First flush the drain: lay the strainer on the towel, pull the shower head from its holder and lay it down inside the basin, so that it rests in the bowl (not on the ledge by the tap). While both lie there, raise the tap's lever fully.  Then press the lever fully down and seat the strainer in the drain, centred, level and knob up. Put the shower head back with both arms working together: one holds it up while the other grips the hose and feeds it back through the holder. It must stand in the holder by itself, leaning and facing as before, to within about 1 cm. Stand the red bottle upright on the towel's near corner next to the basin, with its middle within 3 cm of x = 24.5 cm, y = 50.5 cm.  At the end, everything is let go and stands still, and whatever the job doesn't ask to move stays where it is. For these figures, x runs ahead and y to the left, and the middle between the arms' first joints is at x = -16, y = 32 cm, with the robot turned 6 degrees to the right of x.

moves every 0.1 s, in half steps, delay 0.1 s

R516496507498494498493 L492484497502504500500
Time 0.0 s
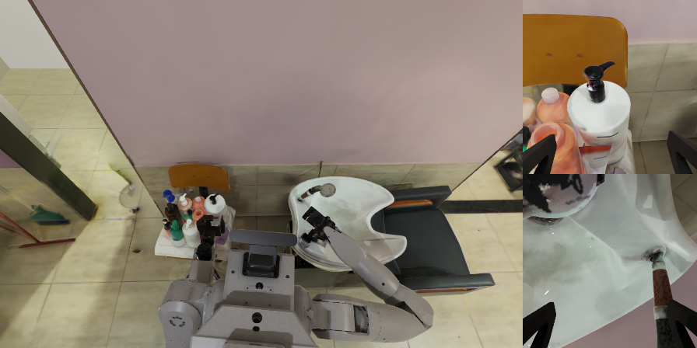C556 R572795387502583556423465553089e647779284 L448822400504533594600500496089e446817240

R535492512498488494493 L480468495504508500500
R566492522495480486481 L467442490508514499487
R584498525491474483485 L457428487510516501487
R600516530489466479472 L455418483512518501483
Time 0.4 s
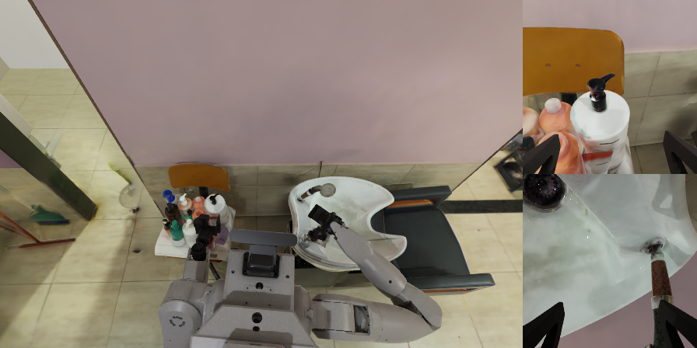C556 R580792392497584555414470542066e652770283 L444813398512528595599498488076e440816239

R610528535488460477481 L457416483512520501490
R598562532487456479483 L457420483512520501485
R580586533489454481494 L459422485510518501491
R548612531491452487500 L469438488508514499490
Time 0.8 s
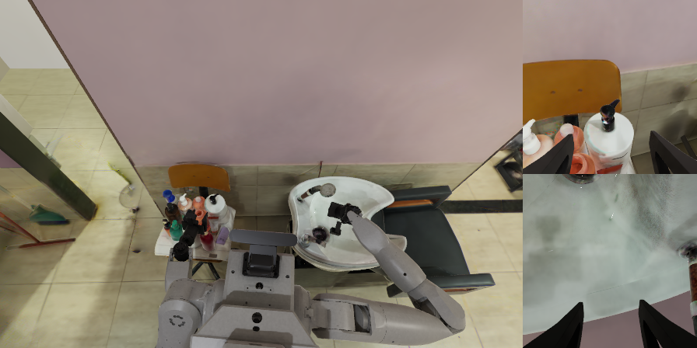C556 R598800401492587550402484513040e658758282 L435797395525520595597499475056e428813238

R524630525491450491500e487528517 L479452491506512500495
R516630527492452495500e488526531 L490478495504506502500
R524620535493448490500 L496494498
R529612542495448490500
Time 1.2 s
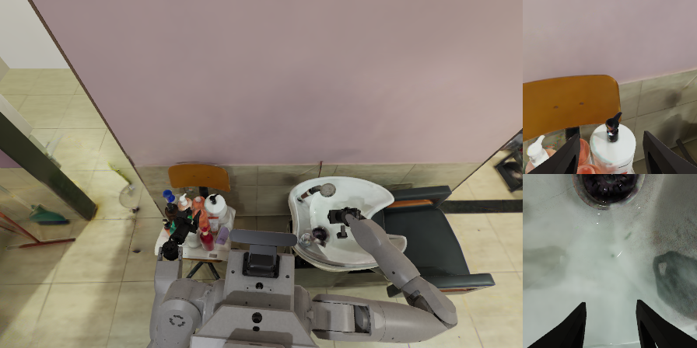C556 R600825404481589540403488481040e656763285 L432791393529517594596500470051e423812238

R522628535489444489500e484516569
R481612483473446492495e492494571
R457582451463446492495e508446588
R448568443461452490495e510428600
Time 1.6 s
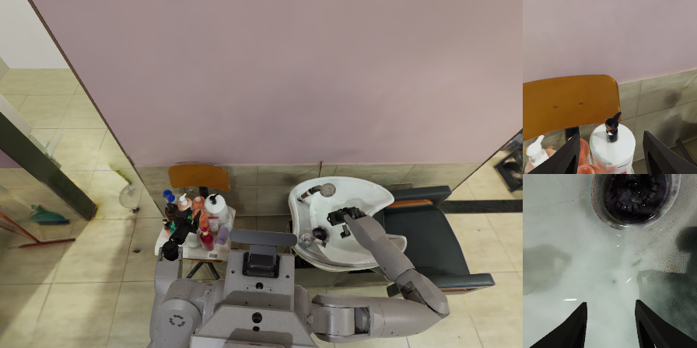C556 R599840405475592530408488462035e654765291 L432791393529517594596500470051e423812238

R448568439459456487500e509416614
R456582437459458485500e503420614
R466596434459462483500e497430612
R478584441463466484500e498436600
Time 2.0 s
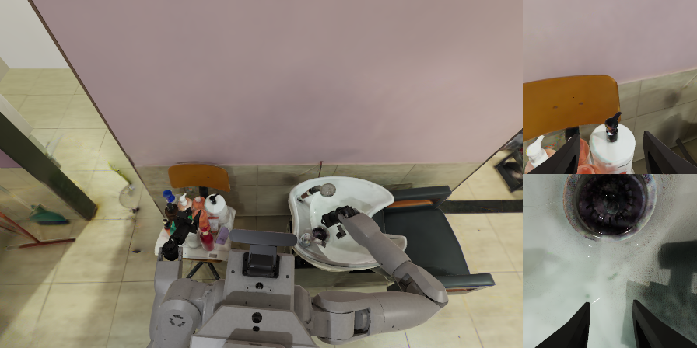C556 R592843403473594522412485454034e654762298 L432791393529517594595500470051e423812238

R489568453469472484500e497442586
R498554462475476486500e499448574
R502542468479480487500e500454562
R509530477483486489500e499462548
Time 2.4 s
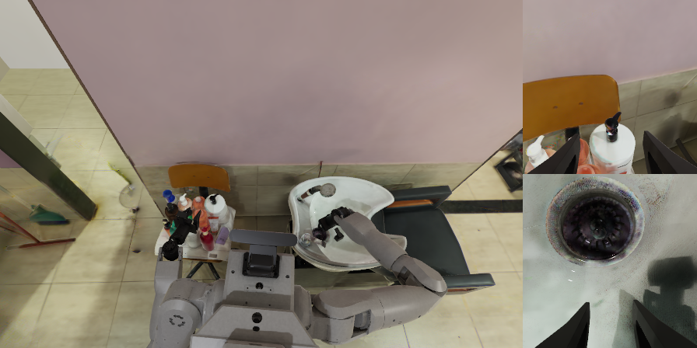C556 R590849399474596512416483449034e654758304 L432791393529517594595500470051e423812238

R511520485487490491500e500470536
R512508495494494492500e500478524
R510496505
R506494506
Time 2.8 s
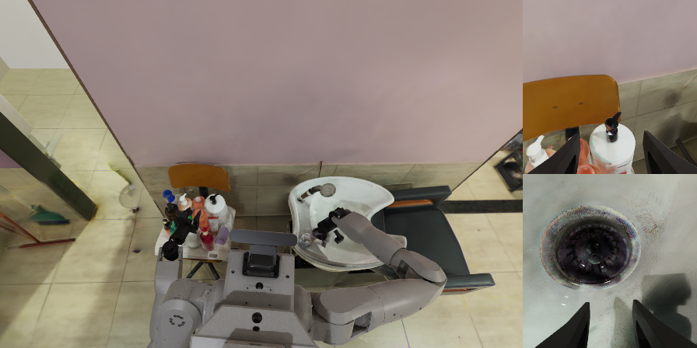C556 R591852396477597505418484446034e654755309 L432791393529517594595500470051e423812238

R506500500
R506504494
R506504494
R504504494
R504504496
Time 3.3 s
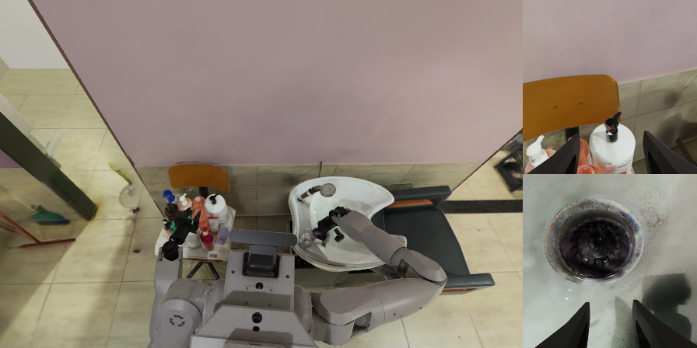C556 R591852397478597506418484446034e654755309 L432791393529517594595500470051e423812238

R504502498
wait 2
R502518498
R504538496
R504558494
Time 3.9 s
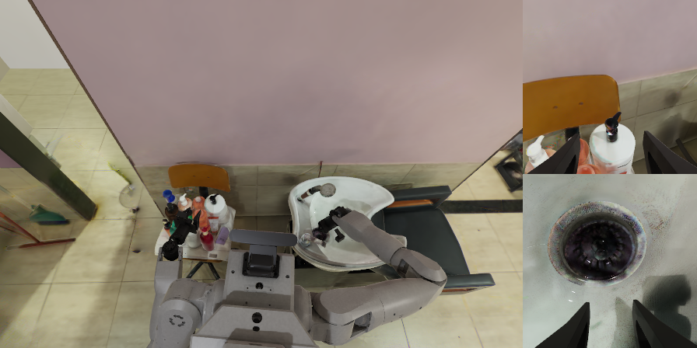C556 R593854398479598506417485446034e654755310 L432791393529517594595500470051e423812238

R497572488e487514519
R495564490e487512521
R498546500
R495522518
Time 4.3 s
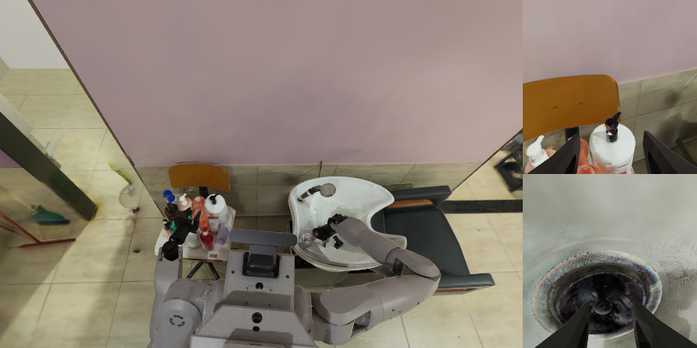C556 R593868394479598504417484446034e652758312 L432791393529517594595500470051e423812238

R497524510
R496528500
R496530498
R496520496
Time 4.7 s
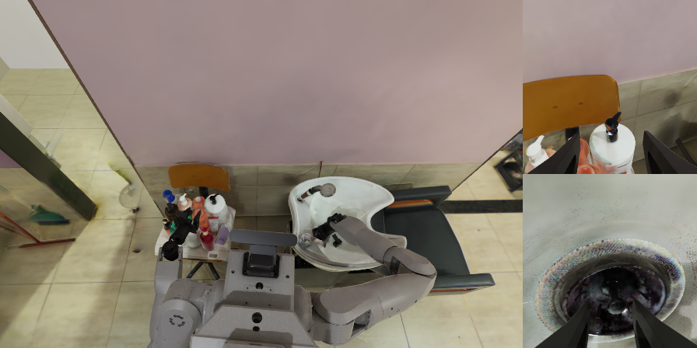C556 R593871397479598506417485446034e650760313 L432791393529517594595500470051e423812238

R496510496
R496502498500500502473
R498502500500500502473
R498502500500500500486
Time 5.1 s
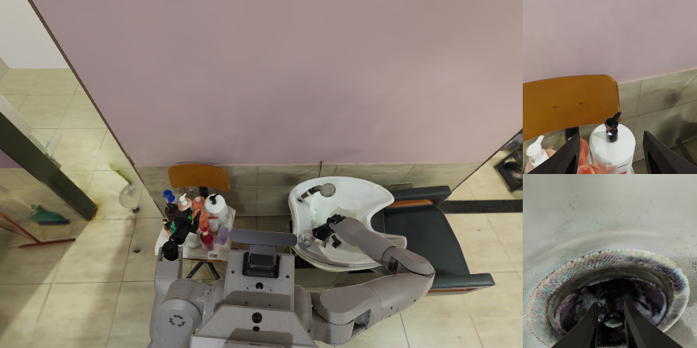C556 R593873396478597505417484446015e650761314 L432791393529517594595500470051e423812238

R500502500500500500493
R498502500500498500493
R498500500500500500493
R500500500
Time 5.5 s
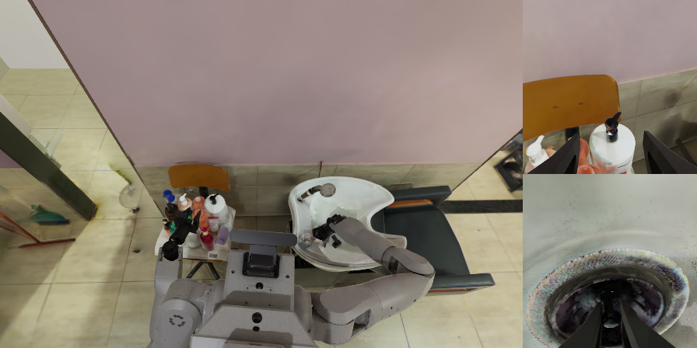C556 R593873396478597505418484446015e650761314 L432791393529517594595500470051e423812238

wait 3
R500480500
R500458500
R500432500502500502490
R506414506504500504490
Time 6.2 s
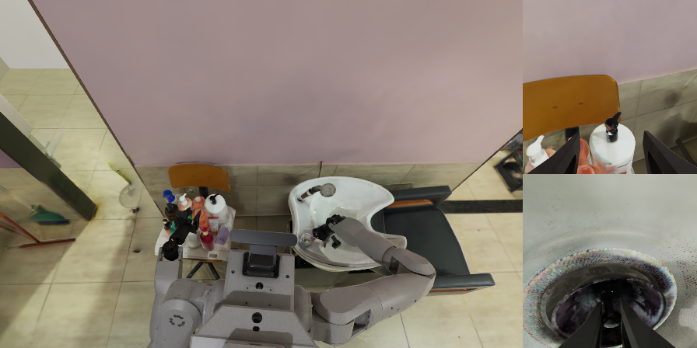C556 R591869394478597504418483445015e652758312 L432791393529517594595500470051e423812238

R511398513511502509490
R511392511513504513490
R508376503519504523490
R510362503526504528490
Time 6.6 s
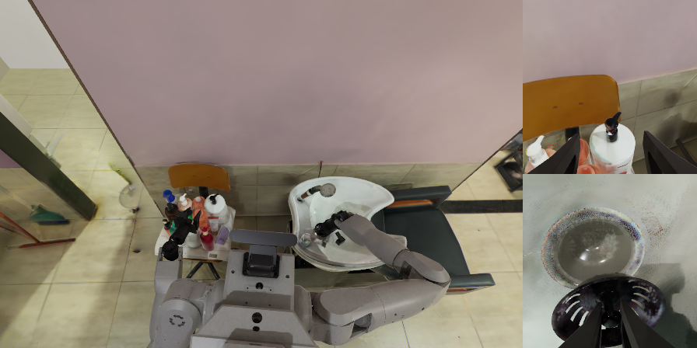C556 R591849395469594513419481445015e657749303 L432791393529517594595500470051e423812238

R516350503530506532490
R520346503530506532490
R508348495530504532490
R495350490528504530490
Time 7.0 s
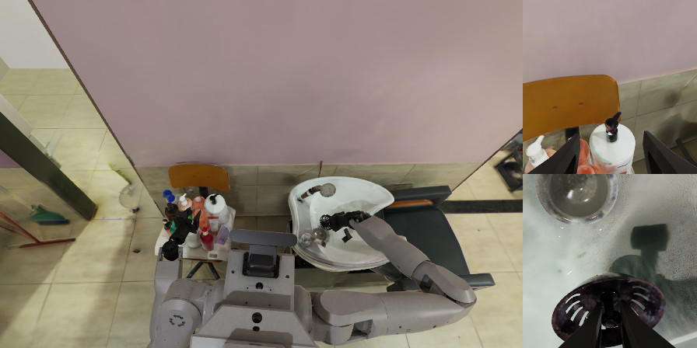C556 R592821396449580532422474442015e663737288 L432791393529517594595500470051e423812238

R466364476522502527490
R444376468517498521490
R413396455513494515490
R399410452509494511490
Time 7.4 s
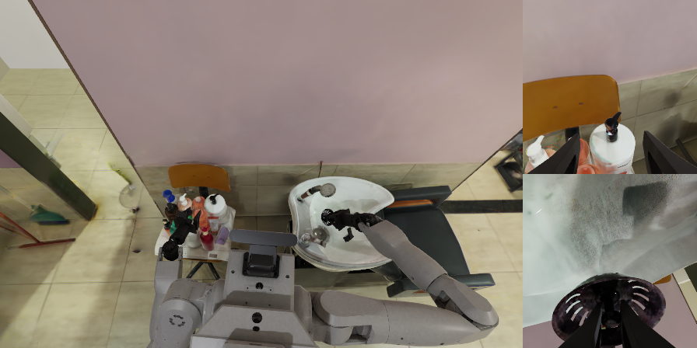C556 R582798389438567541427470439015e665729277 L432791393529517594595500470051e423812238

R390420447507492510490
R390422447505492508490
R390422445505492508490
R390424445505492508490
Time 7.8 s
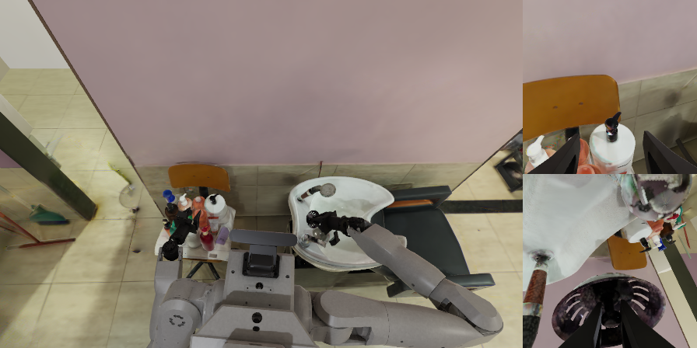C556 R561783379433562541430468436015e665728276 L432791393529517594595500470051e423812238

R384442443505492508490
R376458442502492506490
R380508444500496504490
R387548449500498504490
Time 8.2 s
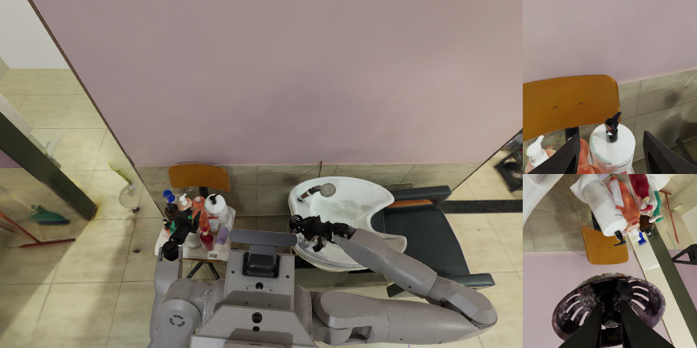C556 R539776369431559542432468434015e664733284 L432791393529517594595500470051e423812238

R407594454496502500490
R423614463496504498490e468602562
R430620468496506498490e461612551
R428636471496510498490e451624547
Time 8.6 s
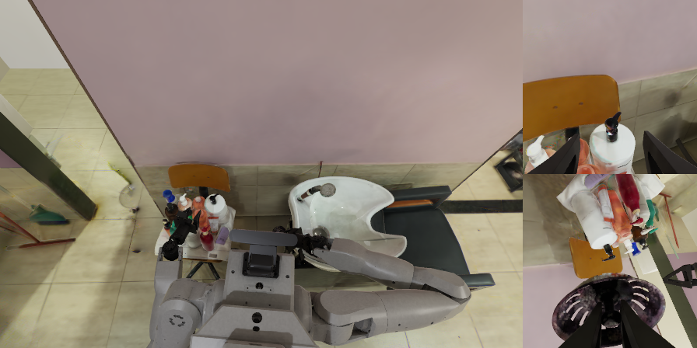C556 R525792363432561542431467436015e660747297 L432791393529517594595500470051e423812238

R422664465494512496490e439642548
R407674454492510497490e427652547
R403676450492510497490e416652537
R405672456494512496490e410650528
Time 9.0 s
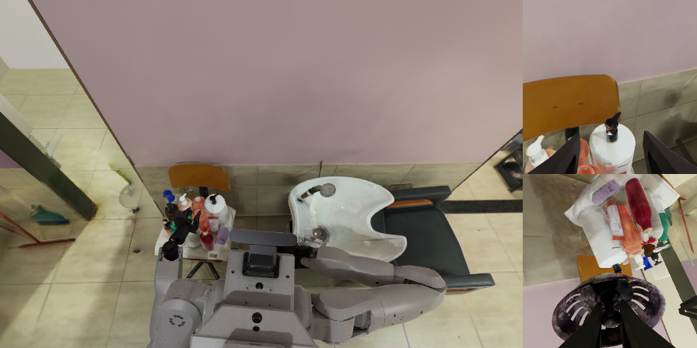C556 R516816361438564546425469442015e652764302 L432791393529517594595500470051e423812238

R403672456494512496490e403646516
R405676456494512496490e398644505
R403676454494512496490e393638493
R405674454494512496490e389632483
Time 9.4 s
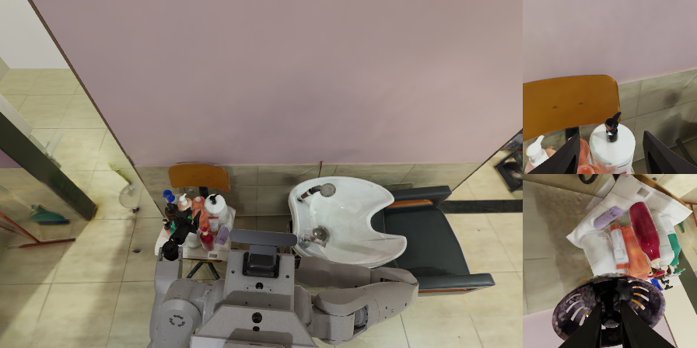C556 R504841357444567549420470448015e639784304 L432791393529517594595500470051e423812238

R403670460490516495490e380628480
R400664466488518493490e370622478
R391642493477528491490e353618487
R392616511473532490490e347606496
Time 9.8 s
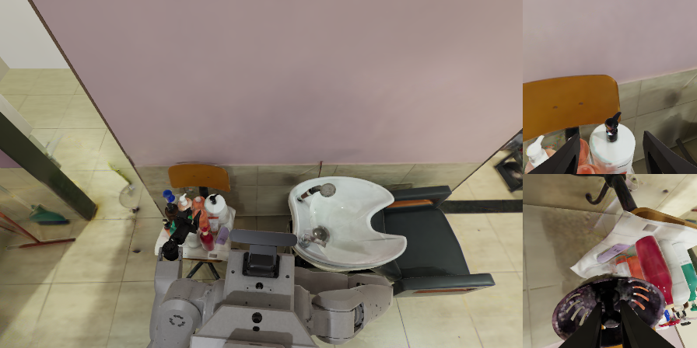C556 R493867352452573549414472458015e622801303 L432791393529517594595500470051e423812238

R407580520476530494490e370582500
R408554540471534492490e366572511
R428532533476528494490e392552511
R430518541474528494490e391544515
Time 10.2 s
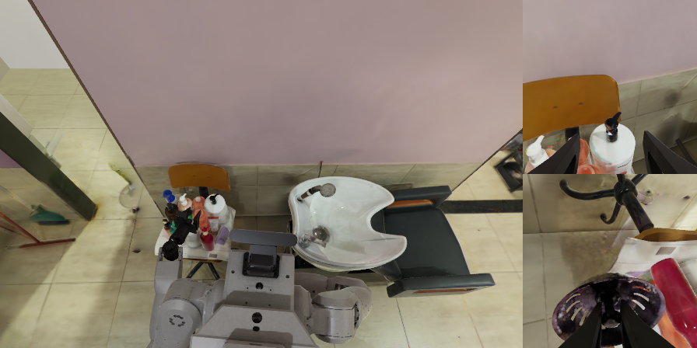C556 R481878358466582546406472481015e603813303 L432791393529517594595500470051e423812238

R444506532480520497490
R444502536482520497490
R460504527484516497490
R462512536480522493490
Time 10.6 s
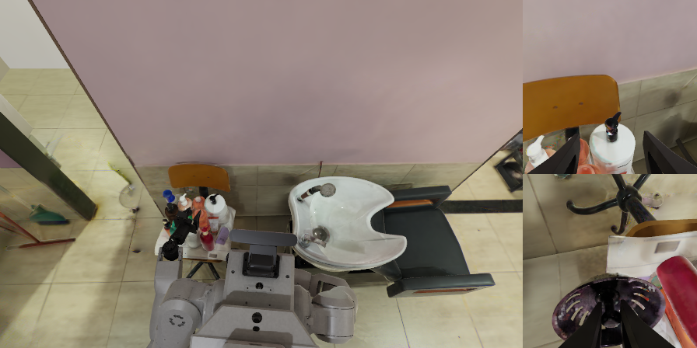C556 R472880364476590537403475500015e586818306 L432791393529517594595500470051e423812238

R460504529482518497490
R448502539482520497490
R458500529486516497490
R456504535484520495490
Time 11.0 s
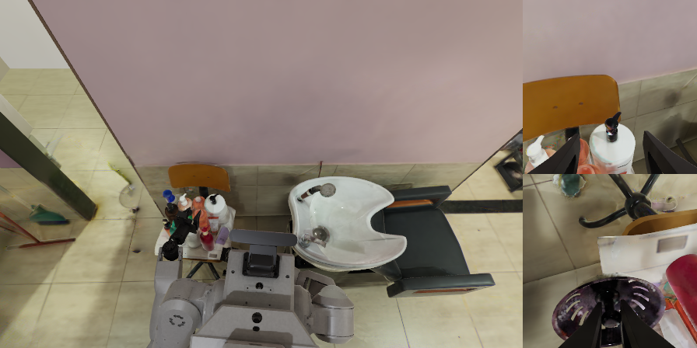C556 R465882369485595527403480516015e572820309 L432791393529517594595500470051e423812238

R462498530486516499490
R474522532490514499490
R475540524492510499490
R489554515494506498490
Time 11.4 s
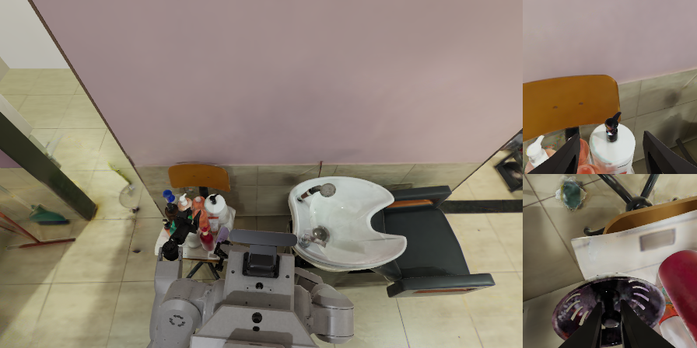C556 R458886374489597520405484527015e560820311 L432791393529517594595500470051e423812238

R497552508
R500540506
R500532506
R498514504
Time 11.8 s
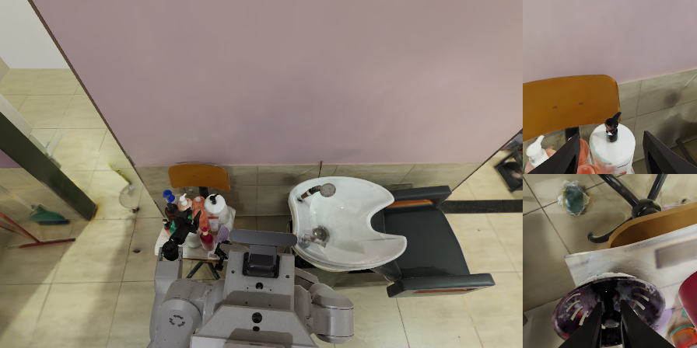C556 R459895375490598519406485529015e556820311 L432791393529517594595500470051e423812238

R496504504
hold
hold
R502502504
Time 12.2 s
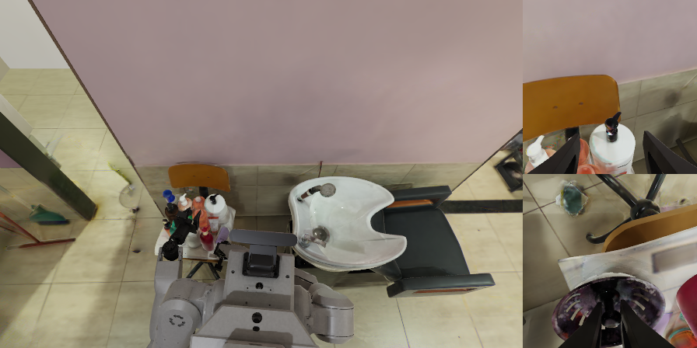C556 R458895375489598519406484529015e555820311 L432791393529517594595500470051e423812238

R502502504
hold
hold
hold
R500500500500500500519
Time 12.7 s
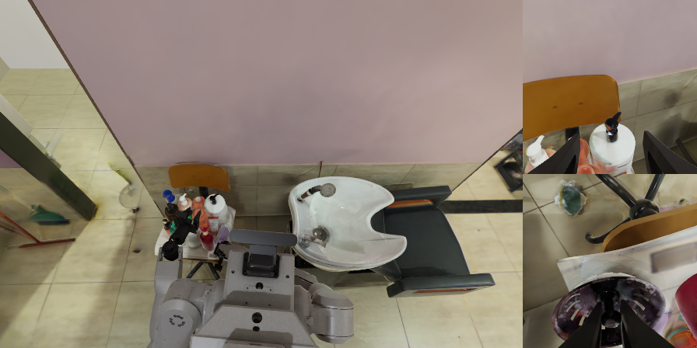C556 R457895375489597519406484529015e555820311 L432791393529517594595500470051e423812238

R502502500500500500519
R502500500500500500515
hold
hold
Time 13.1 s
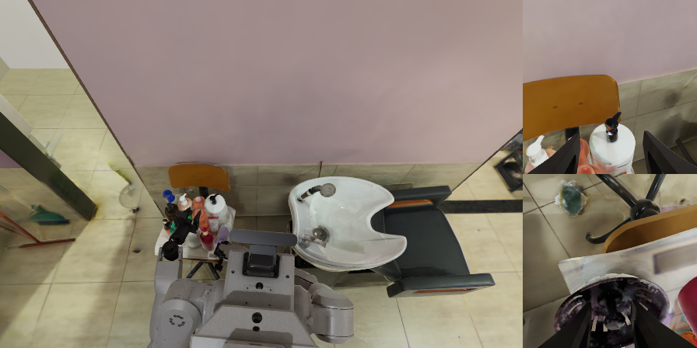C556 R458896375489598519406484529031e556820311 L432791393529517594595500470051e423812238

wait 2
R500478500
R500458500
R500436498502498502500
R502426496504496504500
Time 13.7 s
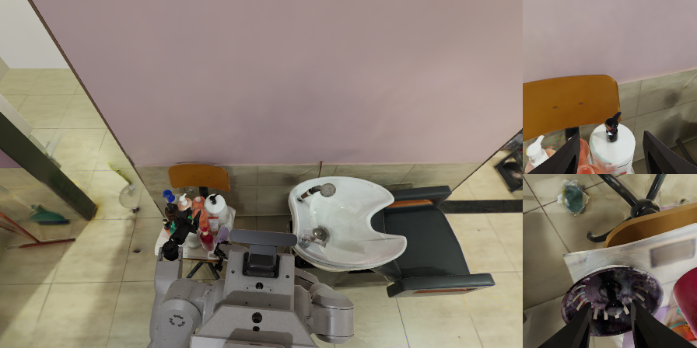C556 R458889374489598520405484528031e559820311 L432791393529517594595500470051e423812238

R521432487514486507505
R538444474523476511505
R556466462527468510507
R548488469516478505505
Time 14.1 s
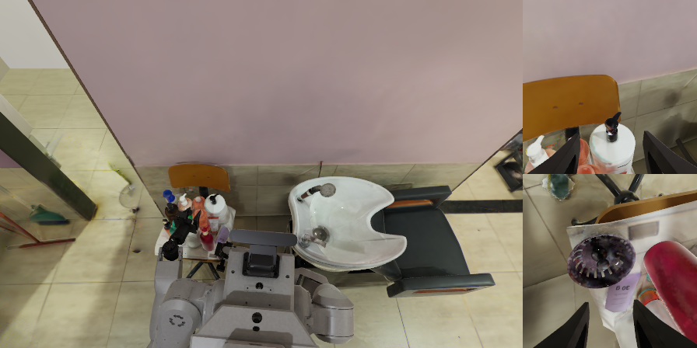C556 R461875370477592531404473511037e572820310 L432791393529517594595500470051e423812238

R548492469518478505500
R531486476516480507500
R530476464519474511505
R533486476514482507505
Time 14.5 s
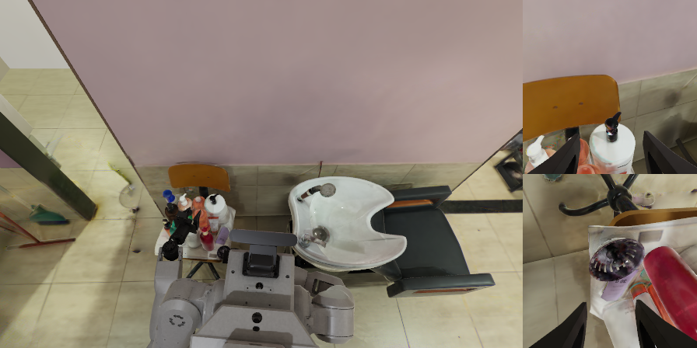C556 R467873364467586538406467493040e588817307 L432791393529517594595500470051e423812238

R546488473518478507500
R533486480516482505500
R538478472521476509506
R533482478516482507506
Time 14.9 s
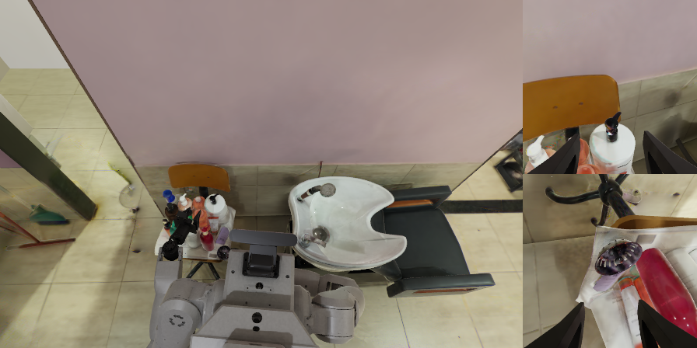C556 R474871359457579543410465476044e602813304 L432791393529517594595500470051e423812238

R540478471521476509500
R535484482516482505500
R547468485518480505505
R538464492516486505505
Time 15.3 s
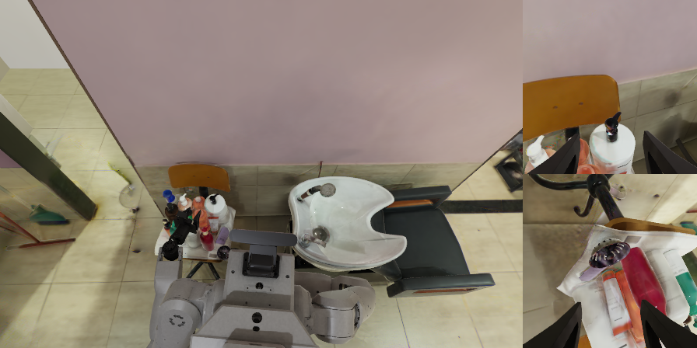C556 R481867353447572545416465458048e614807303 L432791393529517594595500470051e423812238

R545436489523478511500
R562412494525474508500
R576386503524474506500e604414493
R584368523522480503500e600408494
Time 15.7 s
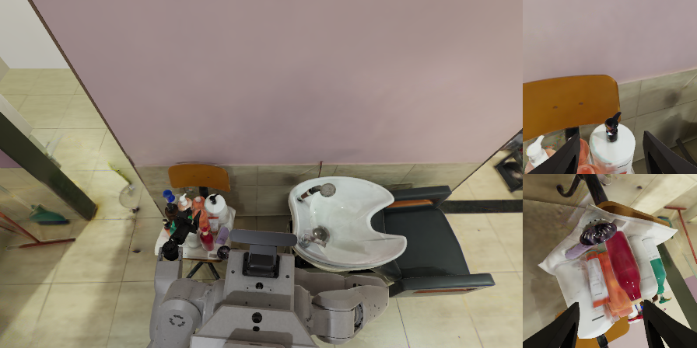C556 R489852350435562545427466441050e628796302 L432791393529517594595500470051e423812238

R578360533520484501500e592404496
R572358529518484501500e584402497
R570362530518484501500e578400491
R570368530516484501500
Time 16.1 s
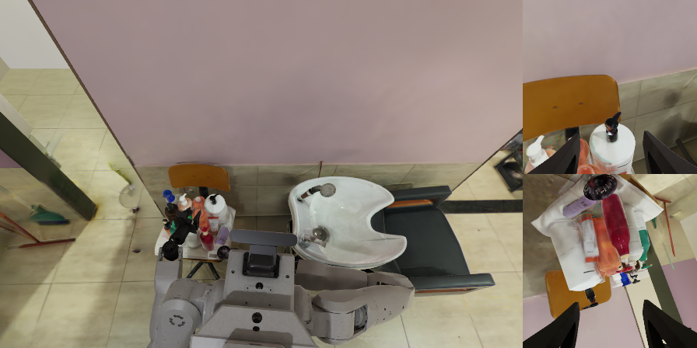C556 R502826355429555544435472429050e643779301 L432791393529517594595500470051e423812238

R570372528516486501500
R568372526516486501500
R568372526516486499500
R570372528516486499500
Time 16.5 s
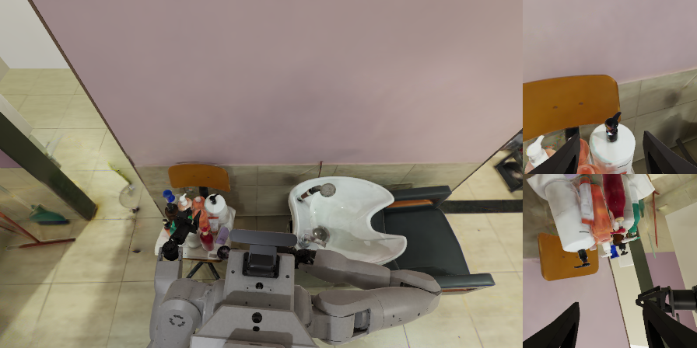C556 R513802359423549541444478420050e655760296 L432791393529517594595500470051e423812238

R572372529518488501500
R588388534518488501500
R603400540516488501500
R627430550516488501500e528388410
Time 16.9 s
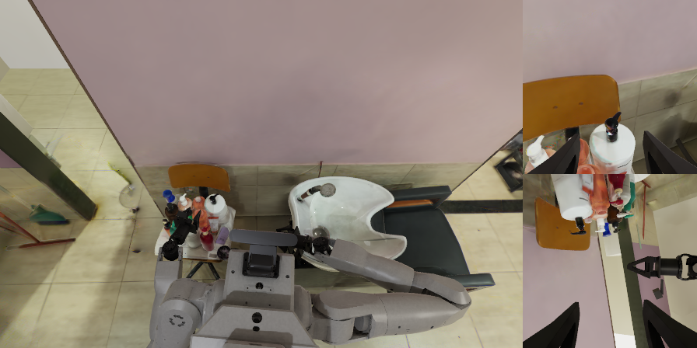C556 R525782362418544537453485413050e662742287 L432791393529517594595500470051e423812238

R650452561516490501500e520396409
R667478568516492499500e512412413
R679496573518496499500e507426425
R673516569514500499500e503448450
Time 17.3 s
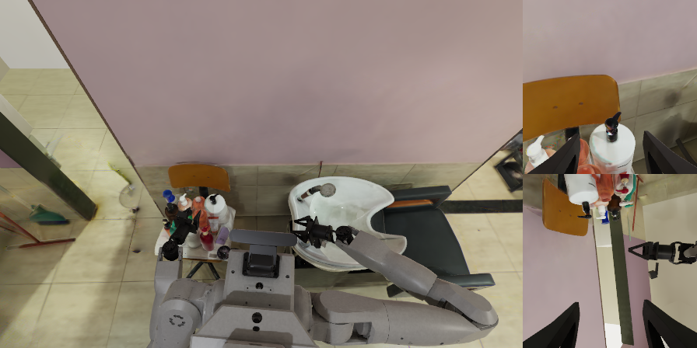C556 R551774374416539537458494409050e665728276 L432791393529517594595500470051e423812238

R660536554508494501500e500468472
R638550559506496508500
R613552575509502513500
R561548582512502525500
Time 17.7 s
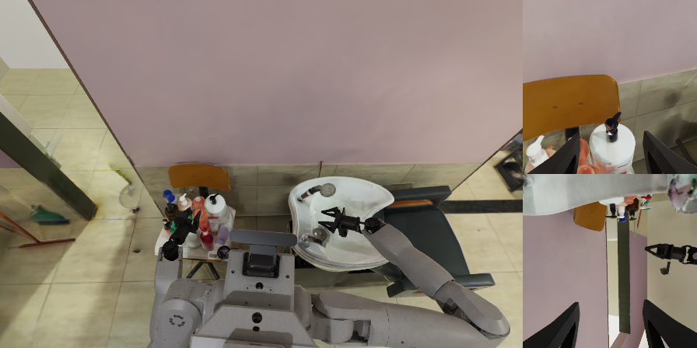C556 R579781386413532536461499408050e665726274 L432791393529517594595500470051e423812238

R525552585512502533500
R497564584510502537500
R484566587511502539500
R478562590513504541500e462618589
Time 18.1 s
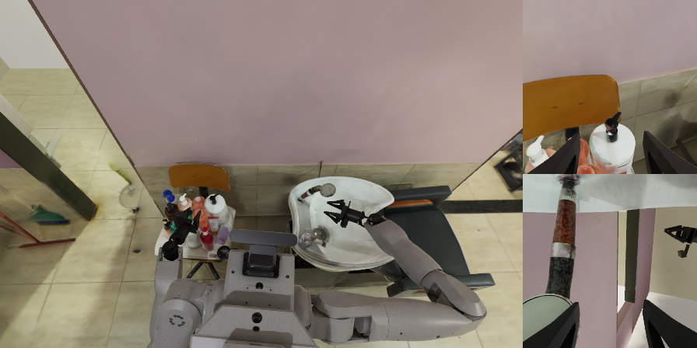C556 R582790402409509540460498408050e663741286 L432791393529517594595500470051e423812238

R476564594513504543500e450624589
R479560579510504537500e449610577
R480554567508504532500e450594565
R483536541505502520500e467560542
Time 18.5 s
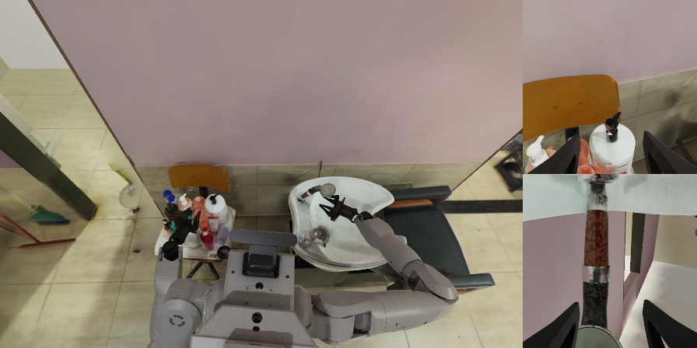C556 R580798414410487541459495409050e657756297 L432791393529517594595500470051e423812238

R487518517503500508500
R494498500
R504496502
R504498502
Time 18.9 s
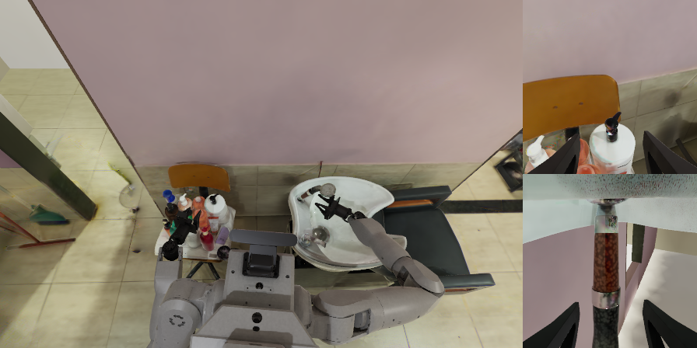C556 R578801416410483540460494409050e654762301 L432791393529517594595500470051e423812238

R502498502
hold
R502496502
hold
hold
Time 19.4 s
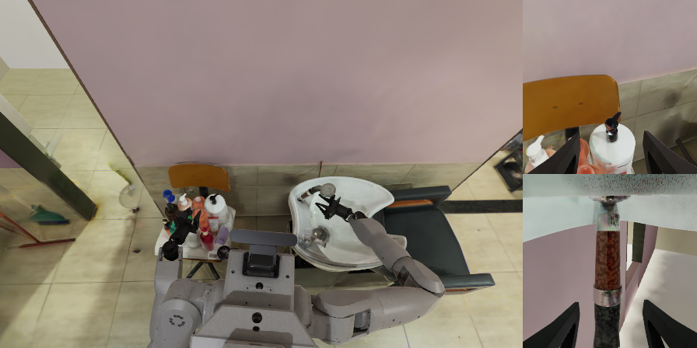C556 R578801416410483541460494409050e653762302 L432791393529517594595500470051e423812238

hold
R485498509
R469498516
R455496523
R444496526
R443496524
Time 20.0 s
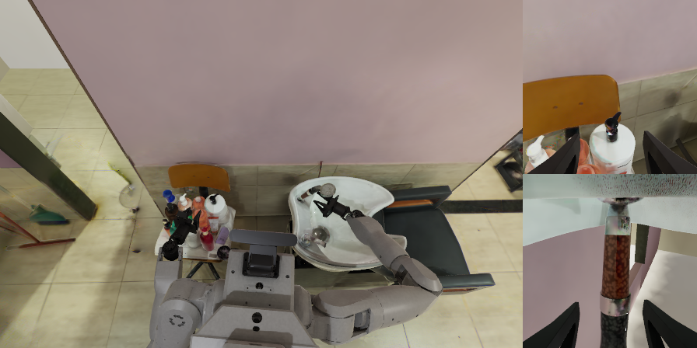C556 R573800421411483542458495409050e652764304 L432791393529517594595500470051e423812238

R449496519
R469498510
R486500503
R494502498498500498461
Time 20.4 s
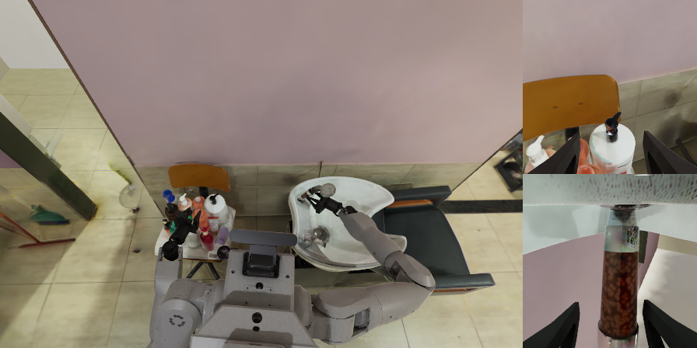C556 R566799424411481541459495409050e650766308 L432791393529517594595500470051e423812238

R496504498498500498461
R498504500498500498475
R500502502500500500482
R500502502500500500482
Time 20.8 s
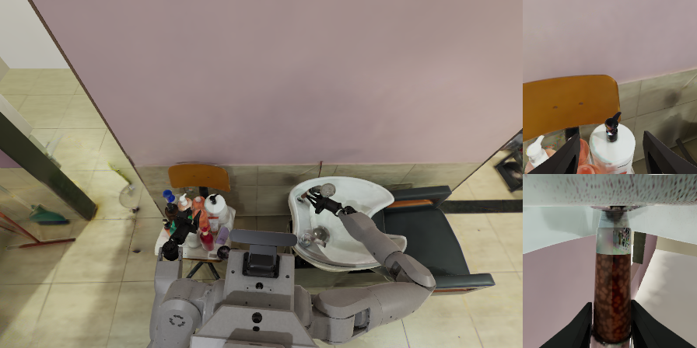C556 R566799423410482540460495409030e650766307 L432791393529517594595500470051e423812238

R500502502500500500482
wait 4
R502480502
R502460502
R500438502496502500490
R504418504498504502490
R525418508489510509490
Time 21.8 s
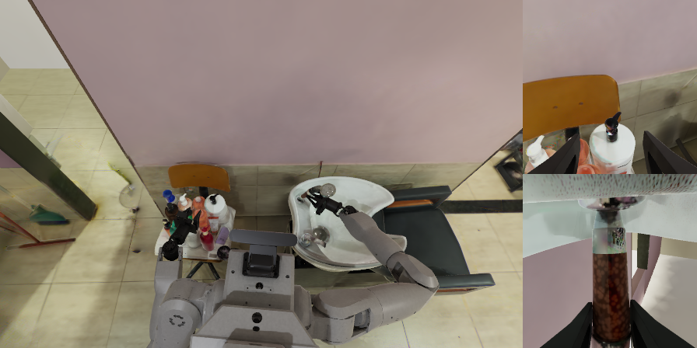C556 R566799422411490544457488410029e652762305 L432791393529517594595500470051e423812238

R543420513481516513490
R555454513467520510490
R558482504456520509490
R560486504452522509490
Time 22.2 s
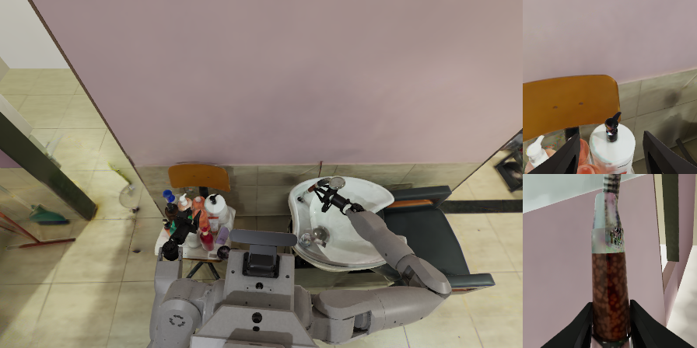C556 R577789427419494559447465423029e657754300 L432791393529517594595500470051e423812238

R560482504454522509490
R561476508458522509490
R561474508459522511490
R559472508457522511490
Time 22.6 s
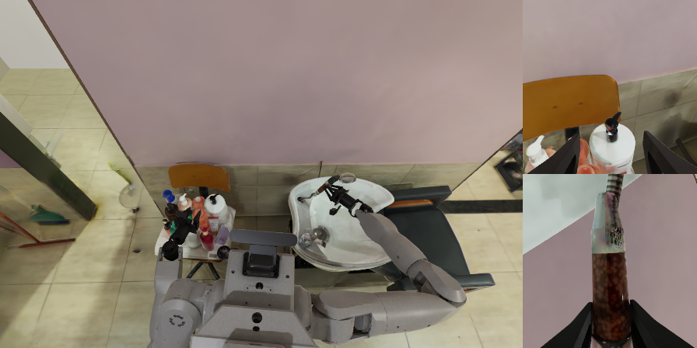C556 R590789429431513571439438451029e661746293 L432791393529517594595500470051e423812238

R559472510456522509490
R559470510458522509490
R555470511459520511490
R553480509459520513490
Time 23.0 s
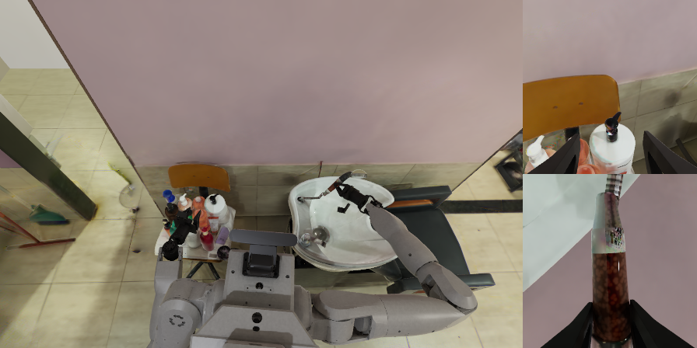C556 R602788430442535574437423488029e663740290 L432791393529517594595500470051e423812238

R548486505461522513490
R540512495461522517490
R531532484461522521490
R525554476459522525490
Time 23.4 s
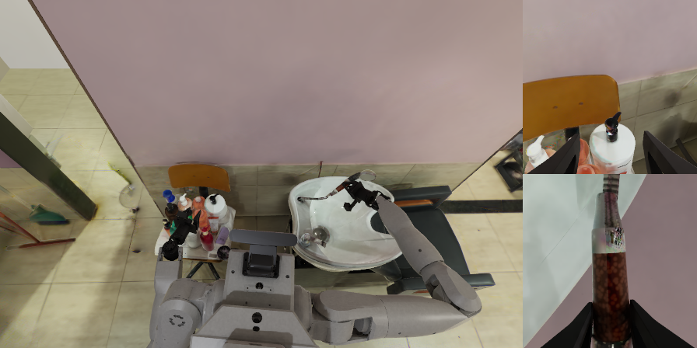C556 R612792430450552569448418523029e663738289 L432791393529517594595500470051e423812238

R520570469459520525490
R516578467459522523490
R510580469457522521490
R496576474457524515490
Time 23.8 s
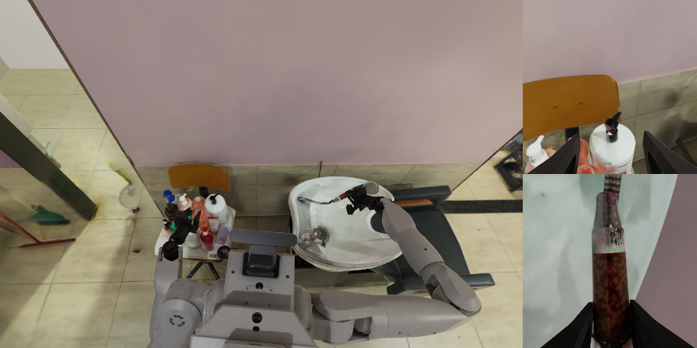C556 R618808422452566558466425557029e663740289 L432791393529517594595500470051e423812238

R483570481456524507490
R467562486456522501490
R457558491458522497490
R453556493458522495490e477554546
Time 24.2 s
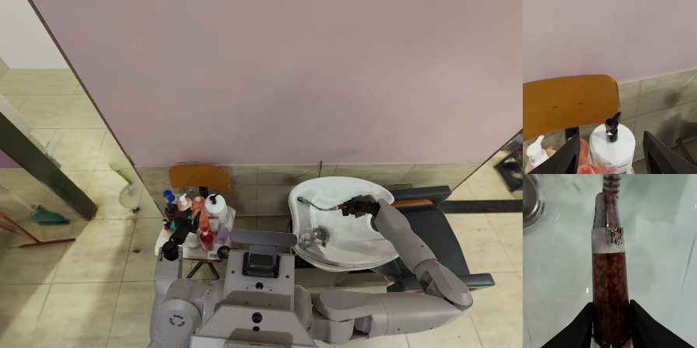C556 R617825417462584540480451585029e660746295 L432791393529517594595500470051e423812238

R453554493458520497490e471558550
R451562491458520501490
R455574485456520501490
R456556499468516508490
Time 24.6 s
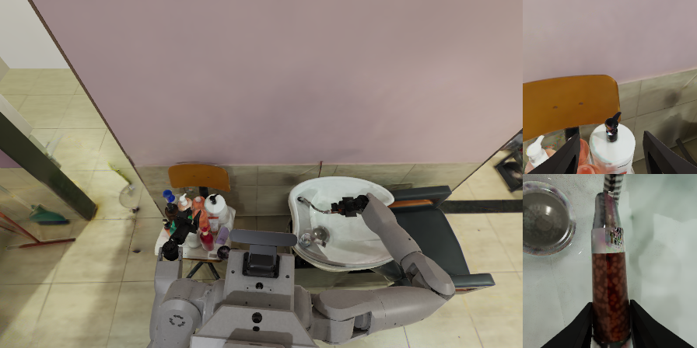C556 R610837414468593515493481598029e655755304 L432791393529517594595500470051e423812238

R459538511479514515490
R459530521486514527490
R467532518488514531490
R465532520492512533490
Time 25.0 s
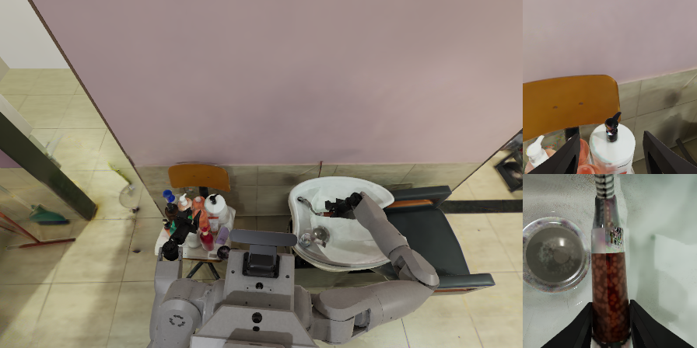C556 R603845417454589507505495600029e649763311 L432791393529517594595500470051e423812238

R463536512490512533490
R465530510492508527490
R471522510495506520490
R482510507499504510490
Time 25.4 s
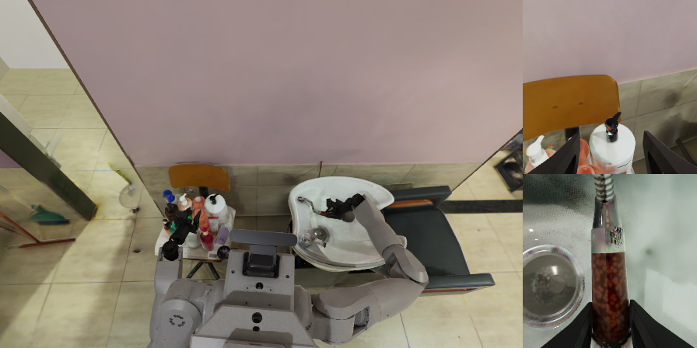C556 R599851418440580504512504599029e645769314 L432791393529517594595500470051e423812238

R488500507
R492494505
R494492504
R494492506
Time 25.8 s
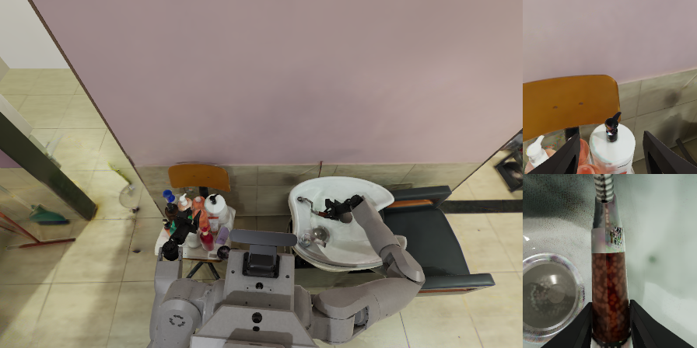C556 R598852418438579504512504599029e644771315 L432791393529517594595500470051e423812238

R494494504
R496494504
R496496502
hold
hold
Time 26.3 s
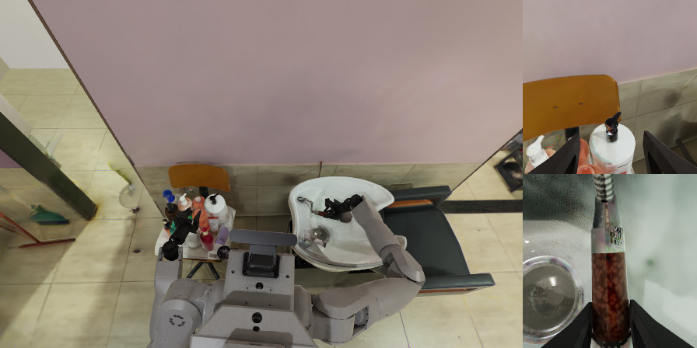C556 R597851419438578505512503599029e644771315 L432791393529517594595500470051e423812238

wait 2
R500500500500500500523
R500500500500500500523
R500500500500500500519
hold
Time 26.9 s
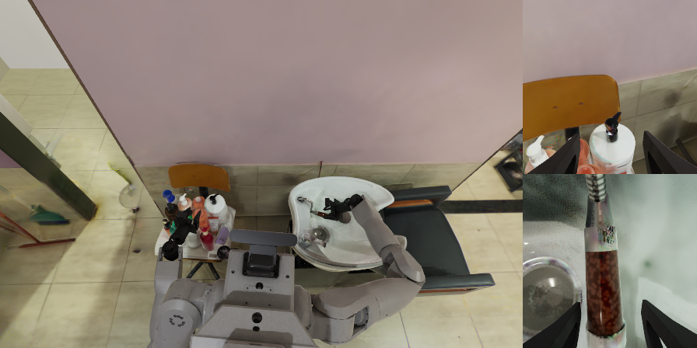C556 R597851419438578505512503599050e644771315 L432791393529517594595500470051e423812238

R502504498
R502504498
hold
R508482499
R516464499
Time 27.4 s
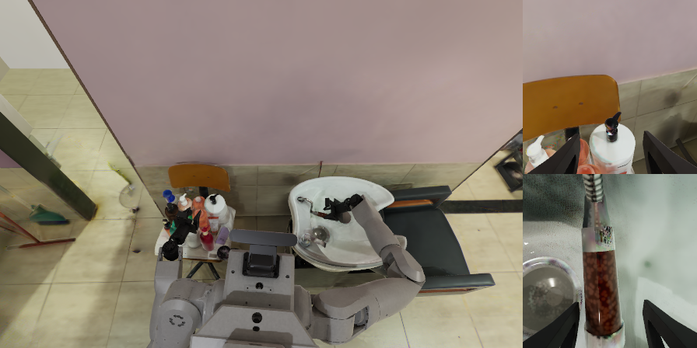C556 R597851419438578505512503599050e645770314 L432791393529517594595500470051e423812238

R523438490500500502500
R531418488502502502500
R530404466504506506500
R527404448505508508500
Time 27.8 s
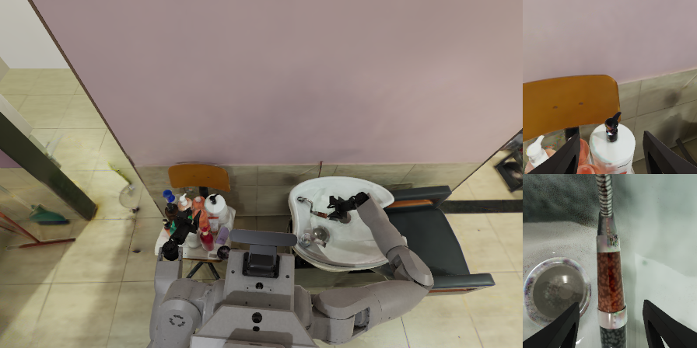C556 R601836416436576507513502599050e650763309 L432791393529517594595500470051e423812238

R519442455500506504500
R517456445498506504500
R501468458500504506500
R494452440501502508500
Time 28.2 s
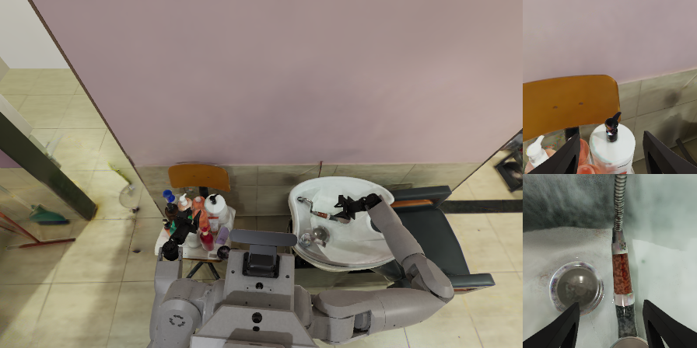C556 R602823407432572511517501599050e658753298 L432791393529517594595500470051e423812238

R509460457500506506500
R509452445502508506500
R503464454502506506500
R492460436501504508500
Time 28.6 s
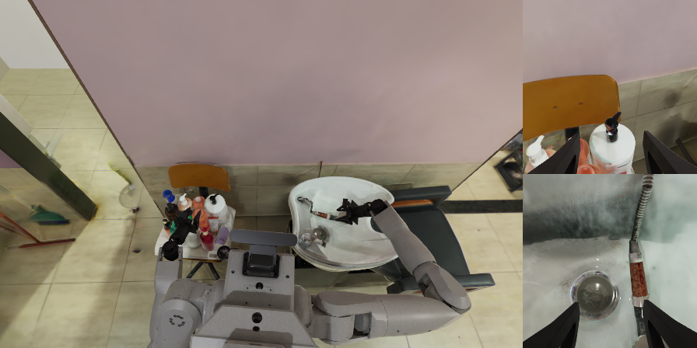C556 R603814398430569516522500597050e662744288 L432791393529517594595500470051e423812238

R497464446500504506500
R492466436502506506500
R490474444502504506500
R486472431501504508500
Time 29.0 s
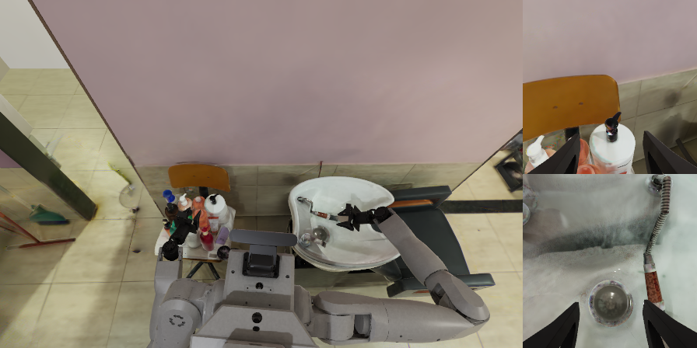C556 R601806388427565521526498597050e665732279 L432791393529517594595500470051e423812238

R488478441500504506500
R475480427501506508500
R480484441500506506500
R475484425500504506500
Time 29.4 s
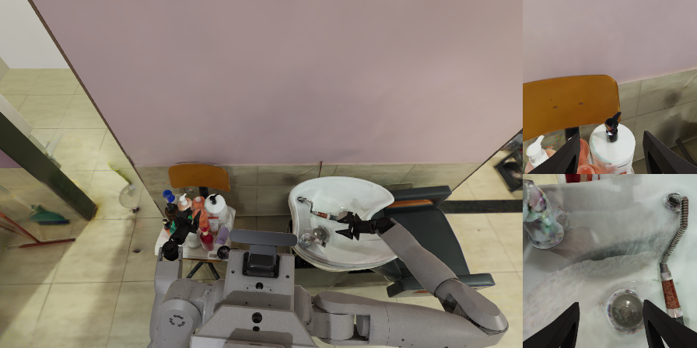C556 R596802376424560525530499595050e665721271 L432791393529517594595500470051e423812238

R482486445502504506500
R471484430501504508496e492430470
R467480418503508510500e488416467
R469486418501508510500e486422467
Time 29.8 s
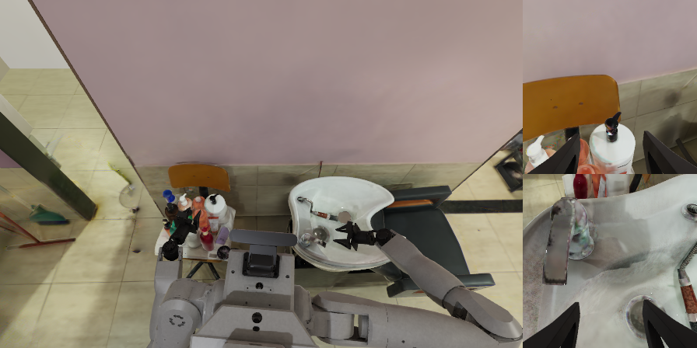C556 R591799366422555531535497594047e664709264 L432791393529517594595500470051e423812238

R473488424498504506500
R492494466
R497496492
hold
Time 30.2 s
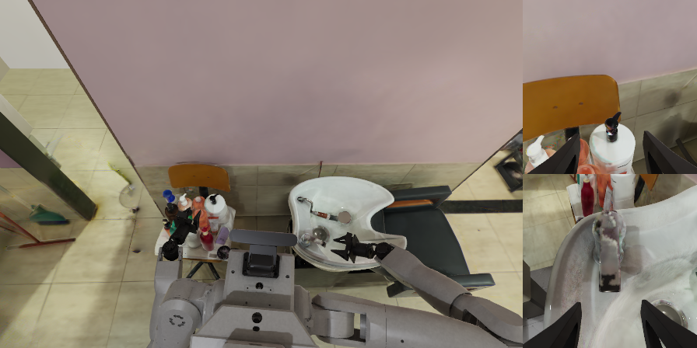C556 R588797356422554531537499593047e663700260 L432791393529517594595500470051e423812238

hold
R486510505
R473520510
R459528513
R453532511
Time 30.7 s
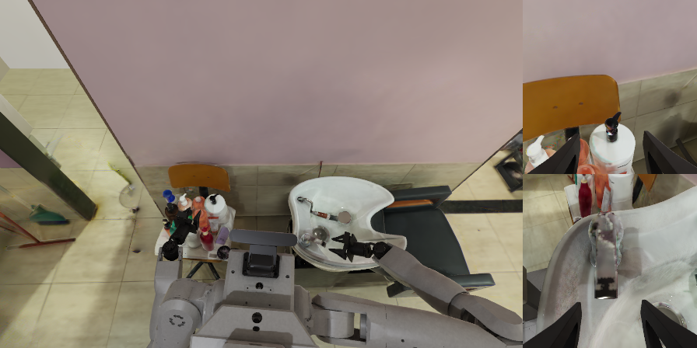C556 R584800358422553532538499593047e664704262 L432791393529517594595500470051e423812238

R455530511
R458526509
R474516504
R490506501
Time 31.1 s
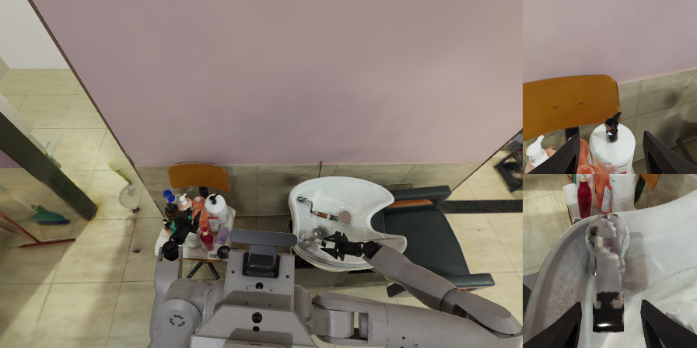C556 R577805360421552532537499593047e665712266 L432791393529517594595500470051e423812238

R498502498500498500469
R502500500500498500469
R500500500500500500483
R498500498498500500494
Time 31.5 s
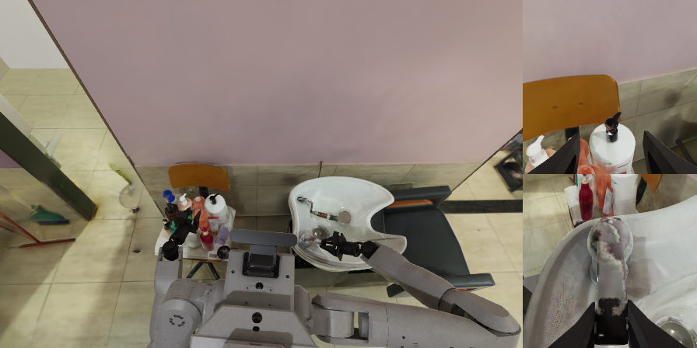C556 R576805360421552532537499593023e665713266 L432791393529517594595500470051e423812238

R500500498500500500494
R502502500500500500494
R500496500498500494504
R496490500495500488500
R494480502491500479500
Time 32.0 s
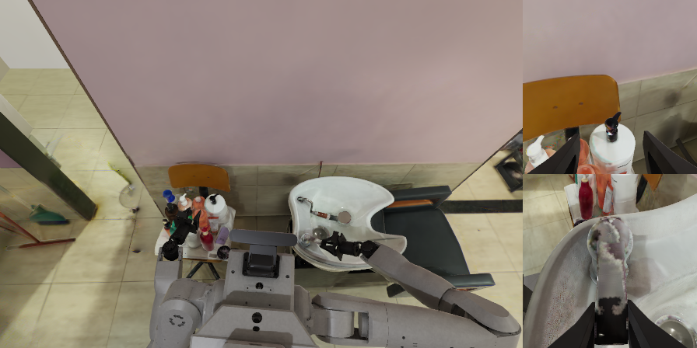C556 R576805360423556531537500593024e665713266 L432791393529517594595500470051e423812238

R488474503488498473500
R482466505488498467500
R477462510488498467500
R473464510490498469500
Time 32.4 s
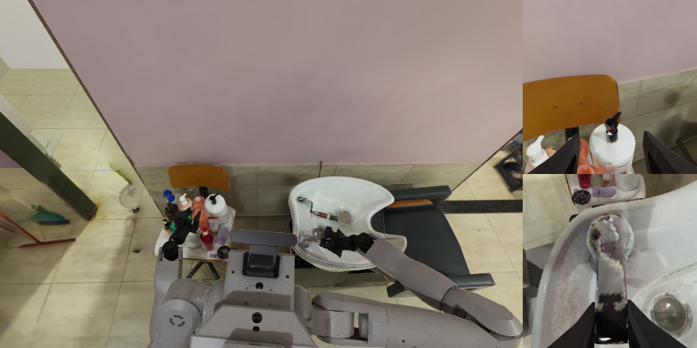C556 R575801360440576524538501593024e665713268 L432791393529517594595500470051e423812238

R471466512490498473500
R473472512495498480500
R473476512497496488500
R477482510
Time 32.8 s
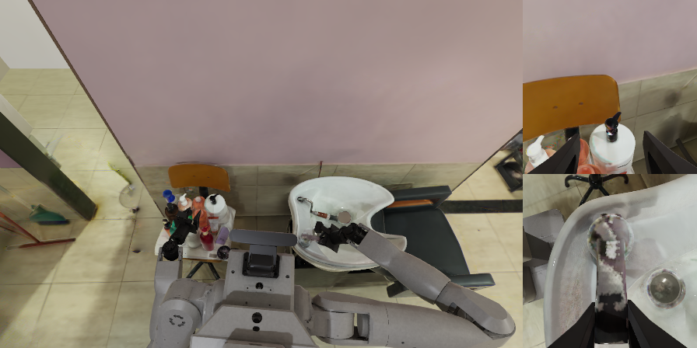C556 R574798361456588517538501593024e666718272 L432791393529517594595500470051e423812238

R479482509506496504500
R479482509508496507500
R479482509506496508500
R479482509506496508500
R479482509506496508500
R479482509506496508500
R479482509506496508500
R482486507509498511500
R486488507511498515500
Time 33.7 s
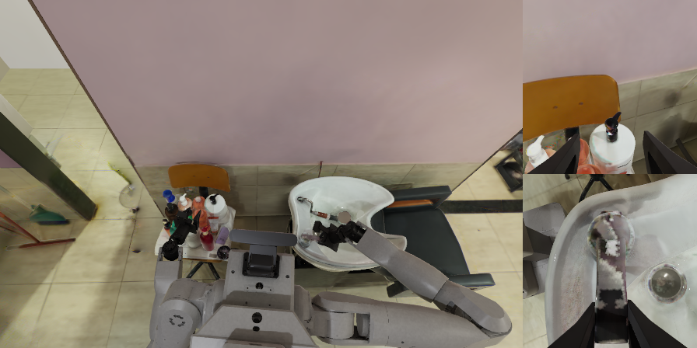C556 R574798361457589516538502593024e666719272 L432791393529517594595500470051e423812238

R494496502514498523500
R502506498514498529500
R512518495514498533500
R520528493514500531500
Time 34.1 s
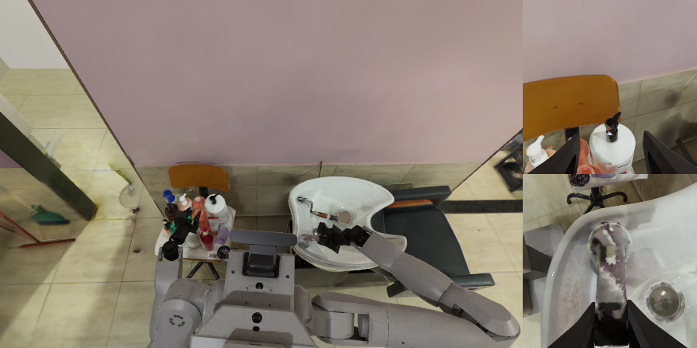C556 R574798361440576524536499593024e665714268 L432791393529517594595500470051e423812238

R521538487512502531500
R519544485510502531500
R515546485508500528500
R513548487505500522500
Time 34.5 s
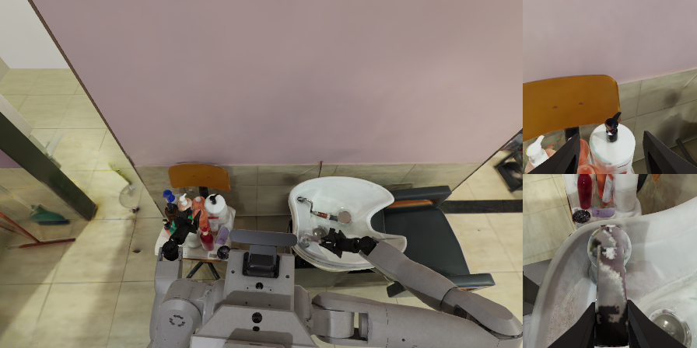C556 R576802361423556531536497593024e665712266 L432791393529517594595500470051e423812238

R507542486501500514500
R505536486499502508500
R501526486
R501526486
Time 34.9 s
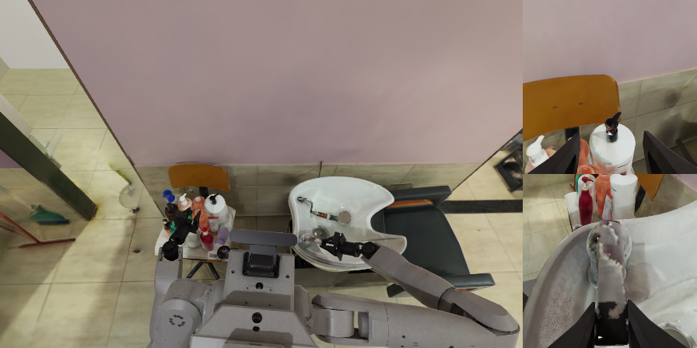C556 R577805360419547533536497593024e665714267 L432791393529517594595500470051e423812238

R501526486494500498500
R503526486494500496500
R503526486494500496500
R501526486494500496500
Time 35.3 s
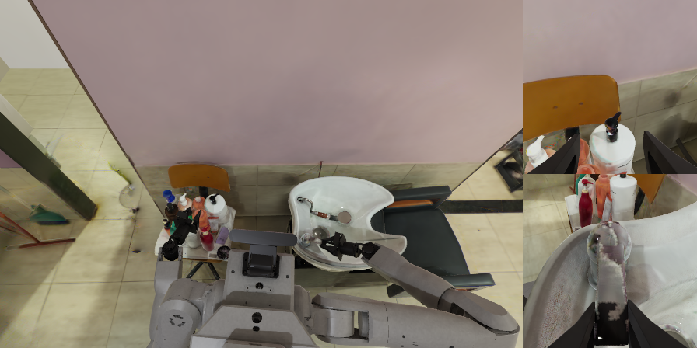C556 R577805360418547533536497593024e665714267 L432791393529517594595500470051e423812238

R501526486494500496500
R503526486494500496500
R502514494496500498517
R500504500500500500517
R512484495502500502512
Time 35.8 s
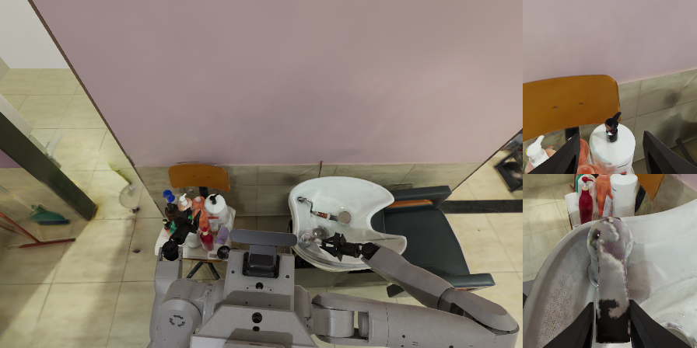C556 R577807360419548533536498593038e665713266 L432791393529517594595500470051e423812238

R524464492
R534448492504498496500
R534438496508494494500
R505430514521484487500
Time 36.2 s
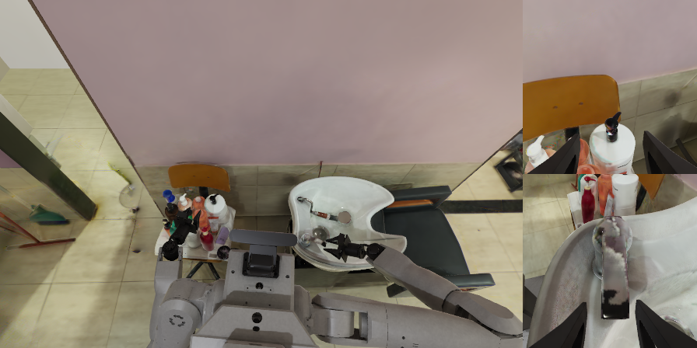C556 R582799358419549531534496594039e664707264 L432791393529517594595500470051e423812238

R484432531533476480500
R466432538539470475500
R460434539539468475500
R460434539539468475496
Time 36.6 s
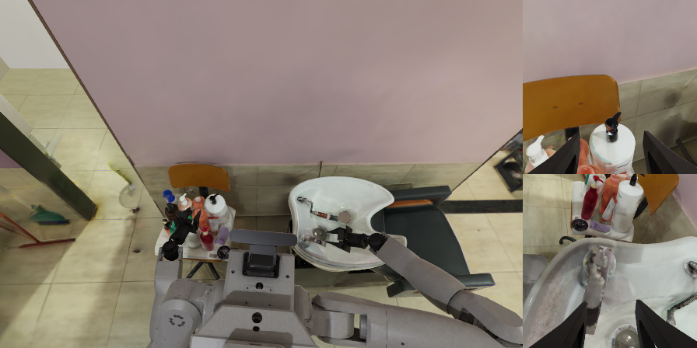C556 R578786364422556528511468594039e664704263 L432791393529517594595500470051e423812238

R459434541539466475500
R456440535539466475495
R452444533539468477500
R447456521541468481500
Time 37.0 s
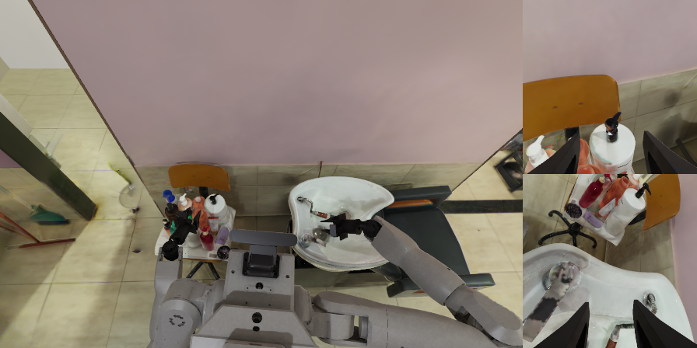C556 R571774371427563526481445581034e665710267 L432791393529517594595500470051e423812238

R443466516543466485500
R436476506543466489500
R432482500544466491500
R430486496546464491500
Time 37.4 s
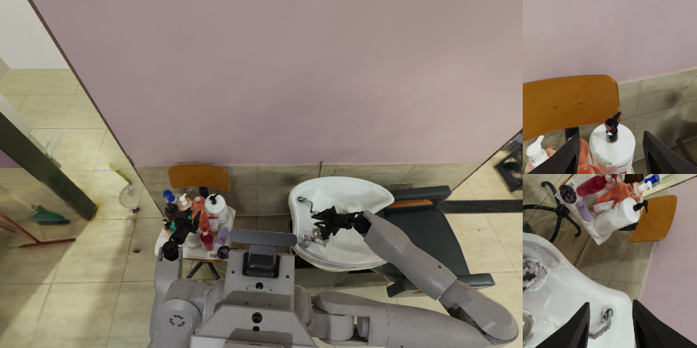C556 R560770373428563529458427554034e666719273 L432791393529517594595500470051e423812238

R430486498546464491500
R430486498544464493500
R430484496544464493500
R428496495544466491500
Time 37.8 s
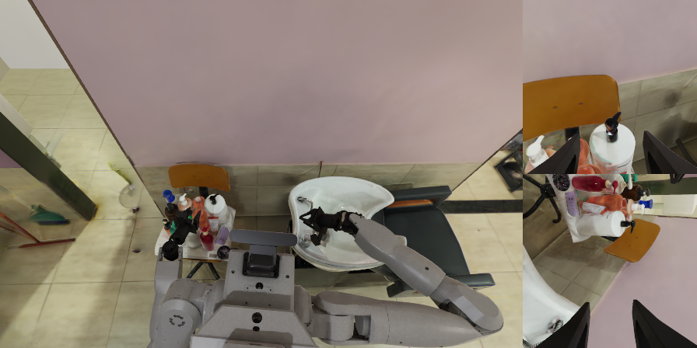C556 R548768374426560531442420516034e665729281 L432791393529517594595500470051e423812238

R423506491541468489500
R417544483531474488500
R414576475525480486500
R416608469513490485500
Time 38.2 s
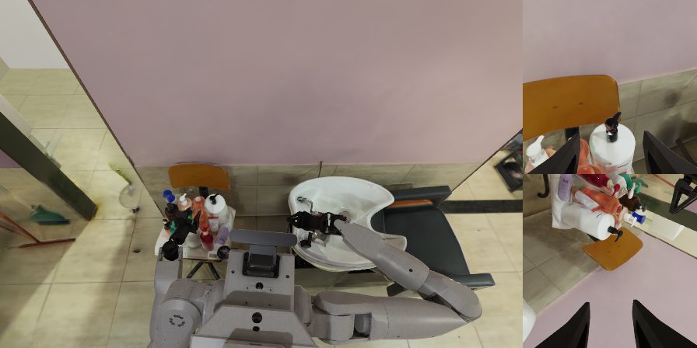C556 R534775373427560534433427485034e661745289 L432791393529517594595500470051e423812238

R418616467507496488500e450632533
R420620469505500488500e441634524
R420630465505500488500e435634516
R417636463503500486500e427630511
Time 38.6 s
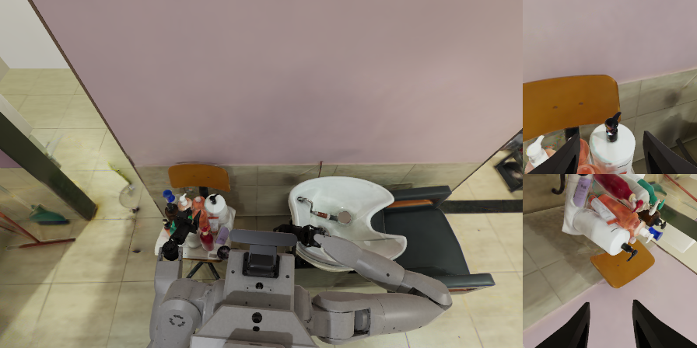C556 R522797368434565537426436480034e653766295 L432791393529517594595500470051e423812238

R418636467503502486500e420626505
R416636469505502486500e416620501
R416638465505502486500e412612498
R416638465505502484500e409604494
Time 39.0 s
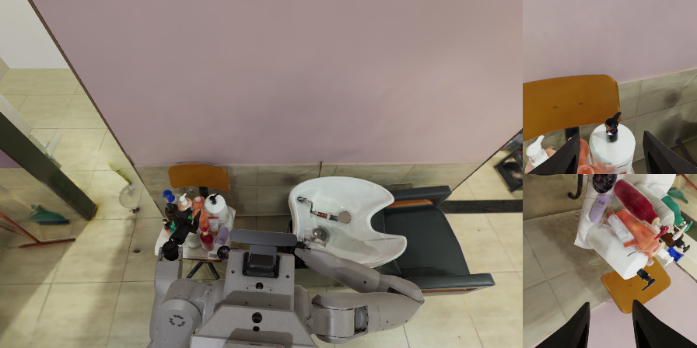C556 R510821364442571541419446479034e640786295 L432791393529517594595500470051e423812238

R418634467505502484500e409596492
R418630469505502486500e409586492
R420628471505502486500
R422618475501504486500
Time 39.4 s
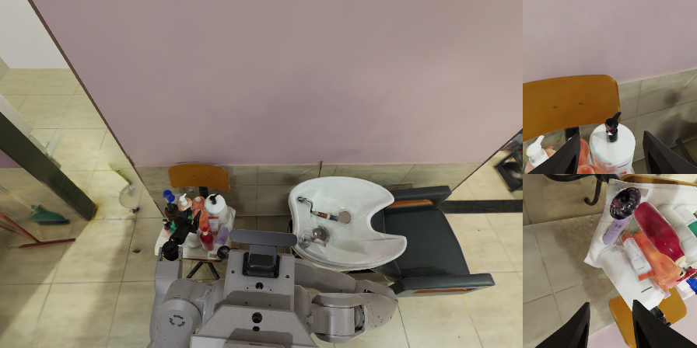C556 R496848358452575546412457479034e624802294 L432791393529517594595500470051e423812238

R447566487499504492500
R445562491499504492500
R466538498502502494500
R459544511493508490500
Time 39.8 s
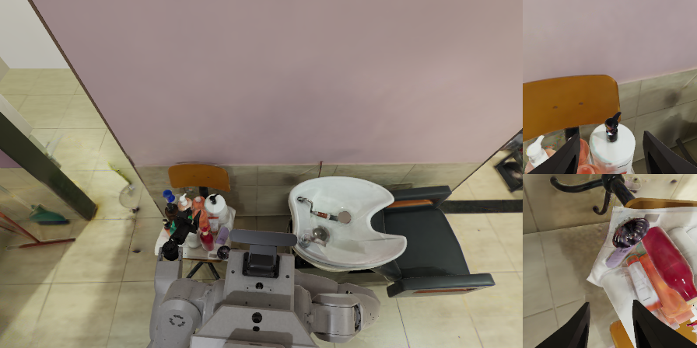C556 R488863358461579547408465482034e611811294 L432791393529517594595500470051e423812238

R448522509490508495500
R439530516488512493500
R441524516488512495500
R440512526484516493500
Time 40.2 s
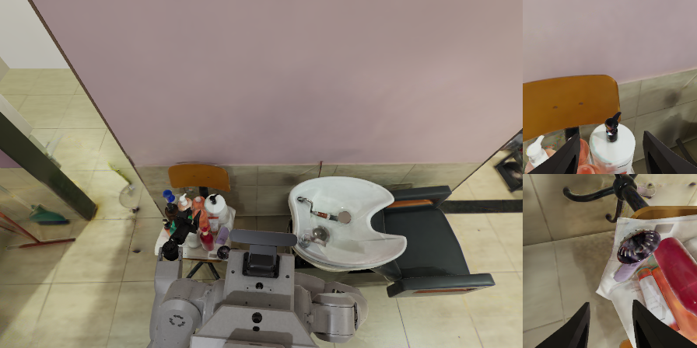C556 R479869360469584544405469493034e597817297 L432791393529517594595500470051e423812238

R448500527482516493500
R442494540480518493500
R442492534482514495500
R439488542482516495500
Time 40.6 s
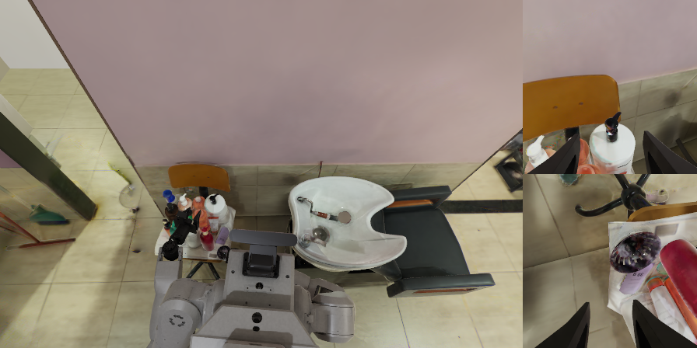C556 R471870366480592534404475510034e581821301 L432791393529517594595500470051e423812238

R450490535484514497500
R437490546478522493500
R444512538480518493500
R452534535482516495500e413496524
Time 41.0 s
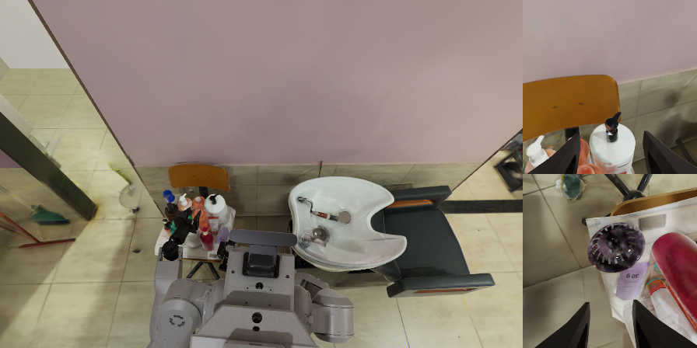C556 R463871373489597523405483525034e565822306 L432791393529517594595500470051e423812238

R465542518492506499500
R484546503
R502534500
R504516500
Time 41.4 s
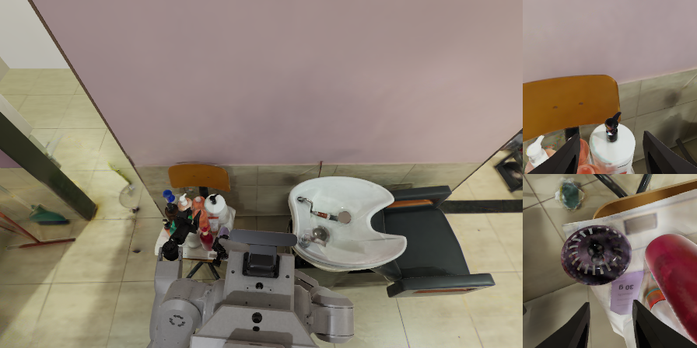C556 R458879376490598519405485529034e556821308 L432791393529517594595500470051e423812238

hold
R494496500
R496498500
hold
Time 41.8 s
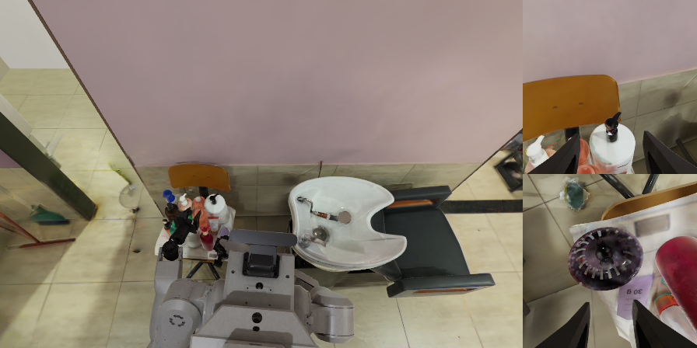C556 R459879376490598519405485529034e556821308 L432791393529517594595500470051e423812238

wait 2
R498520498
R498542496
R498556494
R500560494
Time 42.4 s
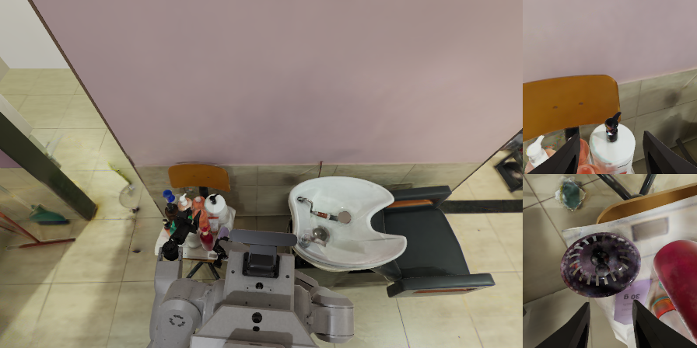C556 R458885376489597520405484528034e555821308 L432791393529517594595500470051e423812238

R500548496
R498536496
R500530496
R498528498
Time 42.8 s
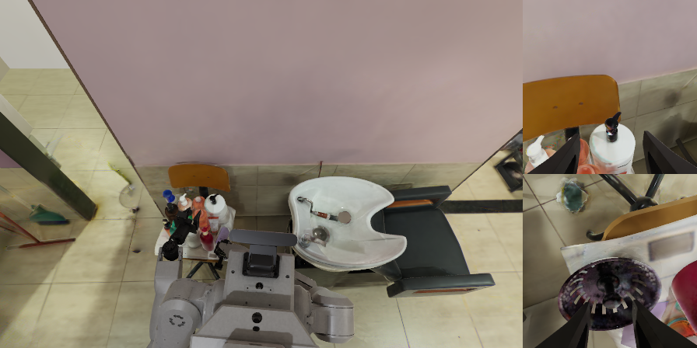C556 R458893376489597520405484528034e554821307 L432791393529517594595500470051e423812238

R498520496
R500510496
R500502498500502500473
R500500498500502500473
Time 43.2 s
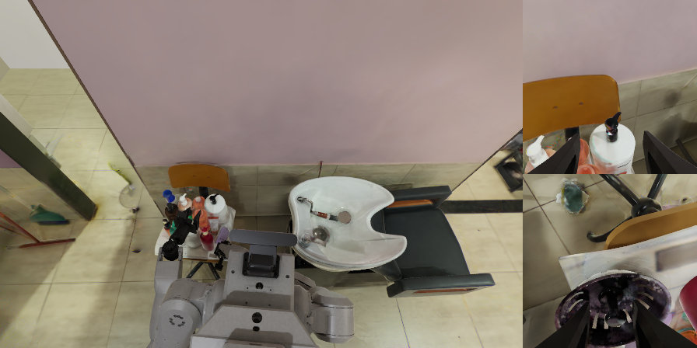C556 R458896376490598520406485529020e553821307 L432791393529517594595500470051e423812238

R500500496500500500486
R500500498500500500493
R500500498500500500493
R500500500500500500493
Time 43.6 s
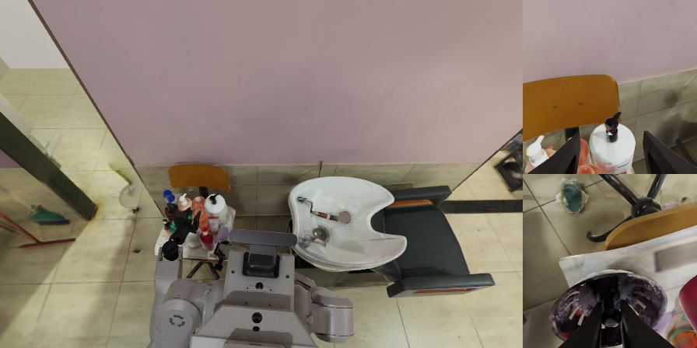C556 R458896375490597520406484529015e553821307 L432791393529517594595500470051e423812238

R500500500
R500500500
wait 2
R500480500
R500460500
R504438496502498502490
R510430495504498504490
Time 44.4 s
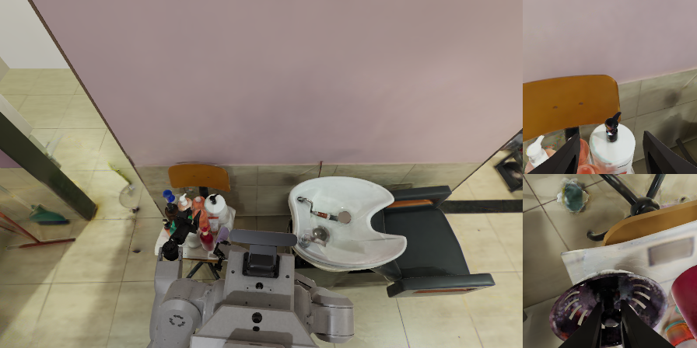C556 R457889374490597521405484528015e556822306 L432791393529517594595500470051e423812238

R529432484516492507490
R533464486514494505490
R550470473518490505490
R558466468524488506490
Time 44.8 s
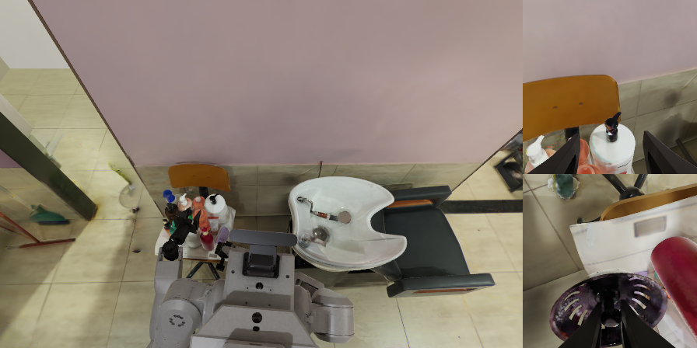C556 R463879372485594530405478522015e567822303 L432791393529517594595500470051e423812238

R546450465525486510490
R560460466524488506490
R552468475522490505490
R559452476522486505490
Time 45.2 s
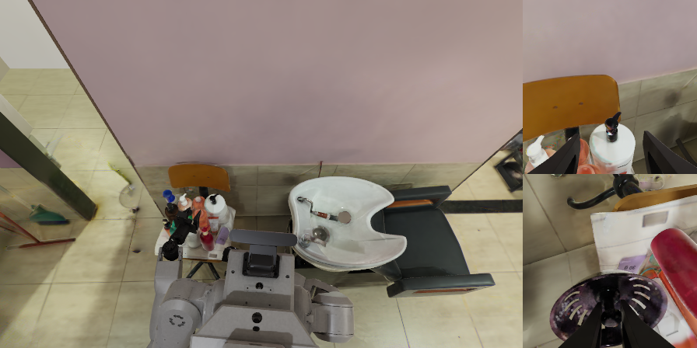C556 R472869365476586544405469507015e584821298 L432791393529517594595500470051e423812238

R547456485516488505490
R549442487518484505490
R546454491516488503490
R556436496514482501490
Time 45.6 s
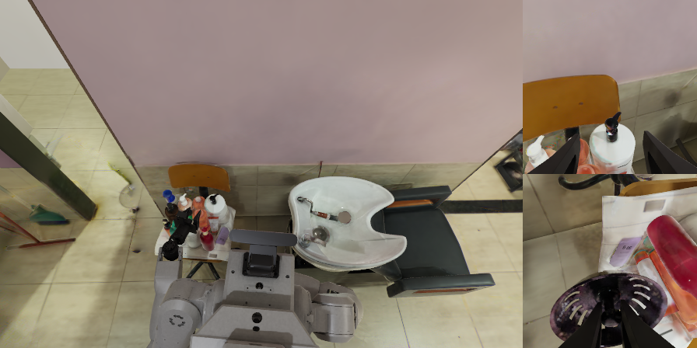C556 R480858361468579552406465495015e599816296 L432791393529517594595500470051e423812238

R542452503510486499490
R549432513514482499490
R539452512510486497490
R549424517510480495490
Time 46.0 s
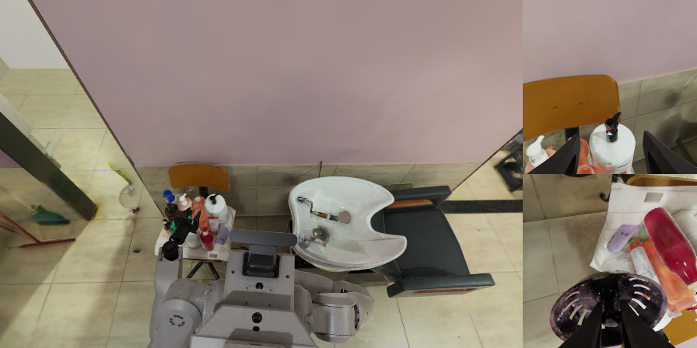C556 R488847360462576553408466481015e612809298 L432791393529517594595500470051e423812238

R566406524510476493490
R574378533512472493490
R585378541513472491490
R580384535511470491490
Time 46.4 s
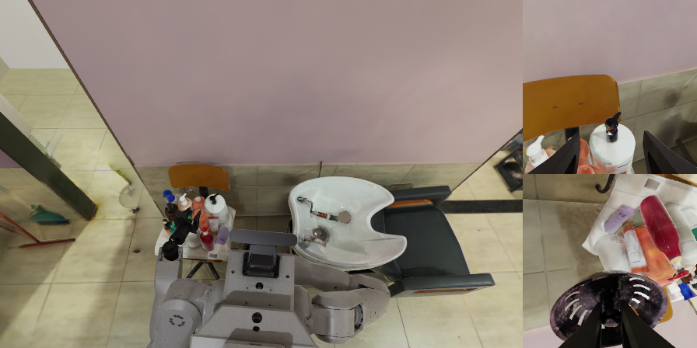C556 R500828365456575549412473462015e627797303 L432791393529517594595500470051e423812238

R578386529511470491490
R580384531511472491490
R580384531511472491490
R584386533511474491490
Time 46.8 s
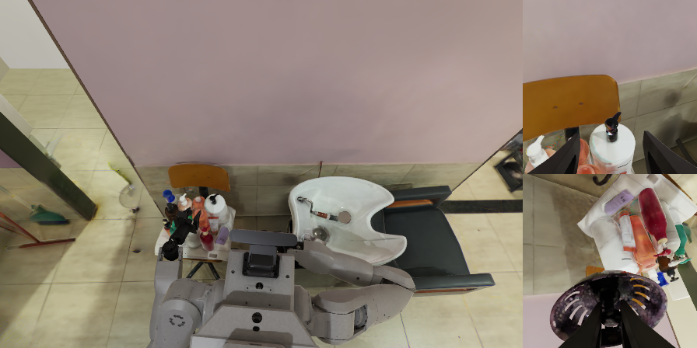C556 R514806369448574543422479442015e643778306 L432791393529517594595500470051e423812238

R590390534511476489490
R609412539505486490490e574364469
R625428544499494492490e569362452
R644462553490510495490e560376432
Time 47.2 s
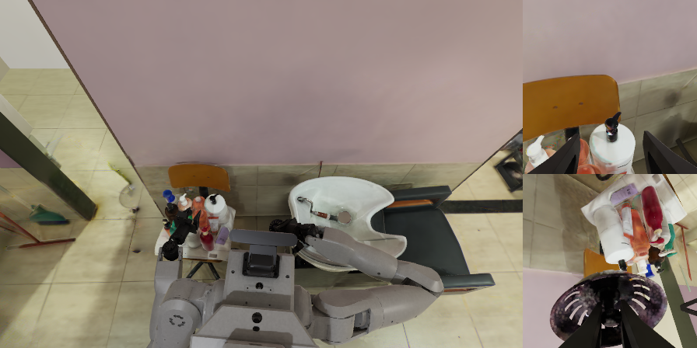C556 R529789373446575539429484431015e655757302 L432791393529517594595500470051e423812238

R660486560484522495490e551390423
R673510567480534495490e539406423
R670526561478538497490e528426432
R656536556478538497490
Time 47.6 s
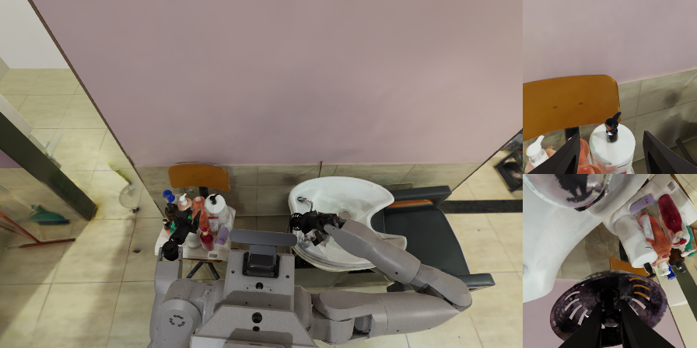C556 R556791383453580537419477447015e662742292 L432791393529517594595500470051e423812238

R637540549478534497490
R613562539478526497490
R602578534480522493490
R580604523479514491490
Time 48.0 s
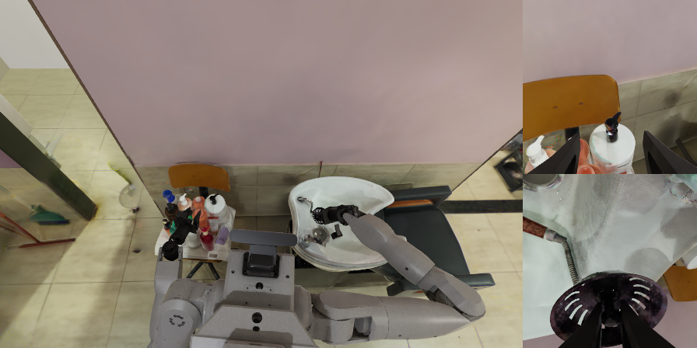C556 R582801393463587534409474468015e663738288 L432791393529517594595500470051e423812238

R559620516479506487490
R537630512481500487490
R523632509483496487490
R514628505483496487490
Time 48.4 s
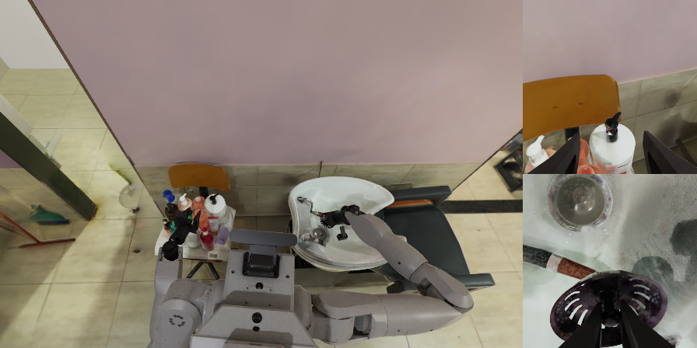C556 R593827396473594523406480473015e660747293 L432791393529517594595500470051e423812238

R508622505483498489490
R496612504488504493490e475546546
R488606503490508495490e475540544
R489586511496508496490
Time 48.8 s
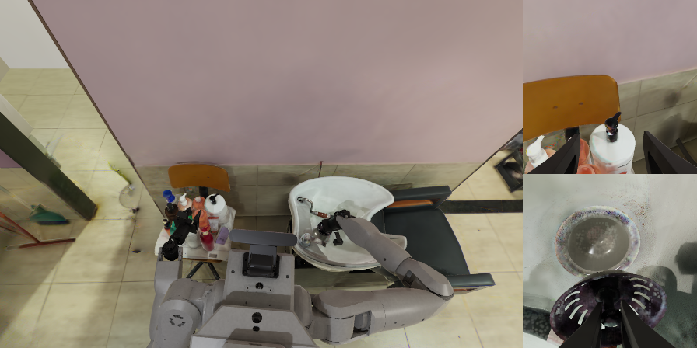C556 R593854392480597510404483476015e656758300 L432791393529517594595500470051e423812238

R492566525502506498490
R495558514
R498558502e487512523
R498536494e495500516
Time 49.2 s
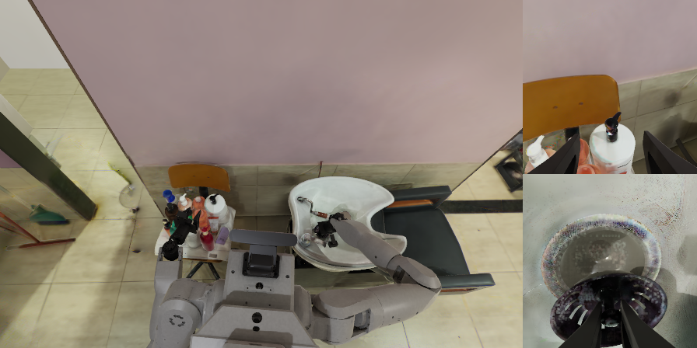C556 R592866395481597512404484479015e652763305 L432791393529517594595500470051e423812238

R501504508
R501482522
R499486514
R500494504
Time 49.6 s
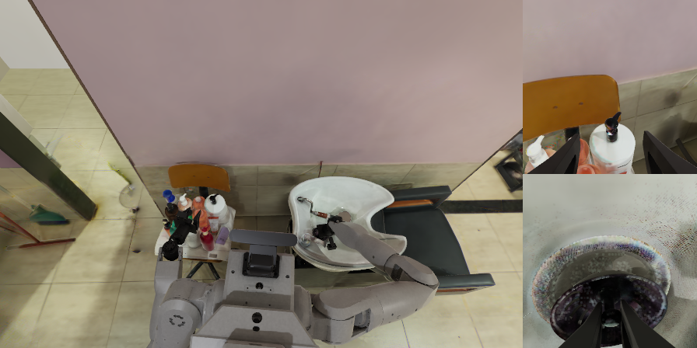C556 R592867396482598513403485479015e651764306 L432791393529517594595500470051e423812238

R500496502
R500496502
R500496502
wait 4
R500506502
R500512502
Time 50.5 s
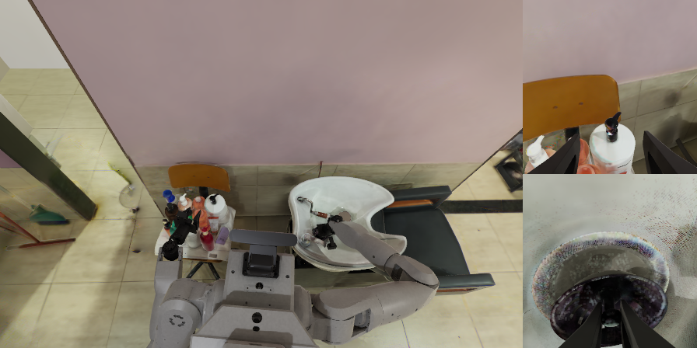C556 R592867396481597513404484479015e651763306 L432791393529517594595500470051e423812238

R500516502
R502514502
R498516500e499492516
R498518500e499490518
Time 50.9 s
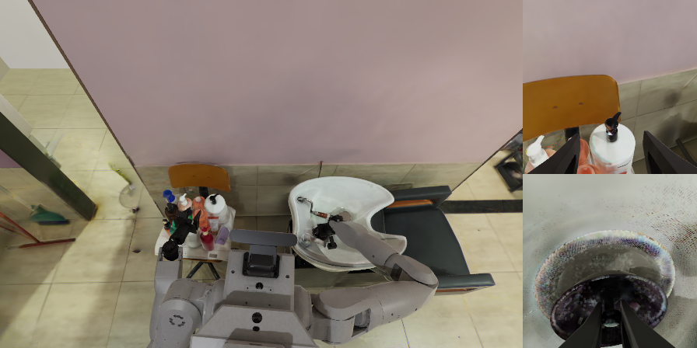C556 R592869395481598512404484479015e651763307 L432791393529517594595500470051e423812238

R501508508
R501502514
R499510508
R498512502
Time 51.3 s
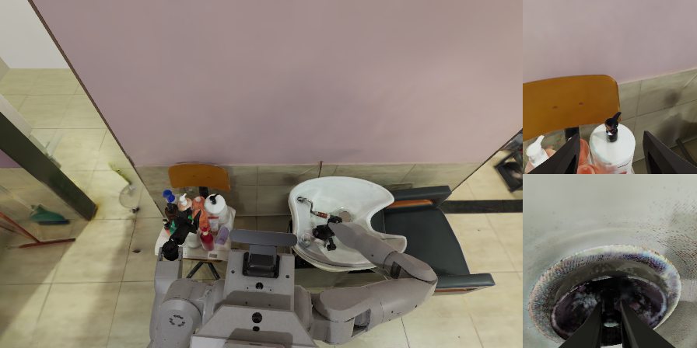C556 R592871396481598512404484479014e651762309 L432791393529517594595500470051e423812238

R498514500e499494514
R500516500e497492514
R502508506
R502506506
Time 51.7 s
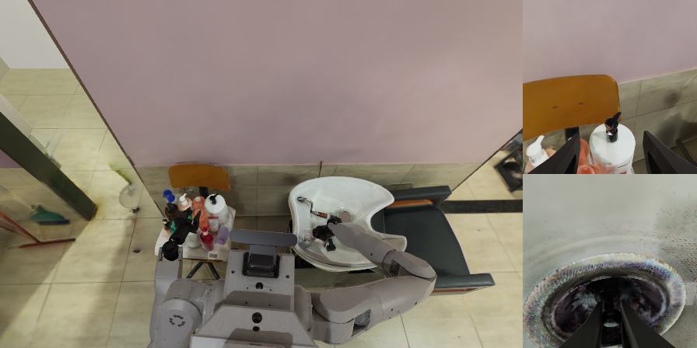C556 R592873396481597512404484479015e651762311 L432791393529517594595500470051e423812238

R498504502
R498504502
R500504502
R500504502
hold
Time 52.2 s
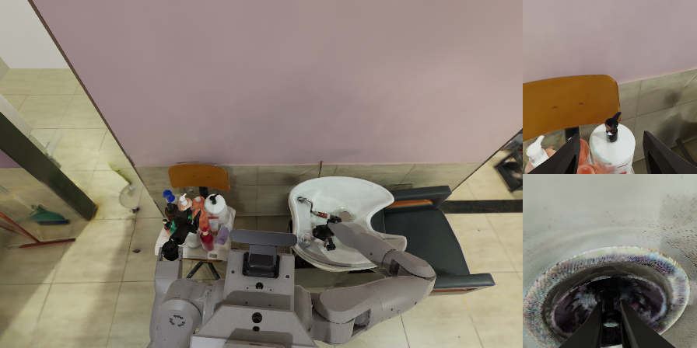C556 R592873397481597513404484479014e650762311 L432791393529517594595500470051e423812238

hold
hold
R500502500500500500514
R500502498500500500509
R500502498500500500507
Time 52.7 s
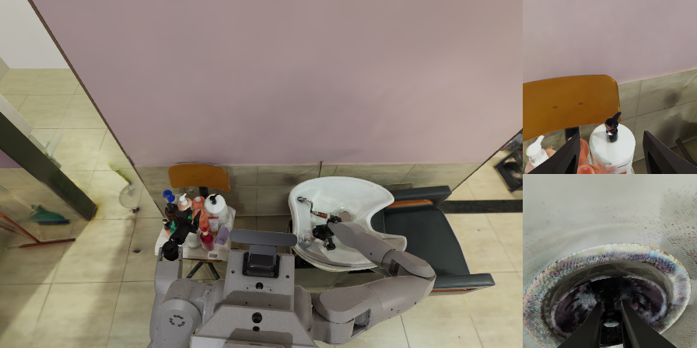C556 R592873397481597513404484479023e650762311 L432791393529517594595500470051e423812238

hold
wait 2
R500478498
R500458500
R502440500496506502500
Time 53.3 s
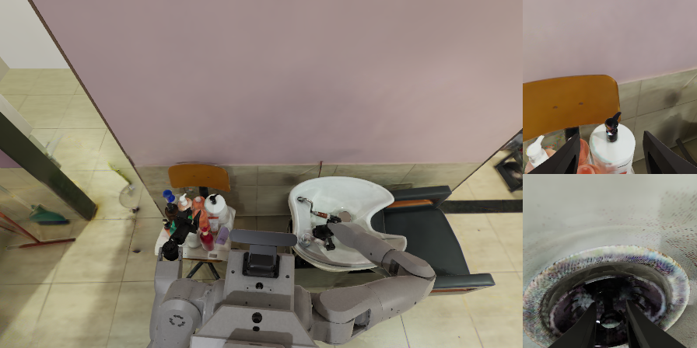C556 R591872395481597512404484478023e651761311 L432791393529517594595500470051e423812238

R511430509496514502500
R515442517490528507510
R515464513483540511510
R521480509477546512515
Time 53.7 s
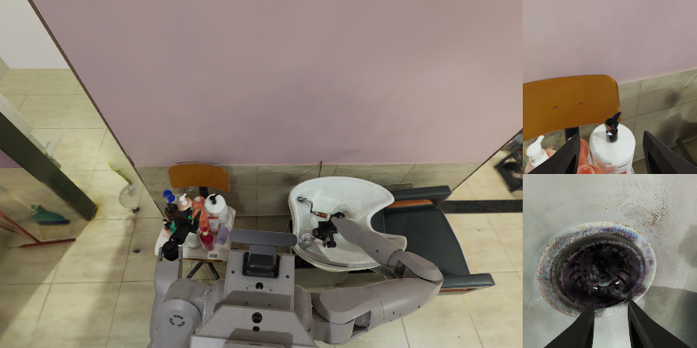C556 R593861397478597508403478499031e653757309 L432791393529517594595500470051e423812238

R521482509477548512510e503484510
R521474511479548511514e505480510
R525458522481548511509
R532438526483550513508
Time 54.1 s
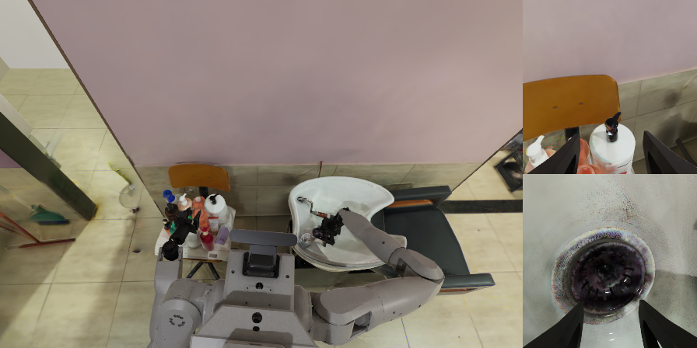C556 R595857396469595498411472537048e654755309 L432791393529517594595500470051e423812238

R544424525483552511500
R552408523483552511500
R552398525483550513500
R540410530481550513500
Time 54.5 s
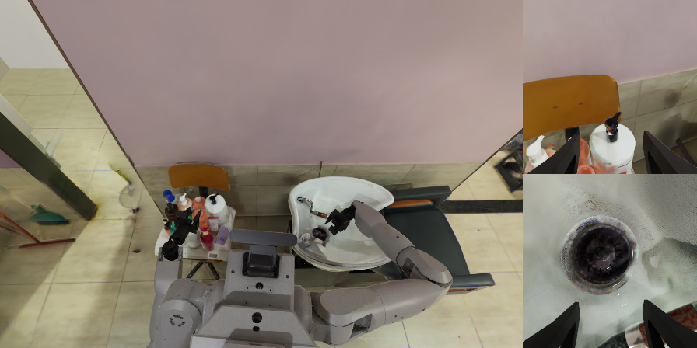C556 R602841399459591497434473570050e656750307 L432791393529517594595500470050e423812238

R530430534481552513500
R512462535477550514500
R494482536475548516500
R484494537475546516500
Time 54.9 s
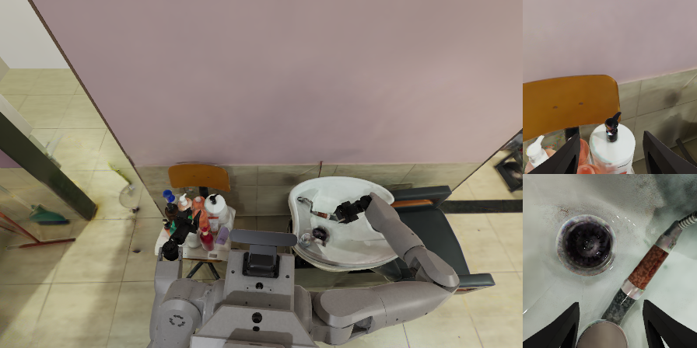C556 R607832406449586499467482593050e657747307 L432791393529517594595500470050e423812238

R482496537477546516500
R488496533481538513500
R492498525483532513500e489522511
R493502516487522509500e492520506
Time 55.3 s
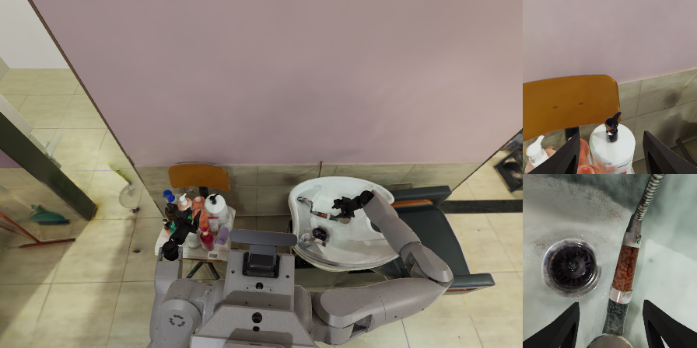C556 R604830413441580503497494600050e656749310 L432791393529517594595500470050e423812238

R493508508488516507500
R494508498492508503500
R496502498
hold
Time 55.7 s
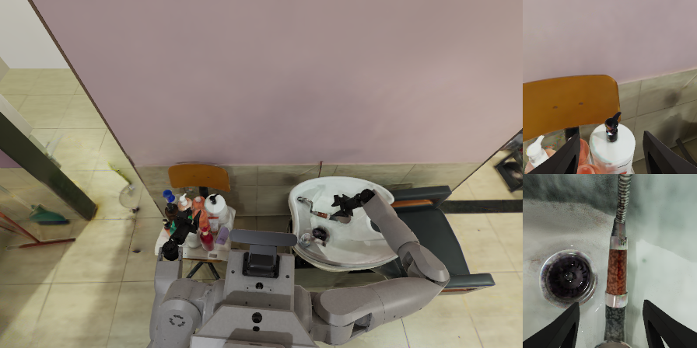C556 R603831414439579504504498600050e654752312 L432791393529517594595500470050e423812238

hold
R494514502
R488530505500502500500
R478548507498502502500
R472556504496502502500
R470556506
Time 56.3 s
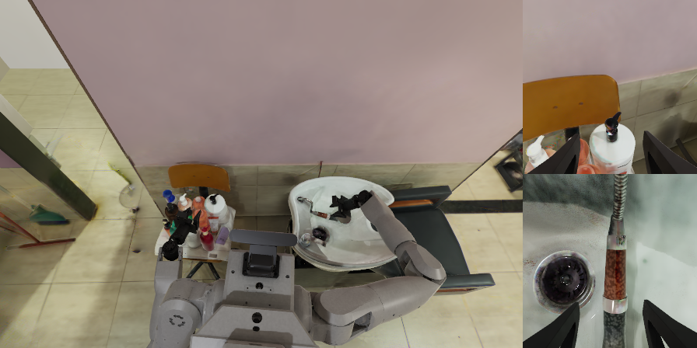C556 R601838415438579504506500600050e652755314 L432791393529517594595500470050e423812238

R470552506
R470544506500502500500
R472538502
R476534500
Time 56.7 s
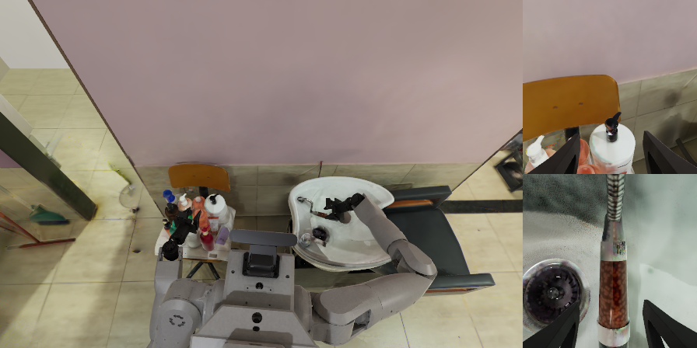C556 R595846416438578505507500600050e649759317 L432791393529517594595500470050e423812238

R478532501
R484520501
R492508499
R500502500500500500461
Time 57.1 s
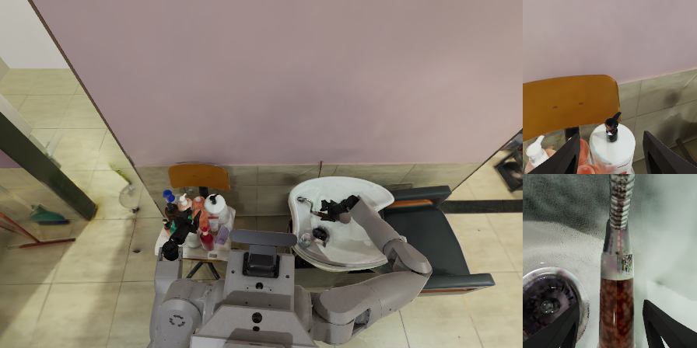C556 R591851416437578504507501600050e647762318 L432791393529517594595500470050e423812238

R502500502500500500461
R502500502500500500475
R502500502502500500485
R502500502500500500486
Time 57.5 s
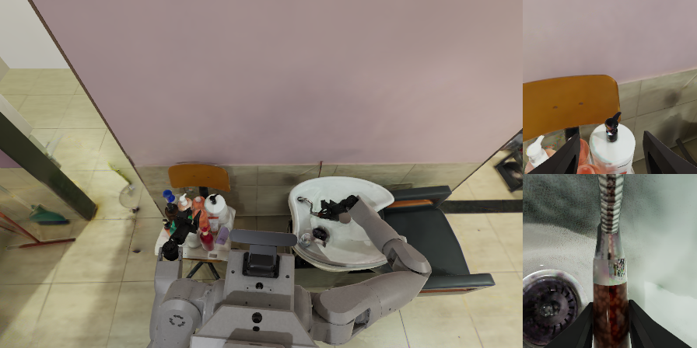C556 R591851417437578504507500600027e648761318 L432791393529517594595500470050e423812238

R502500500500500500485
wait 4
R506480500502498500490
R512460501506498498490
R522434501510496497490
R524410506514496497490
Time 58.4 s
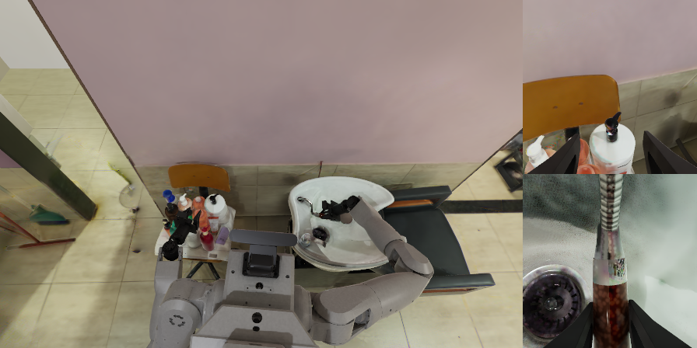C556 R594847414439579504506499600027e650759316 L432791393529517594595500470050e423812238

R523394517524492496490
R517390519532490494490
R511394519544484491490 L520496503498506500500
R507394516551480489490 L539492508498512500500
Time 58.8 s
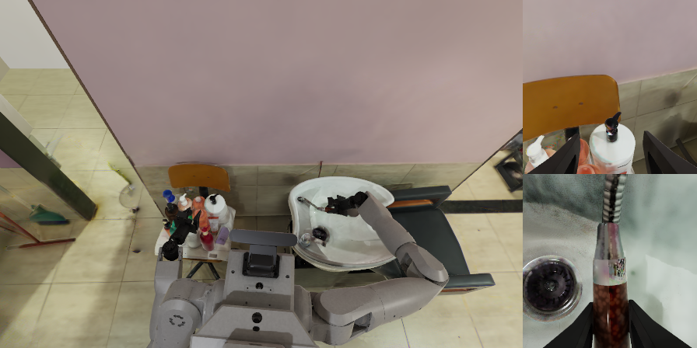C556 R598829417442580517498478598027e656750309 L432791393530518594595500470050e422812239

R505392514555478488490 L567484512498520500500
R507390514555478488490e525464444 L583478517500522502500
R501396512555478488490e521470449 L591474516500526502500
R492410506554478491490 L589474516500526504500
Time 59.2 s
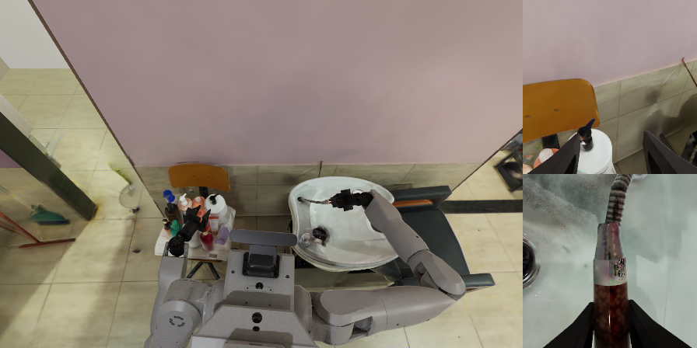C556 R599806423445573541481441579027e660743299 L449789395544519588589499455050e418814246

R483434491549478489490 L585472519500524504500
R480434493551478489490 L587470520502522502500
R474430496553478489490 L587468520502522502500
R474428498555478488490 L586468523500522502500
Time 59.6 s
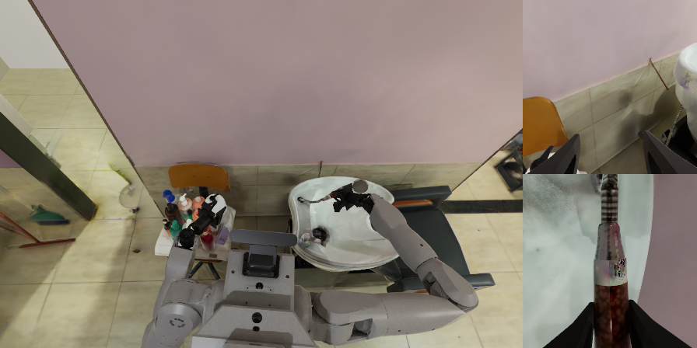C556 R597796421445561557464421549027e663738291 L467784398558520579581499441050e414816258

R472426498555478488490 L584466523500520504500
R472430496553478489490 L580464527500518504500
R474430496553478489490 L582462525502518502500
R474430498553478489490 L580460527502518502500e494504601
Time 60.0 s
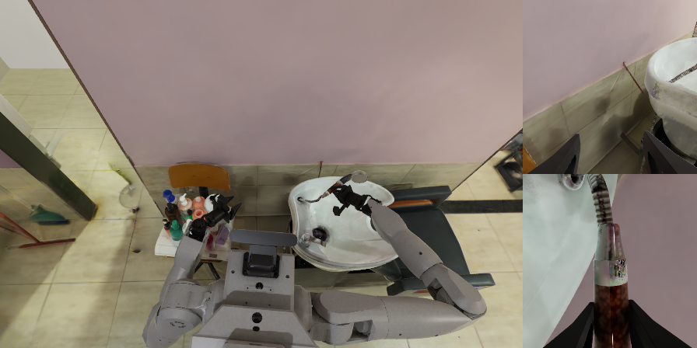C556 R591782421439541568451413508027e664735286 L485778402568522570572500430050e414819275

R474426500553480489490 L580462527500516502500e497500602
R474424500556480490490 L580460527500516502500
R468418500557478490490 L578458529502516502500
R466416502555480488490 L582458527500518500500
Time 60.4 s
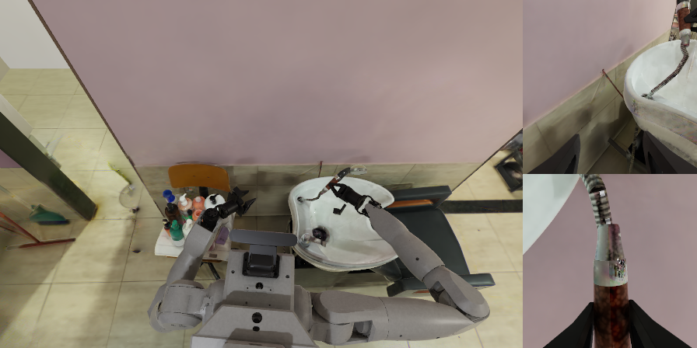C556 R587770420431520570445423468027e664734285 L502772406576524561562501422050e416819294

R460406505556480490490 L582458529500516500500
R454394505557478490490 L584456527500516500500e521482605
R448384507557478490490 L586456525500516500500e519476605
R446384507557478490490 L584458527502516502500
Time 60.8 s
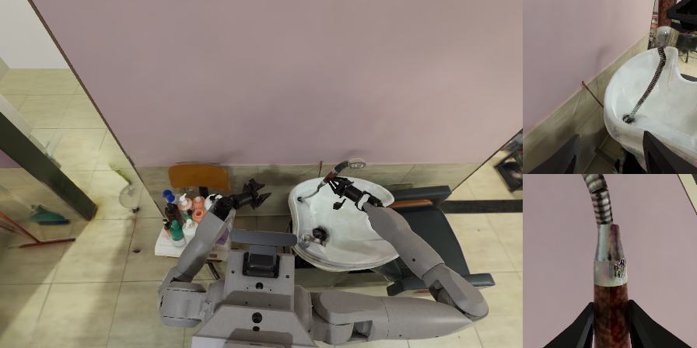C556 R579754420422502563446447435027e664735288 L520766409583524550551499414050e422817313

R448386505557478490490 L582458531502516502500
R452390505556480490490 L584456529500516500500
R458404505546482493490 L588456522500518500500e534462596
R462414502540484495490e489524541 L586456523500518500500e528456594
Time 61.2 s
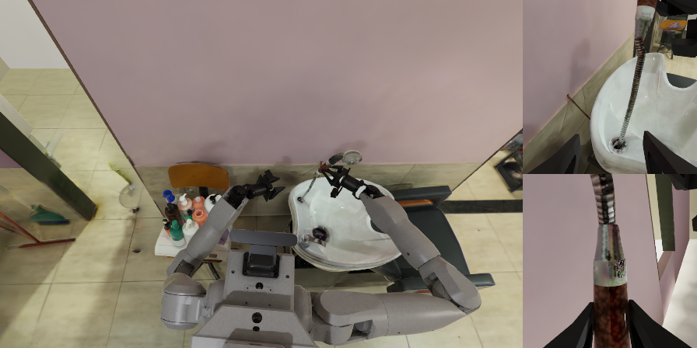C556 R571736421414489549454479414027e662737295 L536760414588525540542499409050e428812330

R472434502530488498490e490522533 L568462522500514500500
R478454499524490500490 L550466525502508500500
R486488499510496499490 L529478512e508478536
R492492499 L512494501e495486518
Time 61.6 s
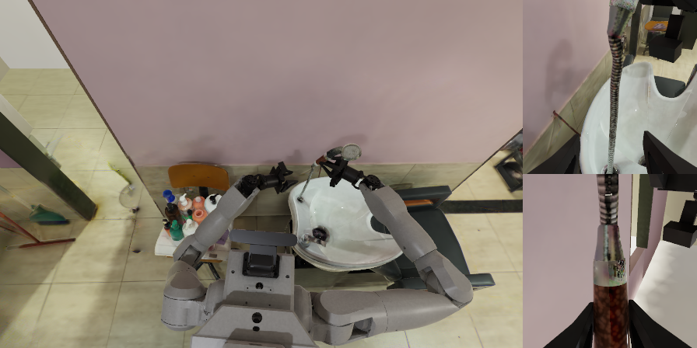C556 R567727422410484542459494409027e661739300 L547753417591525534535500406050e432807341

R496488498
R498486498 L494502506
R498486498 L496500506
R498486498 L498502504
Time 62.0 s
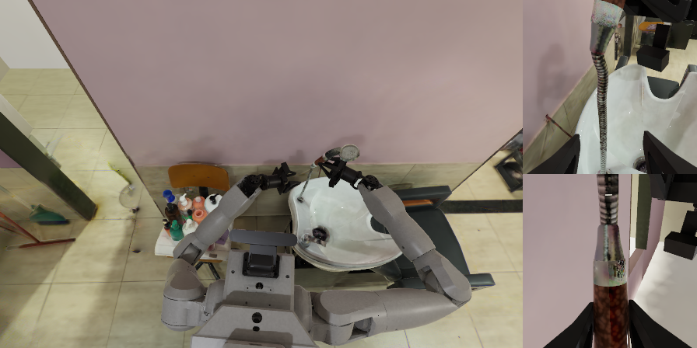C556 R567728422411484542459494409027e661740301 L548754416591526532533500406050e432806343

R498488498
R500492500
R500496500
hold
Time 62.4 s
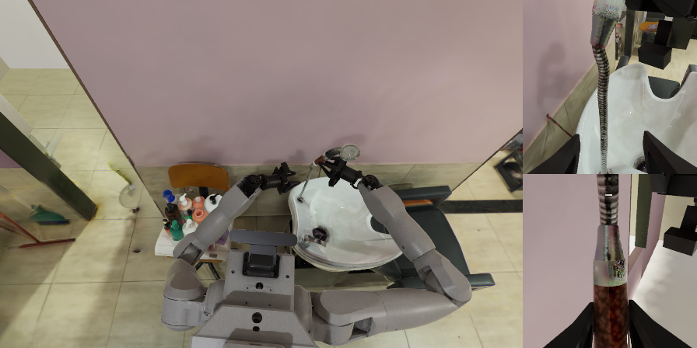C556 R566727422411483542459494409027e661740301 L548754416591526533534500406050e432806343

hold
L512504507
L527508514
L540512524
L553506519e516480533
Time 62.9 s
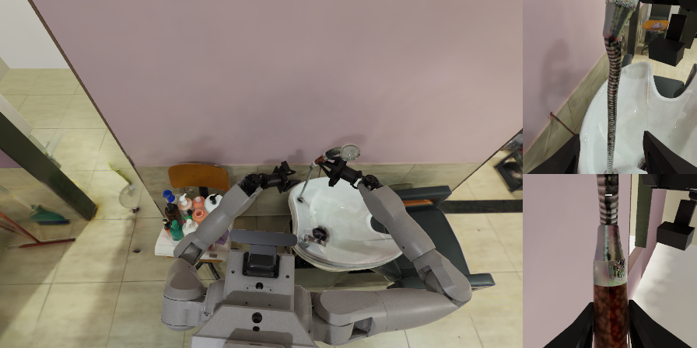C556 R566726422411483542459494409027e661740301 L550757420590527534535500406050e434805344

L553504521e514476537
L550502523
L538504526
L539506520
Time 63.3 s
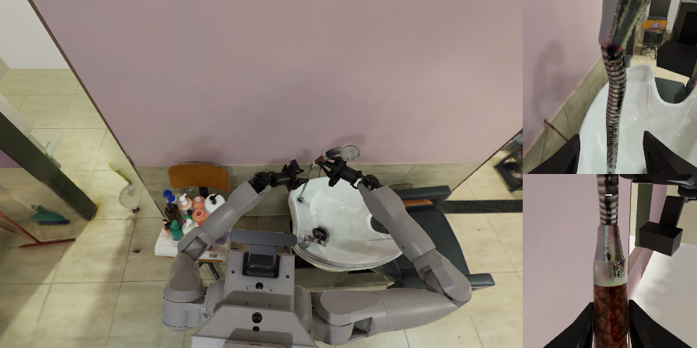C556 R566726422411483542459494409027e661740301 L559759426590526534536500407050e437802349

L528500502e507486518
L514496497e497488514
L502494498500502500460
L498494502500500500460
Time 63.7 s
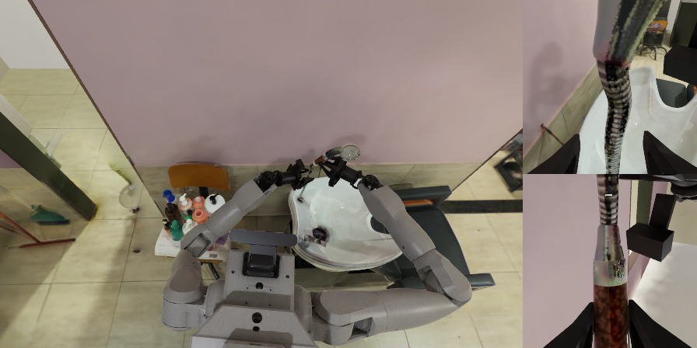C556 R566726422411483542459494409027e661740301 L564760425591526533534499406036e439801351

L500496498500502500472
L502496496500502500492
hold
hold
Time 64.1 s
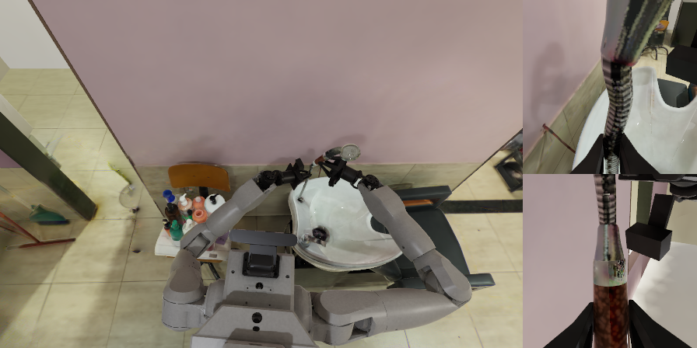C556 R566726422411483542459494409027e661740300 L563760426591526533535500406012e439801351

hold
R500522500 L500518498
R500540500 L500538498
R500566500 L498560498
R498582498 L500580498
R500590500 L498588496e474514476
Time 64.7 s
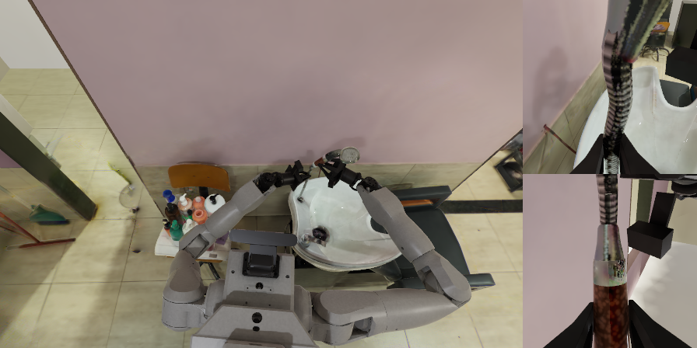C556 R567733421411482542458495409027e661742300 L563767426591525534535501406012e437802349

R498584500 L496582498e475512478
R498580500 L494576500
R498578500 L496572500
R498580498 L498576496
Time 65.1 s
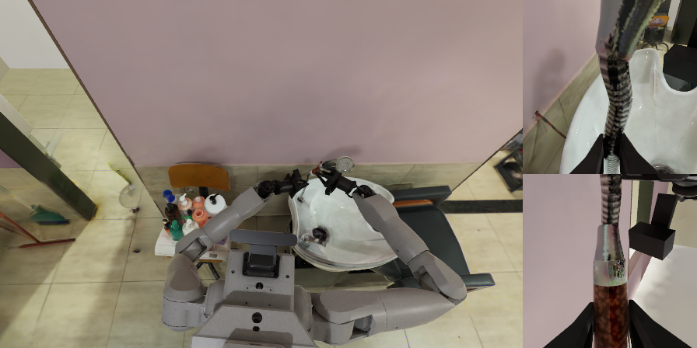C556 R567748422411482542458495409027e659746301 L563782426591525534535500406012e433805344

R496584498 L500578494
R496584498 L498580496
R496584498 L498578494
R498574496 L498568494
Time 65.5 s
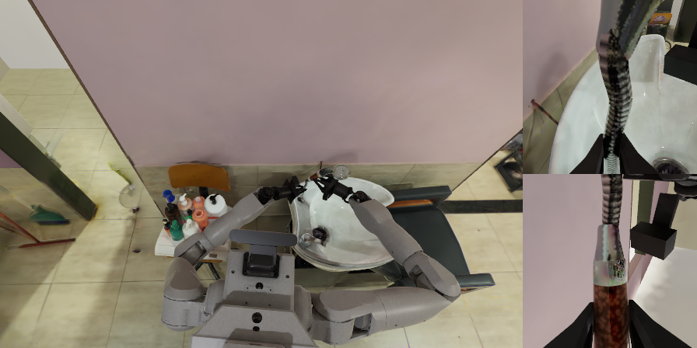C556 R567762422411482542458495409027e658750302 L563796425590526534535501406012e432807340

R498566496 L498560494
R498540496 L500534496
R498520498 L500512496
R498506498 L502502496
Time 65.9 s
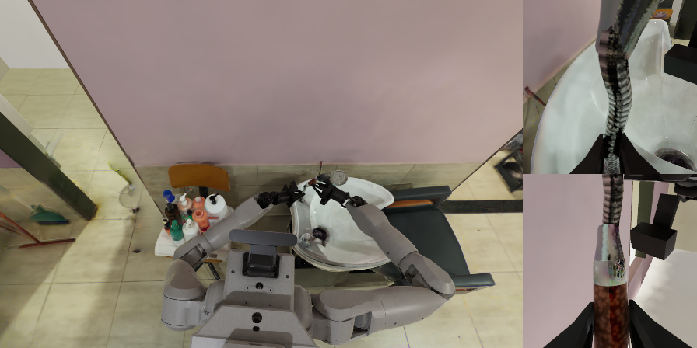C556 R567770422411483542458494409027e657753302 L563804425590526534535500406012e431809338

R498506498
R498506498
R500506498 L500502496
R500504498
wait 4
L500502500500500500524
L500502500500500500524
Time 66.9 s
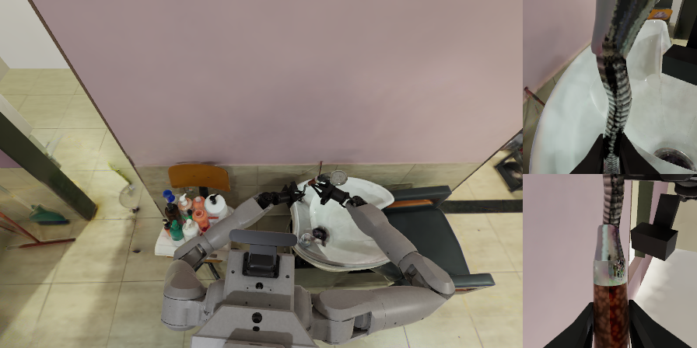C556 R567771422411483542459494409027e657753302 L563804424591526533535500406019e431809337

L500502502500498500517
hold
hold
hold
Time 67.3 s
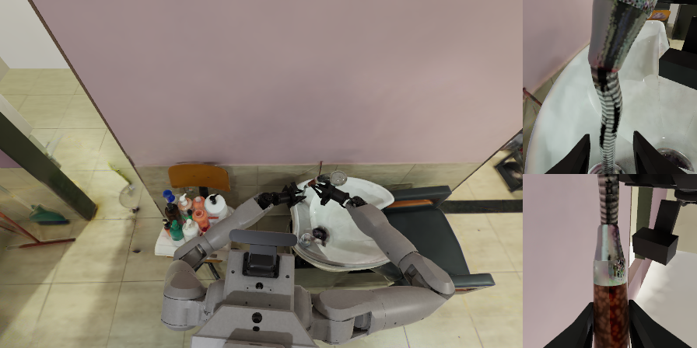C556 R567772422411484542459494409027e657753302 L563804424591526533534500406035e431809337

hold
L486494495
L469490490
R502516500 L447486481
R504534500 L428486479
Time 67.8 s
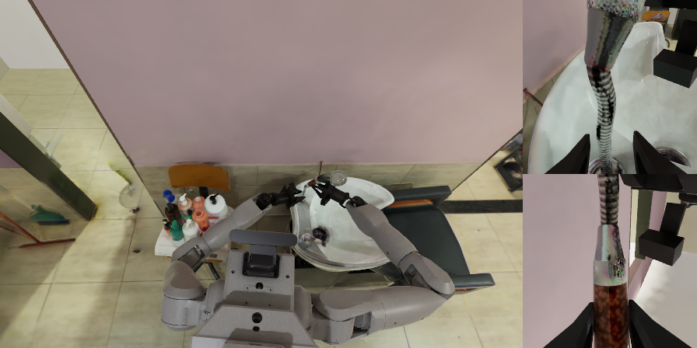C556 R567771422411483542458495409027e656754303 L559802422591525534535501406035e426809335

R502556498498498500490 L422486475
R502570498 L424488473
R500572496496498498490 L440492476
R500570496 L455492479
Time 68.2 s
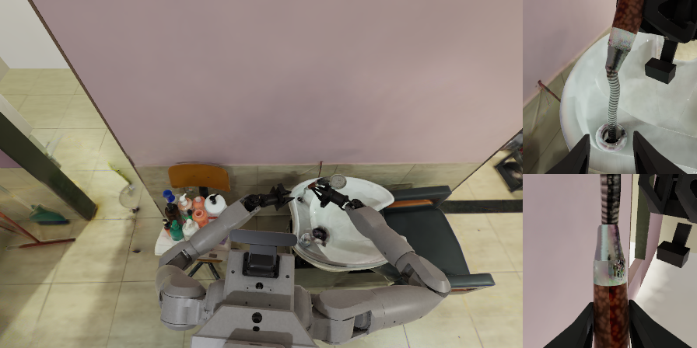C556 R568783422411484542459493409027e655757304 L544798418590526535536501407035e416808331

R500562498 L475498488
R498554500 L494498492
R496550498
R494546498 L502498496
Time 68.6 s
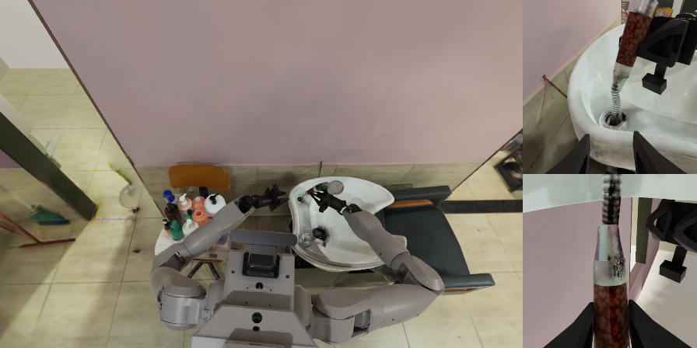C556 R568794422411484542459493409027e653762305 L541798417590526535536501407035e411807329

R496530498 L502498496
R498512498 L502498496
hold
hold
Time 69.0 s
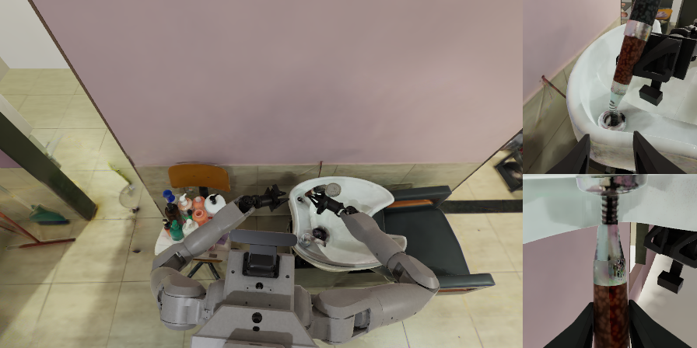C556 R567797422411484542459492409027e651764306 L541798417590526535536501407035e411807329

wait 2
R496506500
R492508503
R492508503
R490510503
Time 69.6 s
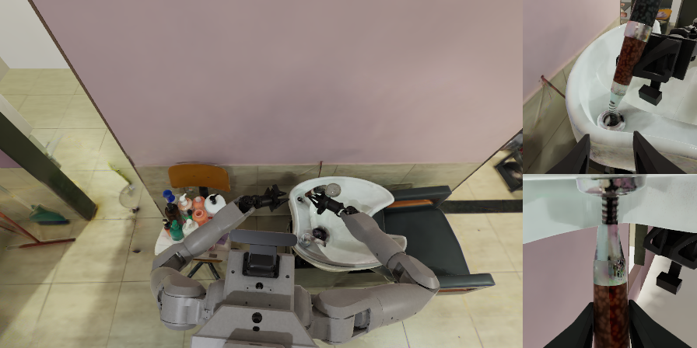C556 R567798422410484541459493409027e651764306 L541798417590526535536501407035e411807328

R488512503
R490510503
R492510503
R492512503
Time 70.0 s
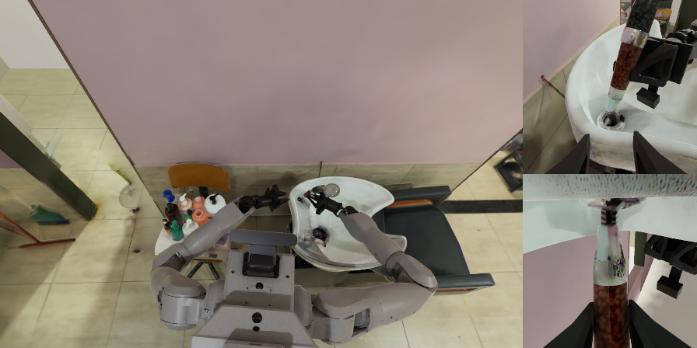C556 R566799422410484541459493409027e650765307 L541798417590526535536501407035e411807328

R492514501
R492514501
R492514501
R492514501
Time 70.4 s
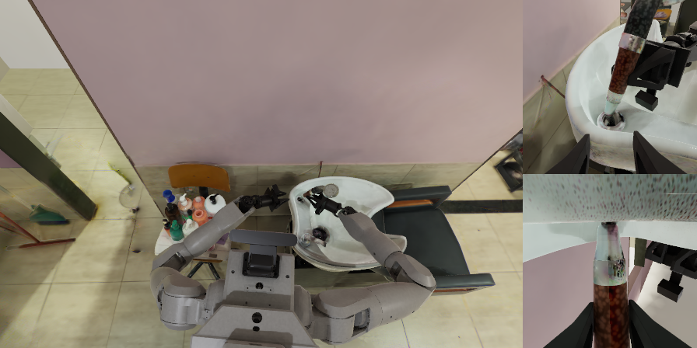C556 R566801423410484541459493409027e650766308 L541798417590526535536501407035e411807328

R490514501e497498510
R492516499e497498510
R490514501
R490516497
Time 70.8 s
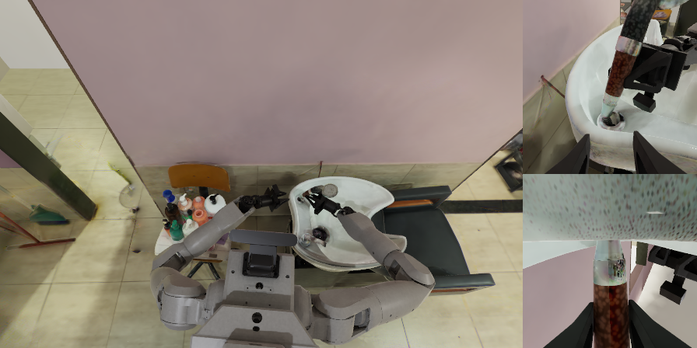C556 R564802424411483542458494409027e649766309 L541798417590526535536501407035e411807328

R490518497
R492520499
R492520499
R492518499
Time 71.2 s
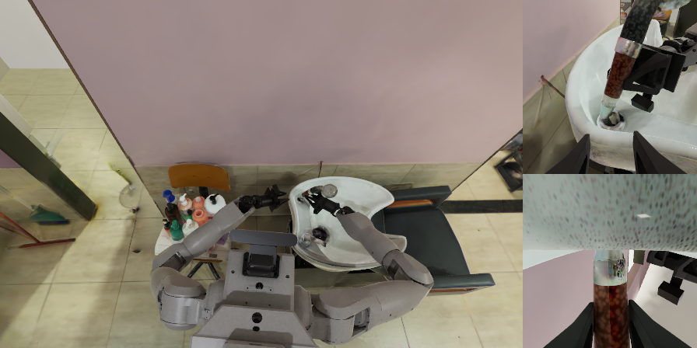C556 R564802424411482541459495409027e649767310 L541798417590526535536501407035e411807328

R494518498494500498490
R494518498494500498490
R500500500500500500490
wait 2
R498504498
R498504498498500500529 L482498493500496500506
R498502500500500500529 L463496484500490500506
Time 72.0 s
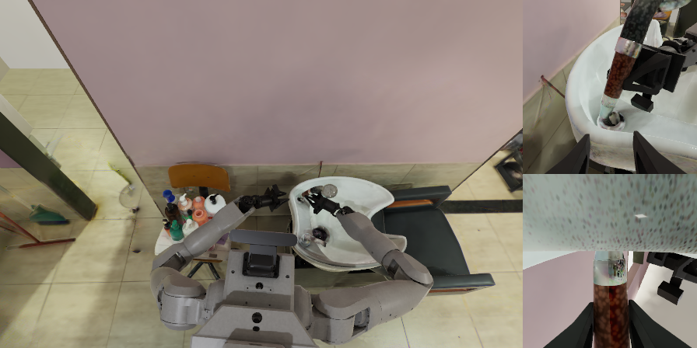C556 R564802424411482541459495409033e649767309 L541798416590526534535500406037e409807326

R515504491500500500522 L432496468500482500515
R533504482 L407504462500476500513
R529504486 L436510468498486502508
R545500481 L440512466498486502516
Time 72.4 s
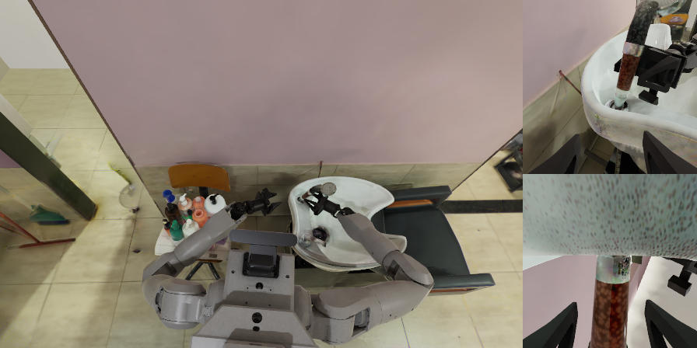C556 R567803422410482541460494409054e649766308 L526796410585525546547500412051e402808316

R531496486 L449500479500486500515
R539498477 L436492466500484498509e463498428
R529498486 L440504474500484500500e468496434
R540488471 L432508466500480500515
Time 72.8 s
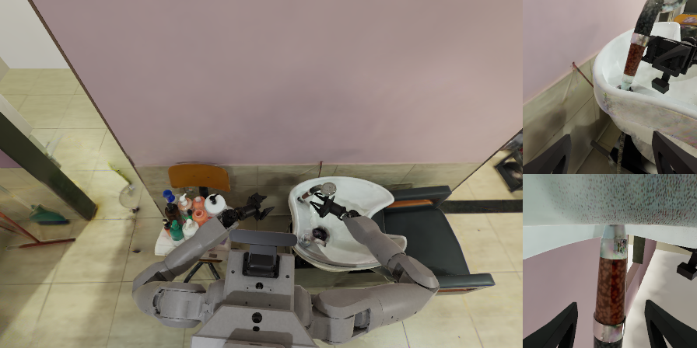C556 R573803418410483541459494409054e652763304 L516794406580524555556500417065e394807305

R529488478 L440506466500484502515
R542484463 L437508462498484502509
R533488476 L442504470500484500500
R537478458 L440506470502482500512
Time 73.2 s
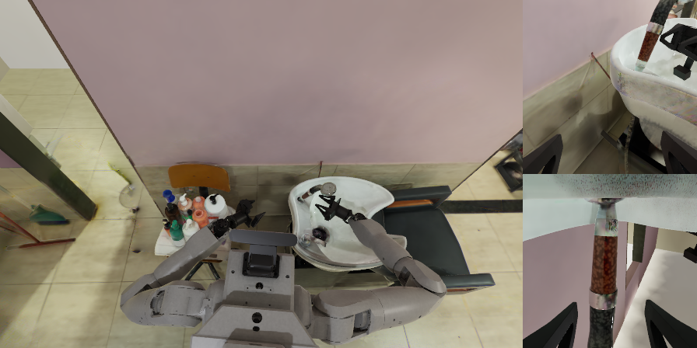C556 R579801413410483541459494409054e655759299 L503794400573525564566501425079e387804292

R528480468 L444516464498484500512
R537472452 L443524460498484500507
R530480472 L443520462500484500500e477478421
R535474456 L444524464500482500500e483478419
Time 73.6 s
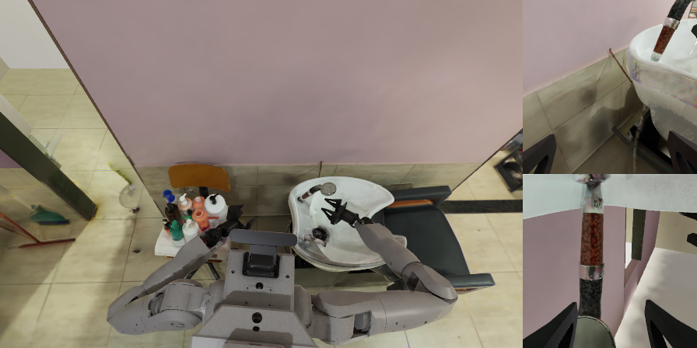C556 R585797406410483541459494409054e659753293 L492797393565525572574500433089e381799278

R526482470 L447530461500480500500
R533476456 L447536457498480500500
R524482468 L449536455498482500500
R524484468 L447538457500482502500
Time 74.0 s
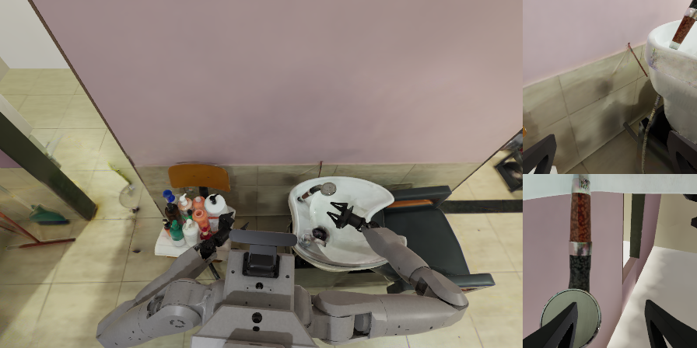C556 R590793399410482541459494409054e661748288 L482802386555524580582499443089e378794264

R515490483 L451538461500482502500
R519488479 L451544457498480500500
R511490483 L453538461500482500500
R505494490 L436550446500476500500
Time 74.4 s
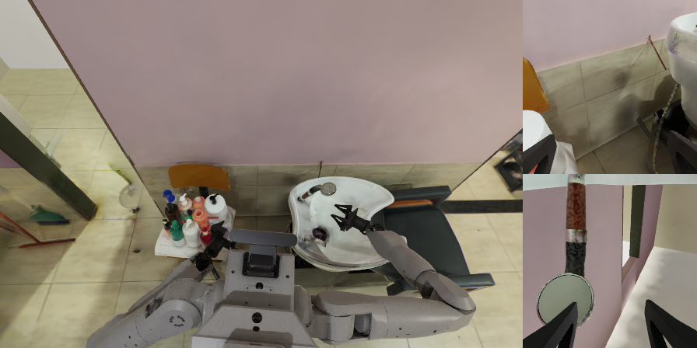C556 R592791396411483541459495409054e663744284 L472809379544524586589500454089e376788251

R504496498 L418566433500468500500
R502498498 L401584422500460500500e521448386
L390602411498456500500e529448384
L392622417498454500500e540466397
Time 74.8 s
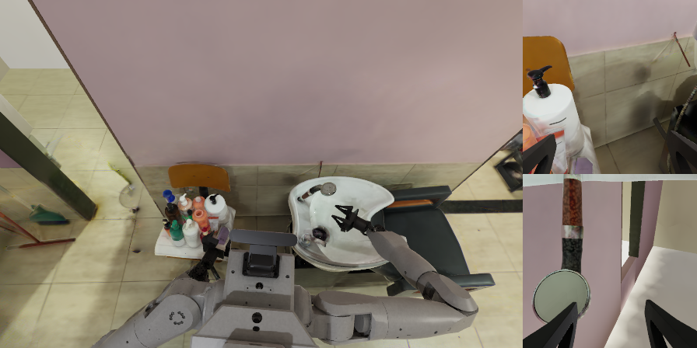C556 R593791395411483541459495409054e663743284 L459818370528522593596500471089e379782237

L399636424498456500500e549486417
L431644450494468500500
L465628480498480500500
L474612508504482500500
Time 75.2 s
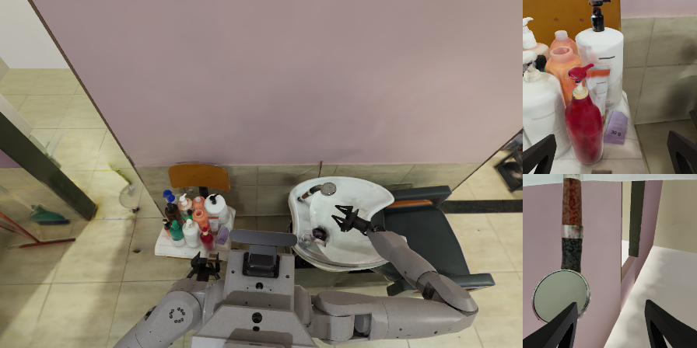C556 R593791395411482541459495409054e663743284 L445846358505526597600499495089e388783226

L477614517504482500500
L481612517502484502500e552564529
L487608513502486502500e548560531
L489578515504490502500
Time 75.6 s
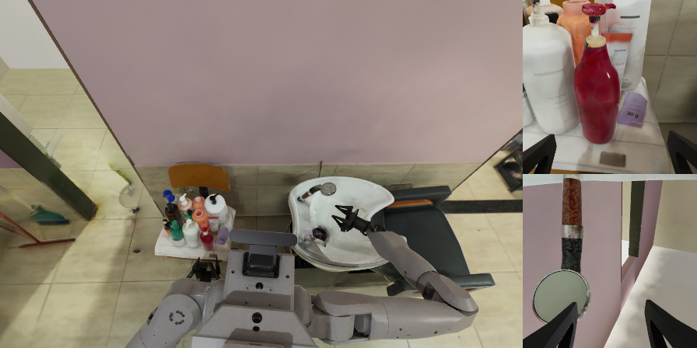C556 R593791395411482541459495409054e663743284 L442869359496525597600499505089e398794228

L487556515504492502500
L495524510
L499506508
L500498504
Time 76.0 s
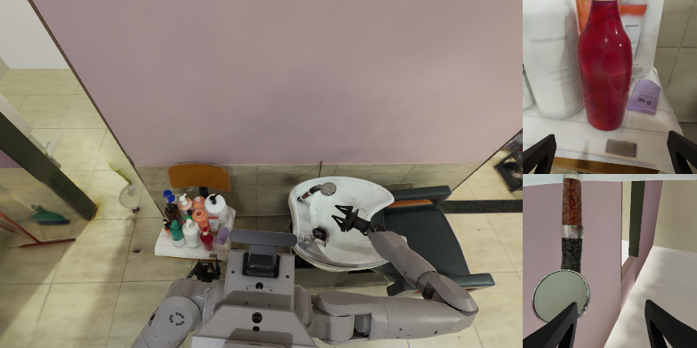C556 R593791395411482541459495409054e663743284 L439876361491524597600500509089e403799230

L500496504
L500496504
L500496504
hold
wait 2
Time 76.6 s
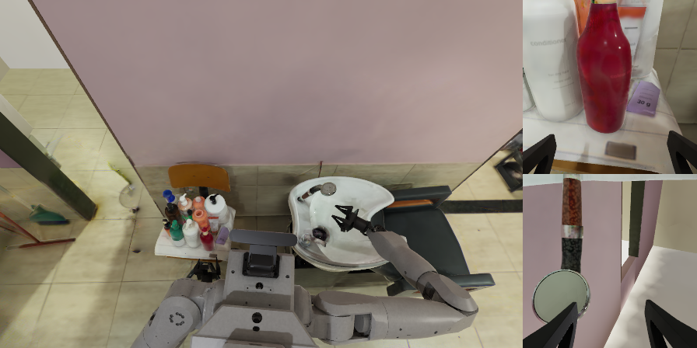C556 R593791395411482541459495409054e663743284 L439876361491523597600500509089e403799231

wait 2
L499504516500492500500
L498506532500484500500
L502510556500476498500
L501512572500470498500
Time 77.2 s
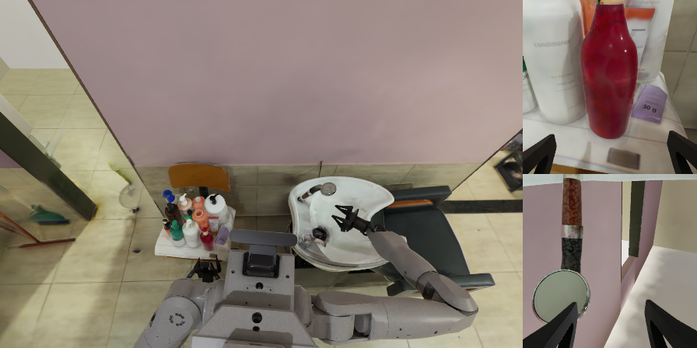C556 R593791395411482541459495409054e663743284 L438877366482523596598500518089e409804234

L497514574500476498500
L496512570502484498500
L486512563500492500500e541532539
L476516558e528526536
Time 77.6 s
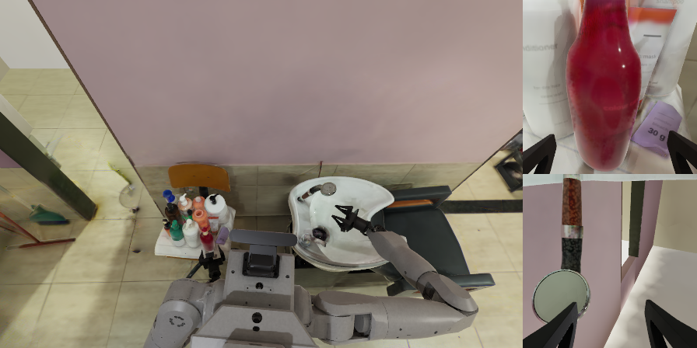C556 R593791395411482541459495409054e663743284 L437879380470522593595500531089e419812242

L481516551
L489514549
L494510528
L497504510
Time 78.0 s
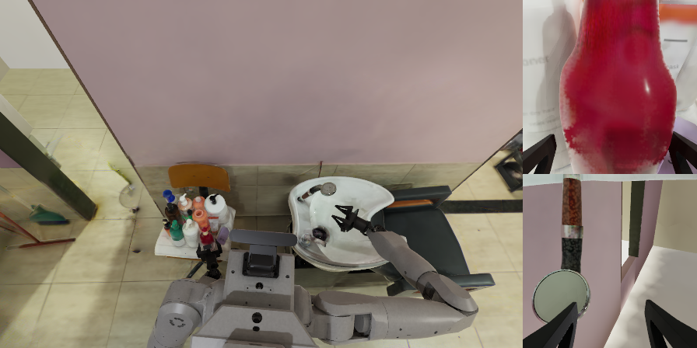C556 R593791395411482541459495409054e663743284 L434881389469522593595500531089e421815247

L500504500498500500466
L502506496498500500466
L500506496498500498479
L500506496498500498485
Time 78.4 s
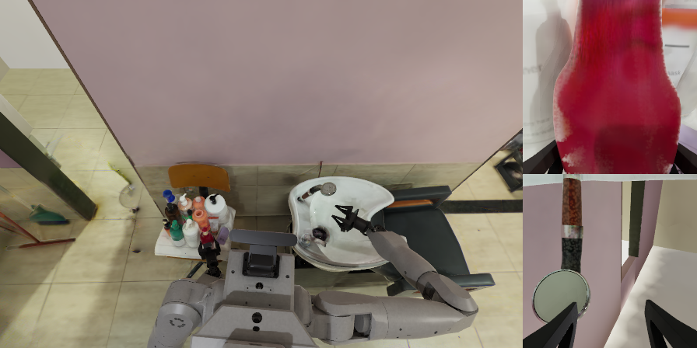C556 R593791395411482541459495409054e663743284 L434880390469521593595500532071e421816248

L502504496498500500486
L502504498498500500486
L500504498
L500504498
L500504498
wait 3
L504484494
L509466489
L525458482502504500490
L539450483506508500490
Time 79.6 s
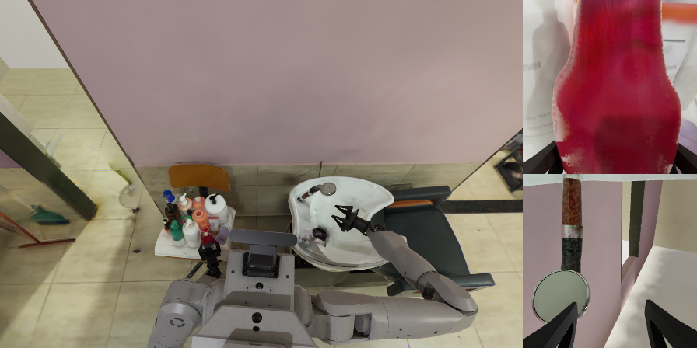C556 R593791395411482541459495409054e663743284 L436880386470527592595501531071e421815246

L557456488508514499490
L567464490510518499490
L566474492510518501490
L560478492510518501490
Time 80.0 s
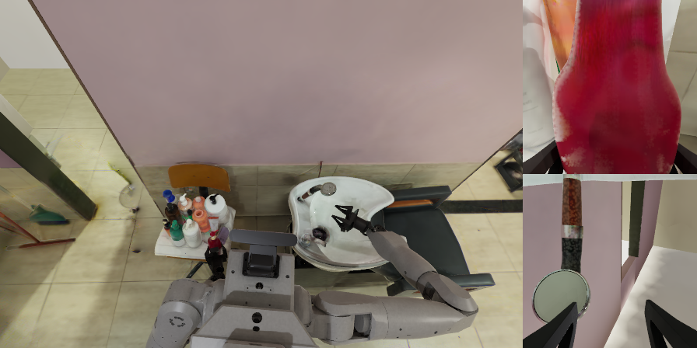C556 R593791395411482541459495409054e663743284 L449879380480528594598501520071e420813242

L540490499510512499490e510502497
L519498509510506499490e514506503
L501506512508500501490
L503512514506500500490
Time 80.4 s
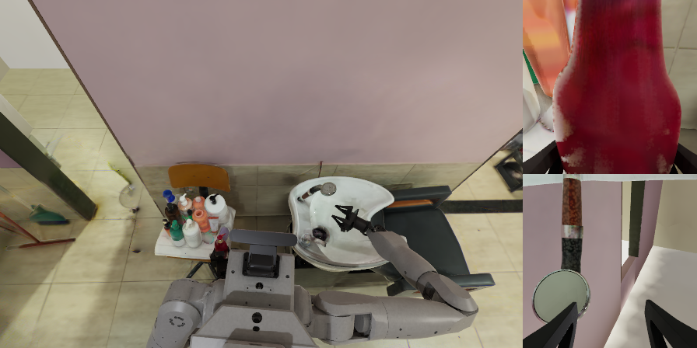C556 R593791395411482541459495409054e663743284 L455880379486525596599500514071e421813241

L499506512
L499502510
L498500506
L498500504
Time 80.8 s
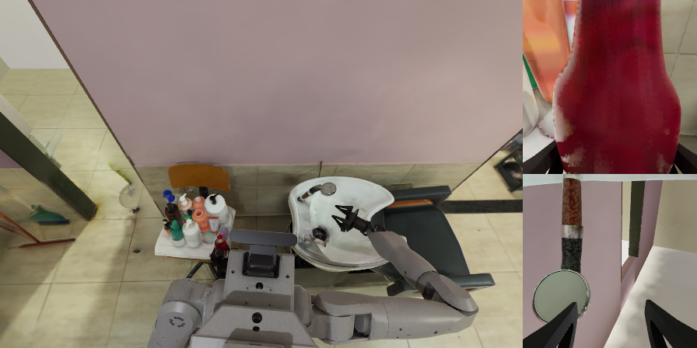C556 R593791395411482541459495409054e663743284 L455880380486522596599500514071e422814242

L498500504
L498500504
L498500504
L498500504
L498500504500500500521
L498500504500500500521
L498498504502498500516
L500488506
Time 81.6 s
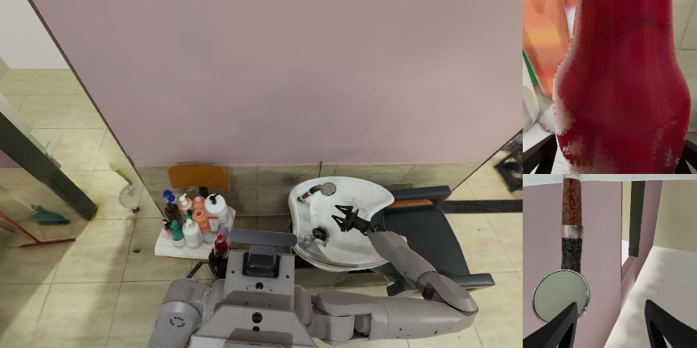C556 R593791395411482541459495409054e663743284 L454882380486524596599501514089e423814242

L502490506
L500494504
L500496502
L503492482
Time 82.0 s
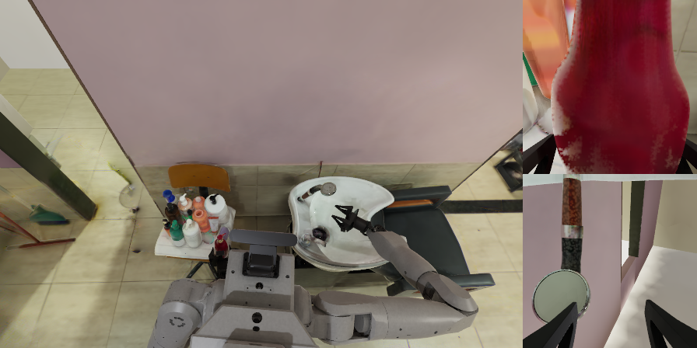C556 R593791395411482541459495409054e663743284 L454882380486523596599500515089e423814242

L505490460
L510484433
L510490411
L514490403
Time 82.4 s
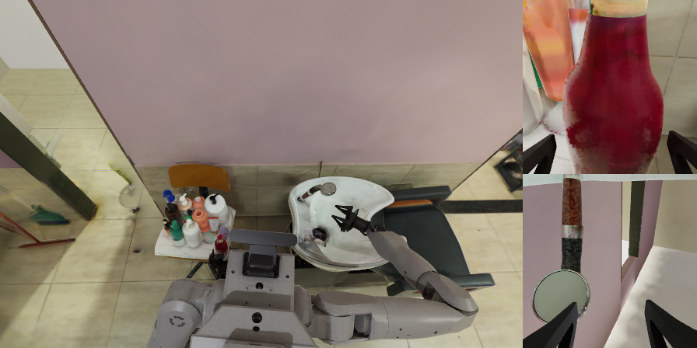C556 R593791395411482541459495409054e663743284 L457878372485522596599499515089e422810236

L510488403
L507486421
L506490435
L502496464
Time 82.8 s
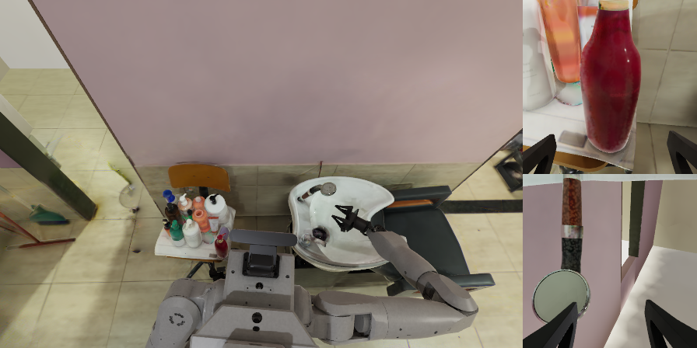C556 R593791395411482541459495409054e663743284 L459876356486523596599499515089e421804226

L499498486
hold
hold
hold
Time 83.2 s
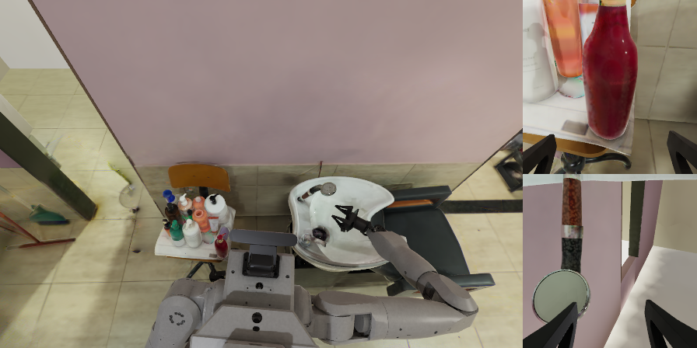C556 R593791395411482541459495409054e663743284 L459875354486523596599499515089e420803223

hold
hold
hold
hold
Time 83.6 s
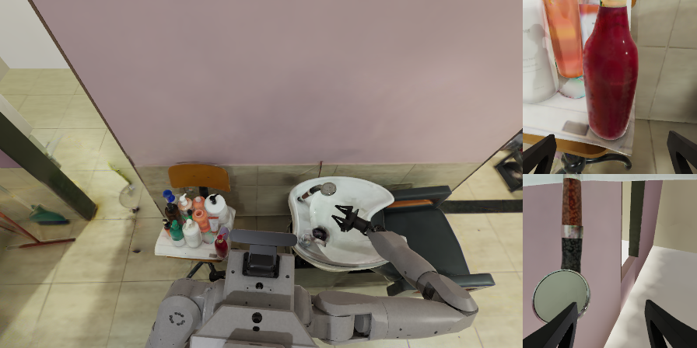C556 R593791395411482541459495409054e663743284 L459875354486523596599499515089e420803224

hold
hold
hold
hold
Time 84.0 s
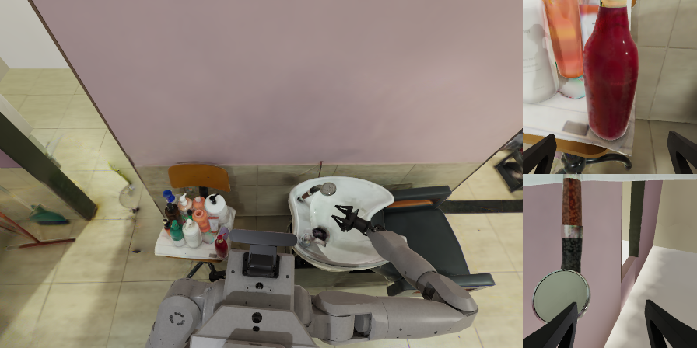C556 R593791395411482541459495409054e663743284 L459875354486523596599499515089e420803224

hold
hold
hold
hold
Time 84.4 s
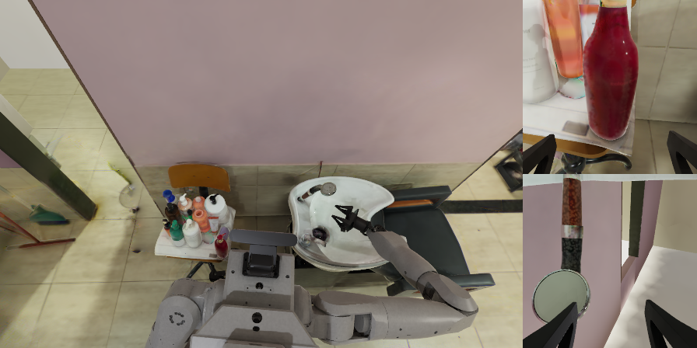C556 R593791395411482541459495409054e663743284 L459875354486523596599499515089e420803224

done
